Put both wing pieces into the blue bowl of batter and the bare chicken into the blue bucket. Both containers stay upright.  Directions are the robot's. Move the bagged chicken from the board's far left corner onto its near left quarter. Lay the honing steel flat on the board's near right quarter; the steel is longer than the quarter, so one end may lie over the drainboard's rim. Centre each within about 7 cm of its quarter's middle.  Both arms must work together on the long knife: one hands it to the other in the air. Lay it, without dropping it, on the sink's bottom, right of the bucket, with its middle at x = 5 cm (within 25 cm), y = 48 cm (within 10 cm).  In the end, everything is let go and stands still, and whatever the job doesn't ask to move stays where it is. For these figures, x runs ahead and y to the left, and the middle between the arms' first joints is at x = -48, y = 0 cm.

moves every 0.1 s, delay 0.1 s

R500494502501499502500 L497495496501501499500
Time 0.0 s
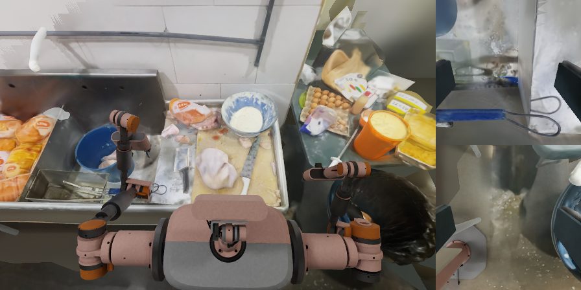C557 R607776374501595532600500499078e618777314 L403760399503600502600497494078e398754355

R500488504501499505500 L495489493502503498500
R502473510503497511500 L487478484504505494500
R502461515505495515500 L480468477505507492500
R503456516506495517500 L474461472506508490500
R503454517506495518500e508477534 L472456468507509489500e421477494
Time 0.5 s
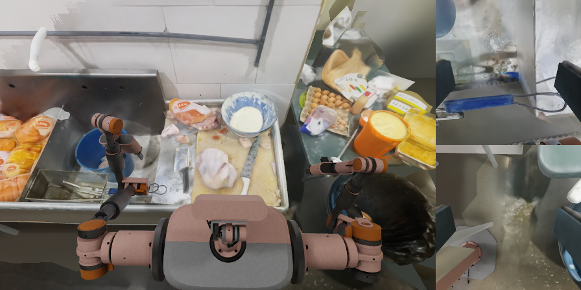C557 R608762379481590538598518507078e619772323 L396749390515599507598486485078e390751355

R502467513504497513500e511482523 L470458467507511491500e424475490
R502479508502497507500 L469458466507511491500e436474489
R500491503500499503500 L478471478505507494500
R499498501 L488482489504504496500
Re505501497 L496491496502502498500e484493494
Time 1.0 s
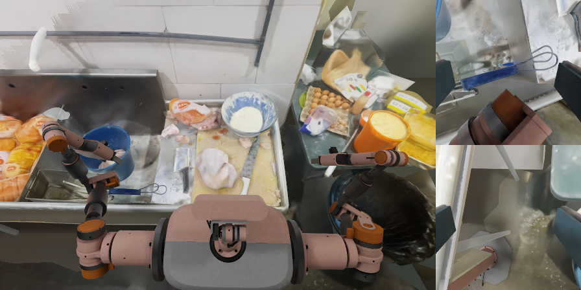C557 R609752383468585541595530512078e622766331 L384733377530594512592474469078e366743353

Re505500497 L499496499e486496494
hold
hold
hold
hold
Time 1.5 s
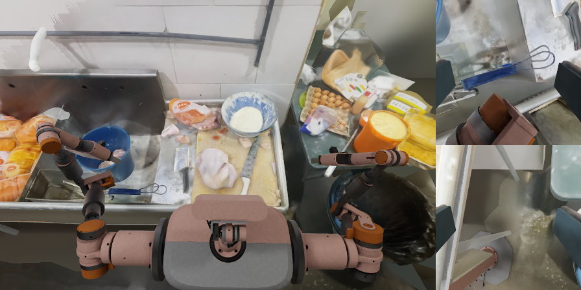C557 R609751383468585541595530512078e623766331 L383732377531594513592474469078e362742351

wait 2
R502500500e503501498
R507502501501500499500e510502492
R513503502503501498500e520503485
R519505501504502498500e530504476
R523505499504502497500e539502469
R525505497504501496500e546498463
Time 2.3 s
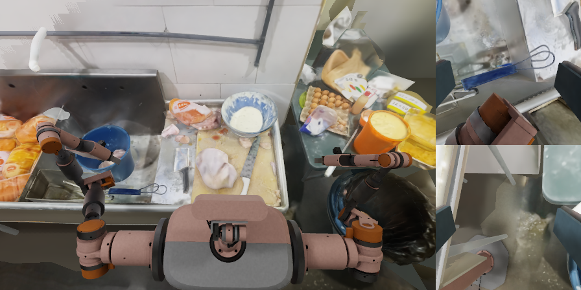C557 R616753384470584546595528511078e635766321 L383732377531594513592474469078e362741351

R526505495504500496500e553493455
R522504491503500498500e556487449
R519503486502499499500e559478444
R514502482500498500500e559467441
R508499478498498502500e558456441
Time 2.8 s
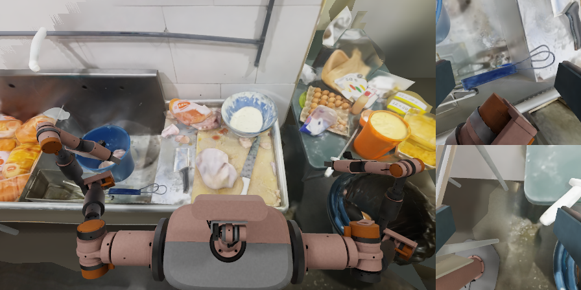C557 R625753379471581551596525514078e661756295 L383732377531594513592474469078e362741352

R502499474496498504500e555445442
R496497472493499507500e549434446
R491495471491500509500e543424453
R488493472489502510500e536417461
R485492474487505510500e527412471
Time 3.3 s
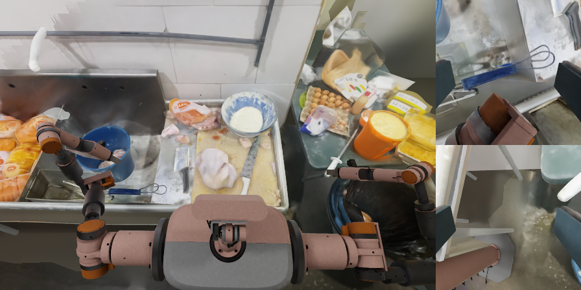C557 R620749366458580542590542511078e683724271 L383732377531594513592474469078e362741352

R484491478485507511500e519409482
R484491484485509511500e511409491
R486491490485512509500e503412499
R486493496485514508500e496418509
R488496501487514507500e491426515
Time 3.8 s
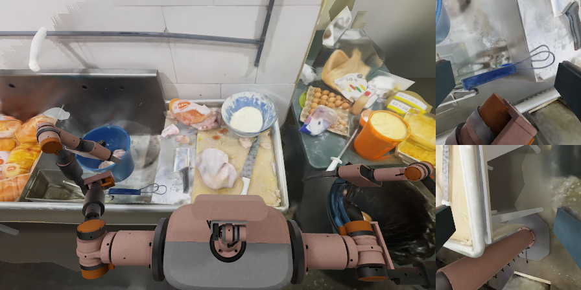C557 R611744360448579532580558485078e689685265 L383732377531594513592474469078e362741352

R491499505488514505500e487434519
R493501507489514504500e485444522
R495502508491512503500e485454521
R498503507493510501500e486465519
R499504506495508500500e489475515
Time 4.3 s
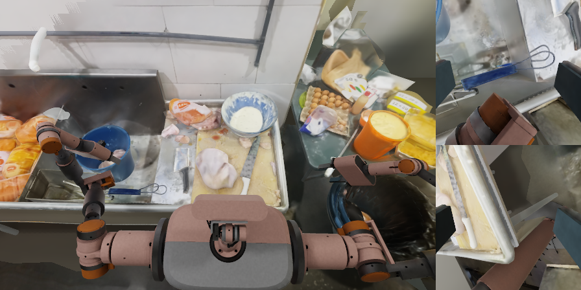C557 R607743365448580530566560454078e683656274 L383732377531594513592474469078e362741352

R499503504497504500500e493486509
Re498495504
hold
hold
hold
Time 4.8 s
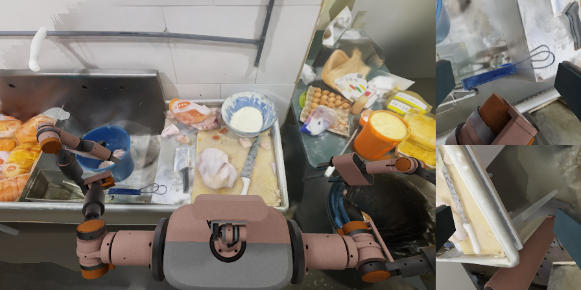C557 R607744365449581530564559450078e681650278 L383732377531594513592474469078e360742350

hold
L500501500e498501498
L497504498499501499500e492503492
L494508495498501498500e483505483
L490512493497501497500e473507473
L487515490496501496500e466506464
L484515488495500495500e460503455
L482514487496500494500e456498448
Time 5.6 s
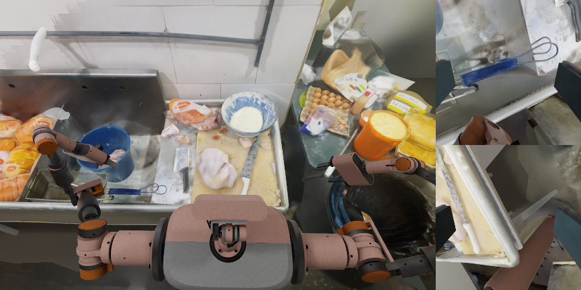C557 R607744365449581530564559450078e681650278 L379738373537593507589467468078e348742336

L480511487497500494500e454490443
L479508488497499495500e454480441
L479503491498499495500e454468440
L481498496500499496500e458456445
L484493501501499497500e463445451
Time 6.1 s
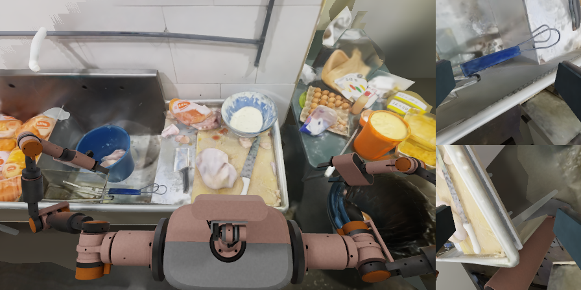C557 R607744365449581530564559450078e681650278 L370740369547588505584457467078e326729311

L487490508502500499500e469434461
L493487517503501500500e476426473
L500486526504502501500e484422487
L508488534505504502500e493421502
L517492541506505502500e502424515
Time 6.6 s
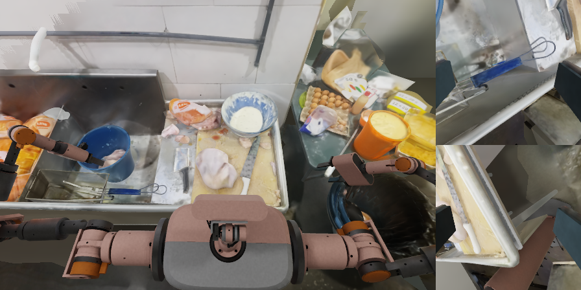C557 R607744365449581530564559450078e681650278 L368734378549587509582458461078e314699299

L526497546507506503500e510430528
L536503548507508502500e517439539
L543509548506509502500e523450547
L549515546505509501500e527460552
L554520542505509500500e530470553
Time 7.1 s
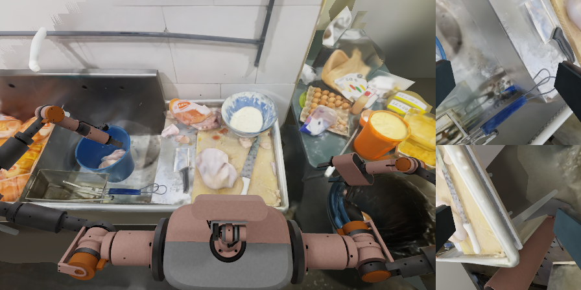C557 R607744365449581530564559450078e681650278 L389734405549586514575467443078e323667317

L554524536505508500500e531480550
L552525529504508500500e529488545
L549525522503507499500e528494541
L541522516503506499500e523497532
L530517511502504499500e518500523
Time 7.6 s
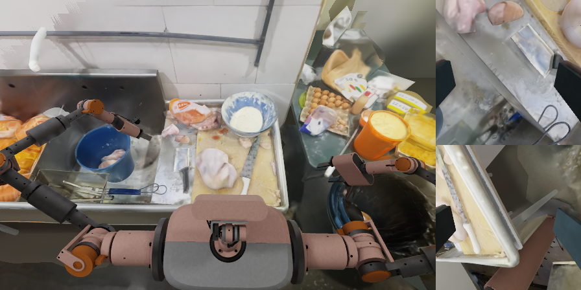C557 R607744365449581530564559450078e681650278 L415746418553584514566470431078e336660337

L518510506e511500514
L507505502e504501506
L502501500
hold
hold
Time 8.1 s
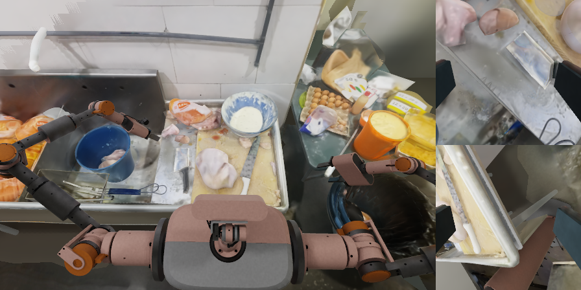C557 R607744365449581530564559450078e681650278 L419748420553583514565470430078e342659343

hold
L501504505500500502500
L501508510501500503500
L502517521501498507500
L503525530502496511500
L504532538502496515500
L504536543502496517500
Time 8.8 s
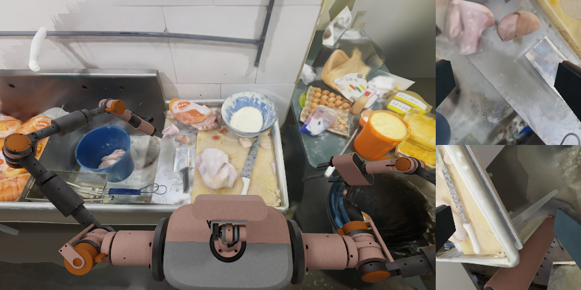C557 R607744365449581529564559450078e681650278 L421756430543589518571480433078e351657351

L505533540502496515500
L505530535502497513500
L504520523501499509500
L502513515501499506500
L501506507501499503500
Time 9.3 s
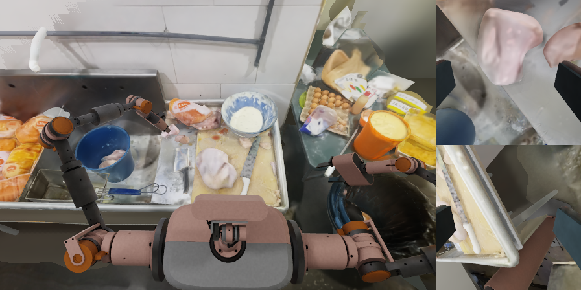C557 R607744365449581529564559450078e681650278 L423770447521595524578499437078e374658365

L500503502
hold
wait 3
L499506500
L499513501
L499522501
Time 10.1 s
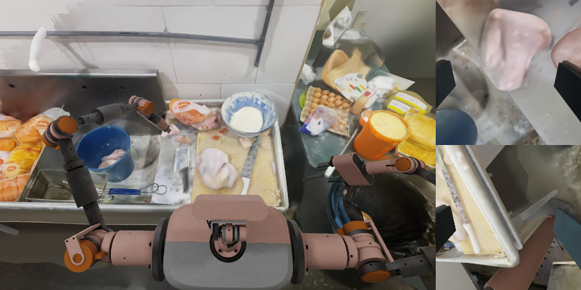C557 R607744365449581529564559450078e681650278 L423773448520595524578500437078e377660367

L499528501500501500500
L499526500
L499522500
L499517500
L499514500
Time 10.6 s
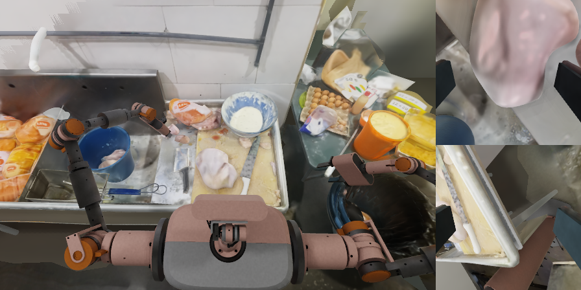C557 R607744365449581529564559450078e681650278 L422784448520595524578500437078e377666370

L500508500500500500460
L500502500500500500460
L499500500500500500460
L500500500500500500460
L500500500500500500460
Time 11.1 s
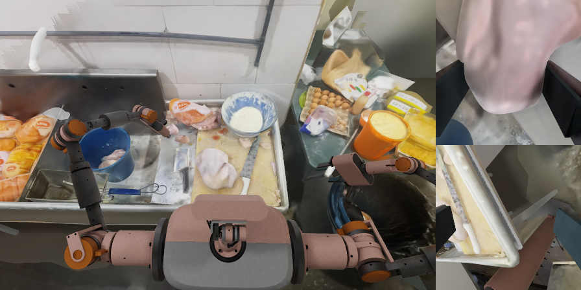C557 R607744365449581529564559450078e681650278 L422786448520595524577500437054e378668370

L500500500500500501460
hold
hold
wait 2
L500492500
L500484500
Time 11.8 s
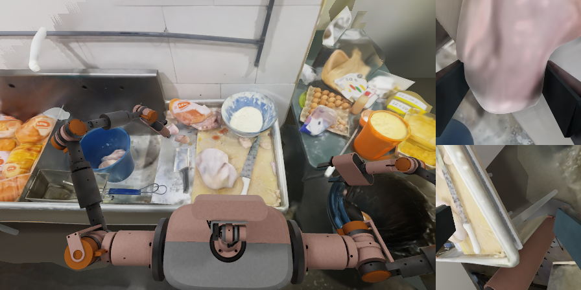C557 R607744365449581529564559450078e681650278 L422786448519595524577500437053e378666370

L504467500
L508455500
L523452500502501498490
L536452499505502496490
L550458496506502495490
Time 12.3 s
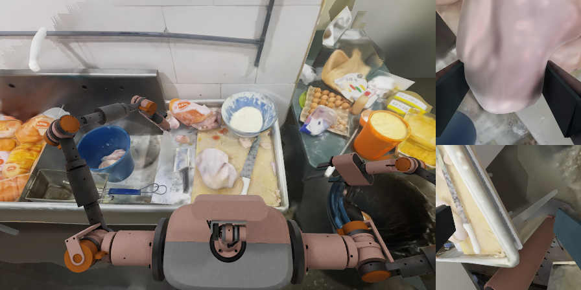C557 R607744365449581529564559450078e681650278 L430766447521594526577500436053e380655366

L556464495506502495490
L561465494506503495490
L560465494507503495490
L560465494507503495490
L560465494506503496490
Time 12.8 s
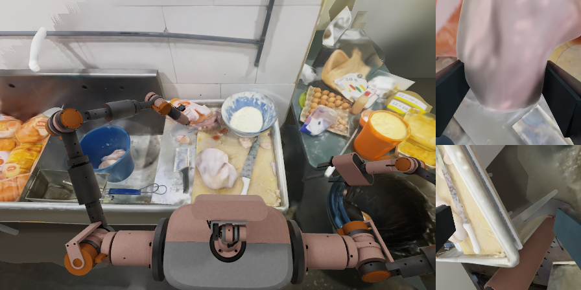C557 R607744365449581529564559450078e681650278 L459749444531588535575499434053e391643362

L561466495506502495490
L561468495507502495490
L564473499507503496490
L566479503506503496490
L567489509504502497490
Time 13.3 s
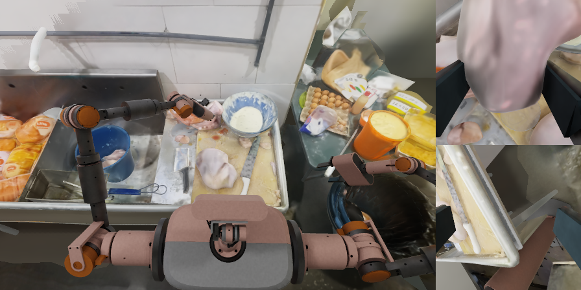C557 R607744365449581529564559450078e681650278 L488735442539582542573500432053e408637359

L568496513504501498490
L567503515503501498490
L566505517503502498490e544537513
L556515515502501497490
L545523513502501498490
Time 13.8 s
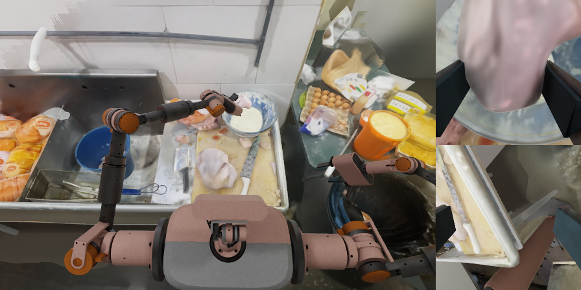C557 R607744365449581529564559450078e681650278 L524734449545576546572500430053e432650363

L529537509
L518547507
L510552505e510541511
L507550505e502544513
L505539504
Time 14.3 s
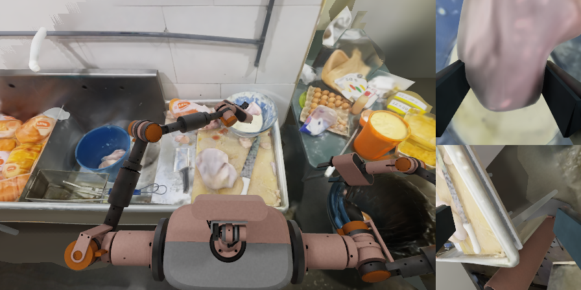C557 R607744365449581529564559450078e681650278 L533757453545576547572501430053e441669367

L505528503
L504520504
L504516504
L503509501
L502503500
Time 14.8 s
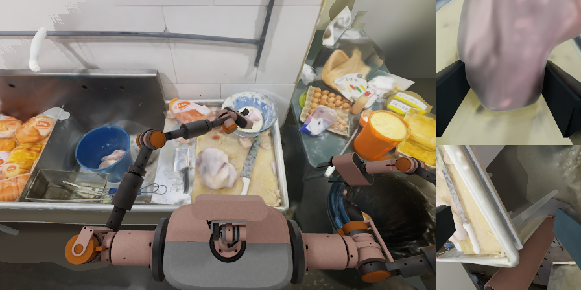C557 R607744365449581529564559450078e681650278 L535767455545576547572501430052e441682370

L500500500500500500517
L500500500500500500517
L501500499500500500511
hold
hold
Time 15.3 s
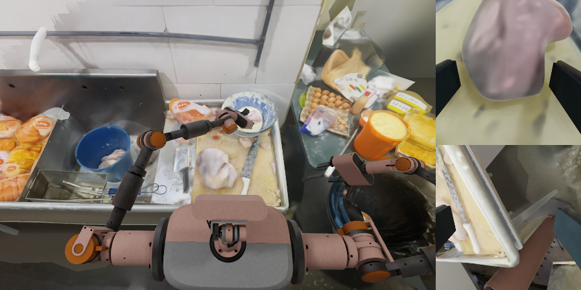C557 R607744365449581529564559450078e680649279 L535767455545576547572500430070e440681370

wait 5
R493499500499499499500 L496494496
R485499501498498498500 L493488493
R466498502496495494500 L486473490500500500508
R451498503493493491500 L481461486500500500508
R440497503492490488500 L477446490e466455498
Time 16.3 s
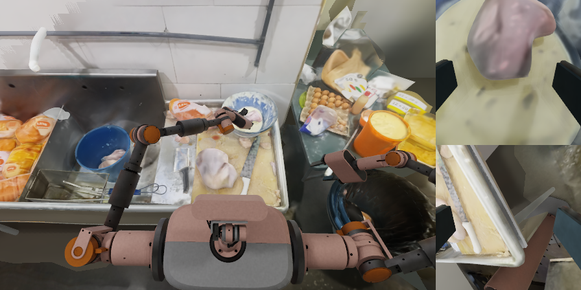C557 R595743367454586522570551450078e670639294 L530758449546576546572499431077e434671370

R435497503491489488500 L476438493e462461497
R433497503491489488500e429472569 L471446494501503501500
R433498504491490487500e429484563 L467459492500507502500
R433500504492489488500 L456478489499517505500
R433503501492489488500 L448492486498526508500
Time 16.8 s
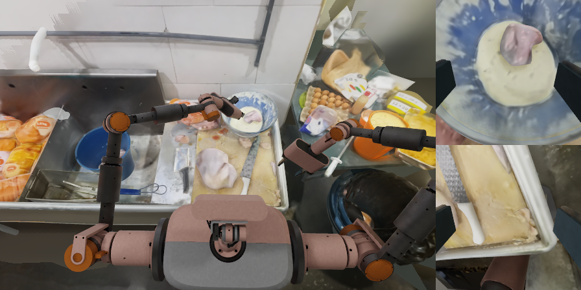C557 R562742369471596500586526456078e636625327 L514734446548578541560505420077e413659370

R434511497491490488500 L439502484496529508500
R435516495492491490500e429522546 L437507484496529508500
R441522491493492491500e440531542 L435510484495529509500
R446524490494492493500 L435511484496530510500
R463519491495494495500 L438521488496530509500
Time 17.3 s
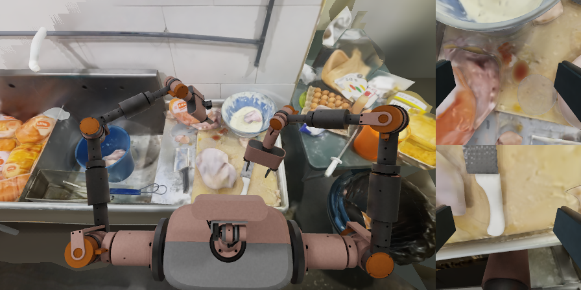C557 R531750367490598483594504467078e604631349 L480739438545589509503509400077e390671373

R477512494497497497500 L441530491496529509500
R490506497e498518513 L448542495497523508500
R497502500e509516512 L455549499498517507500
L464552502498514506500
L470551503498513505500
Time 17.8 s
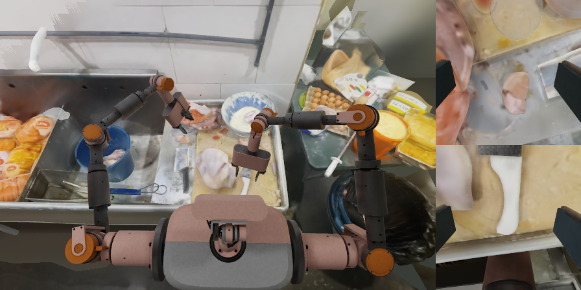C557 R525753366493598480595501470078e596639355 L455759437533594490461504408077e388683375

L480537502498509503500
Re505507505 L487523501499505502500
Re505507505 L494511500
L499503499
hold
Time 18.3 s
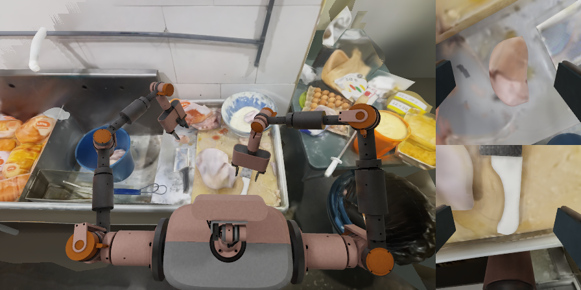C557 R525753366493598480595501470078e597640356 L449771438528595486452501413077e391691376

hold
hold
hold
hold
hold
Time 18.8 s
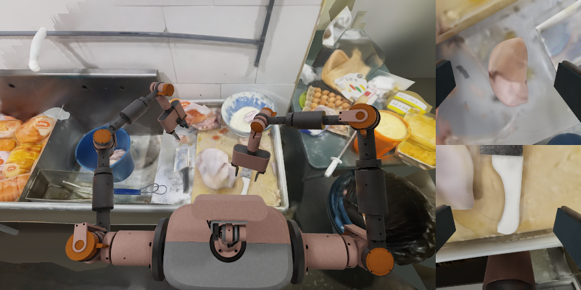C557 R525753366493598480595501470078e597640356 L449771438528595485451501413077e391691376

L500506500500500500485
L500512499500500500485
L500521498499499500494
L500527498
L500526499
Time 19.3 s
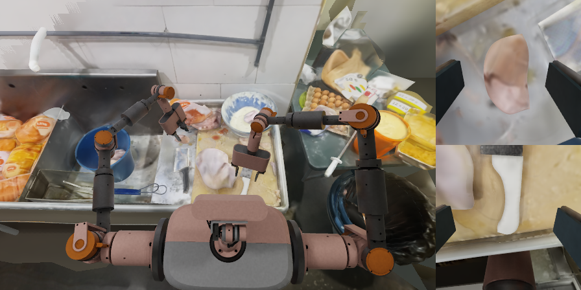C557 R525753366493598480595501470078e597640356 L449776437528595485452500412063e392693376

L500521499
L500516500
L500513500
L500507500500499501460
L500503500500499501460
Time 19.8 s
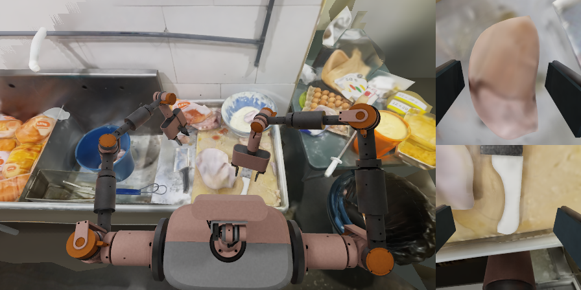C557 R525753366493598480595501470078e597640356 L449786437528595485453500412044e393698376

L500501500500500500460
L500500500500500500461
L500499500501500500461
L500500500500501500461
hold
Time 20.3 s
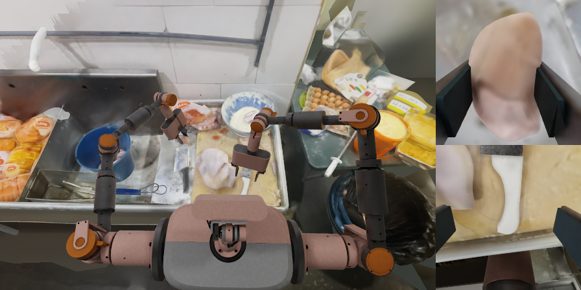C557 R525753366493598480595501470078e597640356 L449786437527595486453500412040e393698376

hold
hold
hold
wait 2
R500506498500500499477 L500493500
R500513498500500499477 L500486500
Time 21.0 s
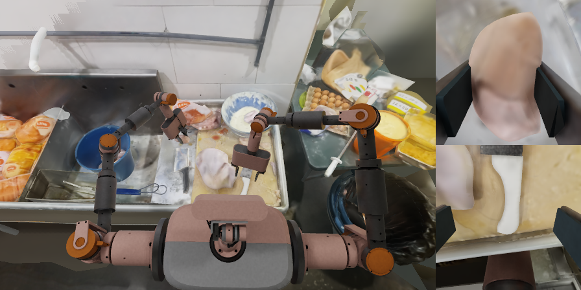C557 R525754366493598480595500469064e597641357 L449786437527595485452500412040e393697376

R500524496500499500491 L502470499
R500532495 L504457501
R501531493 L515450503501491497490
R501526494e499521512 L524450503502483495490
R500522495e501521511 L536450503503477492490
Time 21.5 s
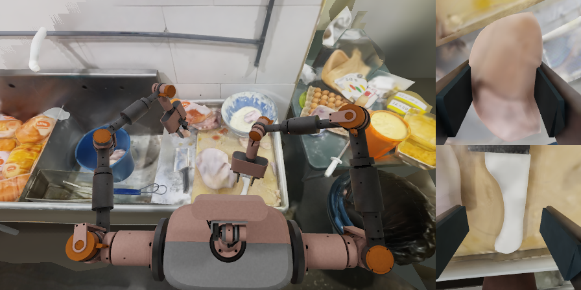C557 R525767364494598481595500470057e595647360 L455766437531594489465500406040e390687376

R499520496 L543452504502473491490
R499516497 L546454504502473490490
R499514497 L547454505503473491490
R500508498500500499460 L549457505503472491490
R501503499500500499460e506511505 L550459506503471491490
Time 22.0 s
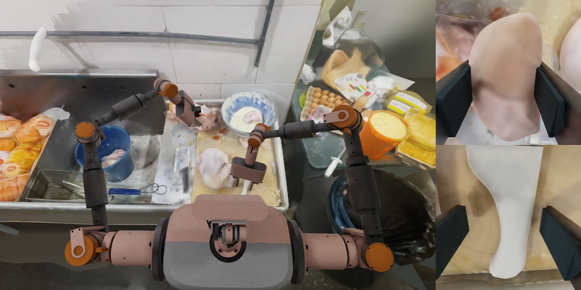C557 R524775362493598480595500470038e595653364 L479742439548587513521503402040e387672373

R500500500500500500463e509512505 L554470508503477493490e531462496
R499500499500500501464 L558478511503482495490e547467498
R500500500500500500464 L561490515502485496490
L562497518502489497490
L555508517501490498490
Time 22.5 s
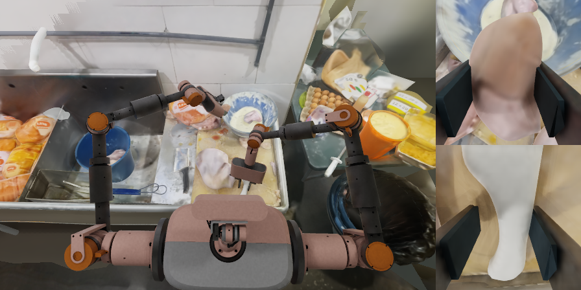C557 R524775362493598480595500470038e596656365 L508732445548581532554501416040e406661371

Re507510504 L551516516501490497490
Re508511505 L537528512501494499490
L524537508
L515543506
L508543505
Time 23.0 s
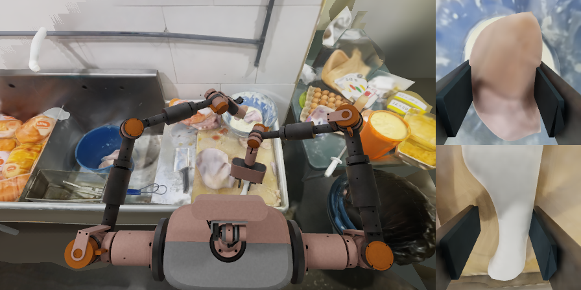C557 R524775362494598480595500470038e598658366 L526747450547580537562500422040e427670372

L505534504
Re507510504 L504526504
Re507510504 L504519503e503520502
L504515503e502518502
L502508502
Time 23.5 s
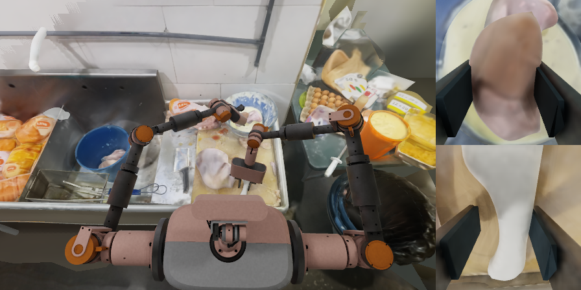C557 R524775362494598480595500470038e599660367 L528760453547580538562501422040e431680373

L501503500
L500500500500500500515
L500500500500500500515
L500499500500500500511
hold
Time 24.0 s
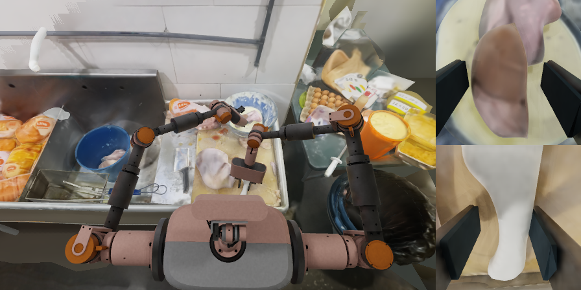C557 R524775362494598480595500470038e599661367 L528761452547580537562500422056e431682373

hold
hold
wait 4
R500493499498500501490 L497494497
R500486499496500502490 L493487494
R499478499494501502490 L488471492501501500522
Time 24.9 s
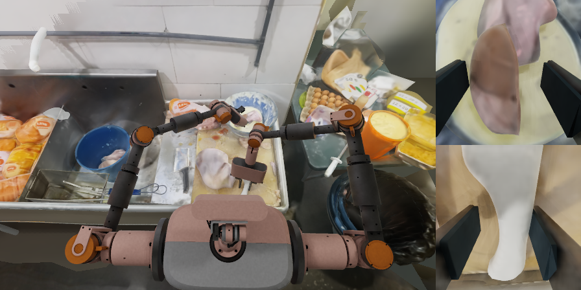C557 R525772362493597477596500471038e601660367 L527759451547580537562500422056e429678373

R498474499492501503490 L485458490501501500522
R494474489495501502490 L485448493501500500506
R492476479 L487444496
R490468466500499501490 L476452491491499493500
R488460460500498502490e498473488 L464459484483499487500
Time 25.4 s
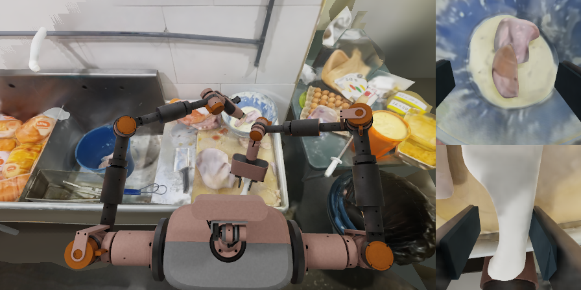C557 R522759354490595471595500469038e605655364 L519734446550580534561495421078e414667372

R488450466504492505490 L450466481477498482500
R491444476507486509490 L443473478475498481500
R493449491507487513490 L445475472474498479500
R494456504507490515490 L444477468472498479500
R493465516505494527490 L454480457471498478500
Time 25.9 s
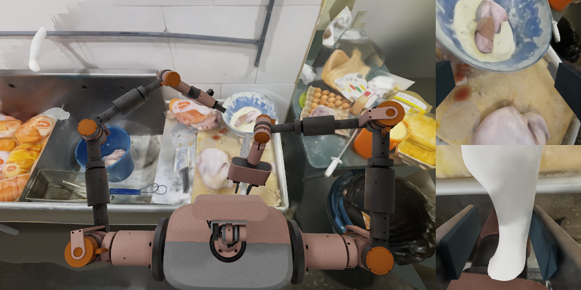C557 R518735344479595477598518488038e616648357 L491720434573568500553443438078e383675371

R492471523504496538490 L464483448470497477500
R493477532502499542490e588561495 L476489438471498478500
R492480537502498543490e575578494 L485492435473499479500e448555474
R487482545500500542490 L490495436474499480500e456560472
R482484550498501540490 L493495440476499481500
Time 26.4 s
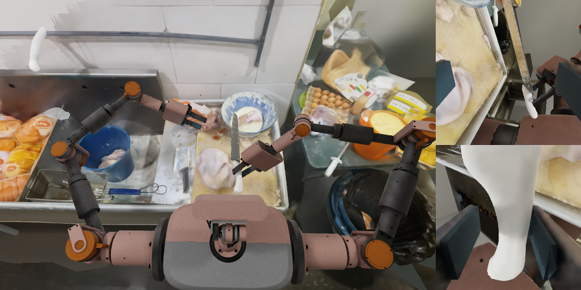C557 R512722361421559481560580501038e645676354 L480714403593530476525405480078e356695363

R476486555497502539490 L503498454482499486500
R472488557496502538490 L512501467489500492500
R472489553496501534490 L517503481495500496500e503527497
R474490549496501531490 L518502488e509525501
R482495534497501521490 L511500495
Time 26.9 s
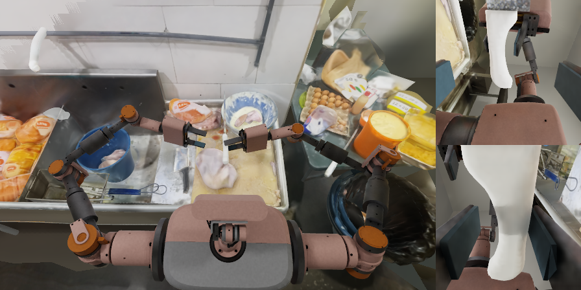C557 R501717386402505481505600502038e643721355 L484713388596512474512401499078e349710356

R488495522497500514490 L504500498
R495497510499500506490e480524496
R498497504e490514497 Le502509499
R500497500 Le502509499
hold
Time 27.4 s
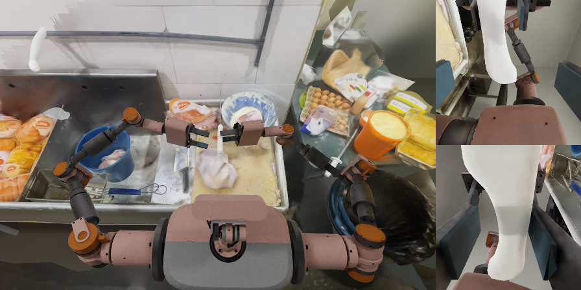C557 R497716394402489482488599500038e630737354 L486713388596511474511401499078e351714356

hold
hold
hold
hold
hold
hold
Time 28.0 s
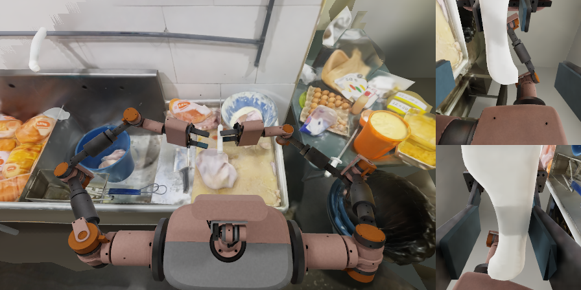C557 R497715394402488482488599500038e630737354 L486713388596511474511401499078e351715356

hold
L505501498500500501484
L511502496500500501484
L519504494499501500494e513514505
L525505492e518519507
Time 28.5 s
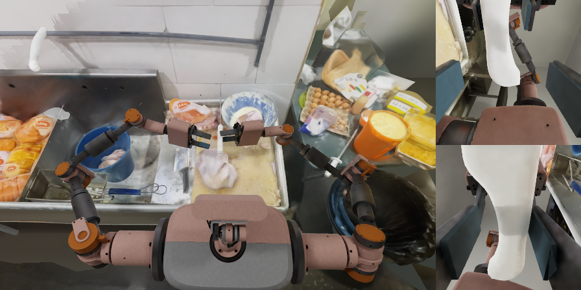C557 R497715394402488482488599500038e630737354 L489714386596512473513401500063e353716357

L523504492
L518503494
L515502495
L513502496
L507501497500500500460e506508501
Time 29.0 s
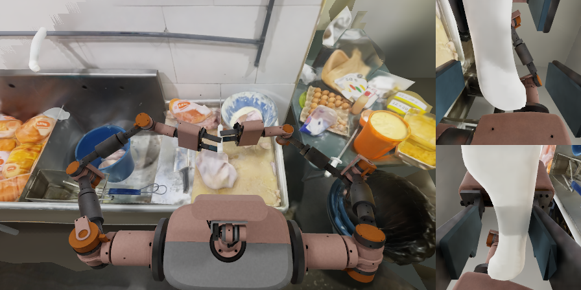C557 R497715394402488482488599500038e630737354 L499715383596511473512401500063e359720360

L502500499500500500460e504508499
L500500500500500499460
L500500500500500500465
L500500500500500500465
L500500500501500500465
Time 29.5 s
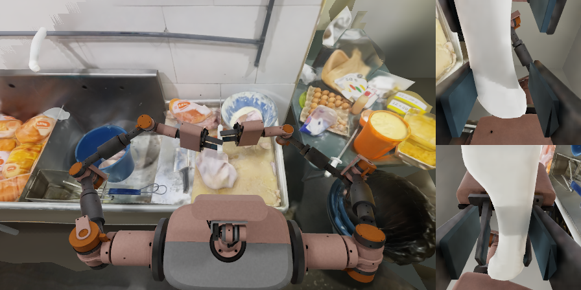C557 R497715394402488482488599500038e630737354 L499715383596511473511401501036e360722360

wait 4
R500500500500500500530
R500500500500500500530
R500500500500500500521
hold
hold
hold
R507501502500500500512 L493500500500501502490
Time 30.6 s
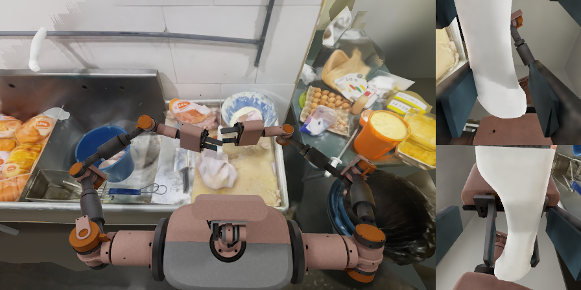C557 R497715394402488482488599500067e631737353 L499717383596512473512401500036e358721359

R514502503500500500512 L484500500500501505490
R527507505 L465500500500500511490
R537512506e517511485 L450501500501501515490
R530516504512495498500e503504496 L439502502502501518490
R518516500525490496500 L434504502501501519490
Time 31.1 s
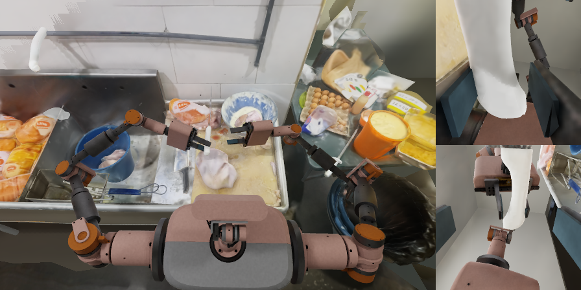C557 R510720395403491478489599507078e634736352 L480718383590532471533406500036e350710356

R511517498533486495500 L432507504502501524490
R509520497536484494500 L433511503502502528490
R507522496537484493500 L432513505503502529490
R505523494538484493500 L433514505502502529490
R505524493538484493500 L434515505502502529490e498462496
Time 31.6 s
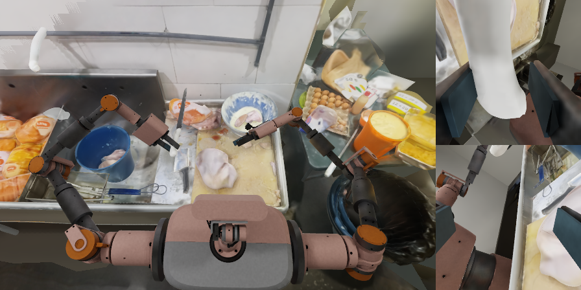C557 R514730392413525456488575565078e629726360 L445724385563571470573432494036e342692352

R505524493538484493500e499468511 L434515505502501529490e500464496
R506525493538483493500e504468508 L433515504502501530490
R506525493538484493500 L433516504501502530490
R506523494535486493500 L438524503501502532490
R505521494531487494500 L443532503501502533490
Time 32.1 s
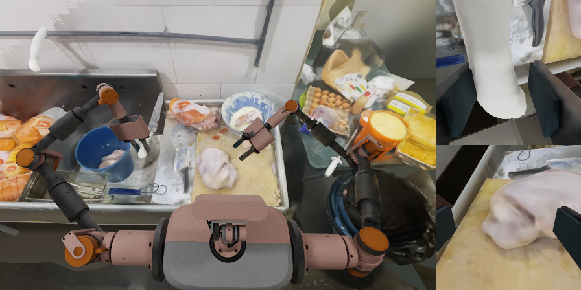C557 R516742389430561463473525593078e629714364 L414732388522593471596474489036e342680351

R504514496522490496500 L457543501501502521490
R503509497513494497500e506489500 L469550501500501509490e491512494
R501504499506497499500 L482555499e491516494
L491556499
L497541499
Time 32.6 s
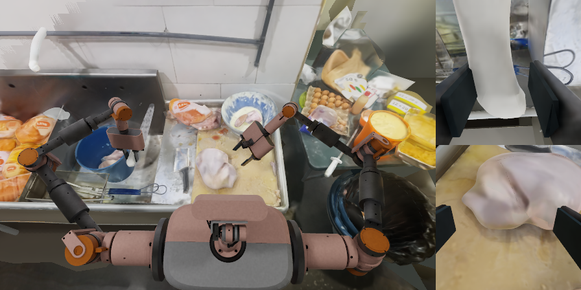C557 R518748387438574474462500592078e632709364 L397758389496596473599500486036e342683352

L498526498
L499512499
L499504500
hold
hold
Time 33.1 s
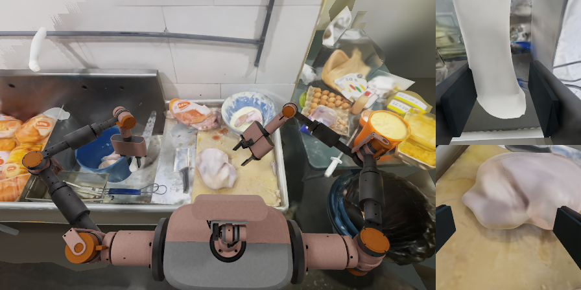C557 R518748387438574474462500592078e632709364 L397765388496596472599500486036e342688352

R501508500501501499500 L500509500
R502516500501501497500 L499517500501499500490
R504533499502500494500 L498532499
R505546498504500492500 L498543498
R505545497503501494500 L496547494
R503537498501501496500 L495545492
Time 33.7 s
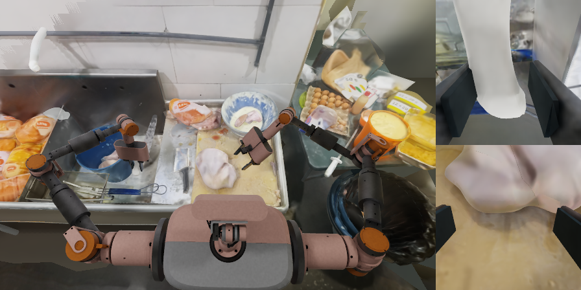C557 R519761388444580479463499593078e632711364 L396779388497596474599500487036e341693351

R498529497e497504500 L494545491
R495524496e496503501 L494544491
R487514495 L494544491500499501490e500513499
R480506493 L494545492e501512500
R476502494 L493544492
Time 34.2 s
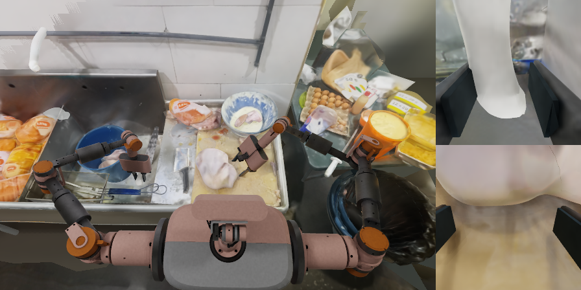C557 R515773386446582479464499593078e628714364 L393804384497596474599500487036e341703351

R475502496500498500500 L494544493
R474501497 L494545494
R474501497 L495545494
R478501498 L496545494
R480501498e483495505 L496545494
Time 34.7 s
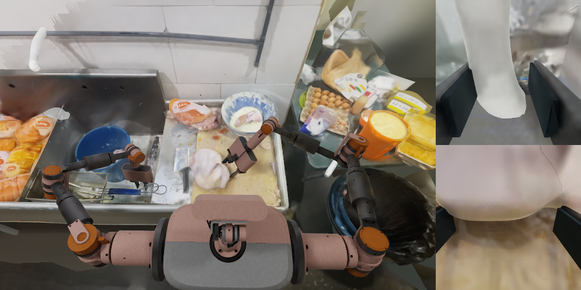C557 R503775385447582479463500593078e619715367 L391827382497597474599500487036e344712351

R489500499e491495503 L497541494
R497500499 L498537494
L499527495
L499519497e507505504
L499515498e506503504
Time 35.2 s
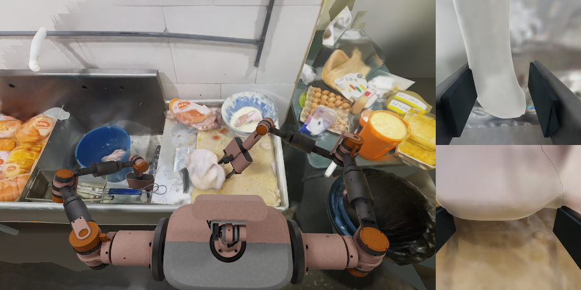C557 R501775385446582479463500593078e616714368 L390843379496596474599500487036e348721352

L499513499
L499507499
L500502500
L500500500500500500521
L499500500500500500521
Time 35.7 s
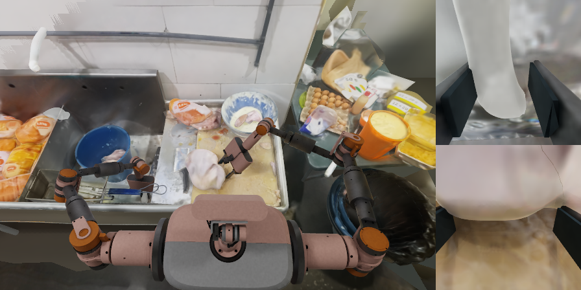C557 R501775385446582479463500593078e616714368 L390847379496596474599500487042e349722353

L499500500500499500514
hold
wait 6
L501493501
L501485501
L502468504499501499500
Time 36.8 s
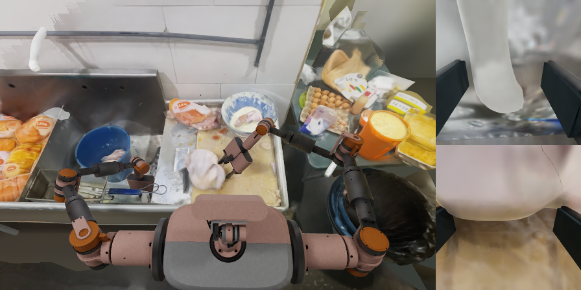C557 R501775385446582479463500593078e616714368 L390844380497597474599500488056e348719352

L502455505
L503448507
L504444507
L505443508
L506443508
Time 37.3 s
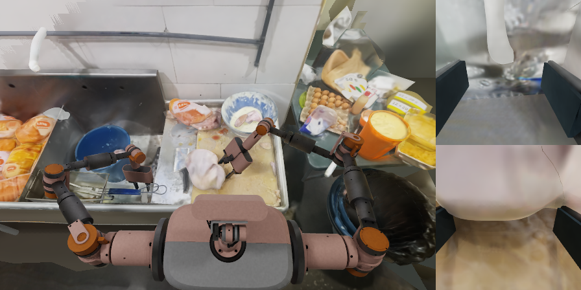C557 R501775385446582479463500593078e616714368 L392818382497596473599499487056e343707352

L507439509e496465502
L508436511e499463503
L508434513
L509433513501501500500
L510436513500502497522
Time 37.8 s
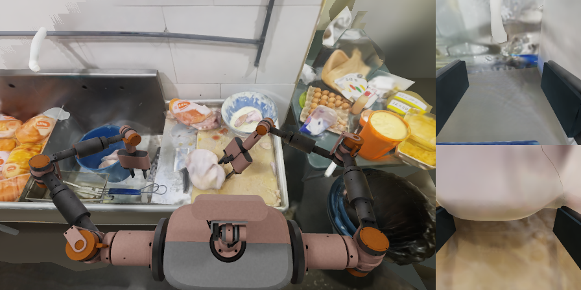C557 R501775385446582479463500593078e616714368 L395786387497596473599499487056e342692352

L512437513500502494522
L516450515500501492506
L520462517500501491500
L529474522498503479500e506497505
L536484525496506466500e504512505
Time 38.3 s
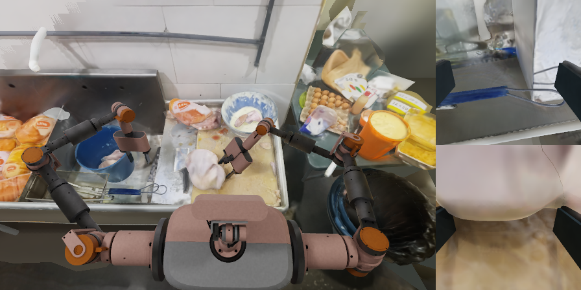C557 R501775385446582479463500593078e616714368 L404763394511595471597483483078e345684354

L545492530495505460500
L551498534494504458500
L555501534493505457500
L555502533493505458500
L551507522494504466500
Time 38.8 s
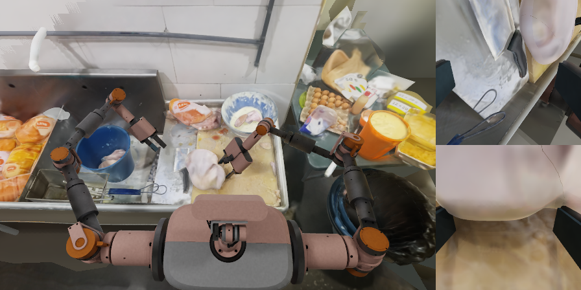C557 R501775385446582479463500593078e616714368 L431759411571555455550417477078e360701364

L545512511495503475500
L542518499497502488500
L540523489
L528518487e490521490
L517512489e492520491
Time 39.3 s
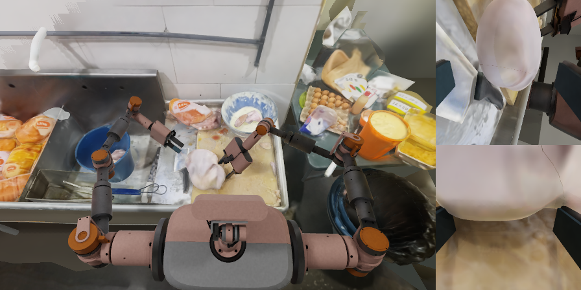C557 R501775385446582479463500593078e616714368 L452767410579536450531407481078e380718370

L509506494
L503501497
hold
hold
hold
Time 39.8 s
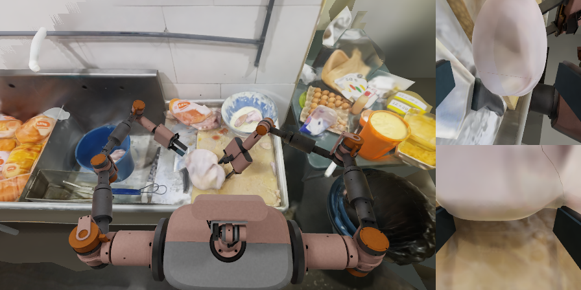C557 R501775385446582479463500593078e616714368 L454769408579536450530407481078e378722368

hold
L505503498
L511505496
L515507493
L517509491e495511494
L517508491500499500500e495512494
L518506491
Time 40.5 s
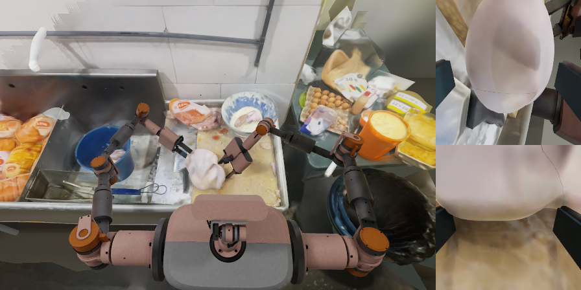C557 R501775385446582479463500593078e616714368 L461773405579536451531407481078e377724367

L513495493
L508485495501500500500
L506480496502500501500
L505477497
L506476496501501501500
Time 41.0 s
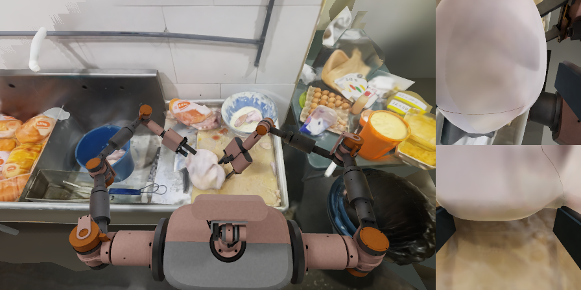C557 R501775385447582479463500593078e616714368 L465767402579539452533408480078e373724365

L507476496
L511484493
L515493492
L516499491
L517502490
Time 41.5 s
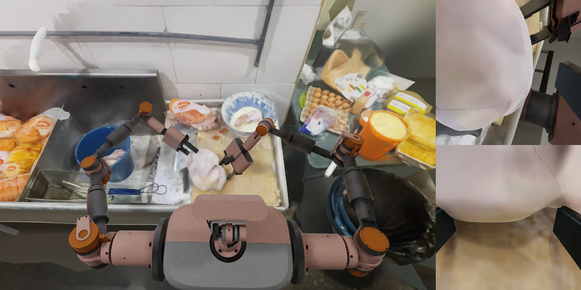C557 R502776384448582477462502593078e616714368 L468763401578542453536409479079e370721365

R498499502 L516502490
R497499502 L516500490
R497499503 L515498491499501499460
R497499503 L514496491499501499460
R497499503 L515494491499501498460
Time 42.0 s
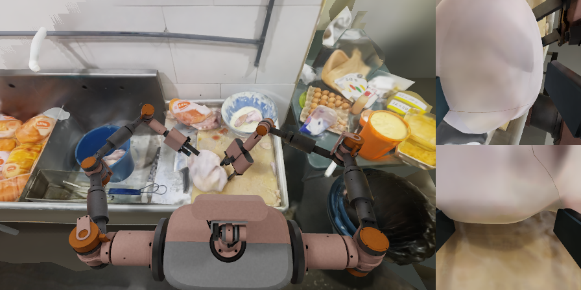C557 R503776383449583476460502592079e616714368 L468767401577544454539410478045e370721365

R496498504 L517490491499500497460
R496498504 L518490491498500497463
R496499504 L521491488499501497483
R495498504 L521491487498501497500
R495498504 L521492487498501497500e503506499
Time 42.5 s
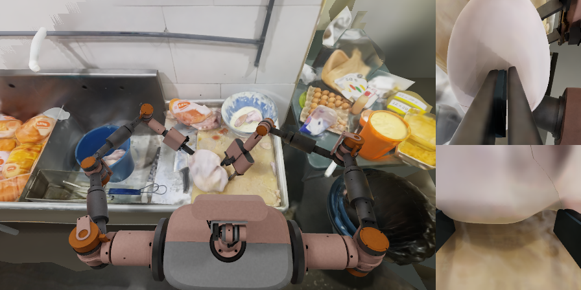C557 R503776382449583476459501591079e616714368 L468766402578543455537410477000e370721365

R495498504 L520492488
R495498504 L520492488
R496498504 L519493488
R495498504 L518494488
R495498504 L518494489
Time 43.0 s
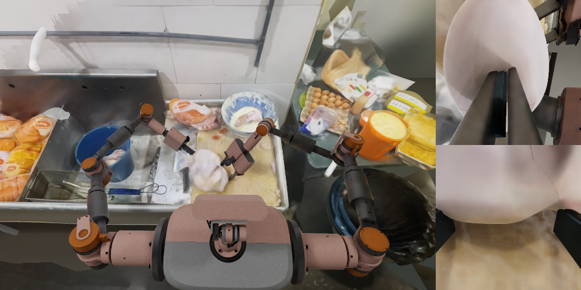C557 R503776382449583476459501591079e616714368 L468766401578543454537410478000e370722365

R495498504 L519494488
R495498504 L518494488
R495498504 L519494488
R496498504 L519494489
R495498504 L519494488
R495498504 L518494489
R495498504 L519494488
R496498504 L519494488
R496498504 L519494488
R495498504 L500500500500500500500
R495498504
R495498504 L502498498
R496498504 L502497498
R496498504 L502496498
R495498504 L502496498
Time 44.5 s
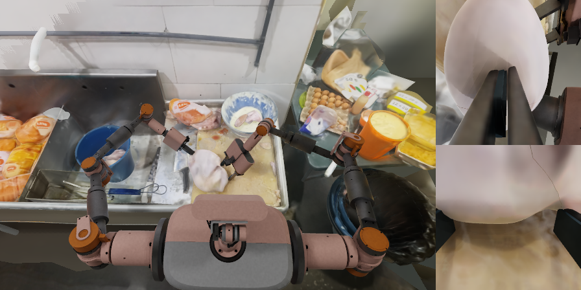C557 R503776382449583476460502591079e616714368 L468766401578543454537410478000e370722365

R495498504 L503497498
R496498504 L503497498
R496498504 L504496497
R496498504 L503497497
R496498504 L503497498
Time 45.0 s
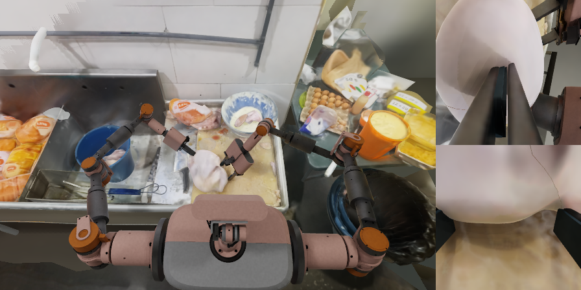C557 R502776382449583476460502592079e616714368 L468766401578543454536410478000e370722365

R496498504 L503497498
R496498504 L503497498
R496498504 L497500501
R497499504 L492502504
R497499504 L486503508499500499540
R498499503 L482505510499500498540
L478505511498501497540
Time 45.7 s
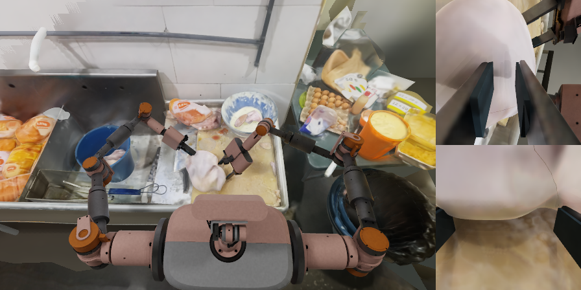C557 R501775384447582478462500592079e616714368 L465765403579540453534408478027e372722366

L475505512497501497539
L480503510497500497526
L484503508498500498506
L492502504
L498501502
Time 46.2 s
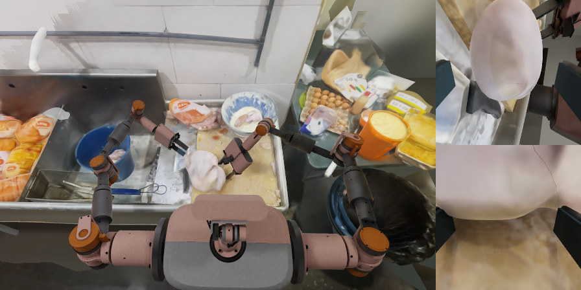C557 R501775384447582478462500592079e616714368 L454768408580535451530406482078e377723367

hold
hold
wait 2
L504502496
L509504492
L514507488
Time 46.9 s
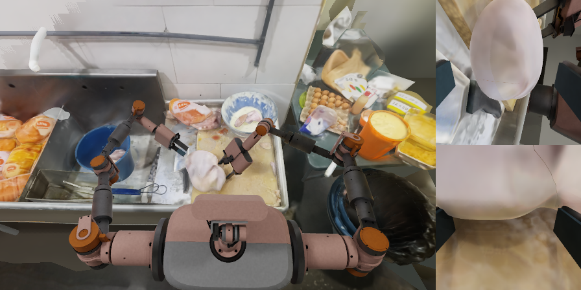C557 R501775384447582478462500592079e616714368 L457769406579535450529406481078e377724367

L516509486501500501500
L516509486
L515508488
L513508491
L511507492
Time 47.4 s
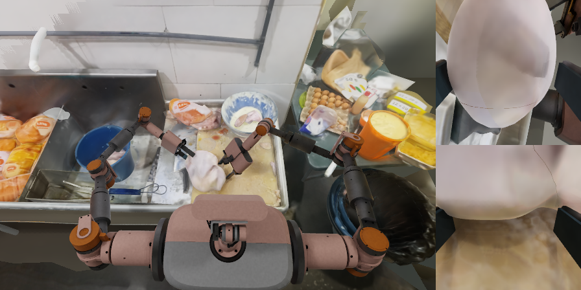C557 R501775384447582478462500592079e616714368 L464773400579536451530407480078e373727365

L506504496
L502501498
L500493500
L501486500500499501500
L502481499
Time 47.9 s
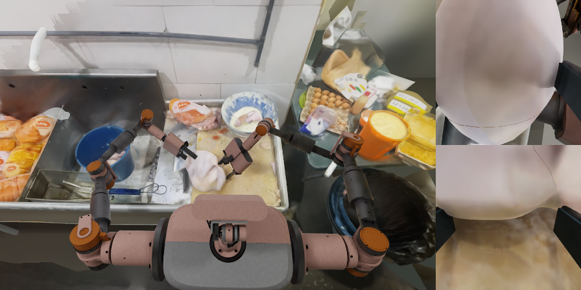C557 R501775384447582478462500592079e616714368 L466772399579537451531407481078e372727364

L503477498501500501500
L505474497502501501500
L507473496
L512480494
L515489492
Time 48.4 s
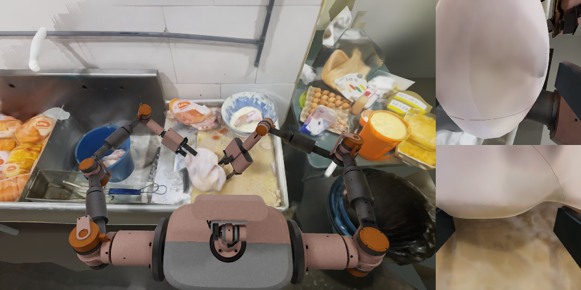C557 R501775384447582478461500592079e616714368 L466763398578540452535408480079e368722364

L516497491
L516501490
L515502491
L514502491
L509500494500500500460
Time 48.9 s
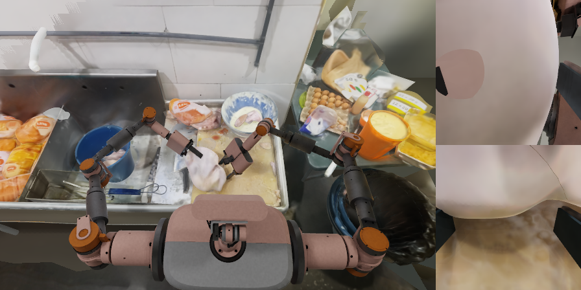C557 R501775384447582478461500592079e616714368 L474764394578540452534408478079e368723364

L504499497500500500460
L501498499500500500460
L501499500499500500460
L501499500499500500460
L501499500500500500460
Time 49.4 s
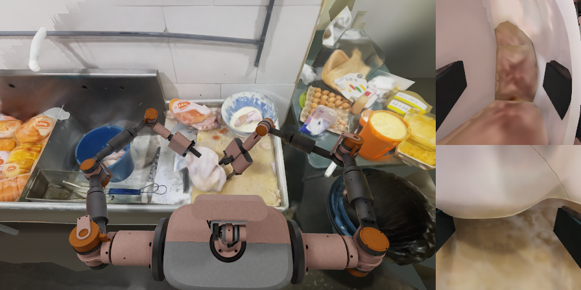C557 R501776384447582478461500592079e616714368 L475764393578540452534408479060e369723364

L501499499
hold
hold
hold
R505495501 L500493501503498503490
R511490503 L500487501507496507490
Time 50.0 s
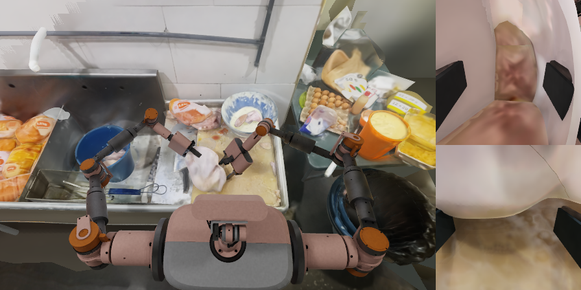C557 R501775384447582478462500592079e618713367 L475763393578542453536409479059e366719364

R523480505 L499476502516494513490
R533473507 L498467503522491519490
R542471506501512497500 L497462503525491521490
R545472503500526495500 L496464503526493521490
R551472499501532494500 L496468505526493521490
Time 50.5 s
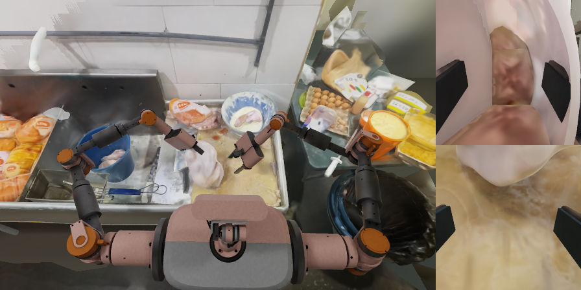C557 R516761386445583488483503598079e632703363 L475748393564575484567436463057e359696364

R555472498501537493500e556443475 L495471508527493521490
R555472496501538493500e545437474 L493474508526494521490e518431500
R557472496502538492500 L492472510526494523490e528430500
R552475497502535492500 L484466514523494520490
R547476498501531493500 L478460518520495517490
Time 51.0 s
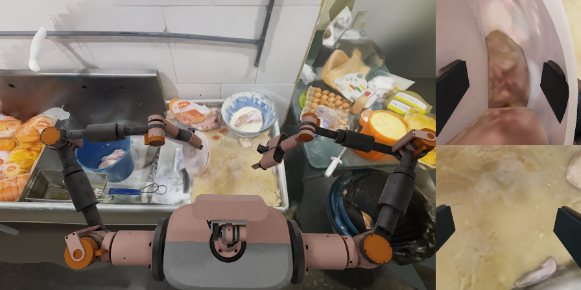C557 R543747384459589522555504584079e653679352 L470735397530591528588484456054e365666363

R533483498501521494500 L481467516514496511460
R521489499501512496500e502475490 L487476512509498507460
R511496500501505498500e501484494 L494487506504499503460
R506500500 L498494504
R503502500 L500497503
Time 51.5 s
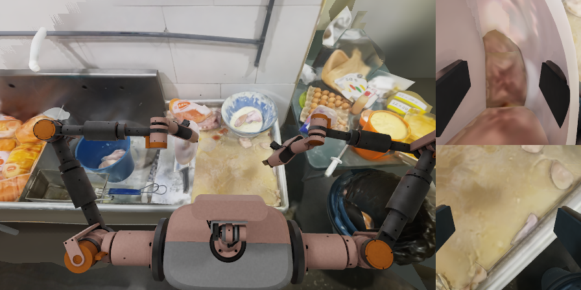C557 R552741384470590531572501569079e656667347 L464726402519590540591499459053e369655361

R502502500 L501497503
R502501500 L501497503
R503501500 L500497503
R502501500 L500498502
L500498501
hold
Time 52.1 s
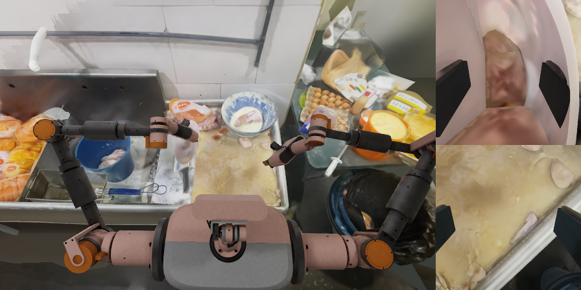C557 R552742384470590531572501569079e656667347 L464725402519589541591500459053e368655361

hold
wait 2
R508501502499503500500 L492500502
R516501503499507500500 L484501503501499501490
R536502506499515500500 L465502506501498502490
R552503509498521500500 L449503508500498503490
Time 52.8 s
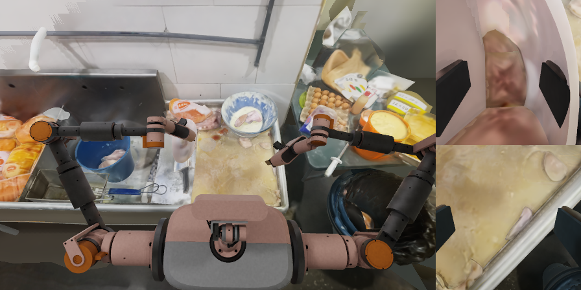C557 R560743385473591532579502561079e660667342 L458725404518589542591501459053e362657358

R563505512498525499500e529491466 L437503511500498503490
R567505512498527499500e527490464 L433503512500498503490
R570504512498527499500 L431503512500497503490
R570504513497527500500 L431504512500496503490
R567506514497528500500 L432504512500497503490
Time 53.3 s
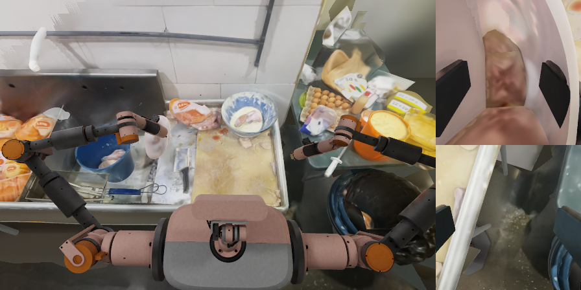C557 R594745390491593536598503518079e672665327 L424727411510590543592508462053e342665345

R567508514498528500500e514498475 L432504512500497504490
R566512518498527500500e510498480 L431504512500497503490
R566515521497527500500 L432504511501497503490
R562521525497522499500 L431503512501496503490
R557524528498516500500 L432504511500497503490
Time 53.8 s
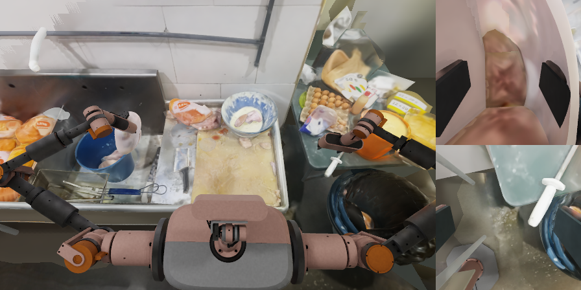C557 R627751400508594533595502470079e678668319 L390728418503589545592515464053e328674331

R554530531499514500500 L432504512500497503490
R552532534499515500500 L432504512500497503490
R550534534498514500500 L438509511500497503490
R548534535498514500500e488509524 L446513510501497503490
R545533533498514500500e486509527 L459525509501497505490
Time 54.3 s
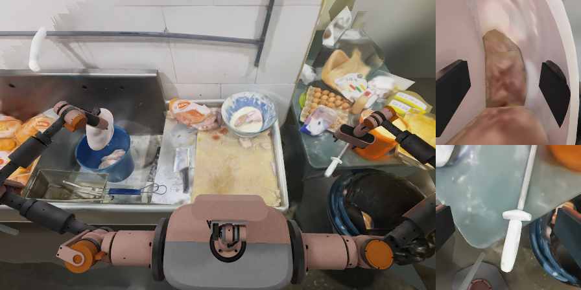C557 R654767417515595528585502447079e676674324 L357732425496589545592521468053e322681322

R542530530499512499500 L470534508500496506490
R530522521499509500500 L480550508500496508490
R518514513499506500500 L486561508501497509490
R507506507 L492562504500498509490
R501502502 L497557500499498508490
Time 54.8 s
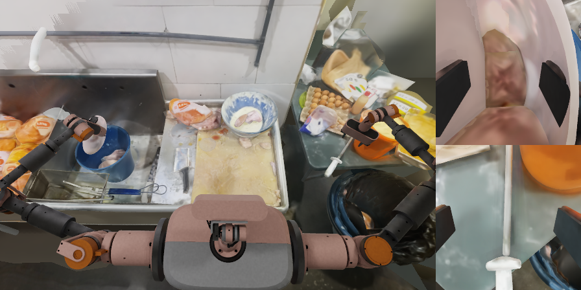C557 R668777427520595524577500436079e672678333 L346756430480586547591534477053e321688323

L500555499500498508490
L501556499500498509490
L501549498499499508490
L501541498499500507490
L501530499500500504490
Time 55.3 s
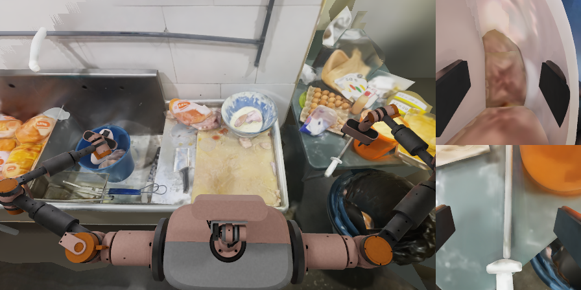C557 R668777427520595524577500436079e672678334 L346781430467582547587545481053e325694330

L501524499
L500521499
L499520499
L500518499
L500516499
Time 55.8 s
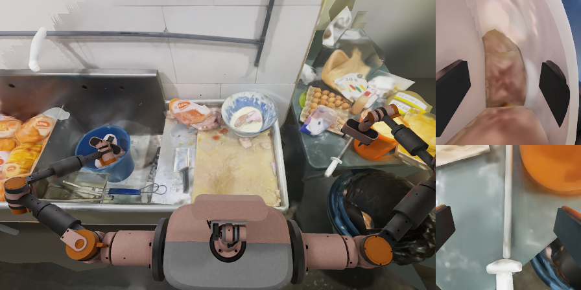C557 R668777427520595524577500436079e672678334 L346791430467582547587546481053e326698333

L500509499
L500503499
L500500500500500500525
L499500500500500500525
L500500500500500500516
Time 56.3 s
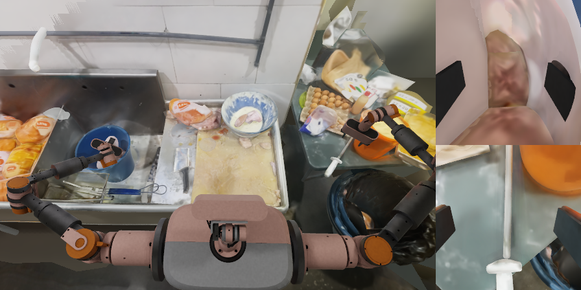C557 R668777427520595524577500436079e672678334 L347793431467581548586547480078e327699334

L500502498
L500502498
hold
hold
hold
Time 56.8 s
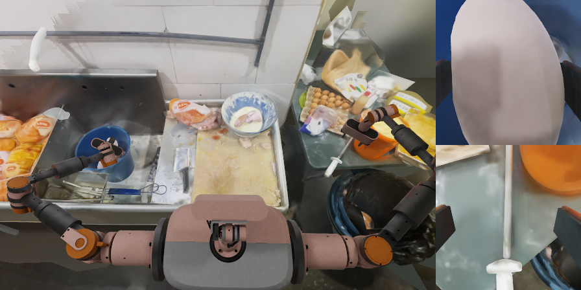C557 R668777427520595524577500436079e672678334 L347793430467581548587546481078e327699334

hold
hold
hold
hold
hold
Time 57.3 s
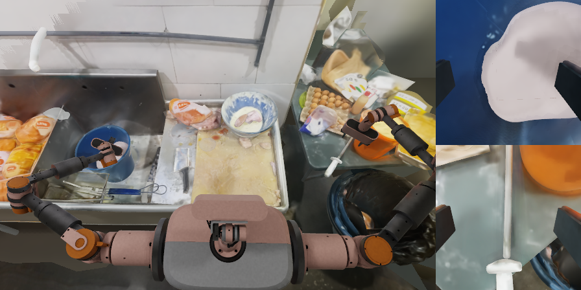C557 R668777427520595524577500436079e672679334 L347793430467581548586546481078e327699333

hold
R498506497498500502464 L503494497
R496511494496501504464 L505487493
R497523494495501504483 L510477488
R498532495494501504500 L513471484
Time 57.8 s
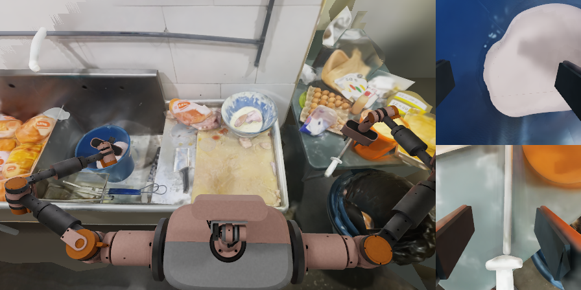C557 R667782425516597519576501435046e671681335 L348788428466581548586547481078e326697332

R501536499496501503500 L516467485
R504535504 L516466488
R504528504 L520460497499506500500
R503523503 L524454504498512500500
R502517503 L529447513498514500500
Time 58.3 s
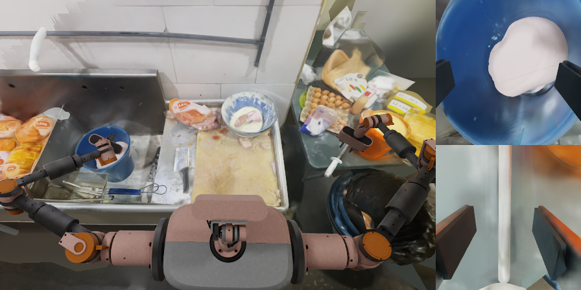C557 R668797426513598516576500435045e668689339 L358769423470582549584547472078e325691330

R502514502 L532444519497515500500
R501509501 L539445523497516500500
R501506500 L543448524498517499500
R500504500 L551460525497518499500
R500503500 L556469526496519500500
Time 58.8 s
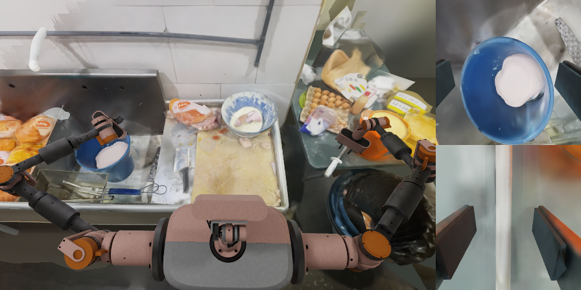C557 R669801426513598516576500435045e667692341 L378744433485585550570545445078e332679338

L562482525496519500500
L564491524497518500500
R500500500500500500460 L564496522497518500500
R500500500500500500460 L566497523496518500500
R500500500500500500476 L565498523496517500500
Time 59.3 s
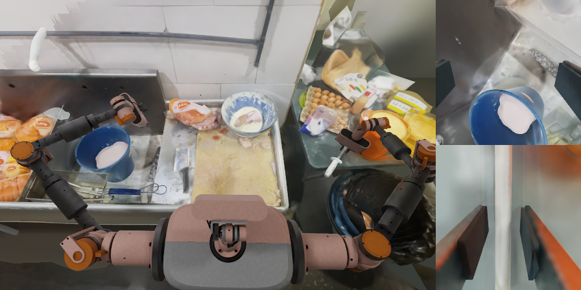C557 R669802426513598516576500435014e667693341 L410739444501589546546541421078e349670354

R500500500500500500488 L564498522496517500500
R500500500500500500488 L565498522496518500500
R500500500500500500488 L567498523496517500500
L566500523496517500500
L566501522495517499500
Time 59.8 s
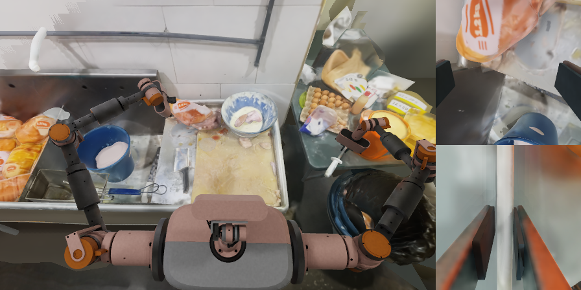C557 R669802426513598516576500435014e667693341 L444738455514592538516535408078e376669368

L565508520496513499500e568508521
L564515519497509499500e571512517
L557522517499505500500
L552527515
L537522509
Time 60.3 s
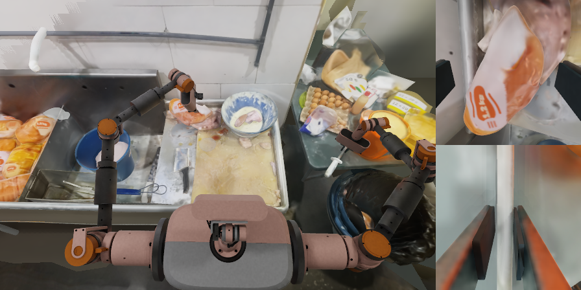C557 R669802426513598516576500435014e667693341 L473745464520593531502531405078e405675376

L523514505
L511506503
L503502501
hold
hold
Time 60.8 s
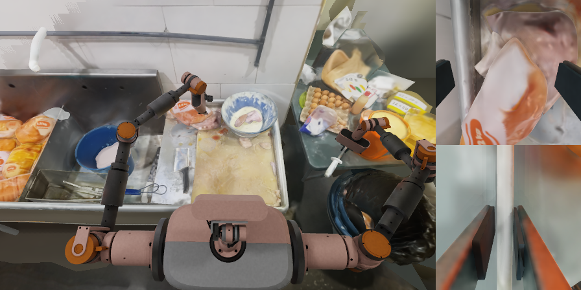C557 R669802426513598516576500435014e667691341 L480749465520593531502531405078e417681376

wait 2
R500493500 L501506503500499500500
R500485499 L502513505500498500500
R499471497 L502522506499497500500
R498458498 L502527506499497500500
R496453496 L502529504
R493452493 L501527501
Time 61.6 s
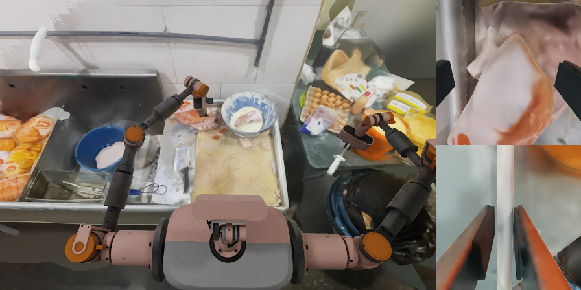C557 R668790424513598515576500435014e669686338 L480758467518593531505530405078e421686376

R484456486501500499490 L496521500
R476459480501500498490 L492514500
R464466471500499497490e505469484 L490508500
R456472465501499496490e502469487 L488504500
R453476461500498496490 L489503500
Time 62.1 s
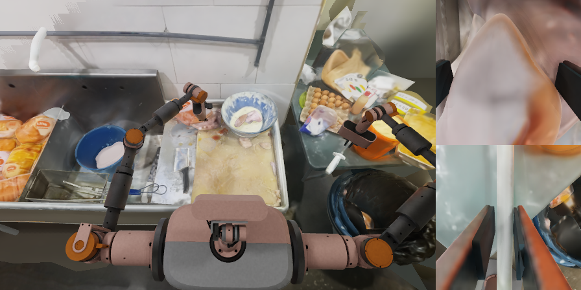C557 R653769412517597515574498433014e672671330 L477767467519593530505530405078e419690376

R454479461500498496490 L490503500
R450479464501499496490 L494501500500500500460
R447480466500498496490 L497500500500500500460
R443484471500498497490 L499500500500499500460
R442487476500499497490 L500500500500499500460
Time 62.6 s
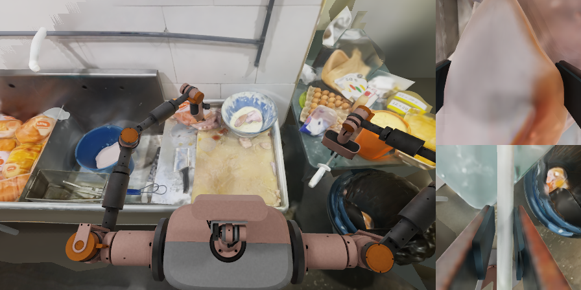C557 R630761395523596514573493432014e668662331 L475767468519593531505531405072e415690377

R438491482500498497490e458476531 L499500500500500500460
R436494486500498498490e451476534 L499500500500500500460
R435497490500498498490
R434499493500498497490
R433500495
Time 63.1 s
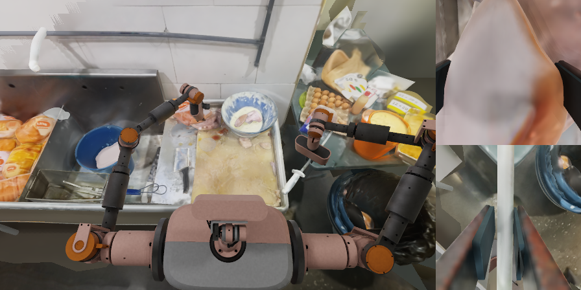C557 R594757387527595515573490433014e643652348 L475767468519593531505531405072e415690377

R433501495500499498490
R433501496e432495524
R432501496500499498490e430496519
R436502496
R439502495500499498490
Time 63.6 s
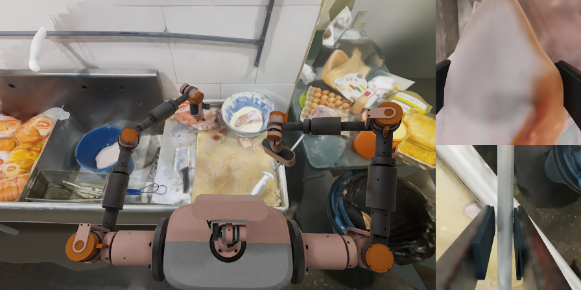C557 R561757386530594515573488433014e613652361 L475767468519593531505531405072e415690377

R450506496
R460510497
R473512498
R482512499
R491507500
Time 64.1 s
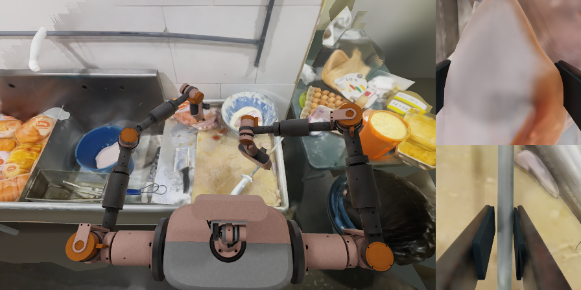C557 R542762385531594515573487433014e594657365 L475767468519593531505531405072e415690377

R497502500
hold
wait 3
R500505501 L500493501499499495490
R500510500 L500486501498499489490
R501514500 L499477502497498482490
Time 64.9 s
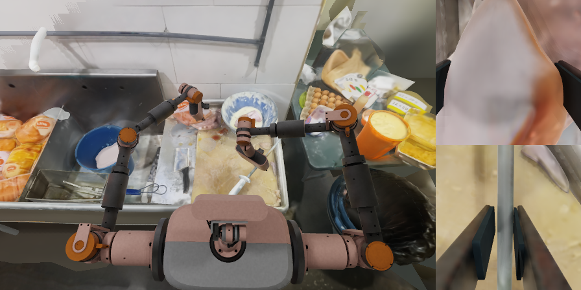C557 R541764385530594515573487433014e592659366 L474765468524592530507529404071e410690377

R501517500 L499471502495497477490
R500515500e500520507 L497470502498495476490
R500514499e501521507 L494470503501493476490
R499508499 L491472502502494477490
R500502499 L490473502503494477490
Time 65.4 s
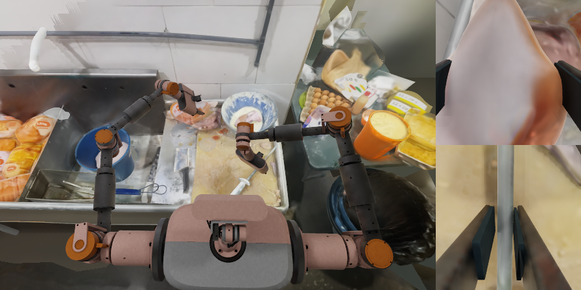C557 R542772385531594515573486433014e592666368 L473752468557577529525518405071e388693375

R500500500500500499534 L489475501504491477490
R500500500500500499534e502511503 L488475500504489478490
R499500500500500500521e505513504 L487475498505490479490
R498501499 L486475498505490479490
L483472497504489481490
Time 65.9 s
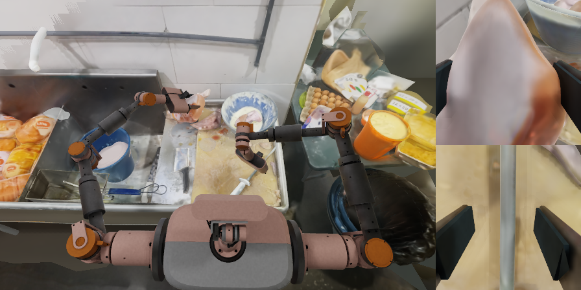C557 R541771385531594515573486433047e593668369 L466741468575549545548508412069e365700367

L483467496503489482490
R501493500 L487462493503493487490
R502485500e509502501 L489460493503495491460
R507469500e515491498 L492452492503497495460e484470490
R512455501 L493448491503499499460e487463492
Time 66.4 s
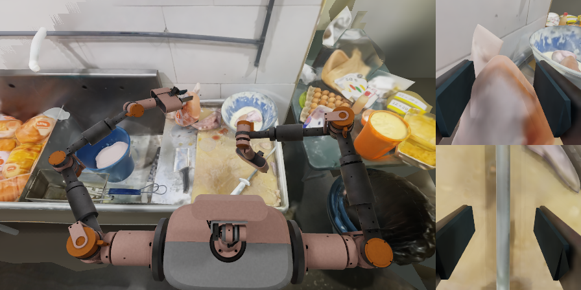C557 R543765385532594514573486433047e595667369 L460721465577530557560498420025e352699360

R525455503501498502532 L495464492501500501475
R500500500500500500532 L500500500500500500491
R500500500500500500513 L500500500
R502495499 L499498498
R505492502 L500493499
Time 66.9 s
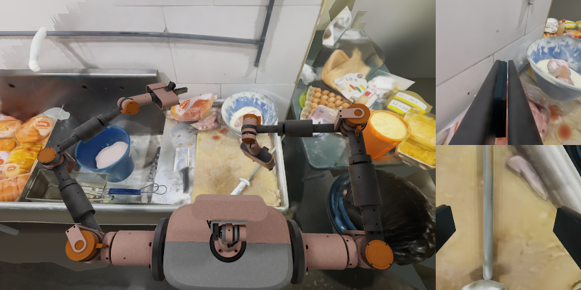C557 R548755385531594515574486434078e601662367 L459714463577531556560498420000e349692358

L500497500
hold
hold
hold
hold
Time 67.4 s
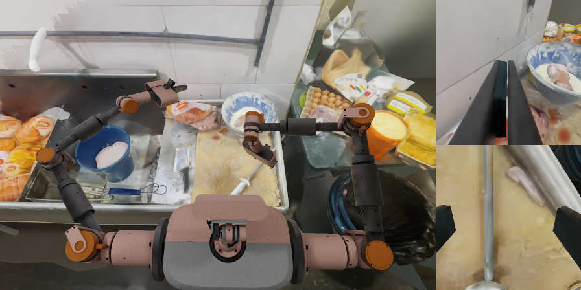C557 R547755385530594515574487434078e603660366 L459713463577530557560498420000e350689359

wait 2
R504494500 L505507502499501506540
R508488500 L509514504498502512540
R520481502500499501500 L518528507496504524540
R531473504501497501500 L525538510495505534539
R546476505502494503500 L530543511494506540526
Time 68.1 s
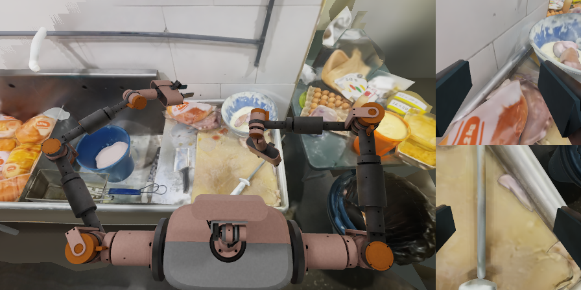C557 R555749386530594516576487436078e613657362 L465725465565556551554512417072e366681365

R555483505503491505500 L531545512493507542506
R561487505503491505500 L531544512493507540500
R562489504503491505500e575488459 L532542511494506538500
R557490504502492505500e567492456 L526529508496504527500
R553491503502493504500 L519521504497502517500
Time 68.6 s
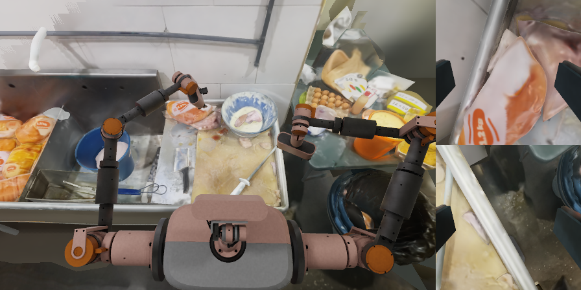C557 R583742387518595525588496452078e644652348 L480746470520590539528533410078e411674375

R535494502502496504500 L509510502499500508500
R523496502502498503500 L504503500
R510498501
R503499500
hold
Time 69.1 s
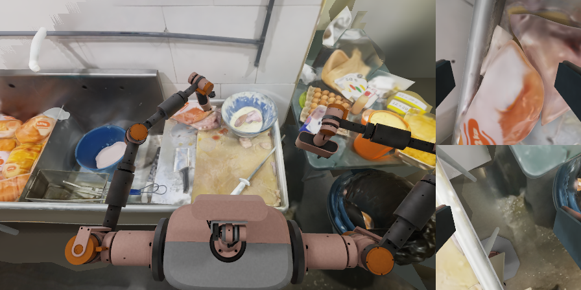C557 R594740388513595528590501456078e659653337 L481749471513592538526534409078e427680374

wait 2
L499507504
L499514508500499499500
L499523509500497499500
L500530509500497499500
L500531506
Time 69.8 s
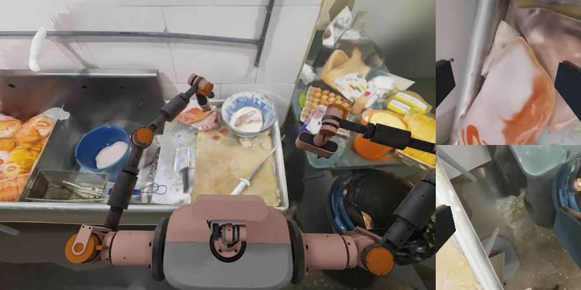C557 R594740388513595528590501456078e659653336 L480756475512591539528534410078e430686374

L500529502
L497522499
L494517498
L491509497
L488504498
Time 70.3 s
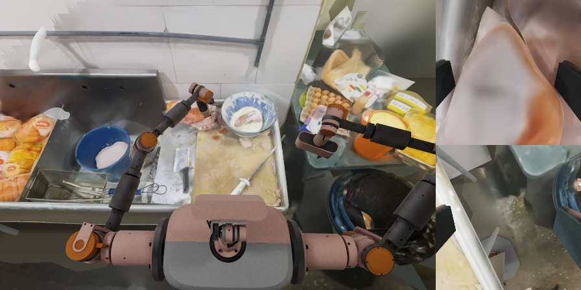C557 R594740388513595528590501456078e659653336 L479767475513591539530534411078e429691374

L488503497
L489503497
L494502499500501501460
L497501500500500501460
L499501500500500500460
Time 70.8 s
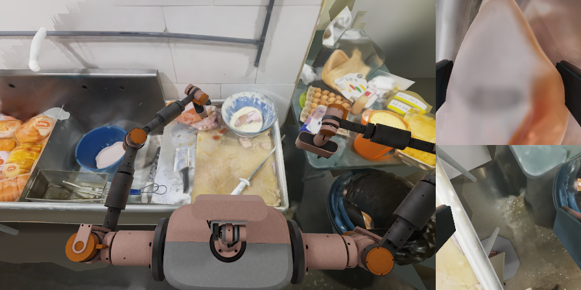C557 R594740388513595528590501456078e659653336 L476767474513591539529534411073e422688376

L499500500500500500460
L499500500500500500460
L499500500500500500460
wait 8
L500494501500500496490
L500488501501499491490
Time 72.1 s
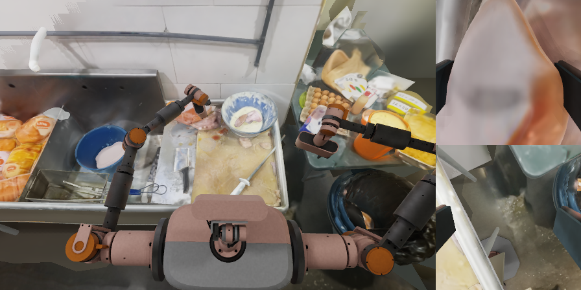C557 R594740388513595528590501456078e659653336 L475767474515591539529534410071e418687376

L498479501501498484490
L498473501501497479490
L498471501503495477490
L497472500505495479490
L493473500506495480490
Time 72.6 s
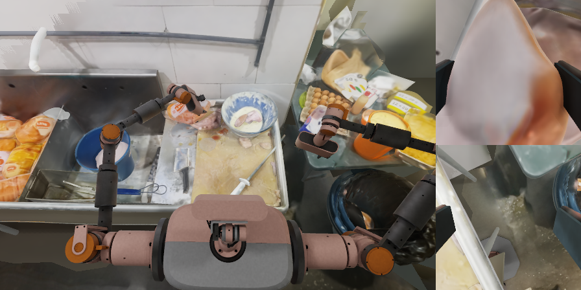C557 R594740388513595528590501456078e659653336 L474757473541581543544524413071e396683376

L493474499507495480490
L491475498508493480490
L490476498508492481490
L487477498509491482490
L488478497508493483490
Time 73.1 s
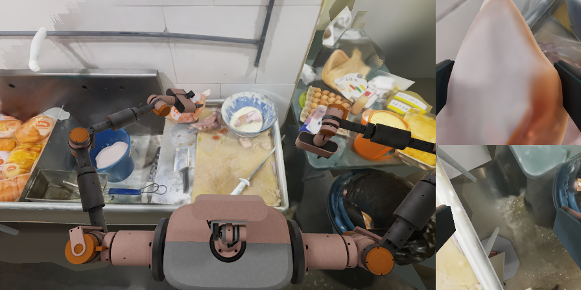C557 R594740388513595528590501456078e659653336 L468745474557557559565513425071e373682371

L493487496507497492490
L497491497506497495490e557428498
L496488498507494493490e564425498
L497493498505495494460e580398501
L501495496505499499460e590380504
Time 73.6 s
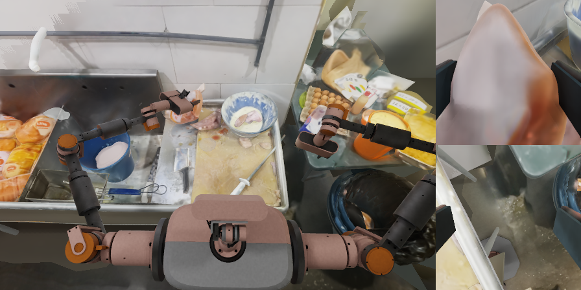C557 R594740388513595528590501456078e659653336 L464740474559545568573507432067e364685368

L504499493504502501460e592379505
L504501493502503502460e593381506
L502503495502503503460e593384506
L498504498502502503460e593387506
L498501499502502503460e593389506
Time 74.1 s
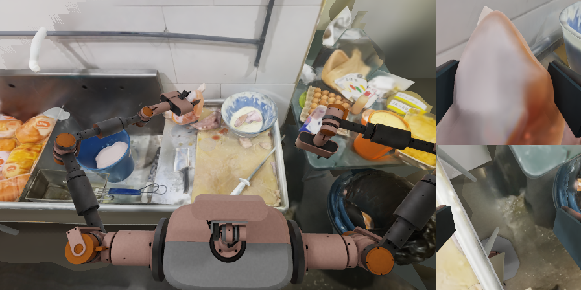C557 R594740388513595528590501456078e659653336 L467740472561543567571508430063e364683367

L500499500e593388506
Le594388507
Le594389507
Le593389507
Le593389507
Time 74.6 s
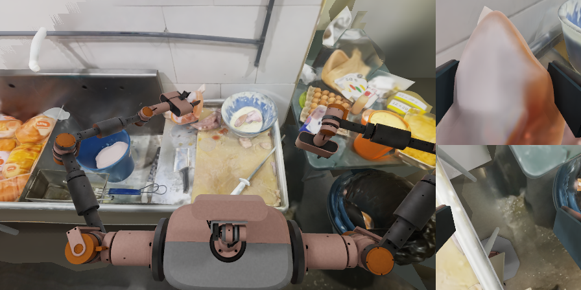C557 R594740388513595528590501456078e659653336 L466740472561543567570510430063e364683367

Le593389507
Le593389507
Le593389507
Le593389507
Le593389507
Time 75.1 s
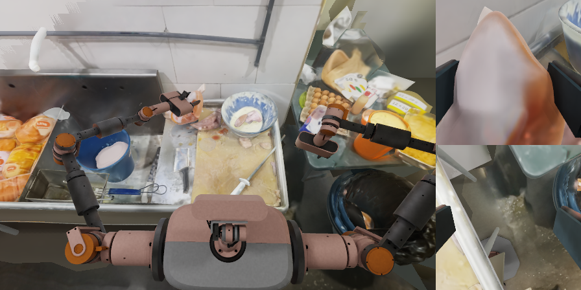C557 R594740388513595528590501456078e659653336 L466740472561543567570510430063e364683367

Le593389507
Le593389507
Le593389507
Le593389507
Le593389507
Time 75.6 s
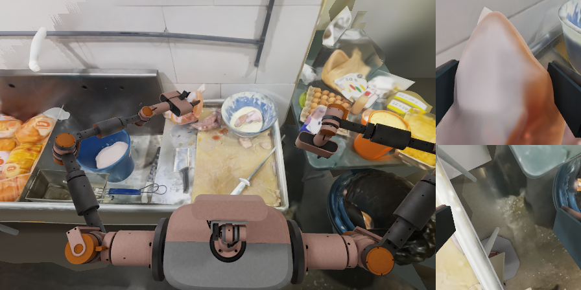C557 R594740388513595528590501456078e659653336 L466740472561543567570510430063e364683367

Le593389507
Le593389507
Le593389507
Le593389507
Le593389507
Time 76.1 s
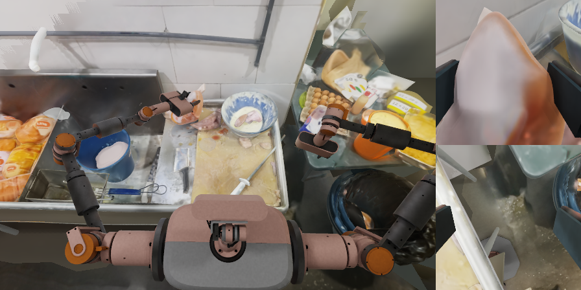C557 R594740388513595528590501456078e659653336 L466740472561543567570510430062e364683367

Le593389507
Le593389507
Le593389507
Le593389506
Le593389507
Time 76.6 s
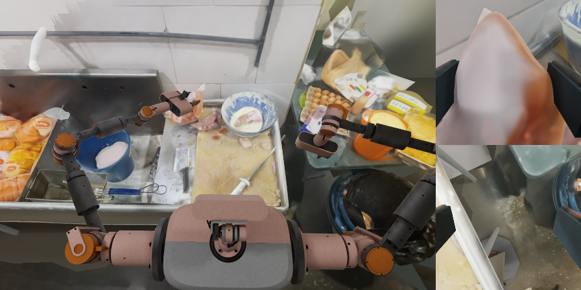C557 R594740388513595528590501456078e659653336 L466740472561543567571510430062e364683367

Le593389507
Le593389507
Le593389507
Le593389507
Le593389507
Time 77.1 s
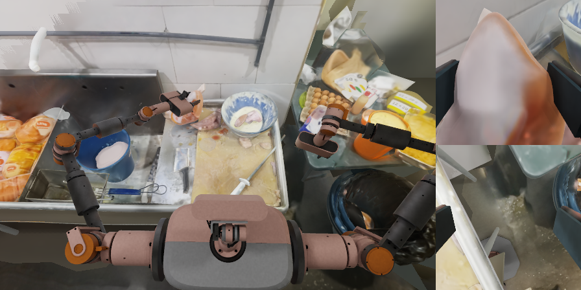C557 R594740388513595528590501456078e659653336 L466740472561543567570510430062e364683367

Le593389506
Le593389507
Le593389507
Le593389507
Le593389507
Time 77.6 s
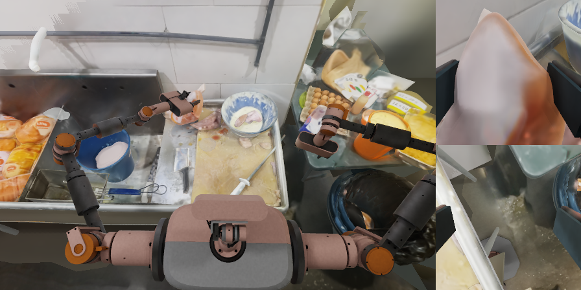C557 R594740388513595528590501456078e659653336 L466740472561543567571510430062e364683367

Le593389507
Le593389507
Le593389507
Le593389507
Le593389506
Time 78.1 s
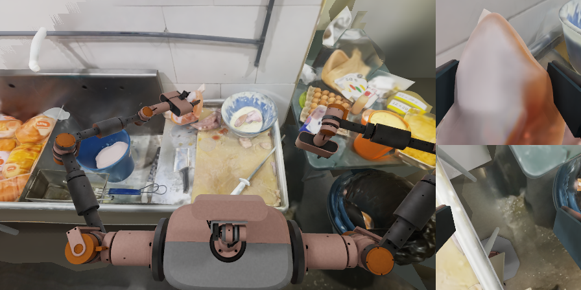C557 R594740388513595528590501456078e659653336 L466740472561543567570510430062e364683367

Le593389507
Le593389507
Le593389507
Le593389506
Le593389507
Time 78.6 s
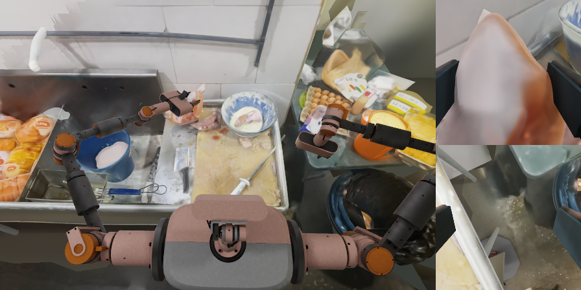C557 R594740388513595528590501456078e659653336 L466740472561543567570510430062e364683367

Le593389507
Le593389507
Le593389507
Le593389507
Le593389507
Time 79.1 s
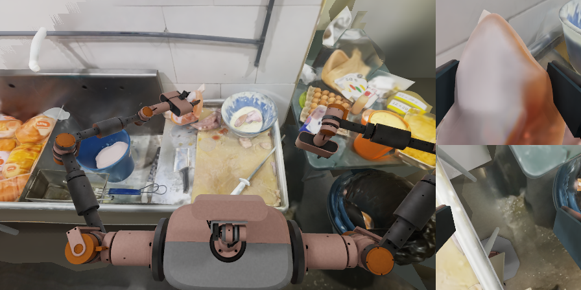C557 R594740388513595528590501456078e659653336 L466740472561543567570510430062e364683367

Le593389507
Le593389506
Le593389507
Le593389507
Le593389507
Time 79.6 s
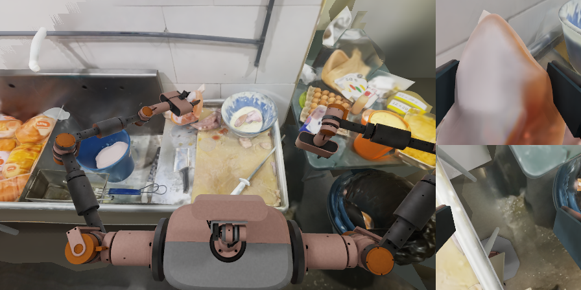C557 R594740388513595528590501456078e659653336 L466740472561543567571510430062e364683367

Le593389507
Le593389507
Le593389507
Le593389507
Le593389507
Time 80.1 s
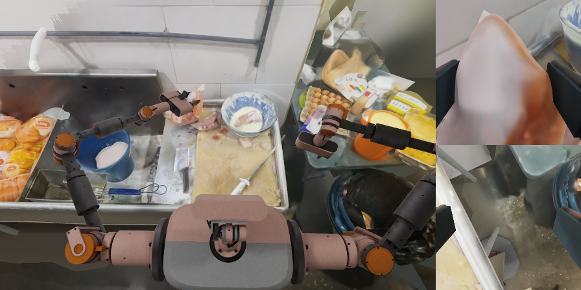C557 R594740388513595528590501456078e659653336 L466740472561543567570510430062e364683367

Le593389507
Le593389507
Le593389507
Le593389507
Le593389507
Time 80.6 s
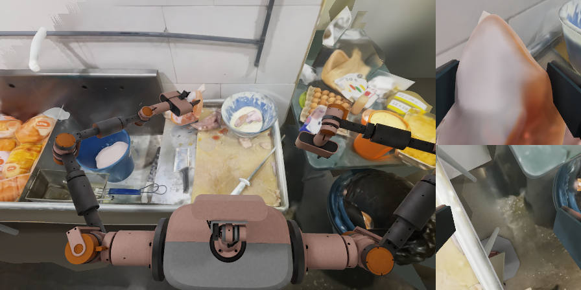C557 R594740388513595528590501456078e659653336 L466740472561543567571510430061e364683367

Le593389507
Le593389507
Le593389507
Le593389507
Le593389507
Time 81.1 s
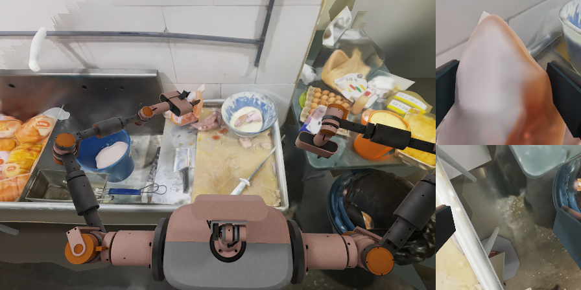C557 R594740388513595528590501456078e659653336 L466740472561543567570510430061e364683367

Le593389507
Le593389507
Le593389507
Le593389507
Le593389507
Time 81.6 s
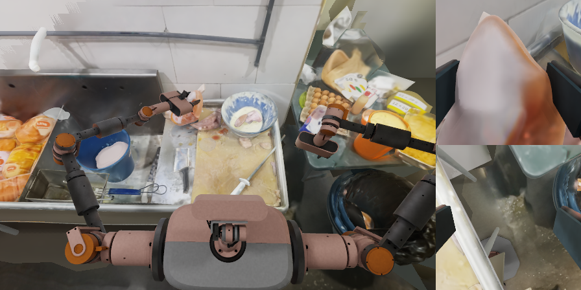C557 R594740388513595528590501456078e659653336 L466740472561543567571510430061e364683367

Le593389507
Le593389507
Le593389507
Le593389507
Le593389507
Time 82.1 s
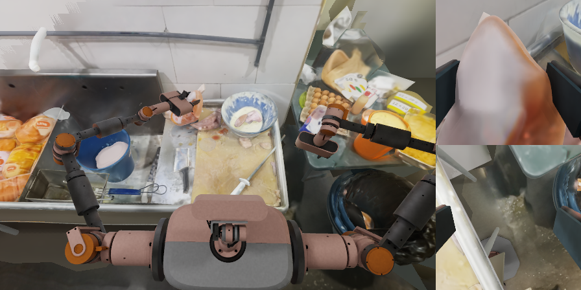C557 R594740388513595528590501456078e659653336 L466740472561543567570510430061e364683367

Le593389507
Le593389507
Le593389507
Le593389507
Le593389507
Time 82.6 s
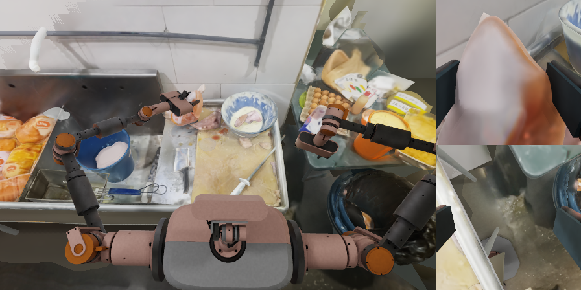C557 R594740388513595528590501456078e659653336 L466740472561543567571510430061e364683367

Le593389507
Le593389507
Le593389507
Le593389507
Le593389507
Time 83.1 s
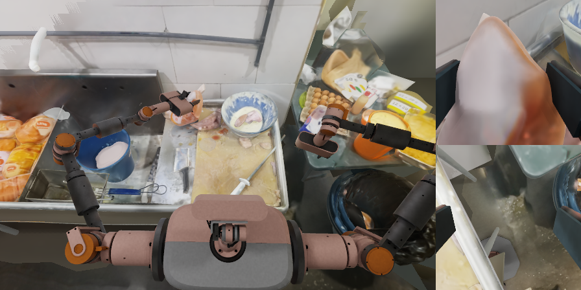C557 R594740388513595528590501456078e659653336 L466740472561543567570510430061e364683367

Le593389507
Le593389507
Le593389507
Le593389507
Le593389507
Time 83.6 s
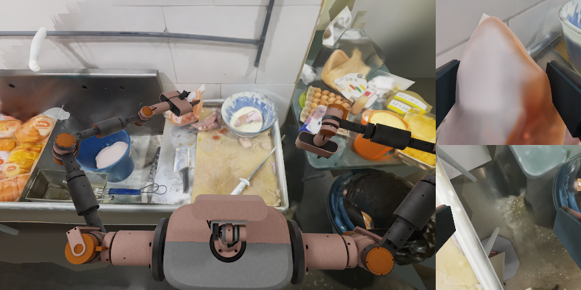C557 R594740388513595528590501456078e659653336 L466740472561543567571510430061e364683367

Le593389507
Le593389507
Le593389507
Le593389507
Le593389507
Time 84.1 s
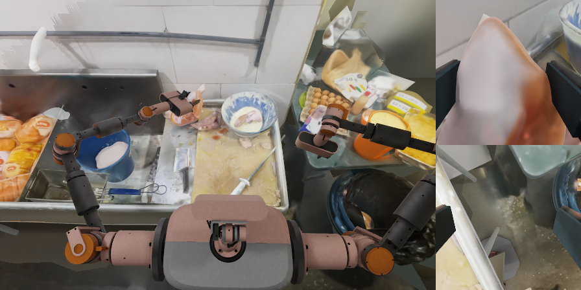C557 R594740388513595528590501456078e659653336 L466740472561543567570510430060e364683367

Le593389507
Le593389507
Le593389507
Le593389507
Le593389506
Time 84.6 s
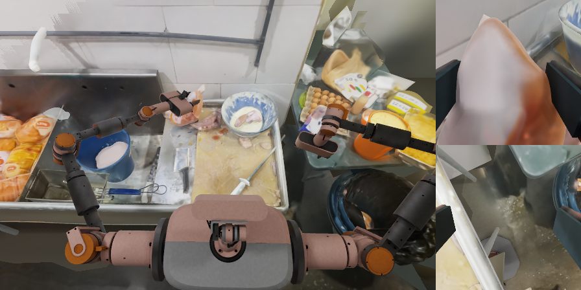C557 R594740388513595528590501456078e659653336 L466740472560543567571510430060e364683367

Le593389507
Le593389507
Le593389507
Le593389507
hold
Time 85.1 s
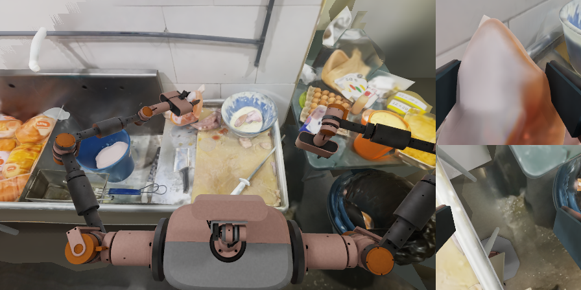C557 R594740388513595528590501456078e659653336 L466740472561543567570510430060e364683367

hold
hold
hold
R493500500501498500500 L499500496500505500490
R486500499503495500500 L498500491500510499490
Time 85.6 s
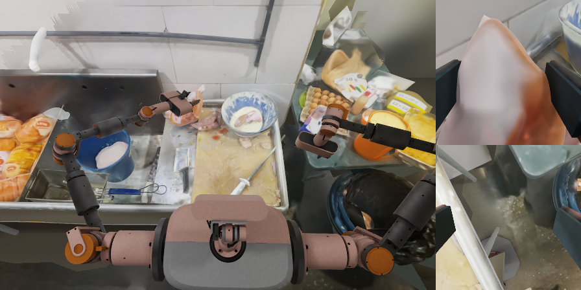C557 R593740388513595528590501457078e658652337 L466740471562543565568511428060e363685366

R469500497508488501500 L496499488500515499490
R454500496512482502500 L496499485500519499490
R443500494515477503500 L496499485500519499490
R439500494516476503500e470482512 L498501484499519500490
R435500493516475502500e462479515 L499501485500519501490
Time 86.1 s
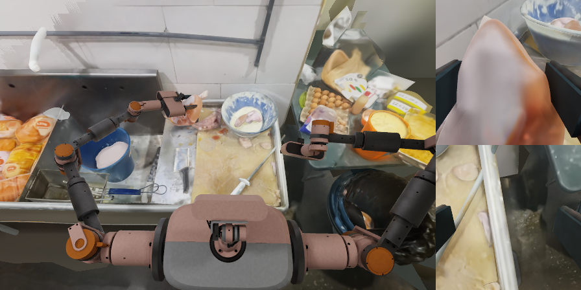C557 R569740387496586550599512488078e649650343 L464740463580543542541511410059e359696365

R437500493517475501500 L499501485500520502490
R437501495517475502500 L499502485500520503490e519495511
R435503496517474502500 L501502483501520504490e523493513
R435505499514477502500e455503523 L501503482501519505490
R436506502512480502500e453505521 L501503483502518506490
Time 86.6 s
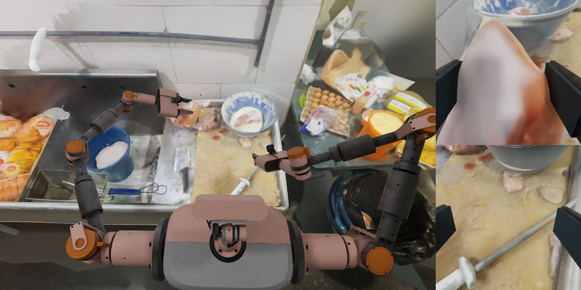C557 R536740386467567566593511535078e629648354 L463741455586549512506514401059e368696369

R438509507510485501500 L501504482503518506490
R438511509508488501500 L501504480503518506490
R438512512507489501500 L501505480504518507490
R438513514507489501500 L501507479505519508490
R439513516506490501500 L500508478507518508490
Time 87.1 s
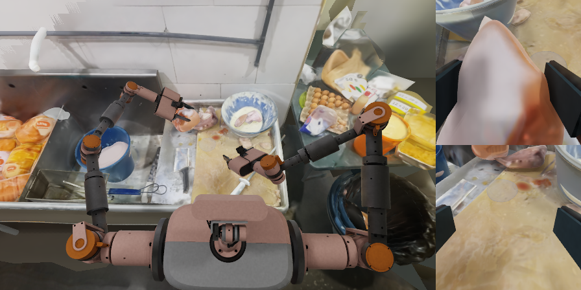C557 R504744393450556566582506557078e607656364 L462745445579560488472519406059e380695374

R441513516506490501500 L498508478508517507490
R445512515506491501500 L497509475508518507490
R449512513506492501500 L496510475508517508490
R464508509504494501500e486530508 L495512476510517508460e493478497
R478506505502496501500e497528507 L493514478511517508460e490477496
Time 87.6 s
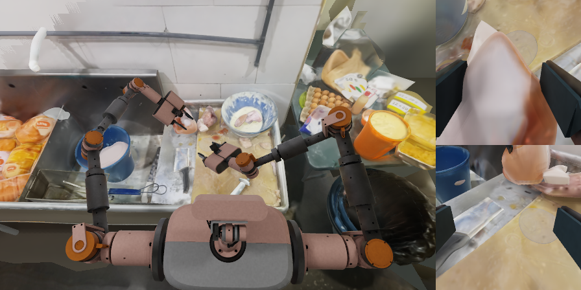C557 R478749401439548563572499570078e592667368 L460750432564573476442526423033e381688374

R491503503 L491517482513513508467
R497501501 L491520482515512508481
L491522482517511507488
Re507514503 L491525484517508507490
Re508517504 L495524485514506506491
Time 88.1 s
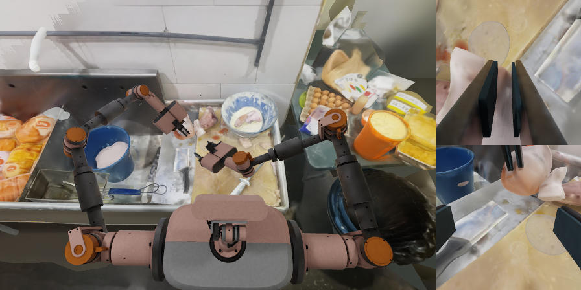C557 R476750401438547562571499571078e592673370 L457758425551585488425536444009e372679370

L497520488512504504492
L498511494508502502494
L499504496e498493498
Le502495500
hold
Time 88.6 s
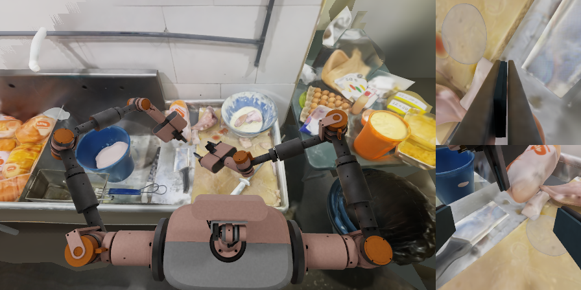C557 R476750401438547563571500570078e593676371 L455765422546589497423538449000e366676367

hold
hold
hold
hold
hold
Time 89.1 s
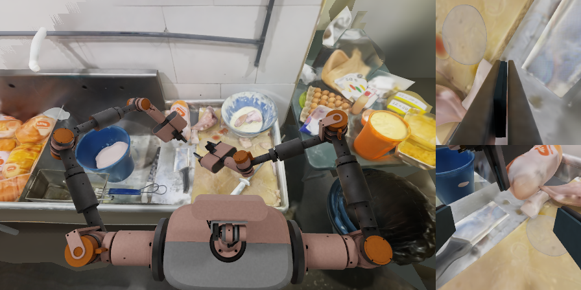C557 R476750401438547563571500570078e594677371 L455765422546589496423539450000e366675367

L500493500
L500485499
L499476504500499501540
L498472509500498502540
L495477523501495505540
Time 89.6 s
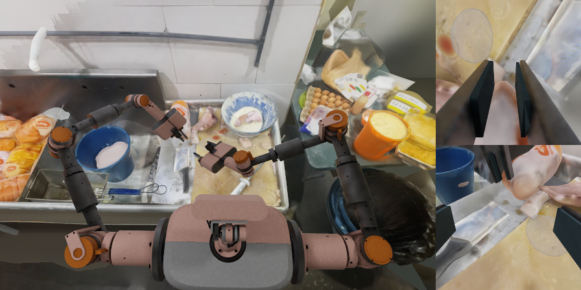C557 R476750401438547563571500570078e594677371 L454757423545589497423537449039e368671367

L493485532501493508539
L494492528500494507526
L495495520500496505505e521490505
L497497510e512492502
L499499503
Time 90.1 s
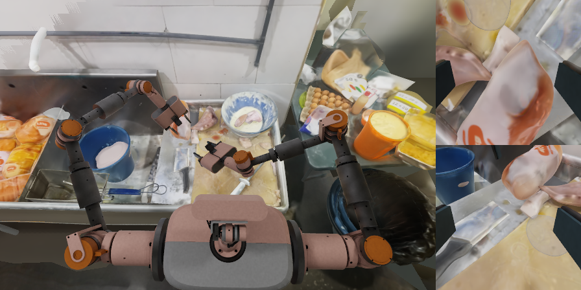C557 R476750401438547563571500570078e594677371 L452752435537593501424531442078e376666369

hold
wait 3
L498507498502501500500
L496513496505501499500
L495522493507501499500
L495528492508501500500
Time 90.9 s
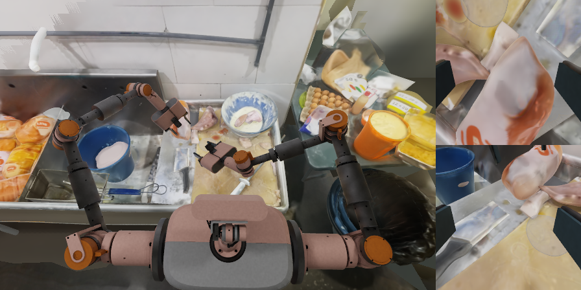C557 R476750401438547563571500570078e594677371 L451757434537593507424535445078e374666368

L500529495505501500500
L505527499
L505523503e510507507
L504519505e512506507
L499512508
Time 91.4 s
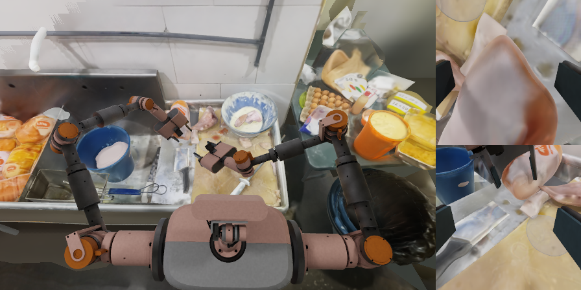C557 R476750401438547563571500570078e594677371 L452769433537592511424537447078e372670368

L496507510
L495504509
L495503509
L498502505500499500460
L499501502500499500460
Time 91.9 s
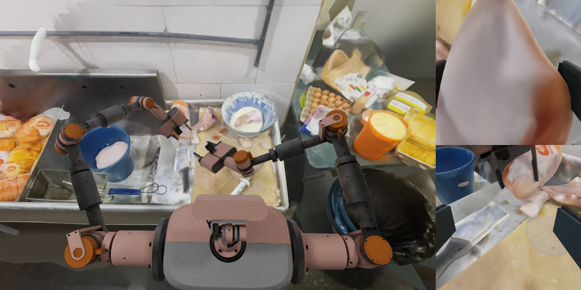C557 R476750401438547563571500570078e594677371 L450772438538592511424537447073e374673370

L500500500500500500460
L500500500500500500460
L500500500500500500460
L500500500500500500460
hold
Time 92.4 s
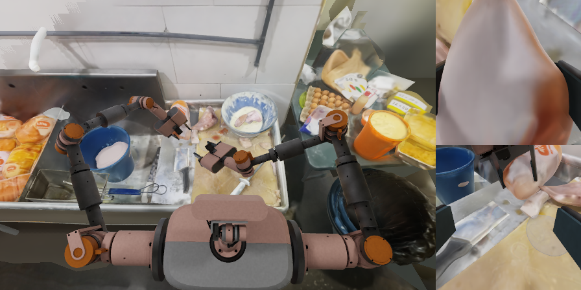C557 R476750401438547563571500570078e594677371 L450772438538592511424537447071e374673370

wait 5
L501496497496500500490
L501492493492500499490
L502492487492500498490
L503493484494500499490
L504496480
L505499477
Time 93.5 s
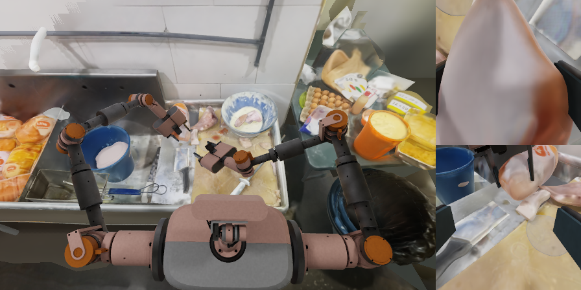C557 R476750401438547563571500570078e594677371 L451769432538592502425532443071e374672370

L504499477
L504499478
L503499480
L503499484e497487495
L502499492e500490497
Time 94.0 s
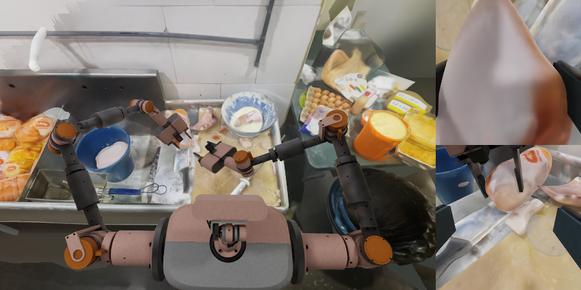C557 R476750401438547563571500570078e594677371 L452770422538592501425532443070e371668367

L500499497
hold
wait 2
L501503500504500500490
L501506500507500500490
L500507499507501501490
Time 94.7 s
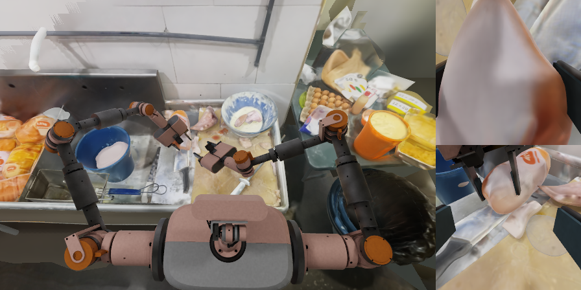C557 R476750401438547563571500570078e594677371 L453770420538592505425534444069e370665366

L500507500508501501490
L500504501505501500514
L500501500502501500509
L500500501500500500506
hold
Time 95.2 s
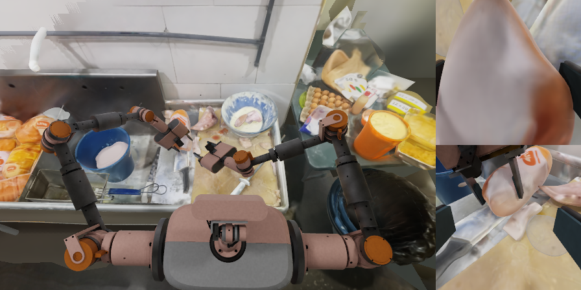C557 R476750401438547563571500570078e594677371 L453772420538592511424538447080e369664365

hold
hold
L496493499
L494486498
L489472499
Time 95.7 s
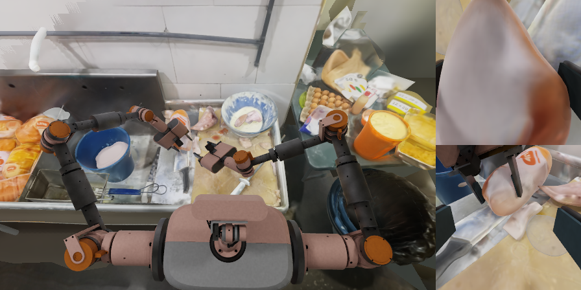C557 R476750401438547563571500570078e594677371 L452769420538592511424538447079e368662364

L484461500
L486466506503513504500e500481491
L489476511505526508500e513489502
L492482517507535512500
L492483522508543515500
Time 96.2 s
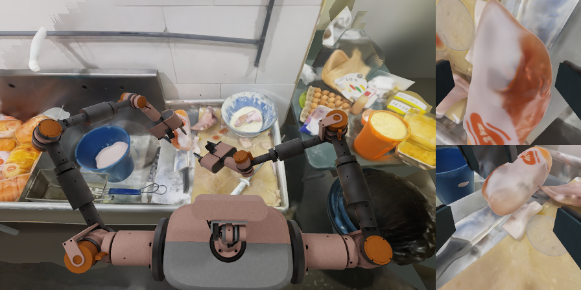C557 R476750401438547563571500570078e594677371 L445754424531595506407531480079e371657363

L494486526508546516500
L495489528508546515500
L496492528509546513500
L496493527509546511500e530499508
L496495527509546510500e526499506
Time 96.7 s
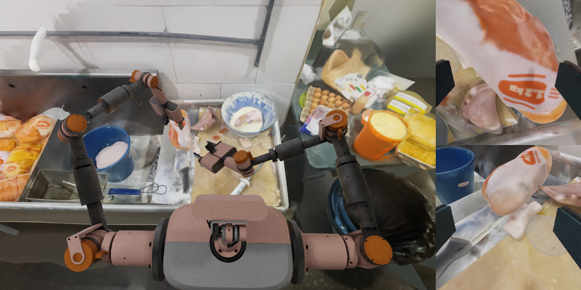C557 R476750401438547563571500570078e594677371 L442749438510599505426504567079e386659369

L495497527509546510500
L497498529510547510500
L499500529509546509500
L499502529508546511500
L499503531508546512500e518508506
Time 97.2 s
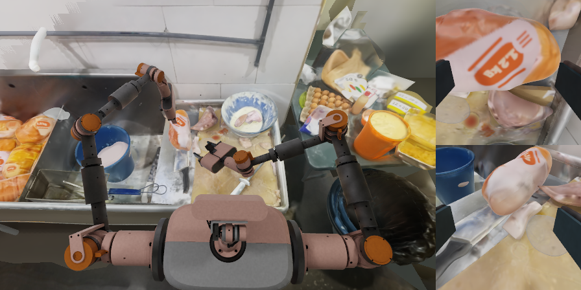C557 R476750401438547563571500570078e594677371 L441748451502599516499484599079e394662372

L500504530506545515500e525508506
L499504530506544518500
L502506530506544519500
L502507531506544519500
L502507529506539516500
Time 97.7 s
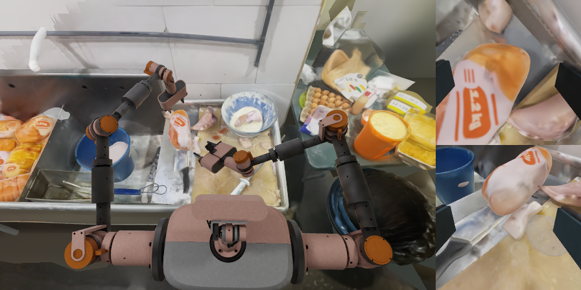C557 R476750401438547563571500570078e594677371 L441750469492594532585489552079e404668374

L502506524505534513500e509507502
L501504517503523509500e506503501
L500502510502512506500
L500501505501506503500
hold
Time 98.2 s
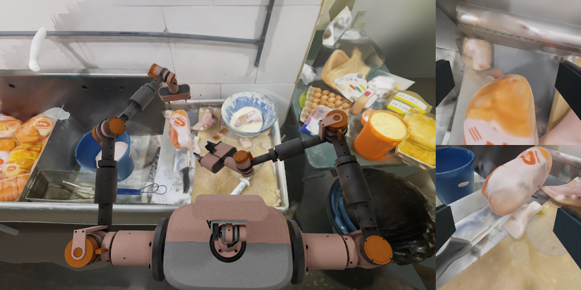C557 R476750401438547563571500570078e593677371 L442752477492591540599502516079e408672375

hold
hold
R495504503499502501500 L500508500
R490508507498503502500 L499517501499501499500
R479517514496505503500 L497528501497502499500
R471524520495507505500e479545501 L496535501496502498500
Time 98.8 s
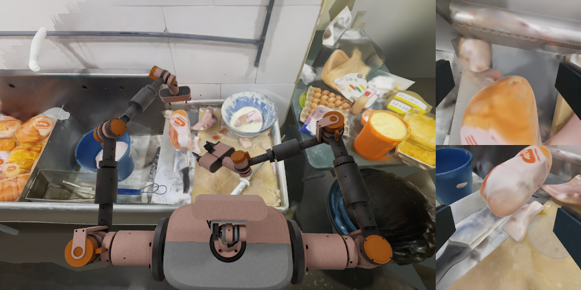C557 R472753405440548564574504567078e589683371 L441758477493592539599501514079e408676376

R468526520495507506500e478553499 L498531500497501499500
R468527520494508506500 L499526499498500499500
R475521517495505504500 L500522499
R482515512497503502500 L500520499499500500500
R487512512e492528495 L500519498
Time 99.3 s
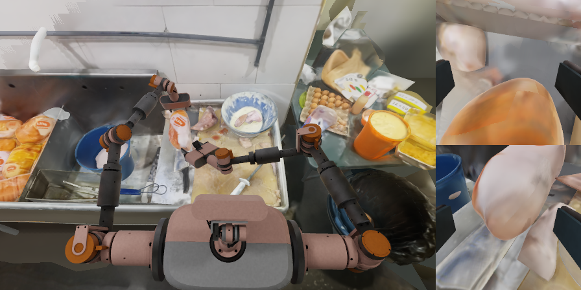C557 R458764415443548567580515558078e579700370 L441771477495593536599500513079e409685377

R488511511e495530495 L500517499
R489511511 L500510500
R489511512 L500504500
R490509510
R491508509e495519494
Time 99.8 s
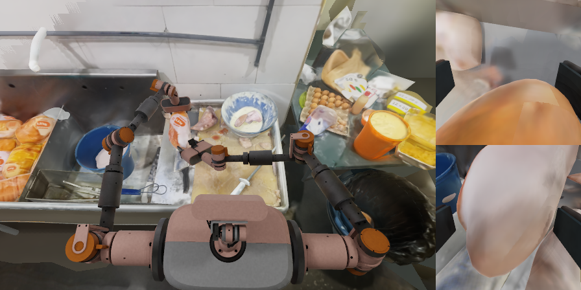C557 R453769421443548567580515558078e575709368 L441776477495593535599500513079e410689378

R495505505500500500460e499517496
R499503502499501501460
R500501500500500501460
R500501500500500501460
R500500500499500501460
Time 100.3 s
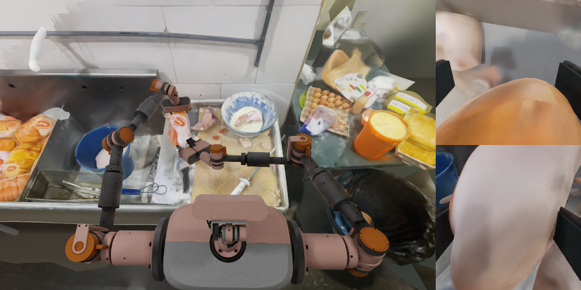C557 R451770422442547567580514559070e574713367 L441776477495593535599500513079e410689378

R500500500499500500460
hold
hold
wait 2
L504500499498505500500
L509500499498510500500
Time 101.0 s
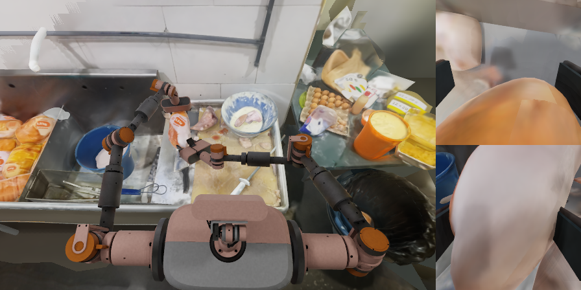C557 R451770422442547567580514559070e574713367 L441776477495593535599501511079e410689378

L510501497498511499500
L509502496498513499500
L505501497499507499495
L501501499499501500495
L500501500500500500492
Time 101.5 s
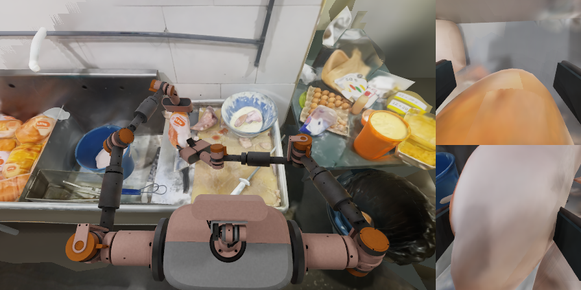C557 R451770422442547567580514559070e574713367 L444776476502594533600500494075e409691378

L500500500500500500492
L500500499500500500492
L500500500500500500492
L500500499500500500492
L500500500500500500492
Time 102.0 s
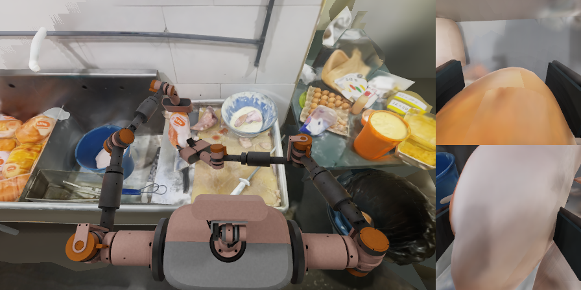C557 R451770422442547567580514559070e574713367 L445777476502595533600501493061e409691378

L500500500500500500492
L499500500500500500492
L500500500500500500492
L501500500500500500492
L501500500500500500492
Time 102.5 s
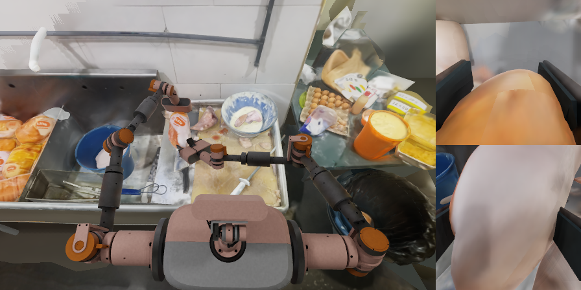C557 R451770422442547567580515558070e574713367 L443776476501594533600501494046e409691378

L501500500500500500492
L501500500500500499492
L501500499500500499492
L501500499500500500492
L501500499500500500492
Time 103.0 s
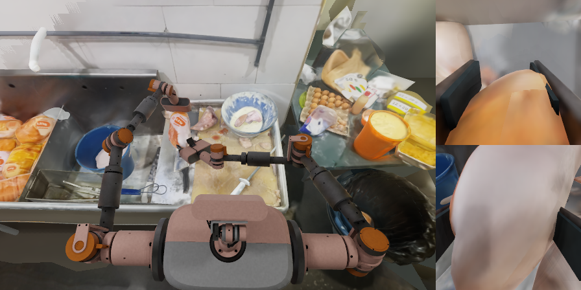C557 R451770422442547567580515558070e574713367 L443776476501594533600502494034e408690378

L502501499499500500492
L502501499499500499492
L502500500500500499492
L502501499500500499492
L503501499500500500492
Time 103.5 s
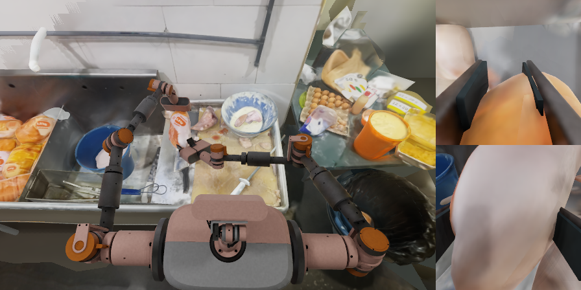C557 R451770422443547567580516558069e574713367 L442776477501594534600501493023e409691378

L502501499500500500492
L503501499499500499492
L503501498499500499492
L502501498500499499492
L503501498500500500493
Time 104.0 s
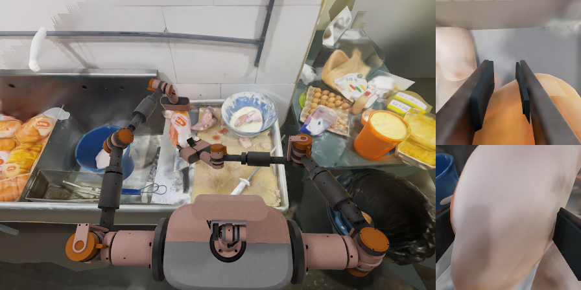C557 R451770422443548567580516557069e574713367 L442775477501594535600502494013e409691378

L503501498499500500495
L503501498499500499495
L503502498499500499495
L503502497499500499495
L504502497
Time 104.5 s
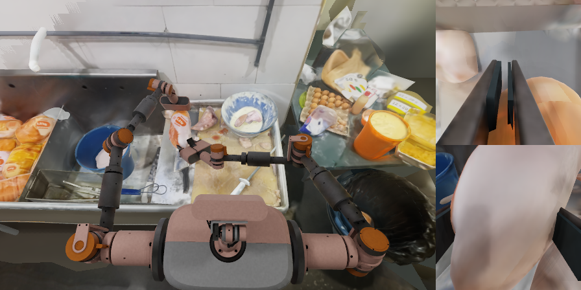C557 R451770422443548567580516558069e574713367 L442775478500594535600502494000e408691378

L504502497
L502503497
L500502498
L500502498
L500502498
L500501498
hold
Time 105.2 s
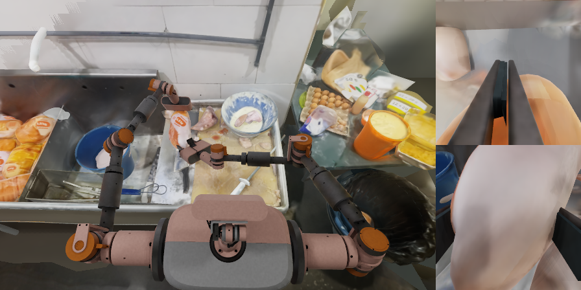C557 R451771422443548567580515558069e574713367 L444775477502594534600500494000e409691378

hold
hold
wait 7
L500501499500500500540
L500501499500500500540
L499501499500500501540
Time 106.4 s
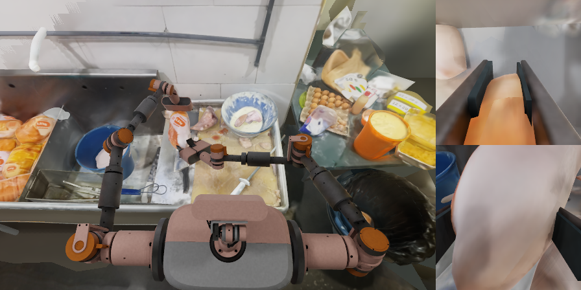C557 R450770421442547566579514560068e574713367 L446775476503594534600499493040e409691378

L498500500500500501539
L498500501500500500526
R501501501499501501460 L499500501500500500506
R501501500500501501460
R500500500500501501460
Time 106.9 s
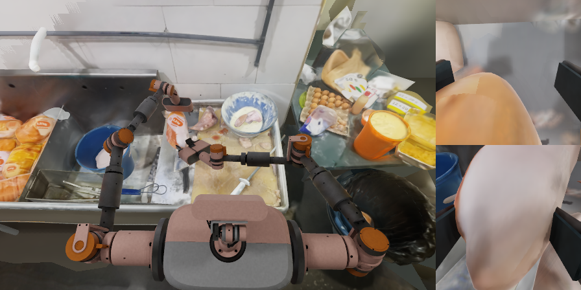C557 R450770421441546566579514560064e573713367 L446776476503594533600499493078e409691378

hold
L499501497499499500500
L499501494
L499501492498499501500
L500502491497498501500e500501500
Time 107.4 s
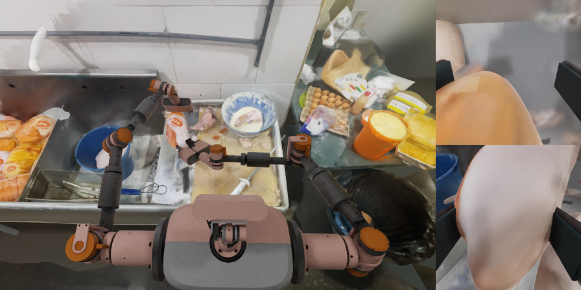C557 R450770421441546566579515560063e573713367 L445776475502594533600501493078e408690378

L500503491497497500500
L500503490497498499500
R501500502 L501502492497498499500
R501500502 L501502495498498499500
R502500503 L502503495
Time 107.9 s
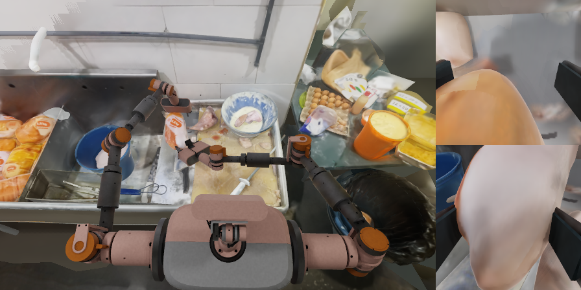C557 R449770420440547565578515561062e573713367 L443776474500595531600502494078e407689378

R502500503 L502502495
R502500503 L502502496
R502499503 L502502496
R501499503 L502503496
R501500502 L502503496
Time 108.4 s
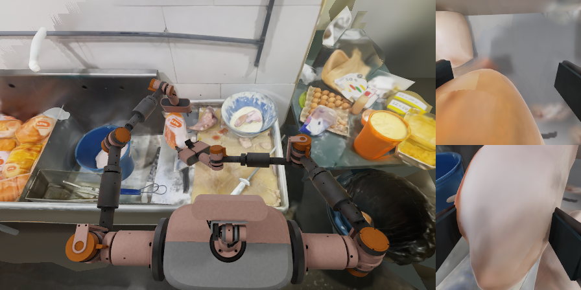C557 R449770420440547565578515561062e573713367 L443776474500595532600502494078e407689378

R502500502 L502502496
R502500503 L502502496
R502500503 L502502496
R501500502 L502502496
R501500503 L502502496
R502500503500501500504 L501501500500498499500
R502500503 L498501505502497499500
R502500503 L497500509503497498500
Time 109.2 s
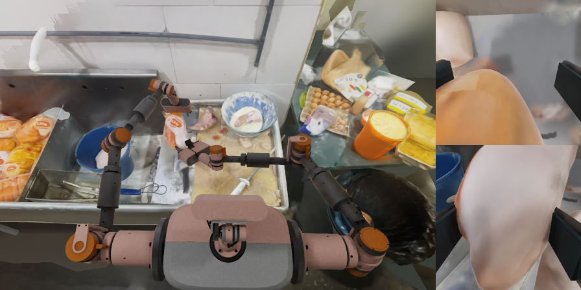C557 R449770420440547565578515560063e573714366 L443776474500595532600501497078e407690378

R502500503e503513498 L496500512504498499500
R501500502e504516497 L494499511503496497500
L492498509502495496500
L489497505500491492500
L489497502497487488500
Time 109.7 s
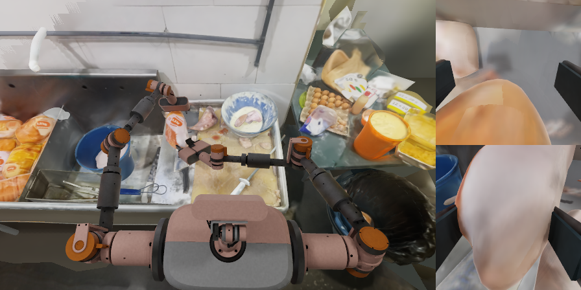C557 R450770421441546566579516559063e574717366 L440776478504594535600494506078e404691378

Re503514497 L489497502497488488500
Re504516496 L491499501498490490500
L495500500499495495500
L498499501
hold
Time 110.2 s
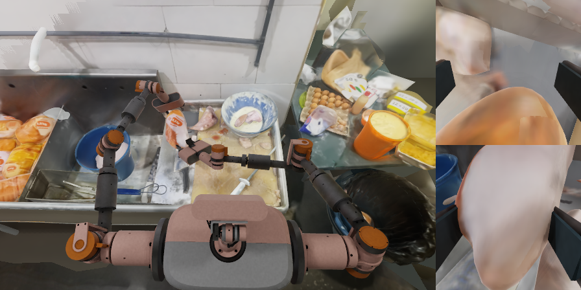C557 R450770421442546567579515559062e575720365 L436775478511594533596481521078e399693377

hold
hold
hold
hold
hold
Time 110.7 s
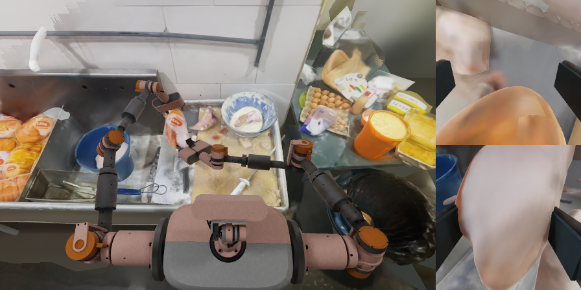C557 R450770421442546567579515559062e575721365 L436775479511594533596481521078e399693377

hold
L501500497499500499500
L502500493498500499500
L503500491497500499500
L501500492
L502500492498500499500
L502500492497501499500
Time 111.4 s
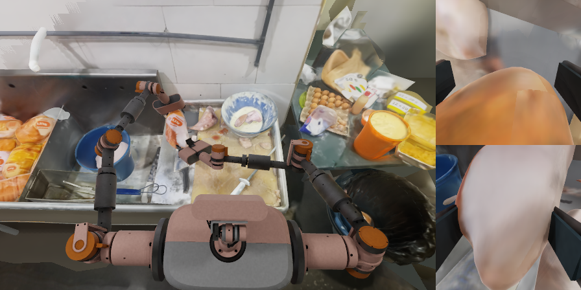C557 R450770421442546567579515559062e575721365 L437776474513595528596480521078e398692377

L502499493497500498500
L503499493
L503500492498500499500
L503500492497501499500
L503500493
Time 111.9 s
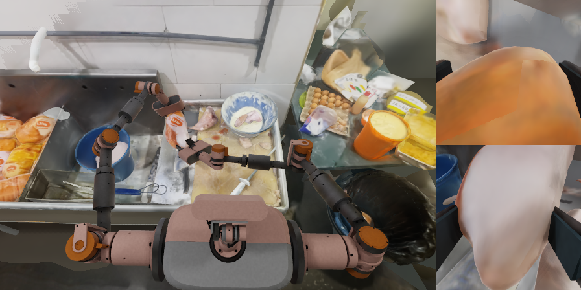C557 R450770421442546567579515559062e575721365 L438776471515596524596480521078e396691377

L503499493498499498500
L502500495
L501500498
L502500499
L502500499
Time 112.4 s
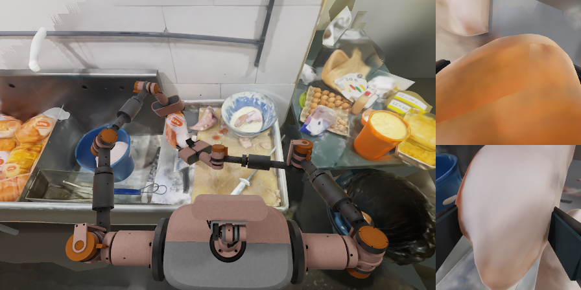C557 R450770421442546567579515559062e575721365 L438775469516596523595479522078e395690377

L502500499
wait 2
L501500499500500500494
L501500500500500500494
L501500500500500500488
L500500500500500500488
L500500500500500500488
L501500500500500500488
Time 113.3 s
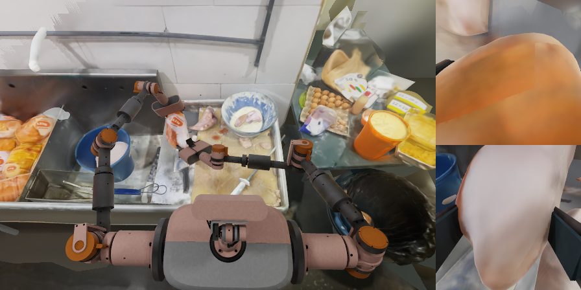C557 R450770421442547567580515559062e575721365 L438776469516596523595479522070e395690377

L500500500500500500488
L500500500500500500488
L500500500500500500494
L500500500500500500494
L500500500500500500494
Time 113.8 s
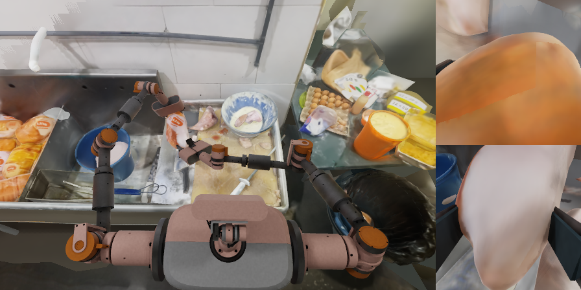C557 R450770421442547567580515559062e575721365 L438776469516596523595479522069e395690377

L500500500500500500504
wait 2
R500497502 L501498497
R499495504 L501495495
R499491502 L501491495
R500489500 L501487496
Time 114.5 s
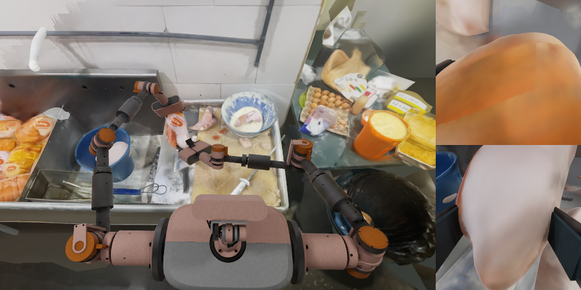C557 R450770421442548566579516559062e575720365 L437774469515596524596480521069e393688377

R501486501e503502500 L502486497
R501485501e503503500 L502485497
R500487501 L502486497
R500488500 L501487497
R501492501 L501493498
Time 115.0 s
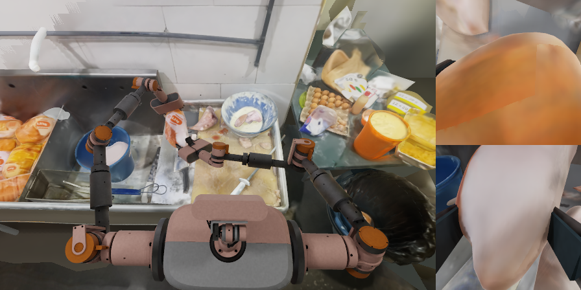C557 R450765420442548566579515559061e576720365 L438768468515596524596480520069e392684376

R500495502 L502497498
R500497502 L502499498
R500497502 L501499498
R500497502
R500498502
R500498502
R500497502
R500497502
R500498502
R500498502
R500497502
R500497503
R500492498 L501494494
R501486493500499500500 L500489489498498499500
R501480488 L500484484498498499500
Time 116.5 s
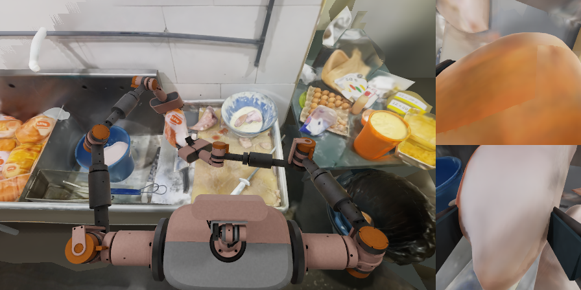C557 R451762418442549565579515559061e577718366 L438765466515596523596480521069e389680375

R502476485499499500500 L501480481498497499500
R505477481499497500500 L502481476499496499500
R509478479500495500500 L503482473499494499500
R518484475500492500500 L506487466499492499500
R523488472500489500500e538495507 L509491462499489499500
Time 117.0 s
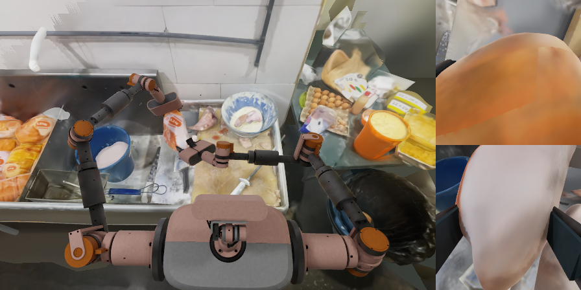C557 R455753407438550560575516565061e585713369 L438757453514596523593479530069e382669371

R529491472500489500500e543495506 L513494460499489499500e493467487
R530492472500490501500 L516495461499490500500e500467488
R533494475500489500500 L519496463499490500500
R536496477500488500500 L522498464499489499500
R539497481501489500500 L525500466499489499500
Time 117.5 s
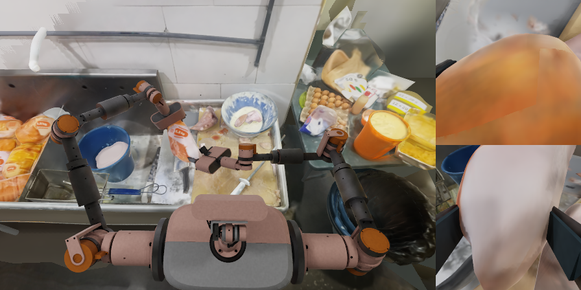C557 R471752392427552545560518578061e607708370 L445756434509597523585480549068e381655366

R539498482501489500500 L527501468500490499500
R540500484501489500500e549474493 L528502469500490499500e527474494
R541500486500490500500e547470490 L528502470500490499500e531475494
R540500485500490500500 L529502470500491500500
R539501486500490500500 L530503470500491500500
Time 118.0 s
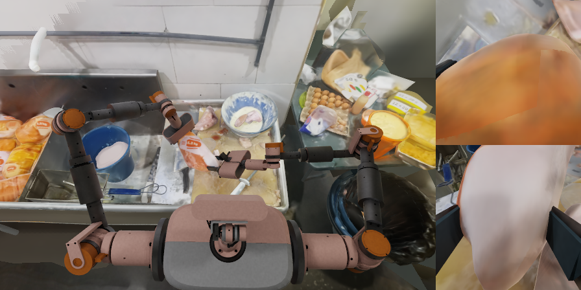C557 R489753383420552531545518587060e629699366 L456757419505597524574480564068e391645363

R530505489500492500504 L525506476500493499500
R523508493501495500500 L519510482500496499500
R515512495 L514514489
R510515496500498500500 L512517492500499500500e520500501
R505513498e503506498 L508515496e517501501
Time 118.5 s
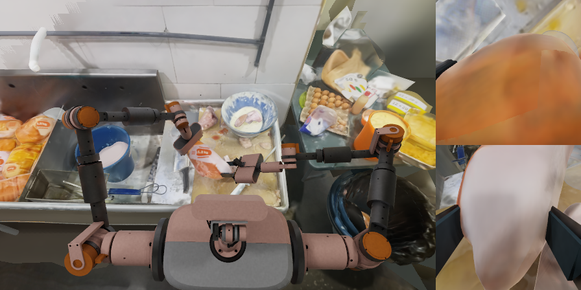C557 R503759377418552522536518592059e641691361 L465764409503597524566480572068e403641362

R502511499 L506512498
R499507500 L504509499
R499506501501500501504 L503508501
R501504500 L502505502
R503502498 L500502503
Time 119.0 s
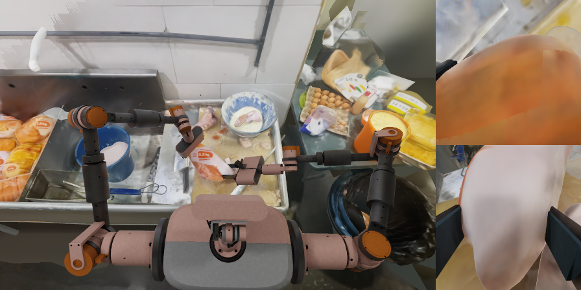C557 R503761377417550522536520591058e643694360 L465767409502597525567480572068e407641362

R502501499502499499521e500496500 L501501502500500498514
R500500500502499499521e499495501 L502501501500500499510
R500501500501499500507
hold
hold
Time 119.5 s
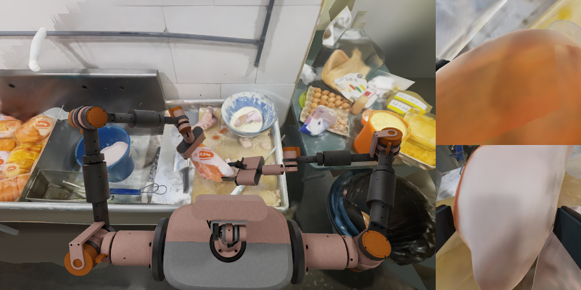C557 R503762377417550522536518592078e643695360 L467767409504597524565479573078e407642363

hold
hold
hold
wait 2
R506496498 L494498504
R512492497 L489497509
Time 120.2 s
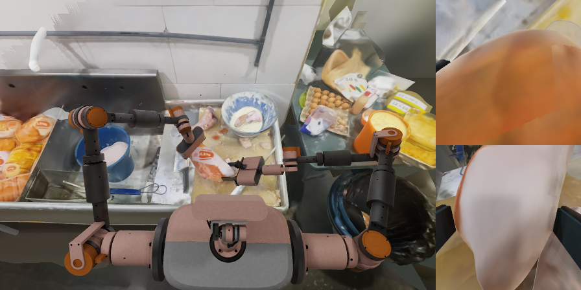C557 R504761377417551522535518592078e644693359 L467767409504597524567479571078e405642363

R519487496 L483494515
R523484495 L479492520
R526483495 L478490526502501499500
R526485496 L481489530504503499500
R532483497501501496500 L483485542506506498500
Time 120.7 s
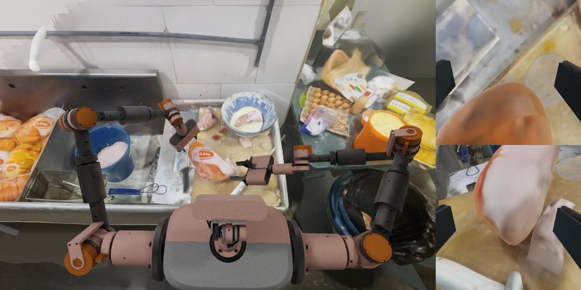C557 R514755374417550522535518592078e650681354 L459763418506596526568477569078e398644364

R538481498502502493500 L485482552508509498500
R546478498503502491500 L492486558508508498494e491514506
R552477499502503490500 L500491559508507498494e501519510
R555476501503503489500 L509499559508507498488
R557477502504503488500 L514505558507507498488
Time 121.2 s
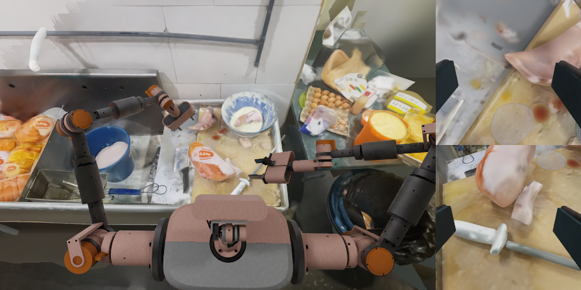C557 R537743372425561526541511591078e646640336 L456757449514591538579467552067e393655368

R556478501504502488500 L518509556506507497488
R552479500504501489500 L518510555506506498488
R537485500504501492500 L515515543505504498488e525537513
R524490501503501495500 L514518532503503498488e523533510
R510495500e486491489 L510522521501501499488
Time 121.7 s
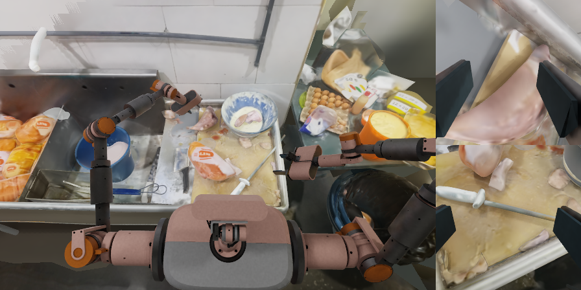C557 R559734371436570531544501590078e627611314 L465763474522586545583459538045e402674375

R504499500e489495497 L509526513500499500488
L508526508500499500488
L508527506500500500488
L509519502500500500488
L511511498500500500488
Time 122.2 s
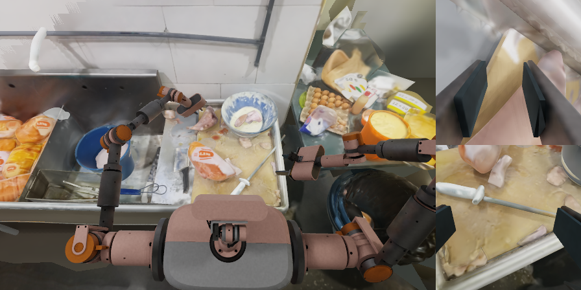C557 R560734371437571531544500590078e624609312 L469776477522587545583460539022e410685377

L513504495500500500488
L512500495500500500490
L512499495500500500492
L513500494500500500495
L513501494
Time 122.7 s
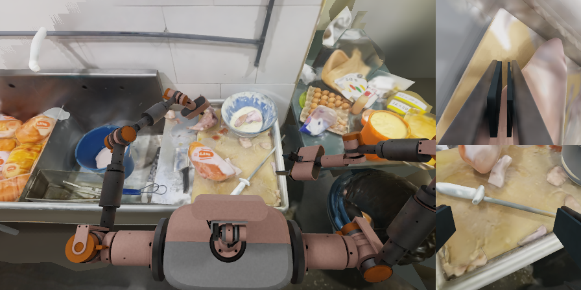C557 R559734371437571531544500590078e624609312 L475775476522586546583459538000e413686377

L512501494
L513501493
L514500493
L512501493
L511501493
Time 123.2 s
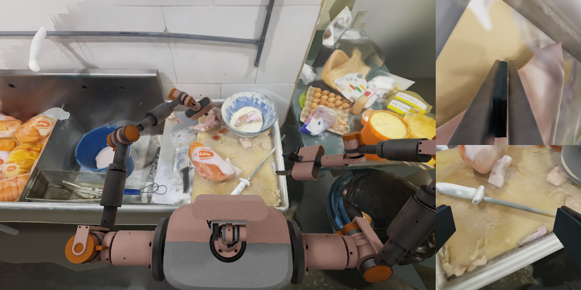C557 R559734371437571531544500590078e624609312 L481775473521586547583459538000e416684377

L507501496
Re495498500 L503502497
Re495498500 L501502498
L501501498
L501501498
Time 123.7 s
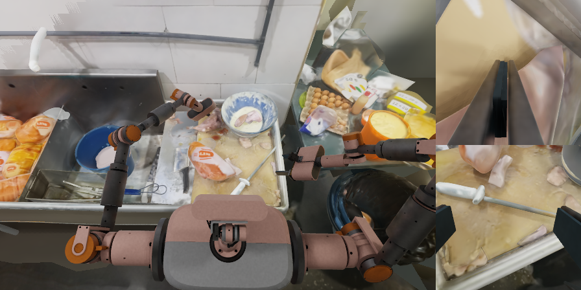C557 R559734371437571531544500590078e623608312 L482775472522586547583459538000e417683377

L501502498
L500501499
hold
L495497500
L489494502
L484488500498500500500
L482483497497499501500
L484474488495498502500
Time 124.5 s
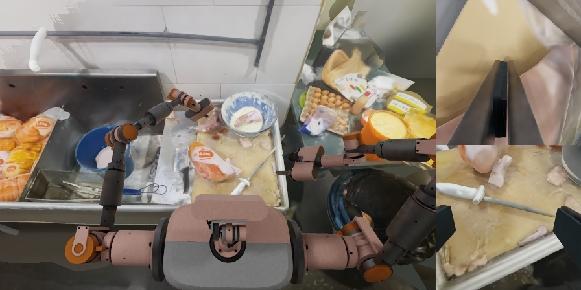C557 R559734371436571531544500590078e623608312 L478773470521588543583461540000e414680376

L486468480492498503500
L491476469490499504500
L495486462489498505500
L498494456488498506500
L500498455488498505500
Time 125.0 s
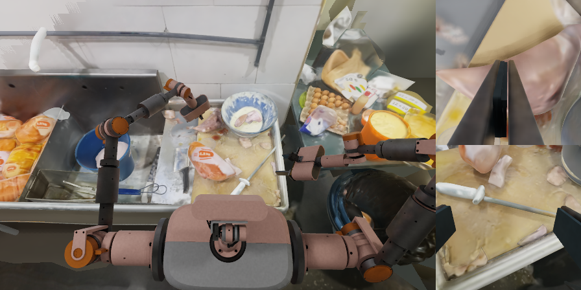C557 R559734371436571531544500590078e623608312 L473764452512596525584477549000e412669374

L500506463490499504500
L500512471492499504500e509495498
L500520485496499502500e508502500
L499525495
L498523503
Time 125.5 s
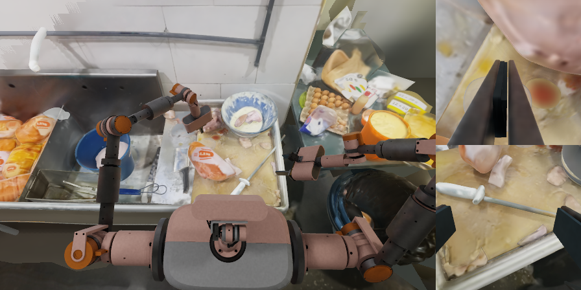C557 R559734371436571531544500590078e623608312 L474771439507599513584487553000e415667374

L498522504
L496512509
L494504512
L493499513
L492499513
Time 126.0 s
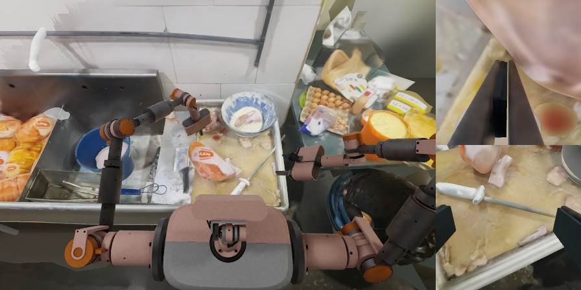C557 R559734371436571531544500590078e623608312 L472777442507599514584487553000e416673375

L492499513
L492499513
L492499513
L493499513
L493498513
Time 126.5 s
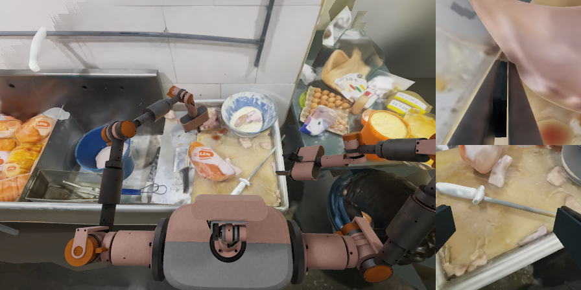C557 R559734371436571531544500590078e623608312 L468778447507599513584487553000e415676376

L493498512
L496496502
L499495492
L499488488
L497480489
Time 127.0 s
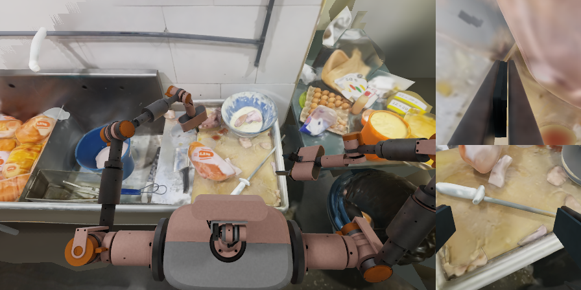C557 R559734371436571531544500590078e623608312 L467777445506599512584488553000e413673375

L493467493
L490458496
L482455497501500500540
L476457494501500500540
L467460489501500500540
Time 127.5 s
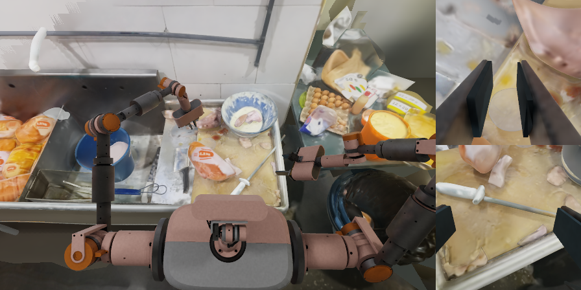C557 R559734371436571531544500590078e623608312 L460758441507599513584487553040e403659371

L458462485501500500538
L457465485501500500525
L459468486501500500505
L470477491e477479482
L480484495e487484487
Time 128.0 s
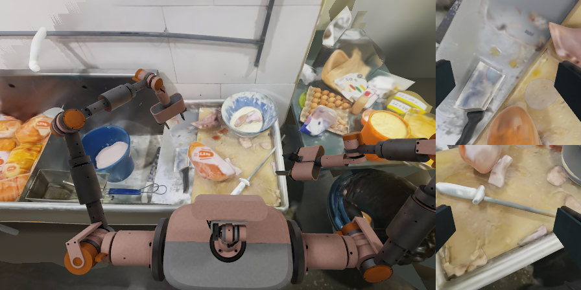C557 R560734371436571531544500590078e623608312 L441742434506599513584488553078e388647364

L490492499
L496496501
L499498502
L499499502
L499499502
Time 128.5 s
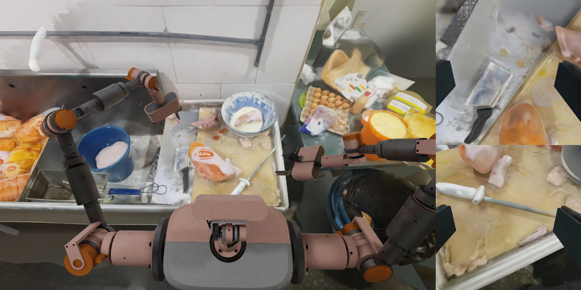C557 R560734371436571531544500590078e623608312 L439741433506599513584488553078e385643361

L499498502
L499499502
hold
hold
hold
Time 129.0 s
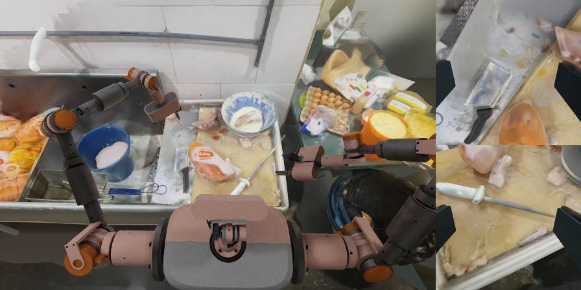C557 R560734371436571531544500590078e623608312 L439741433506599513584487553078e385643361

hold
hold
hold
hold
hold
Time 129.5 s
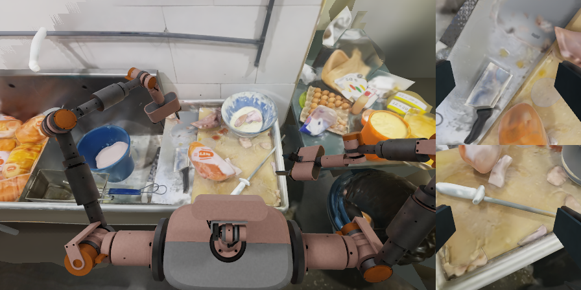C557 R560734371436571531544500590078e623608312 L439740433506599513584487553078e385643361

done
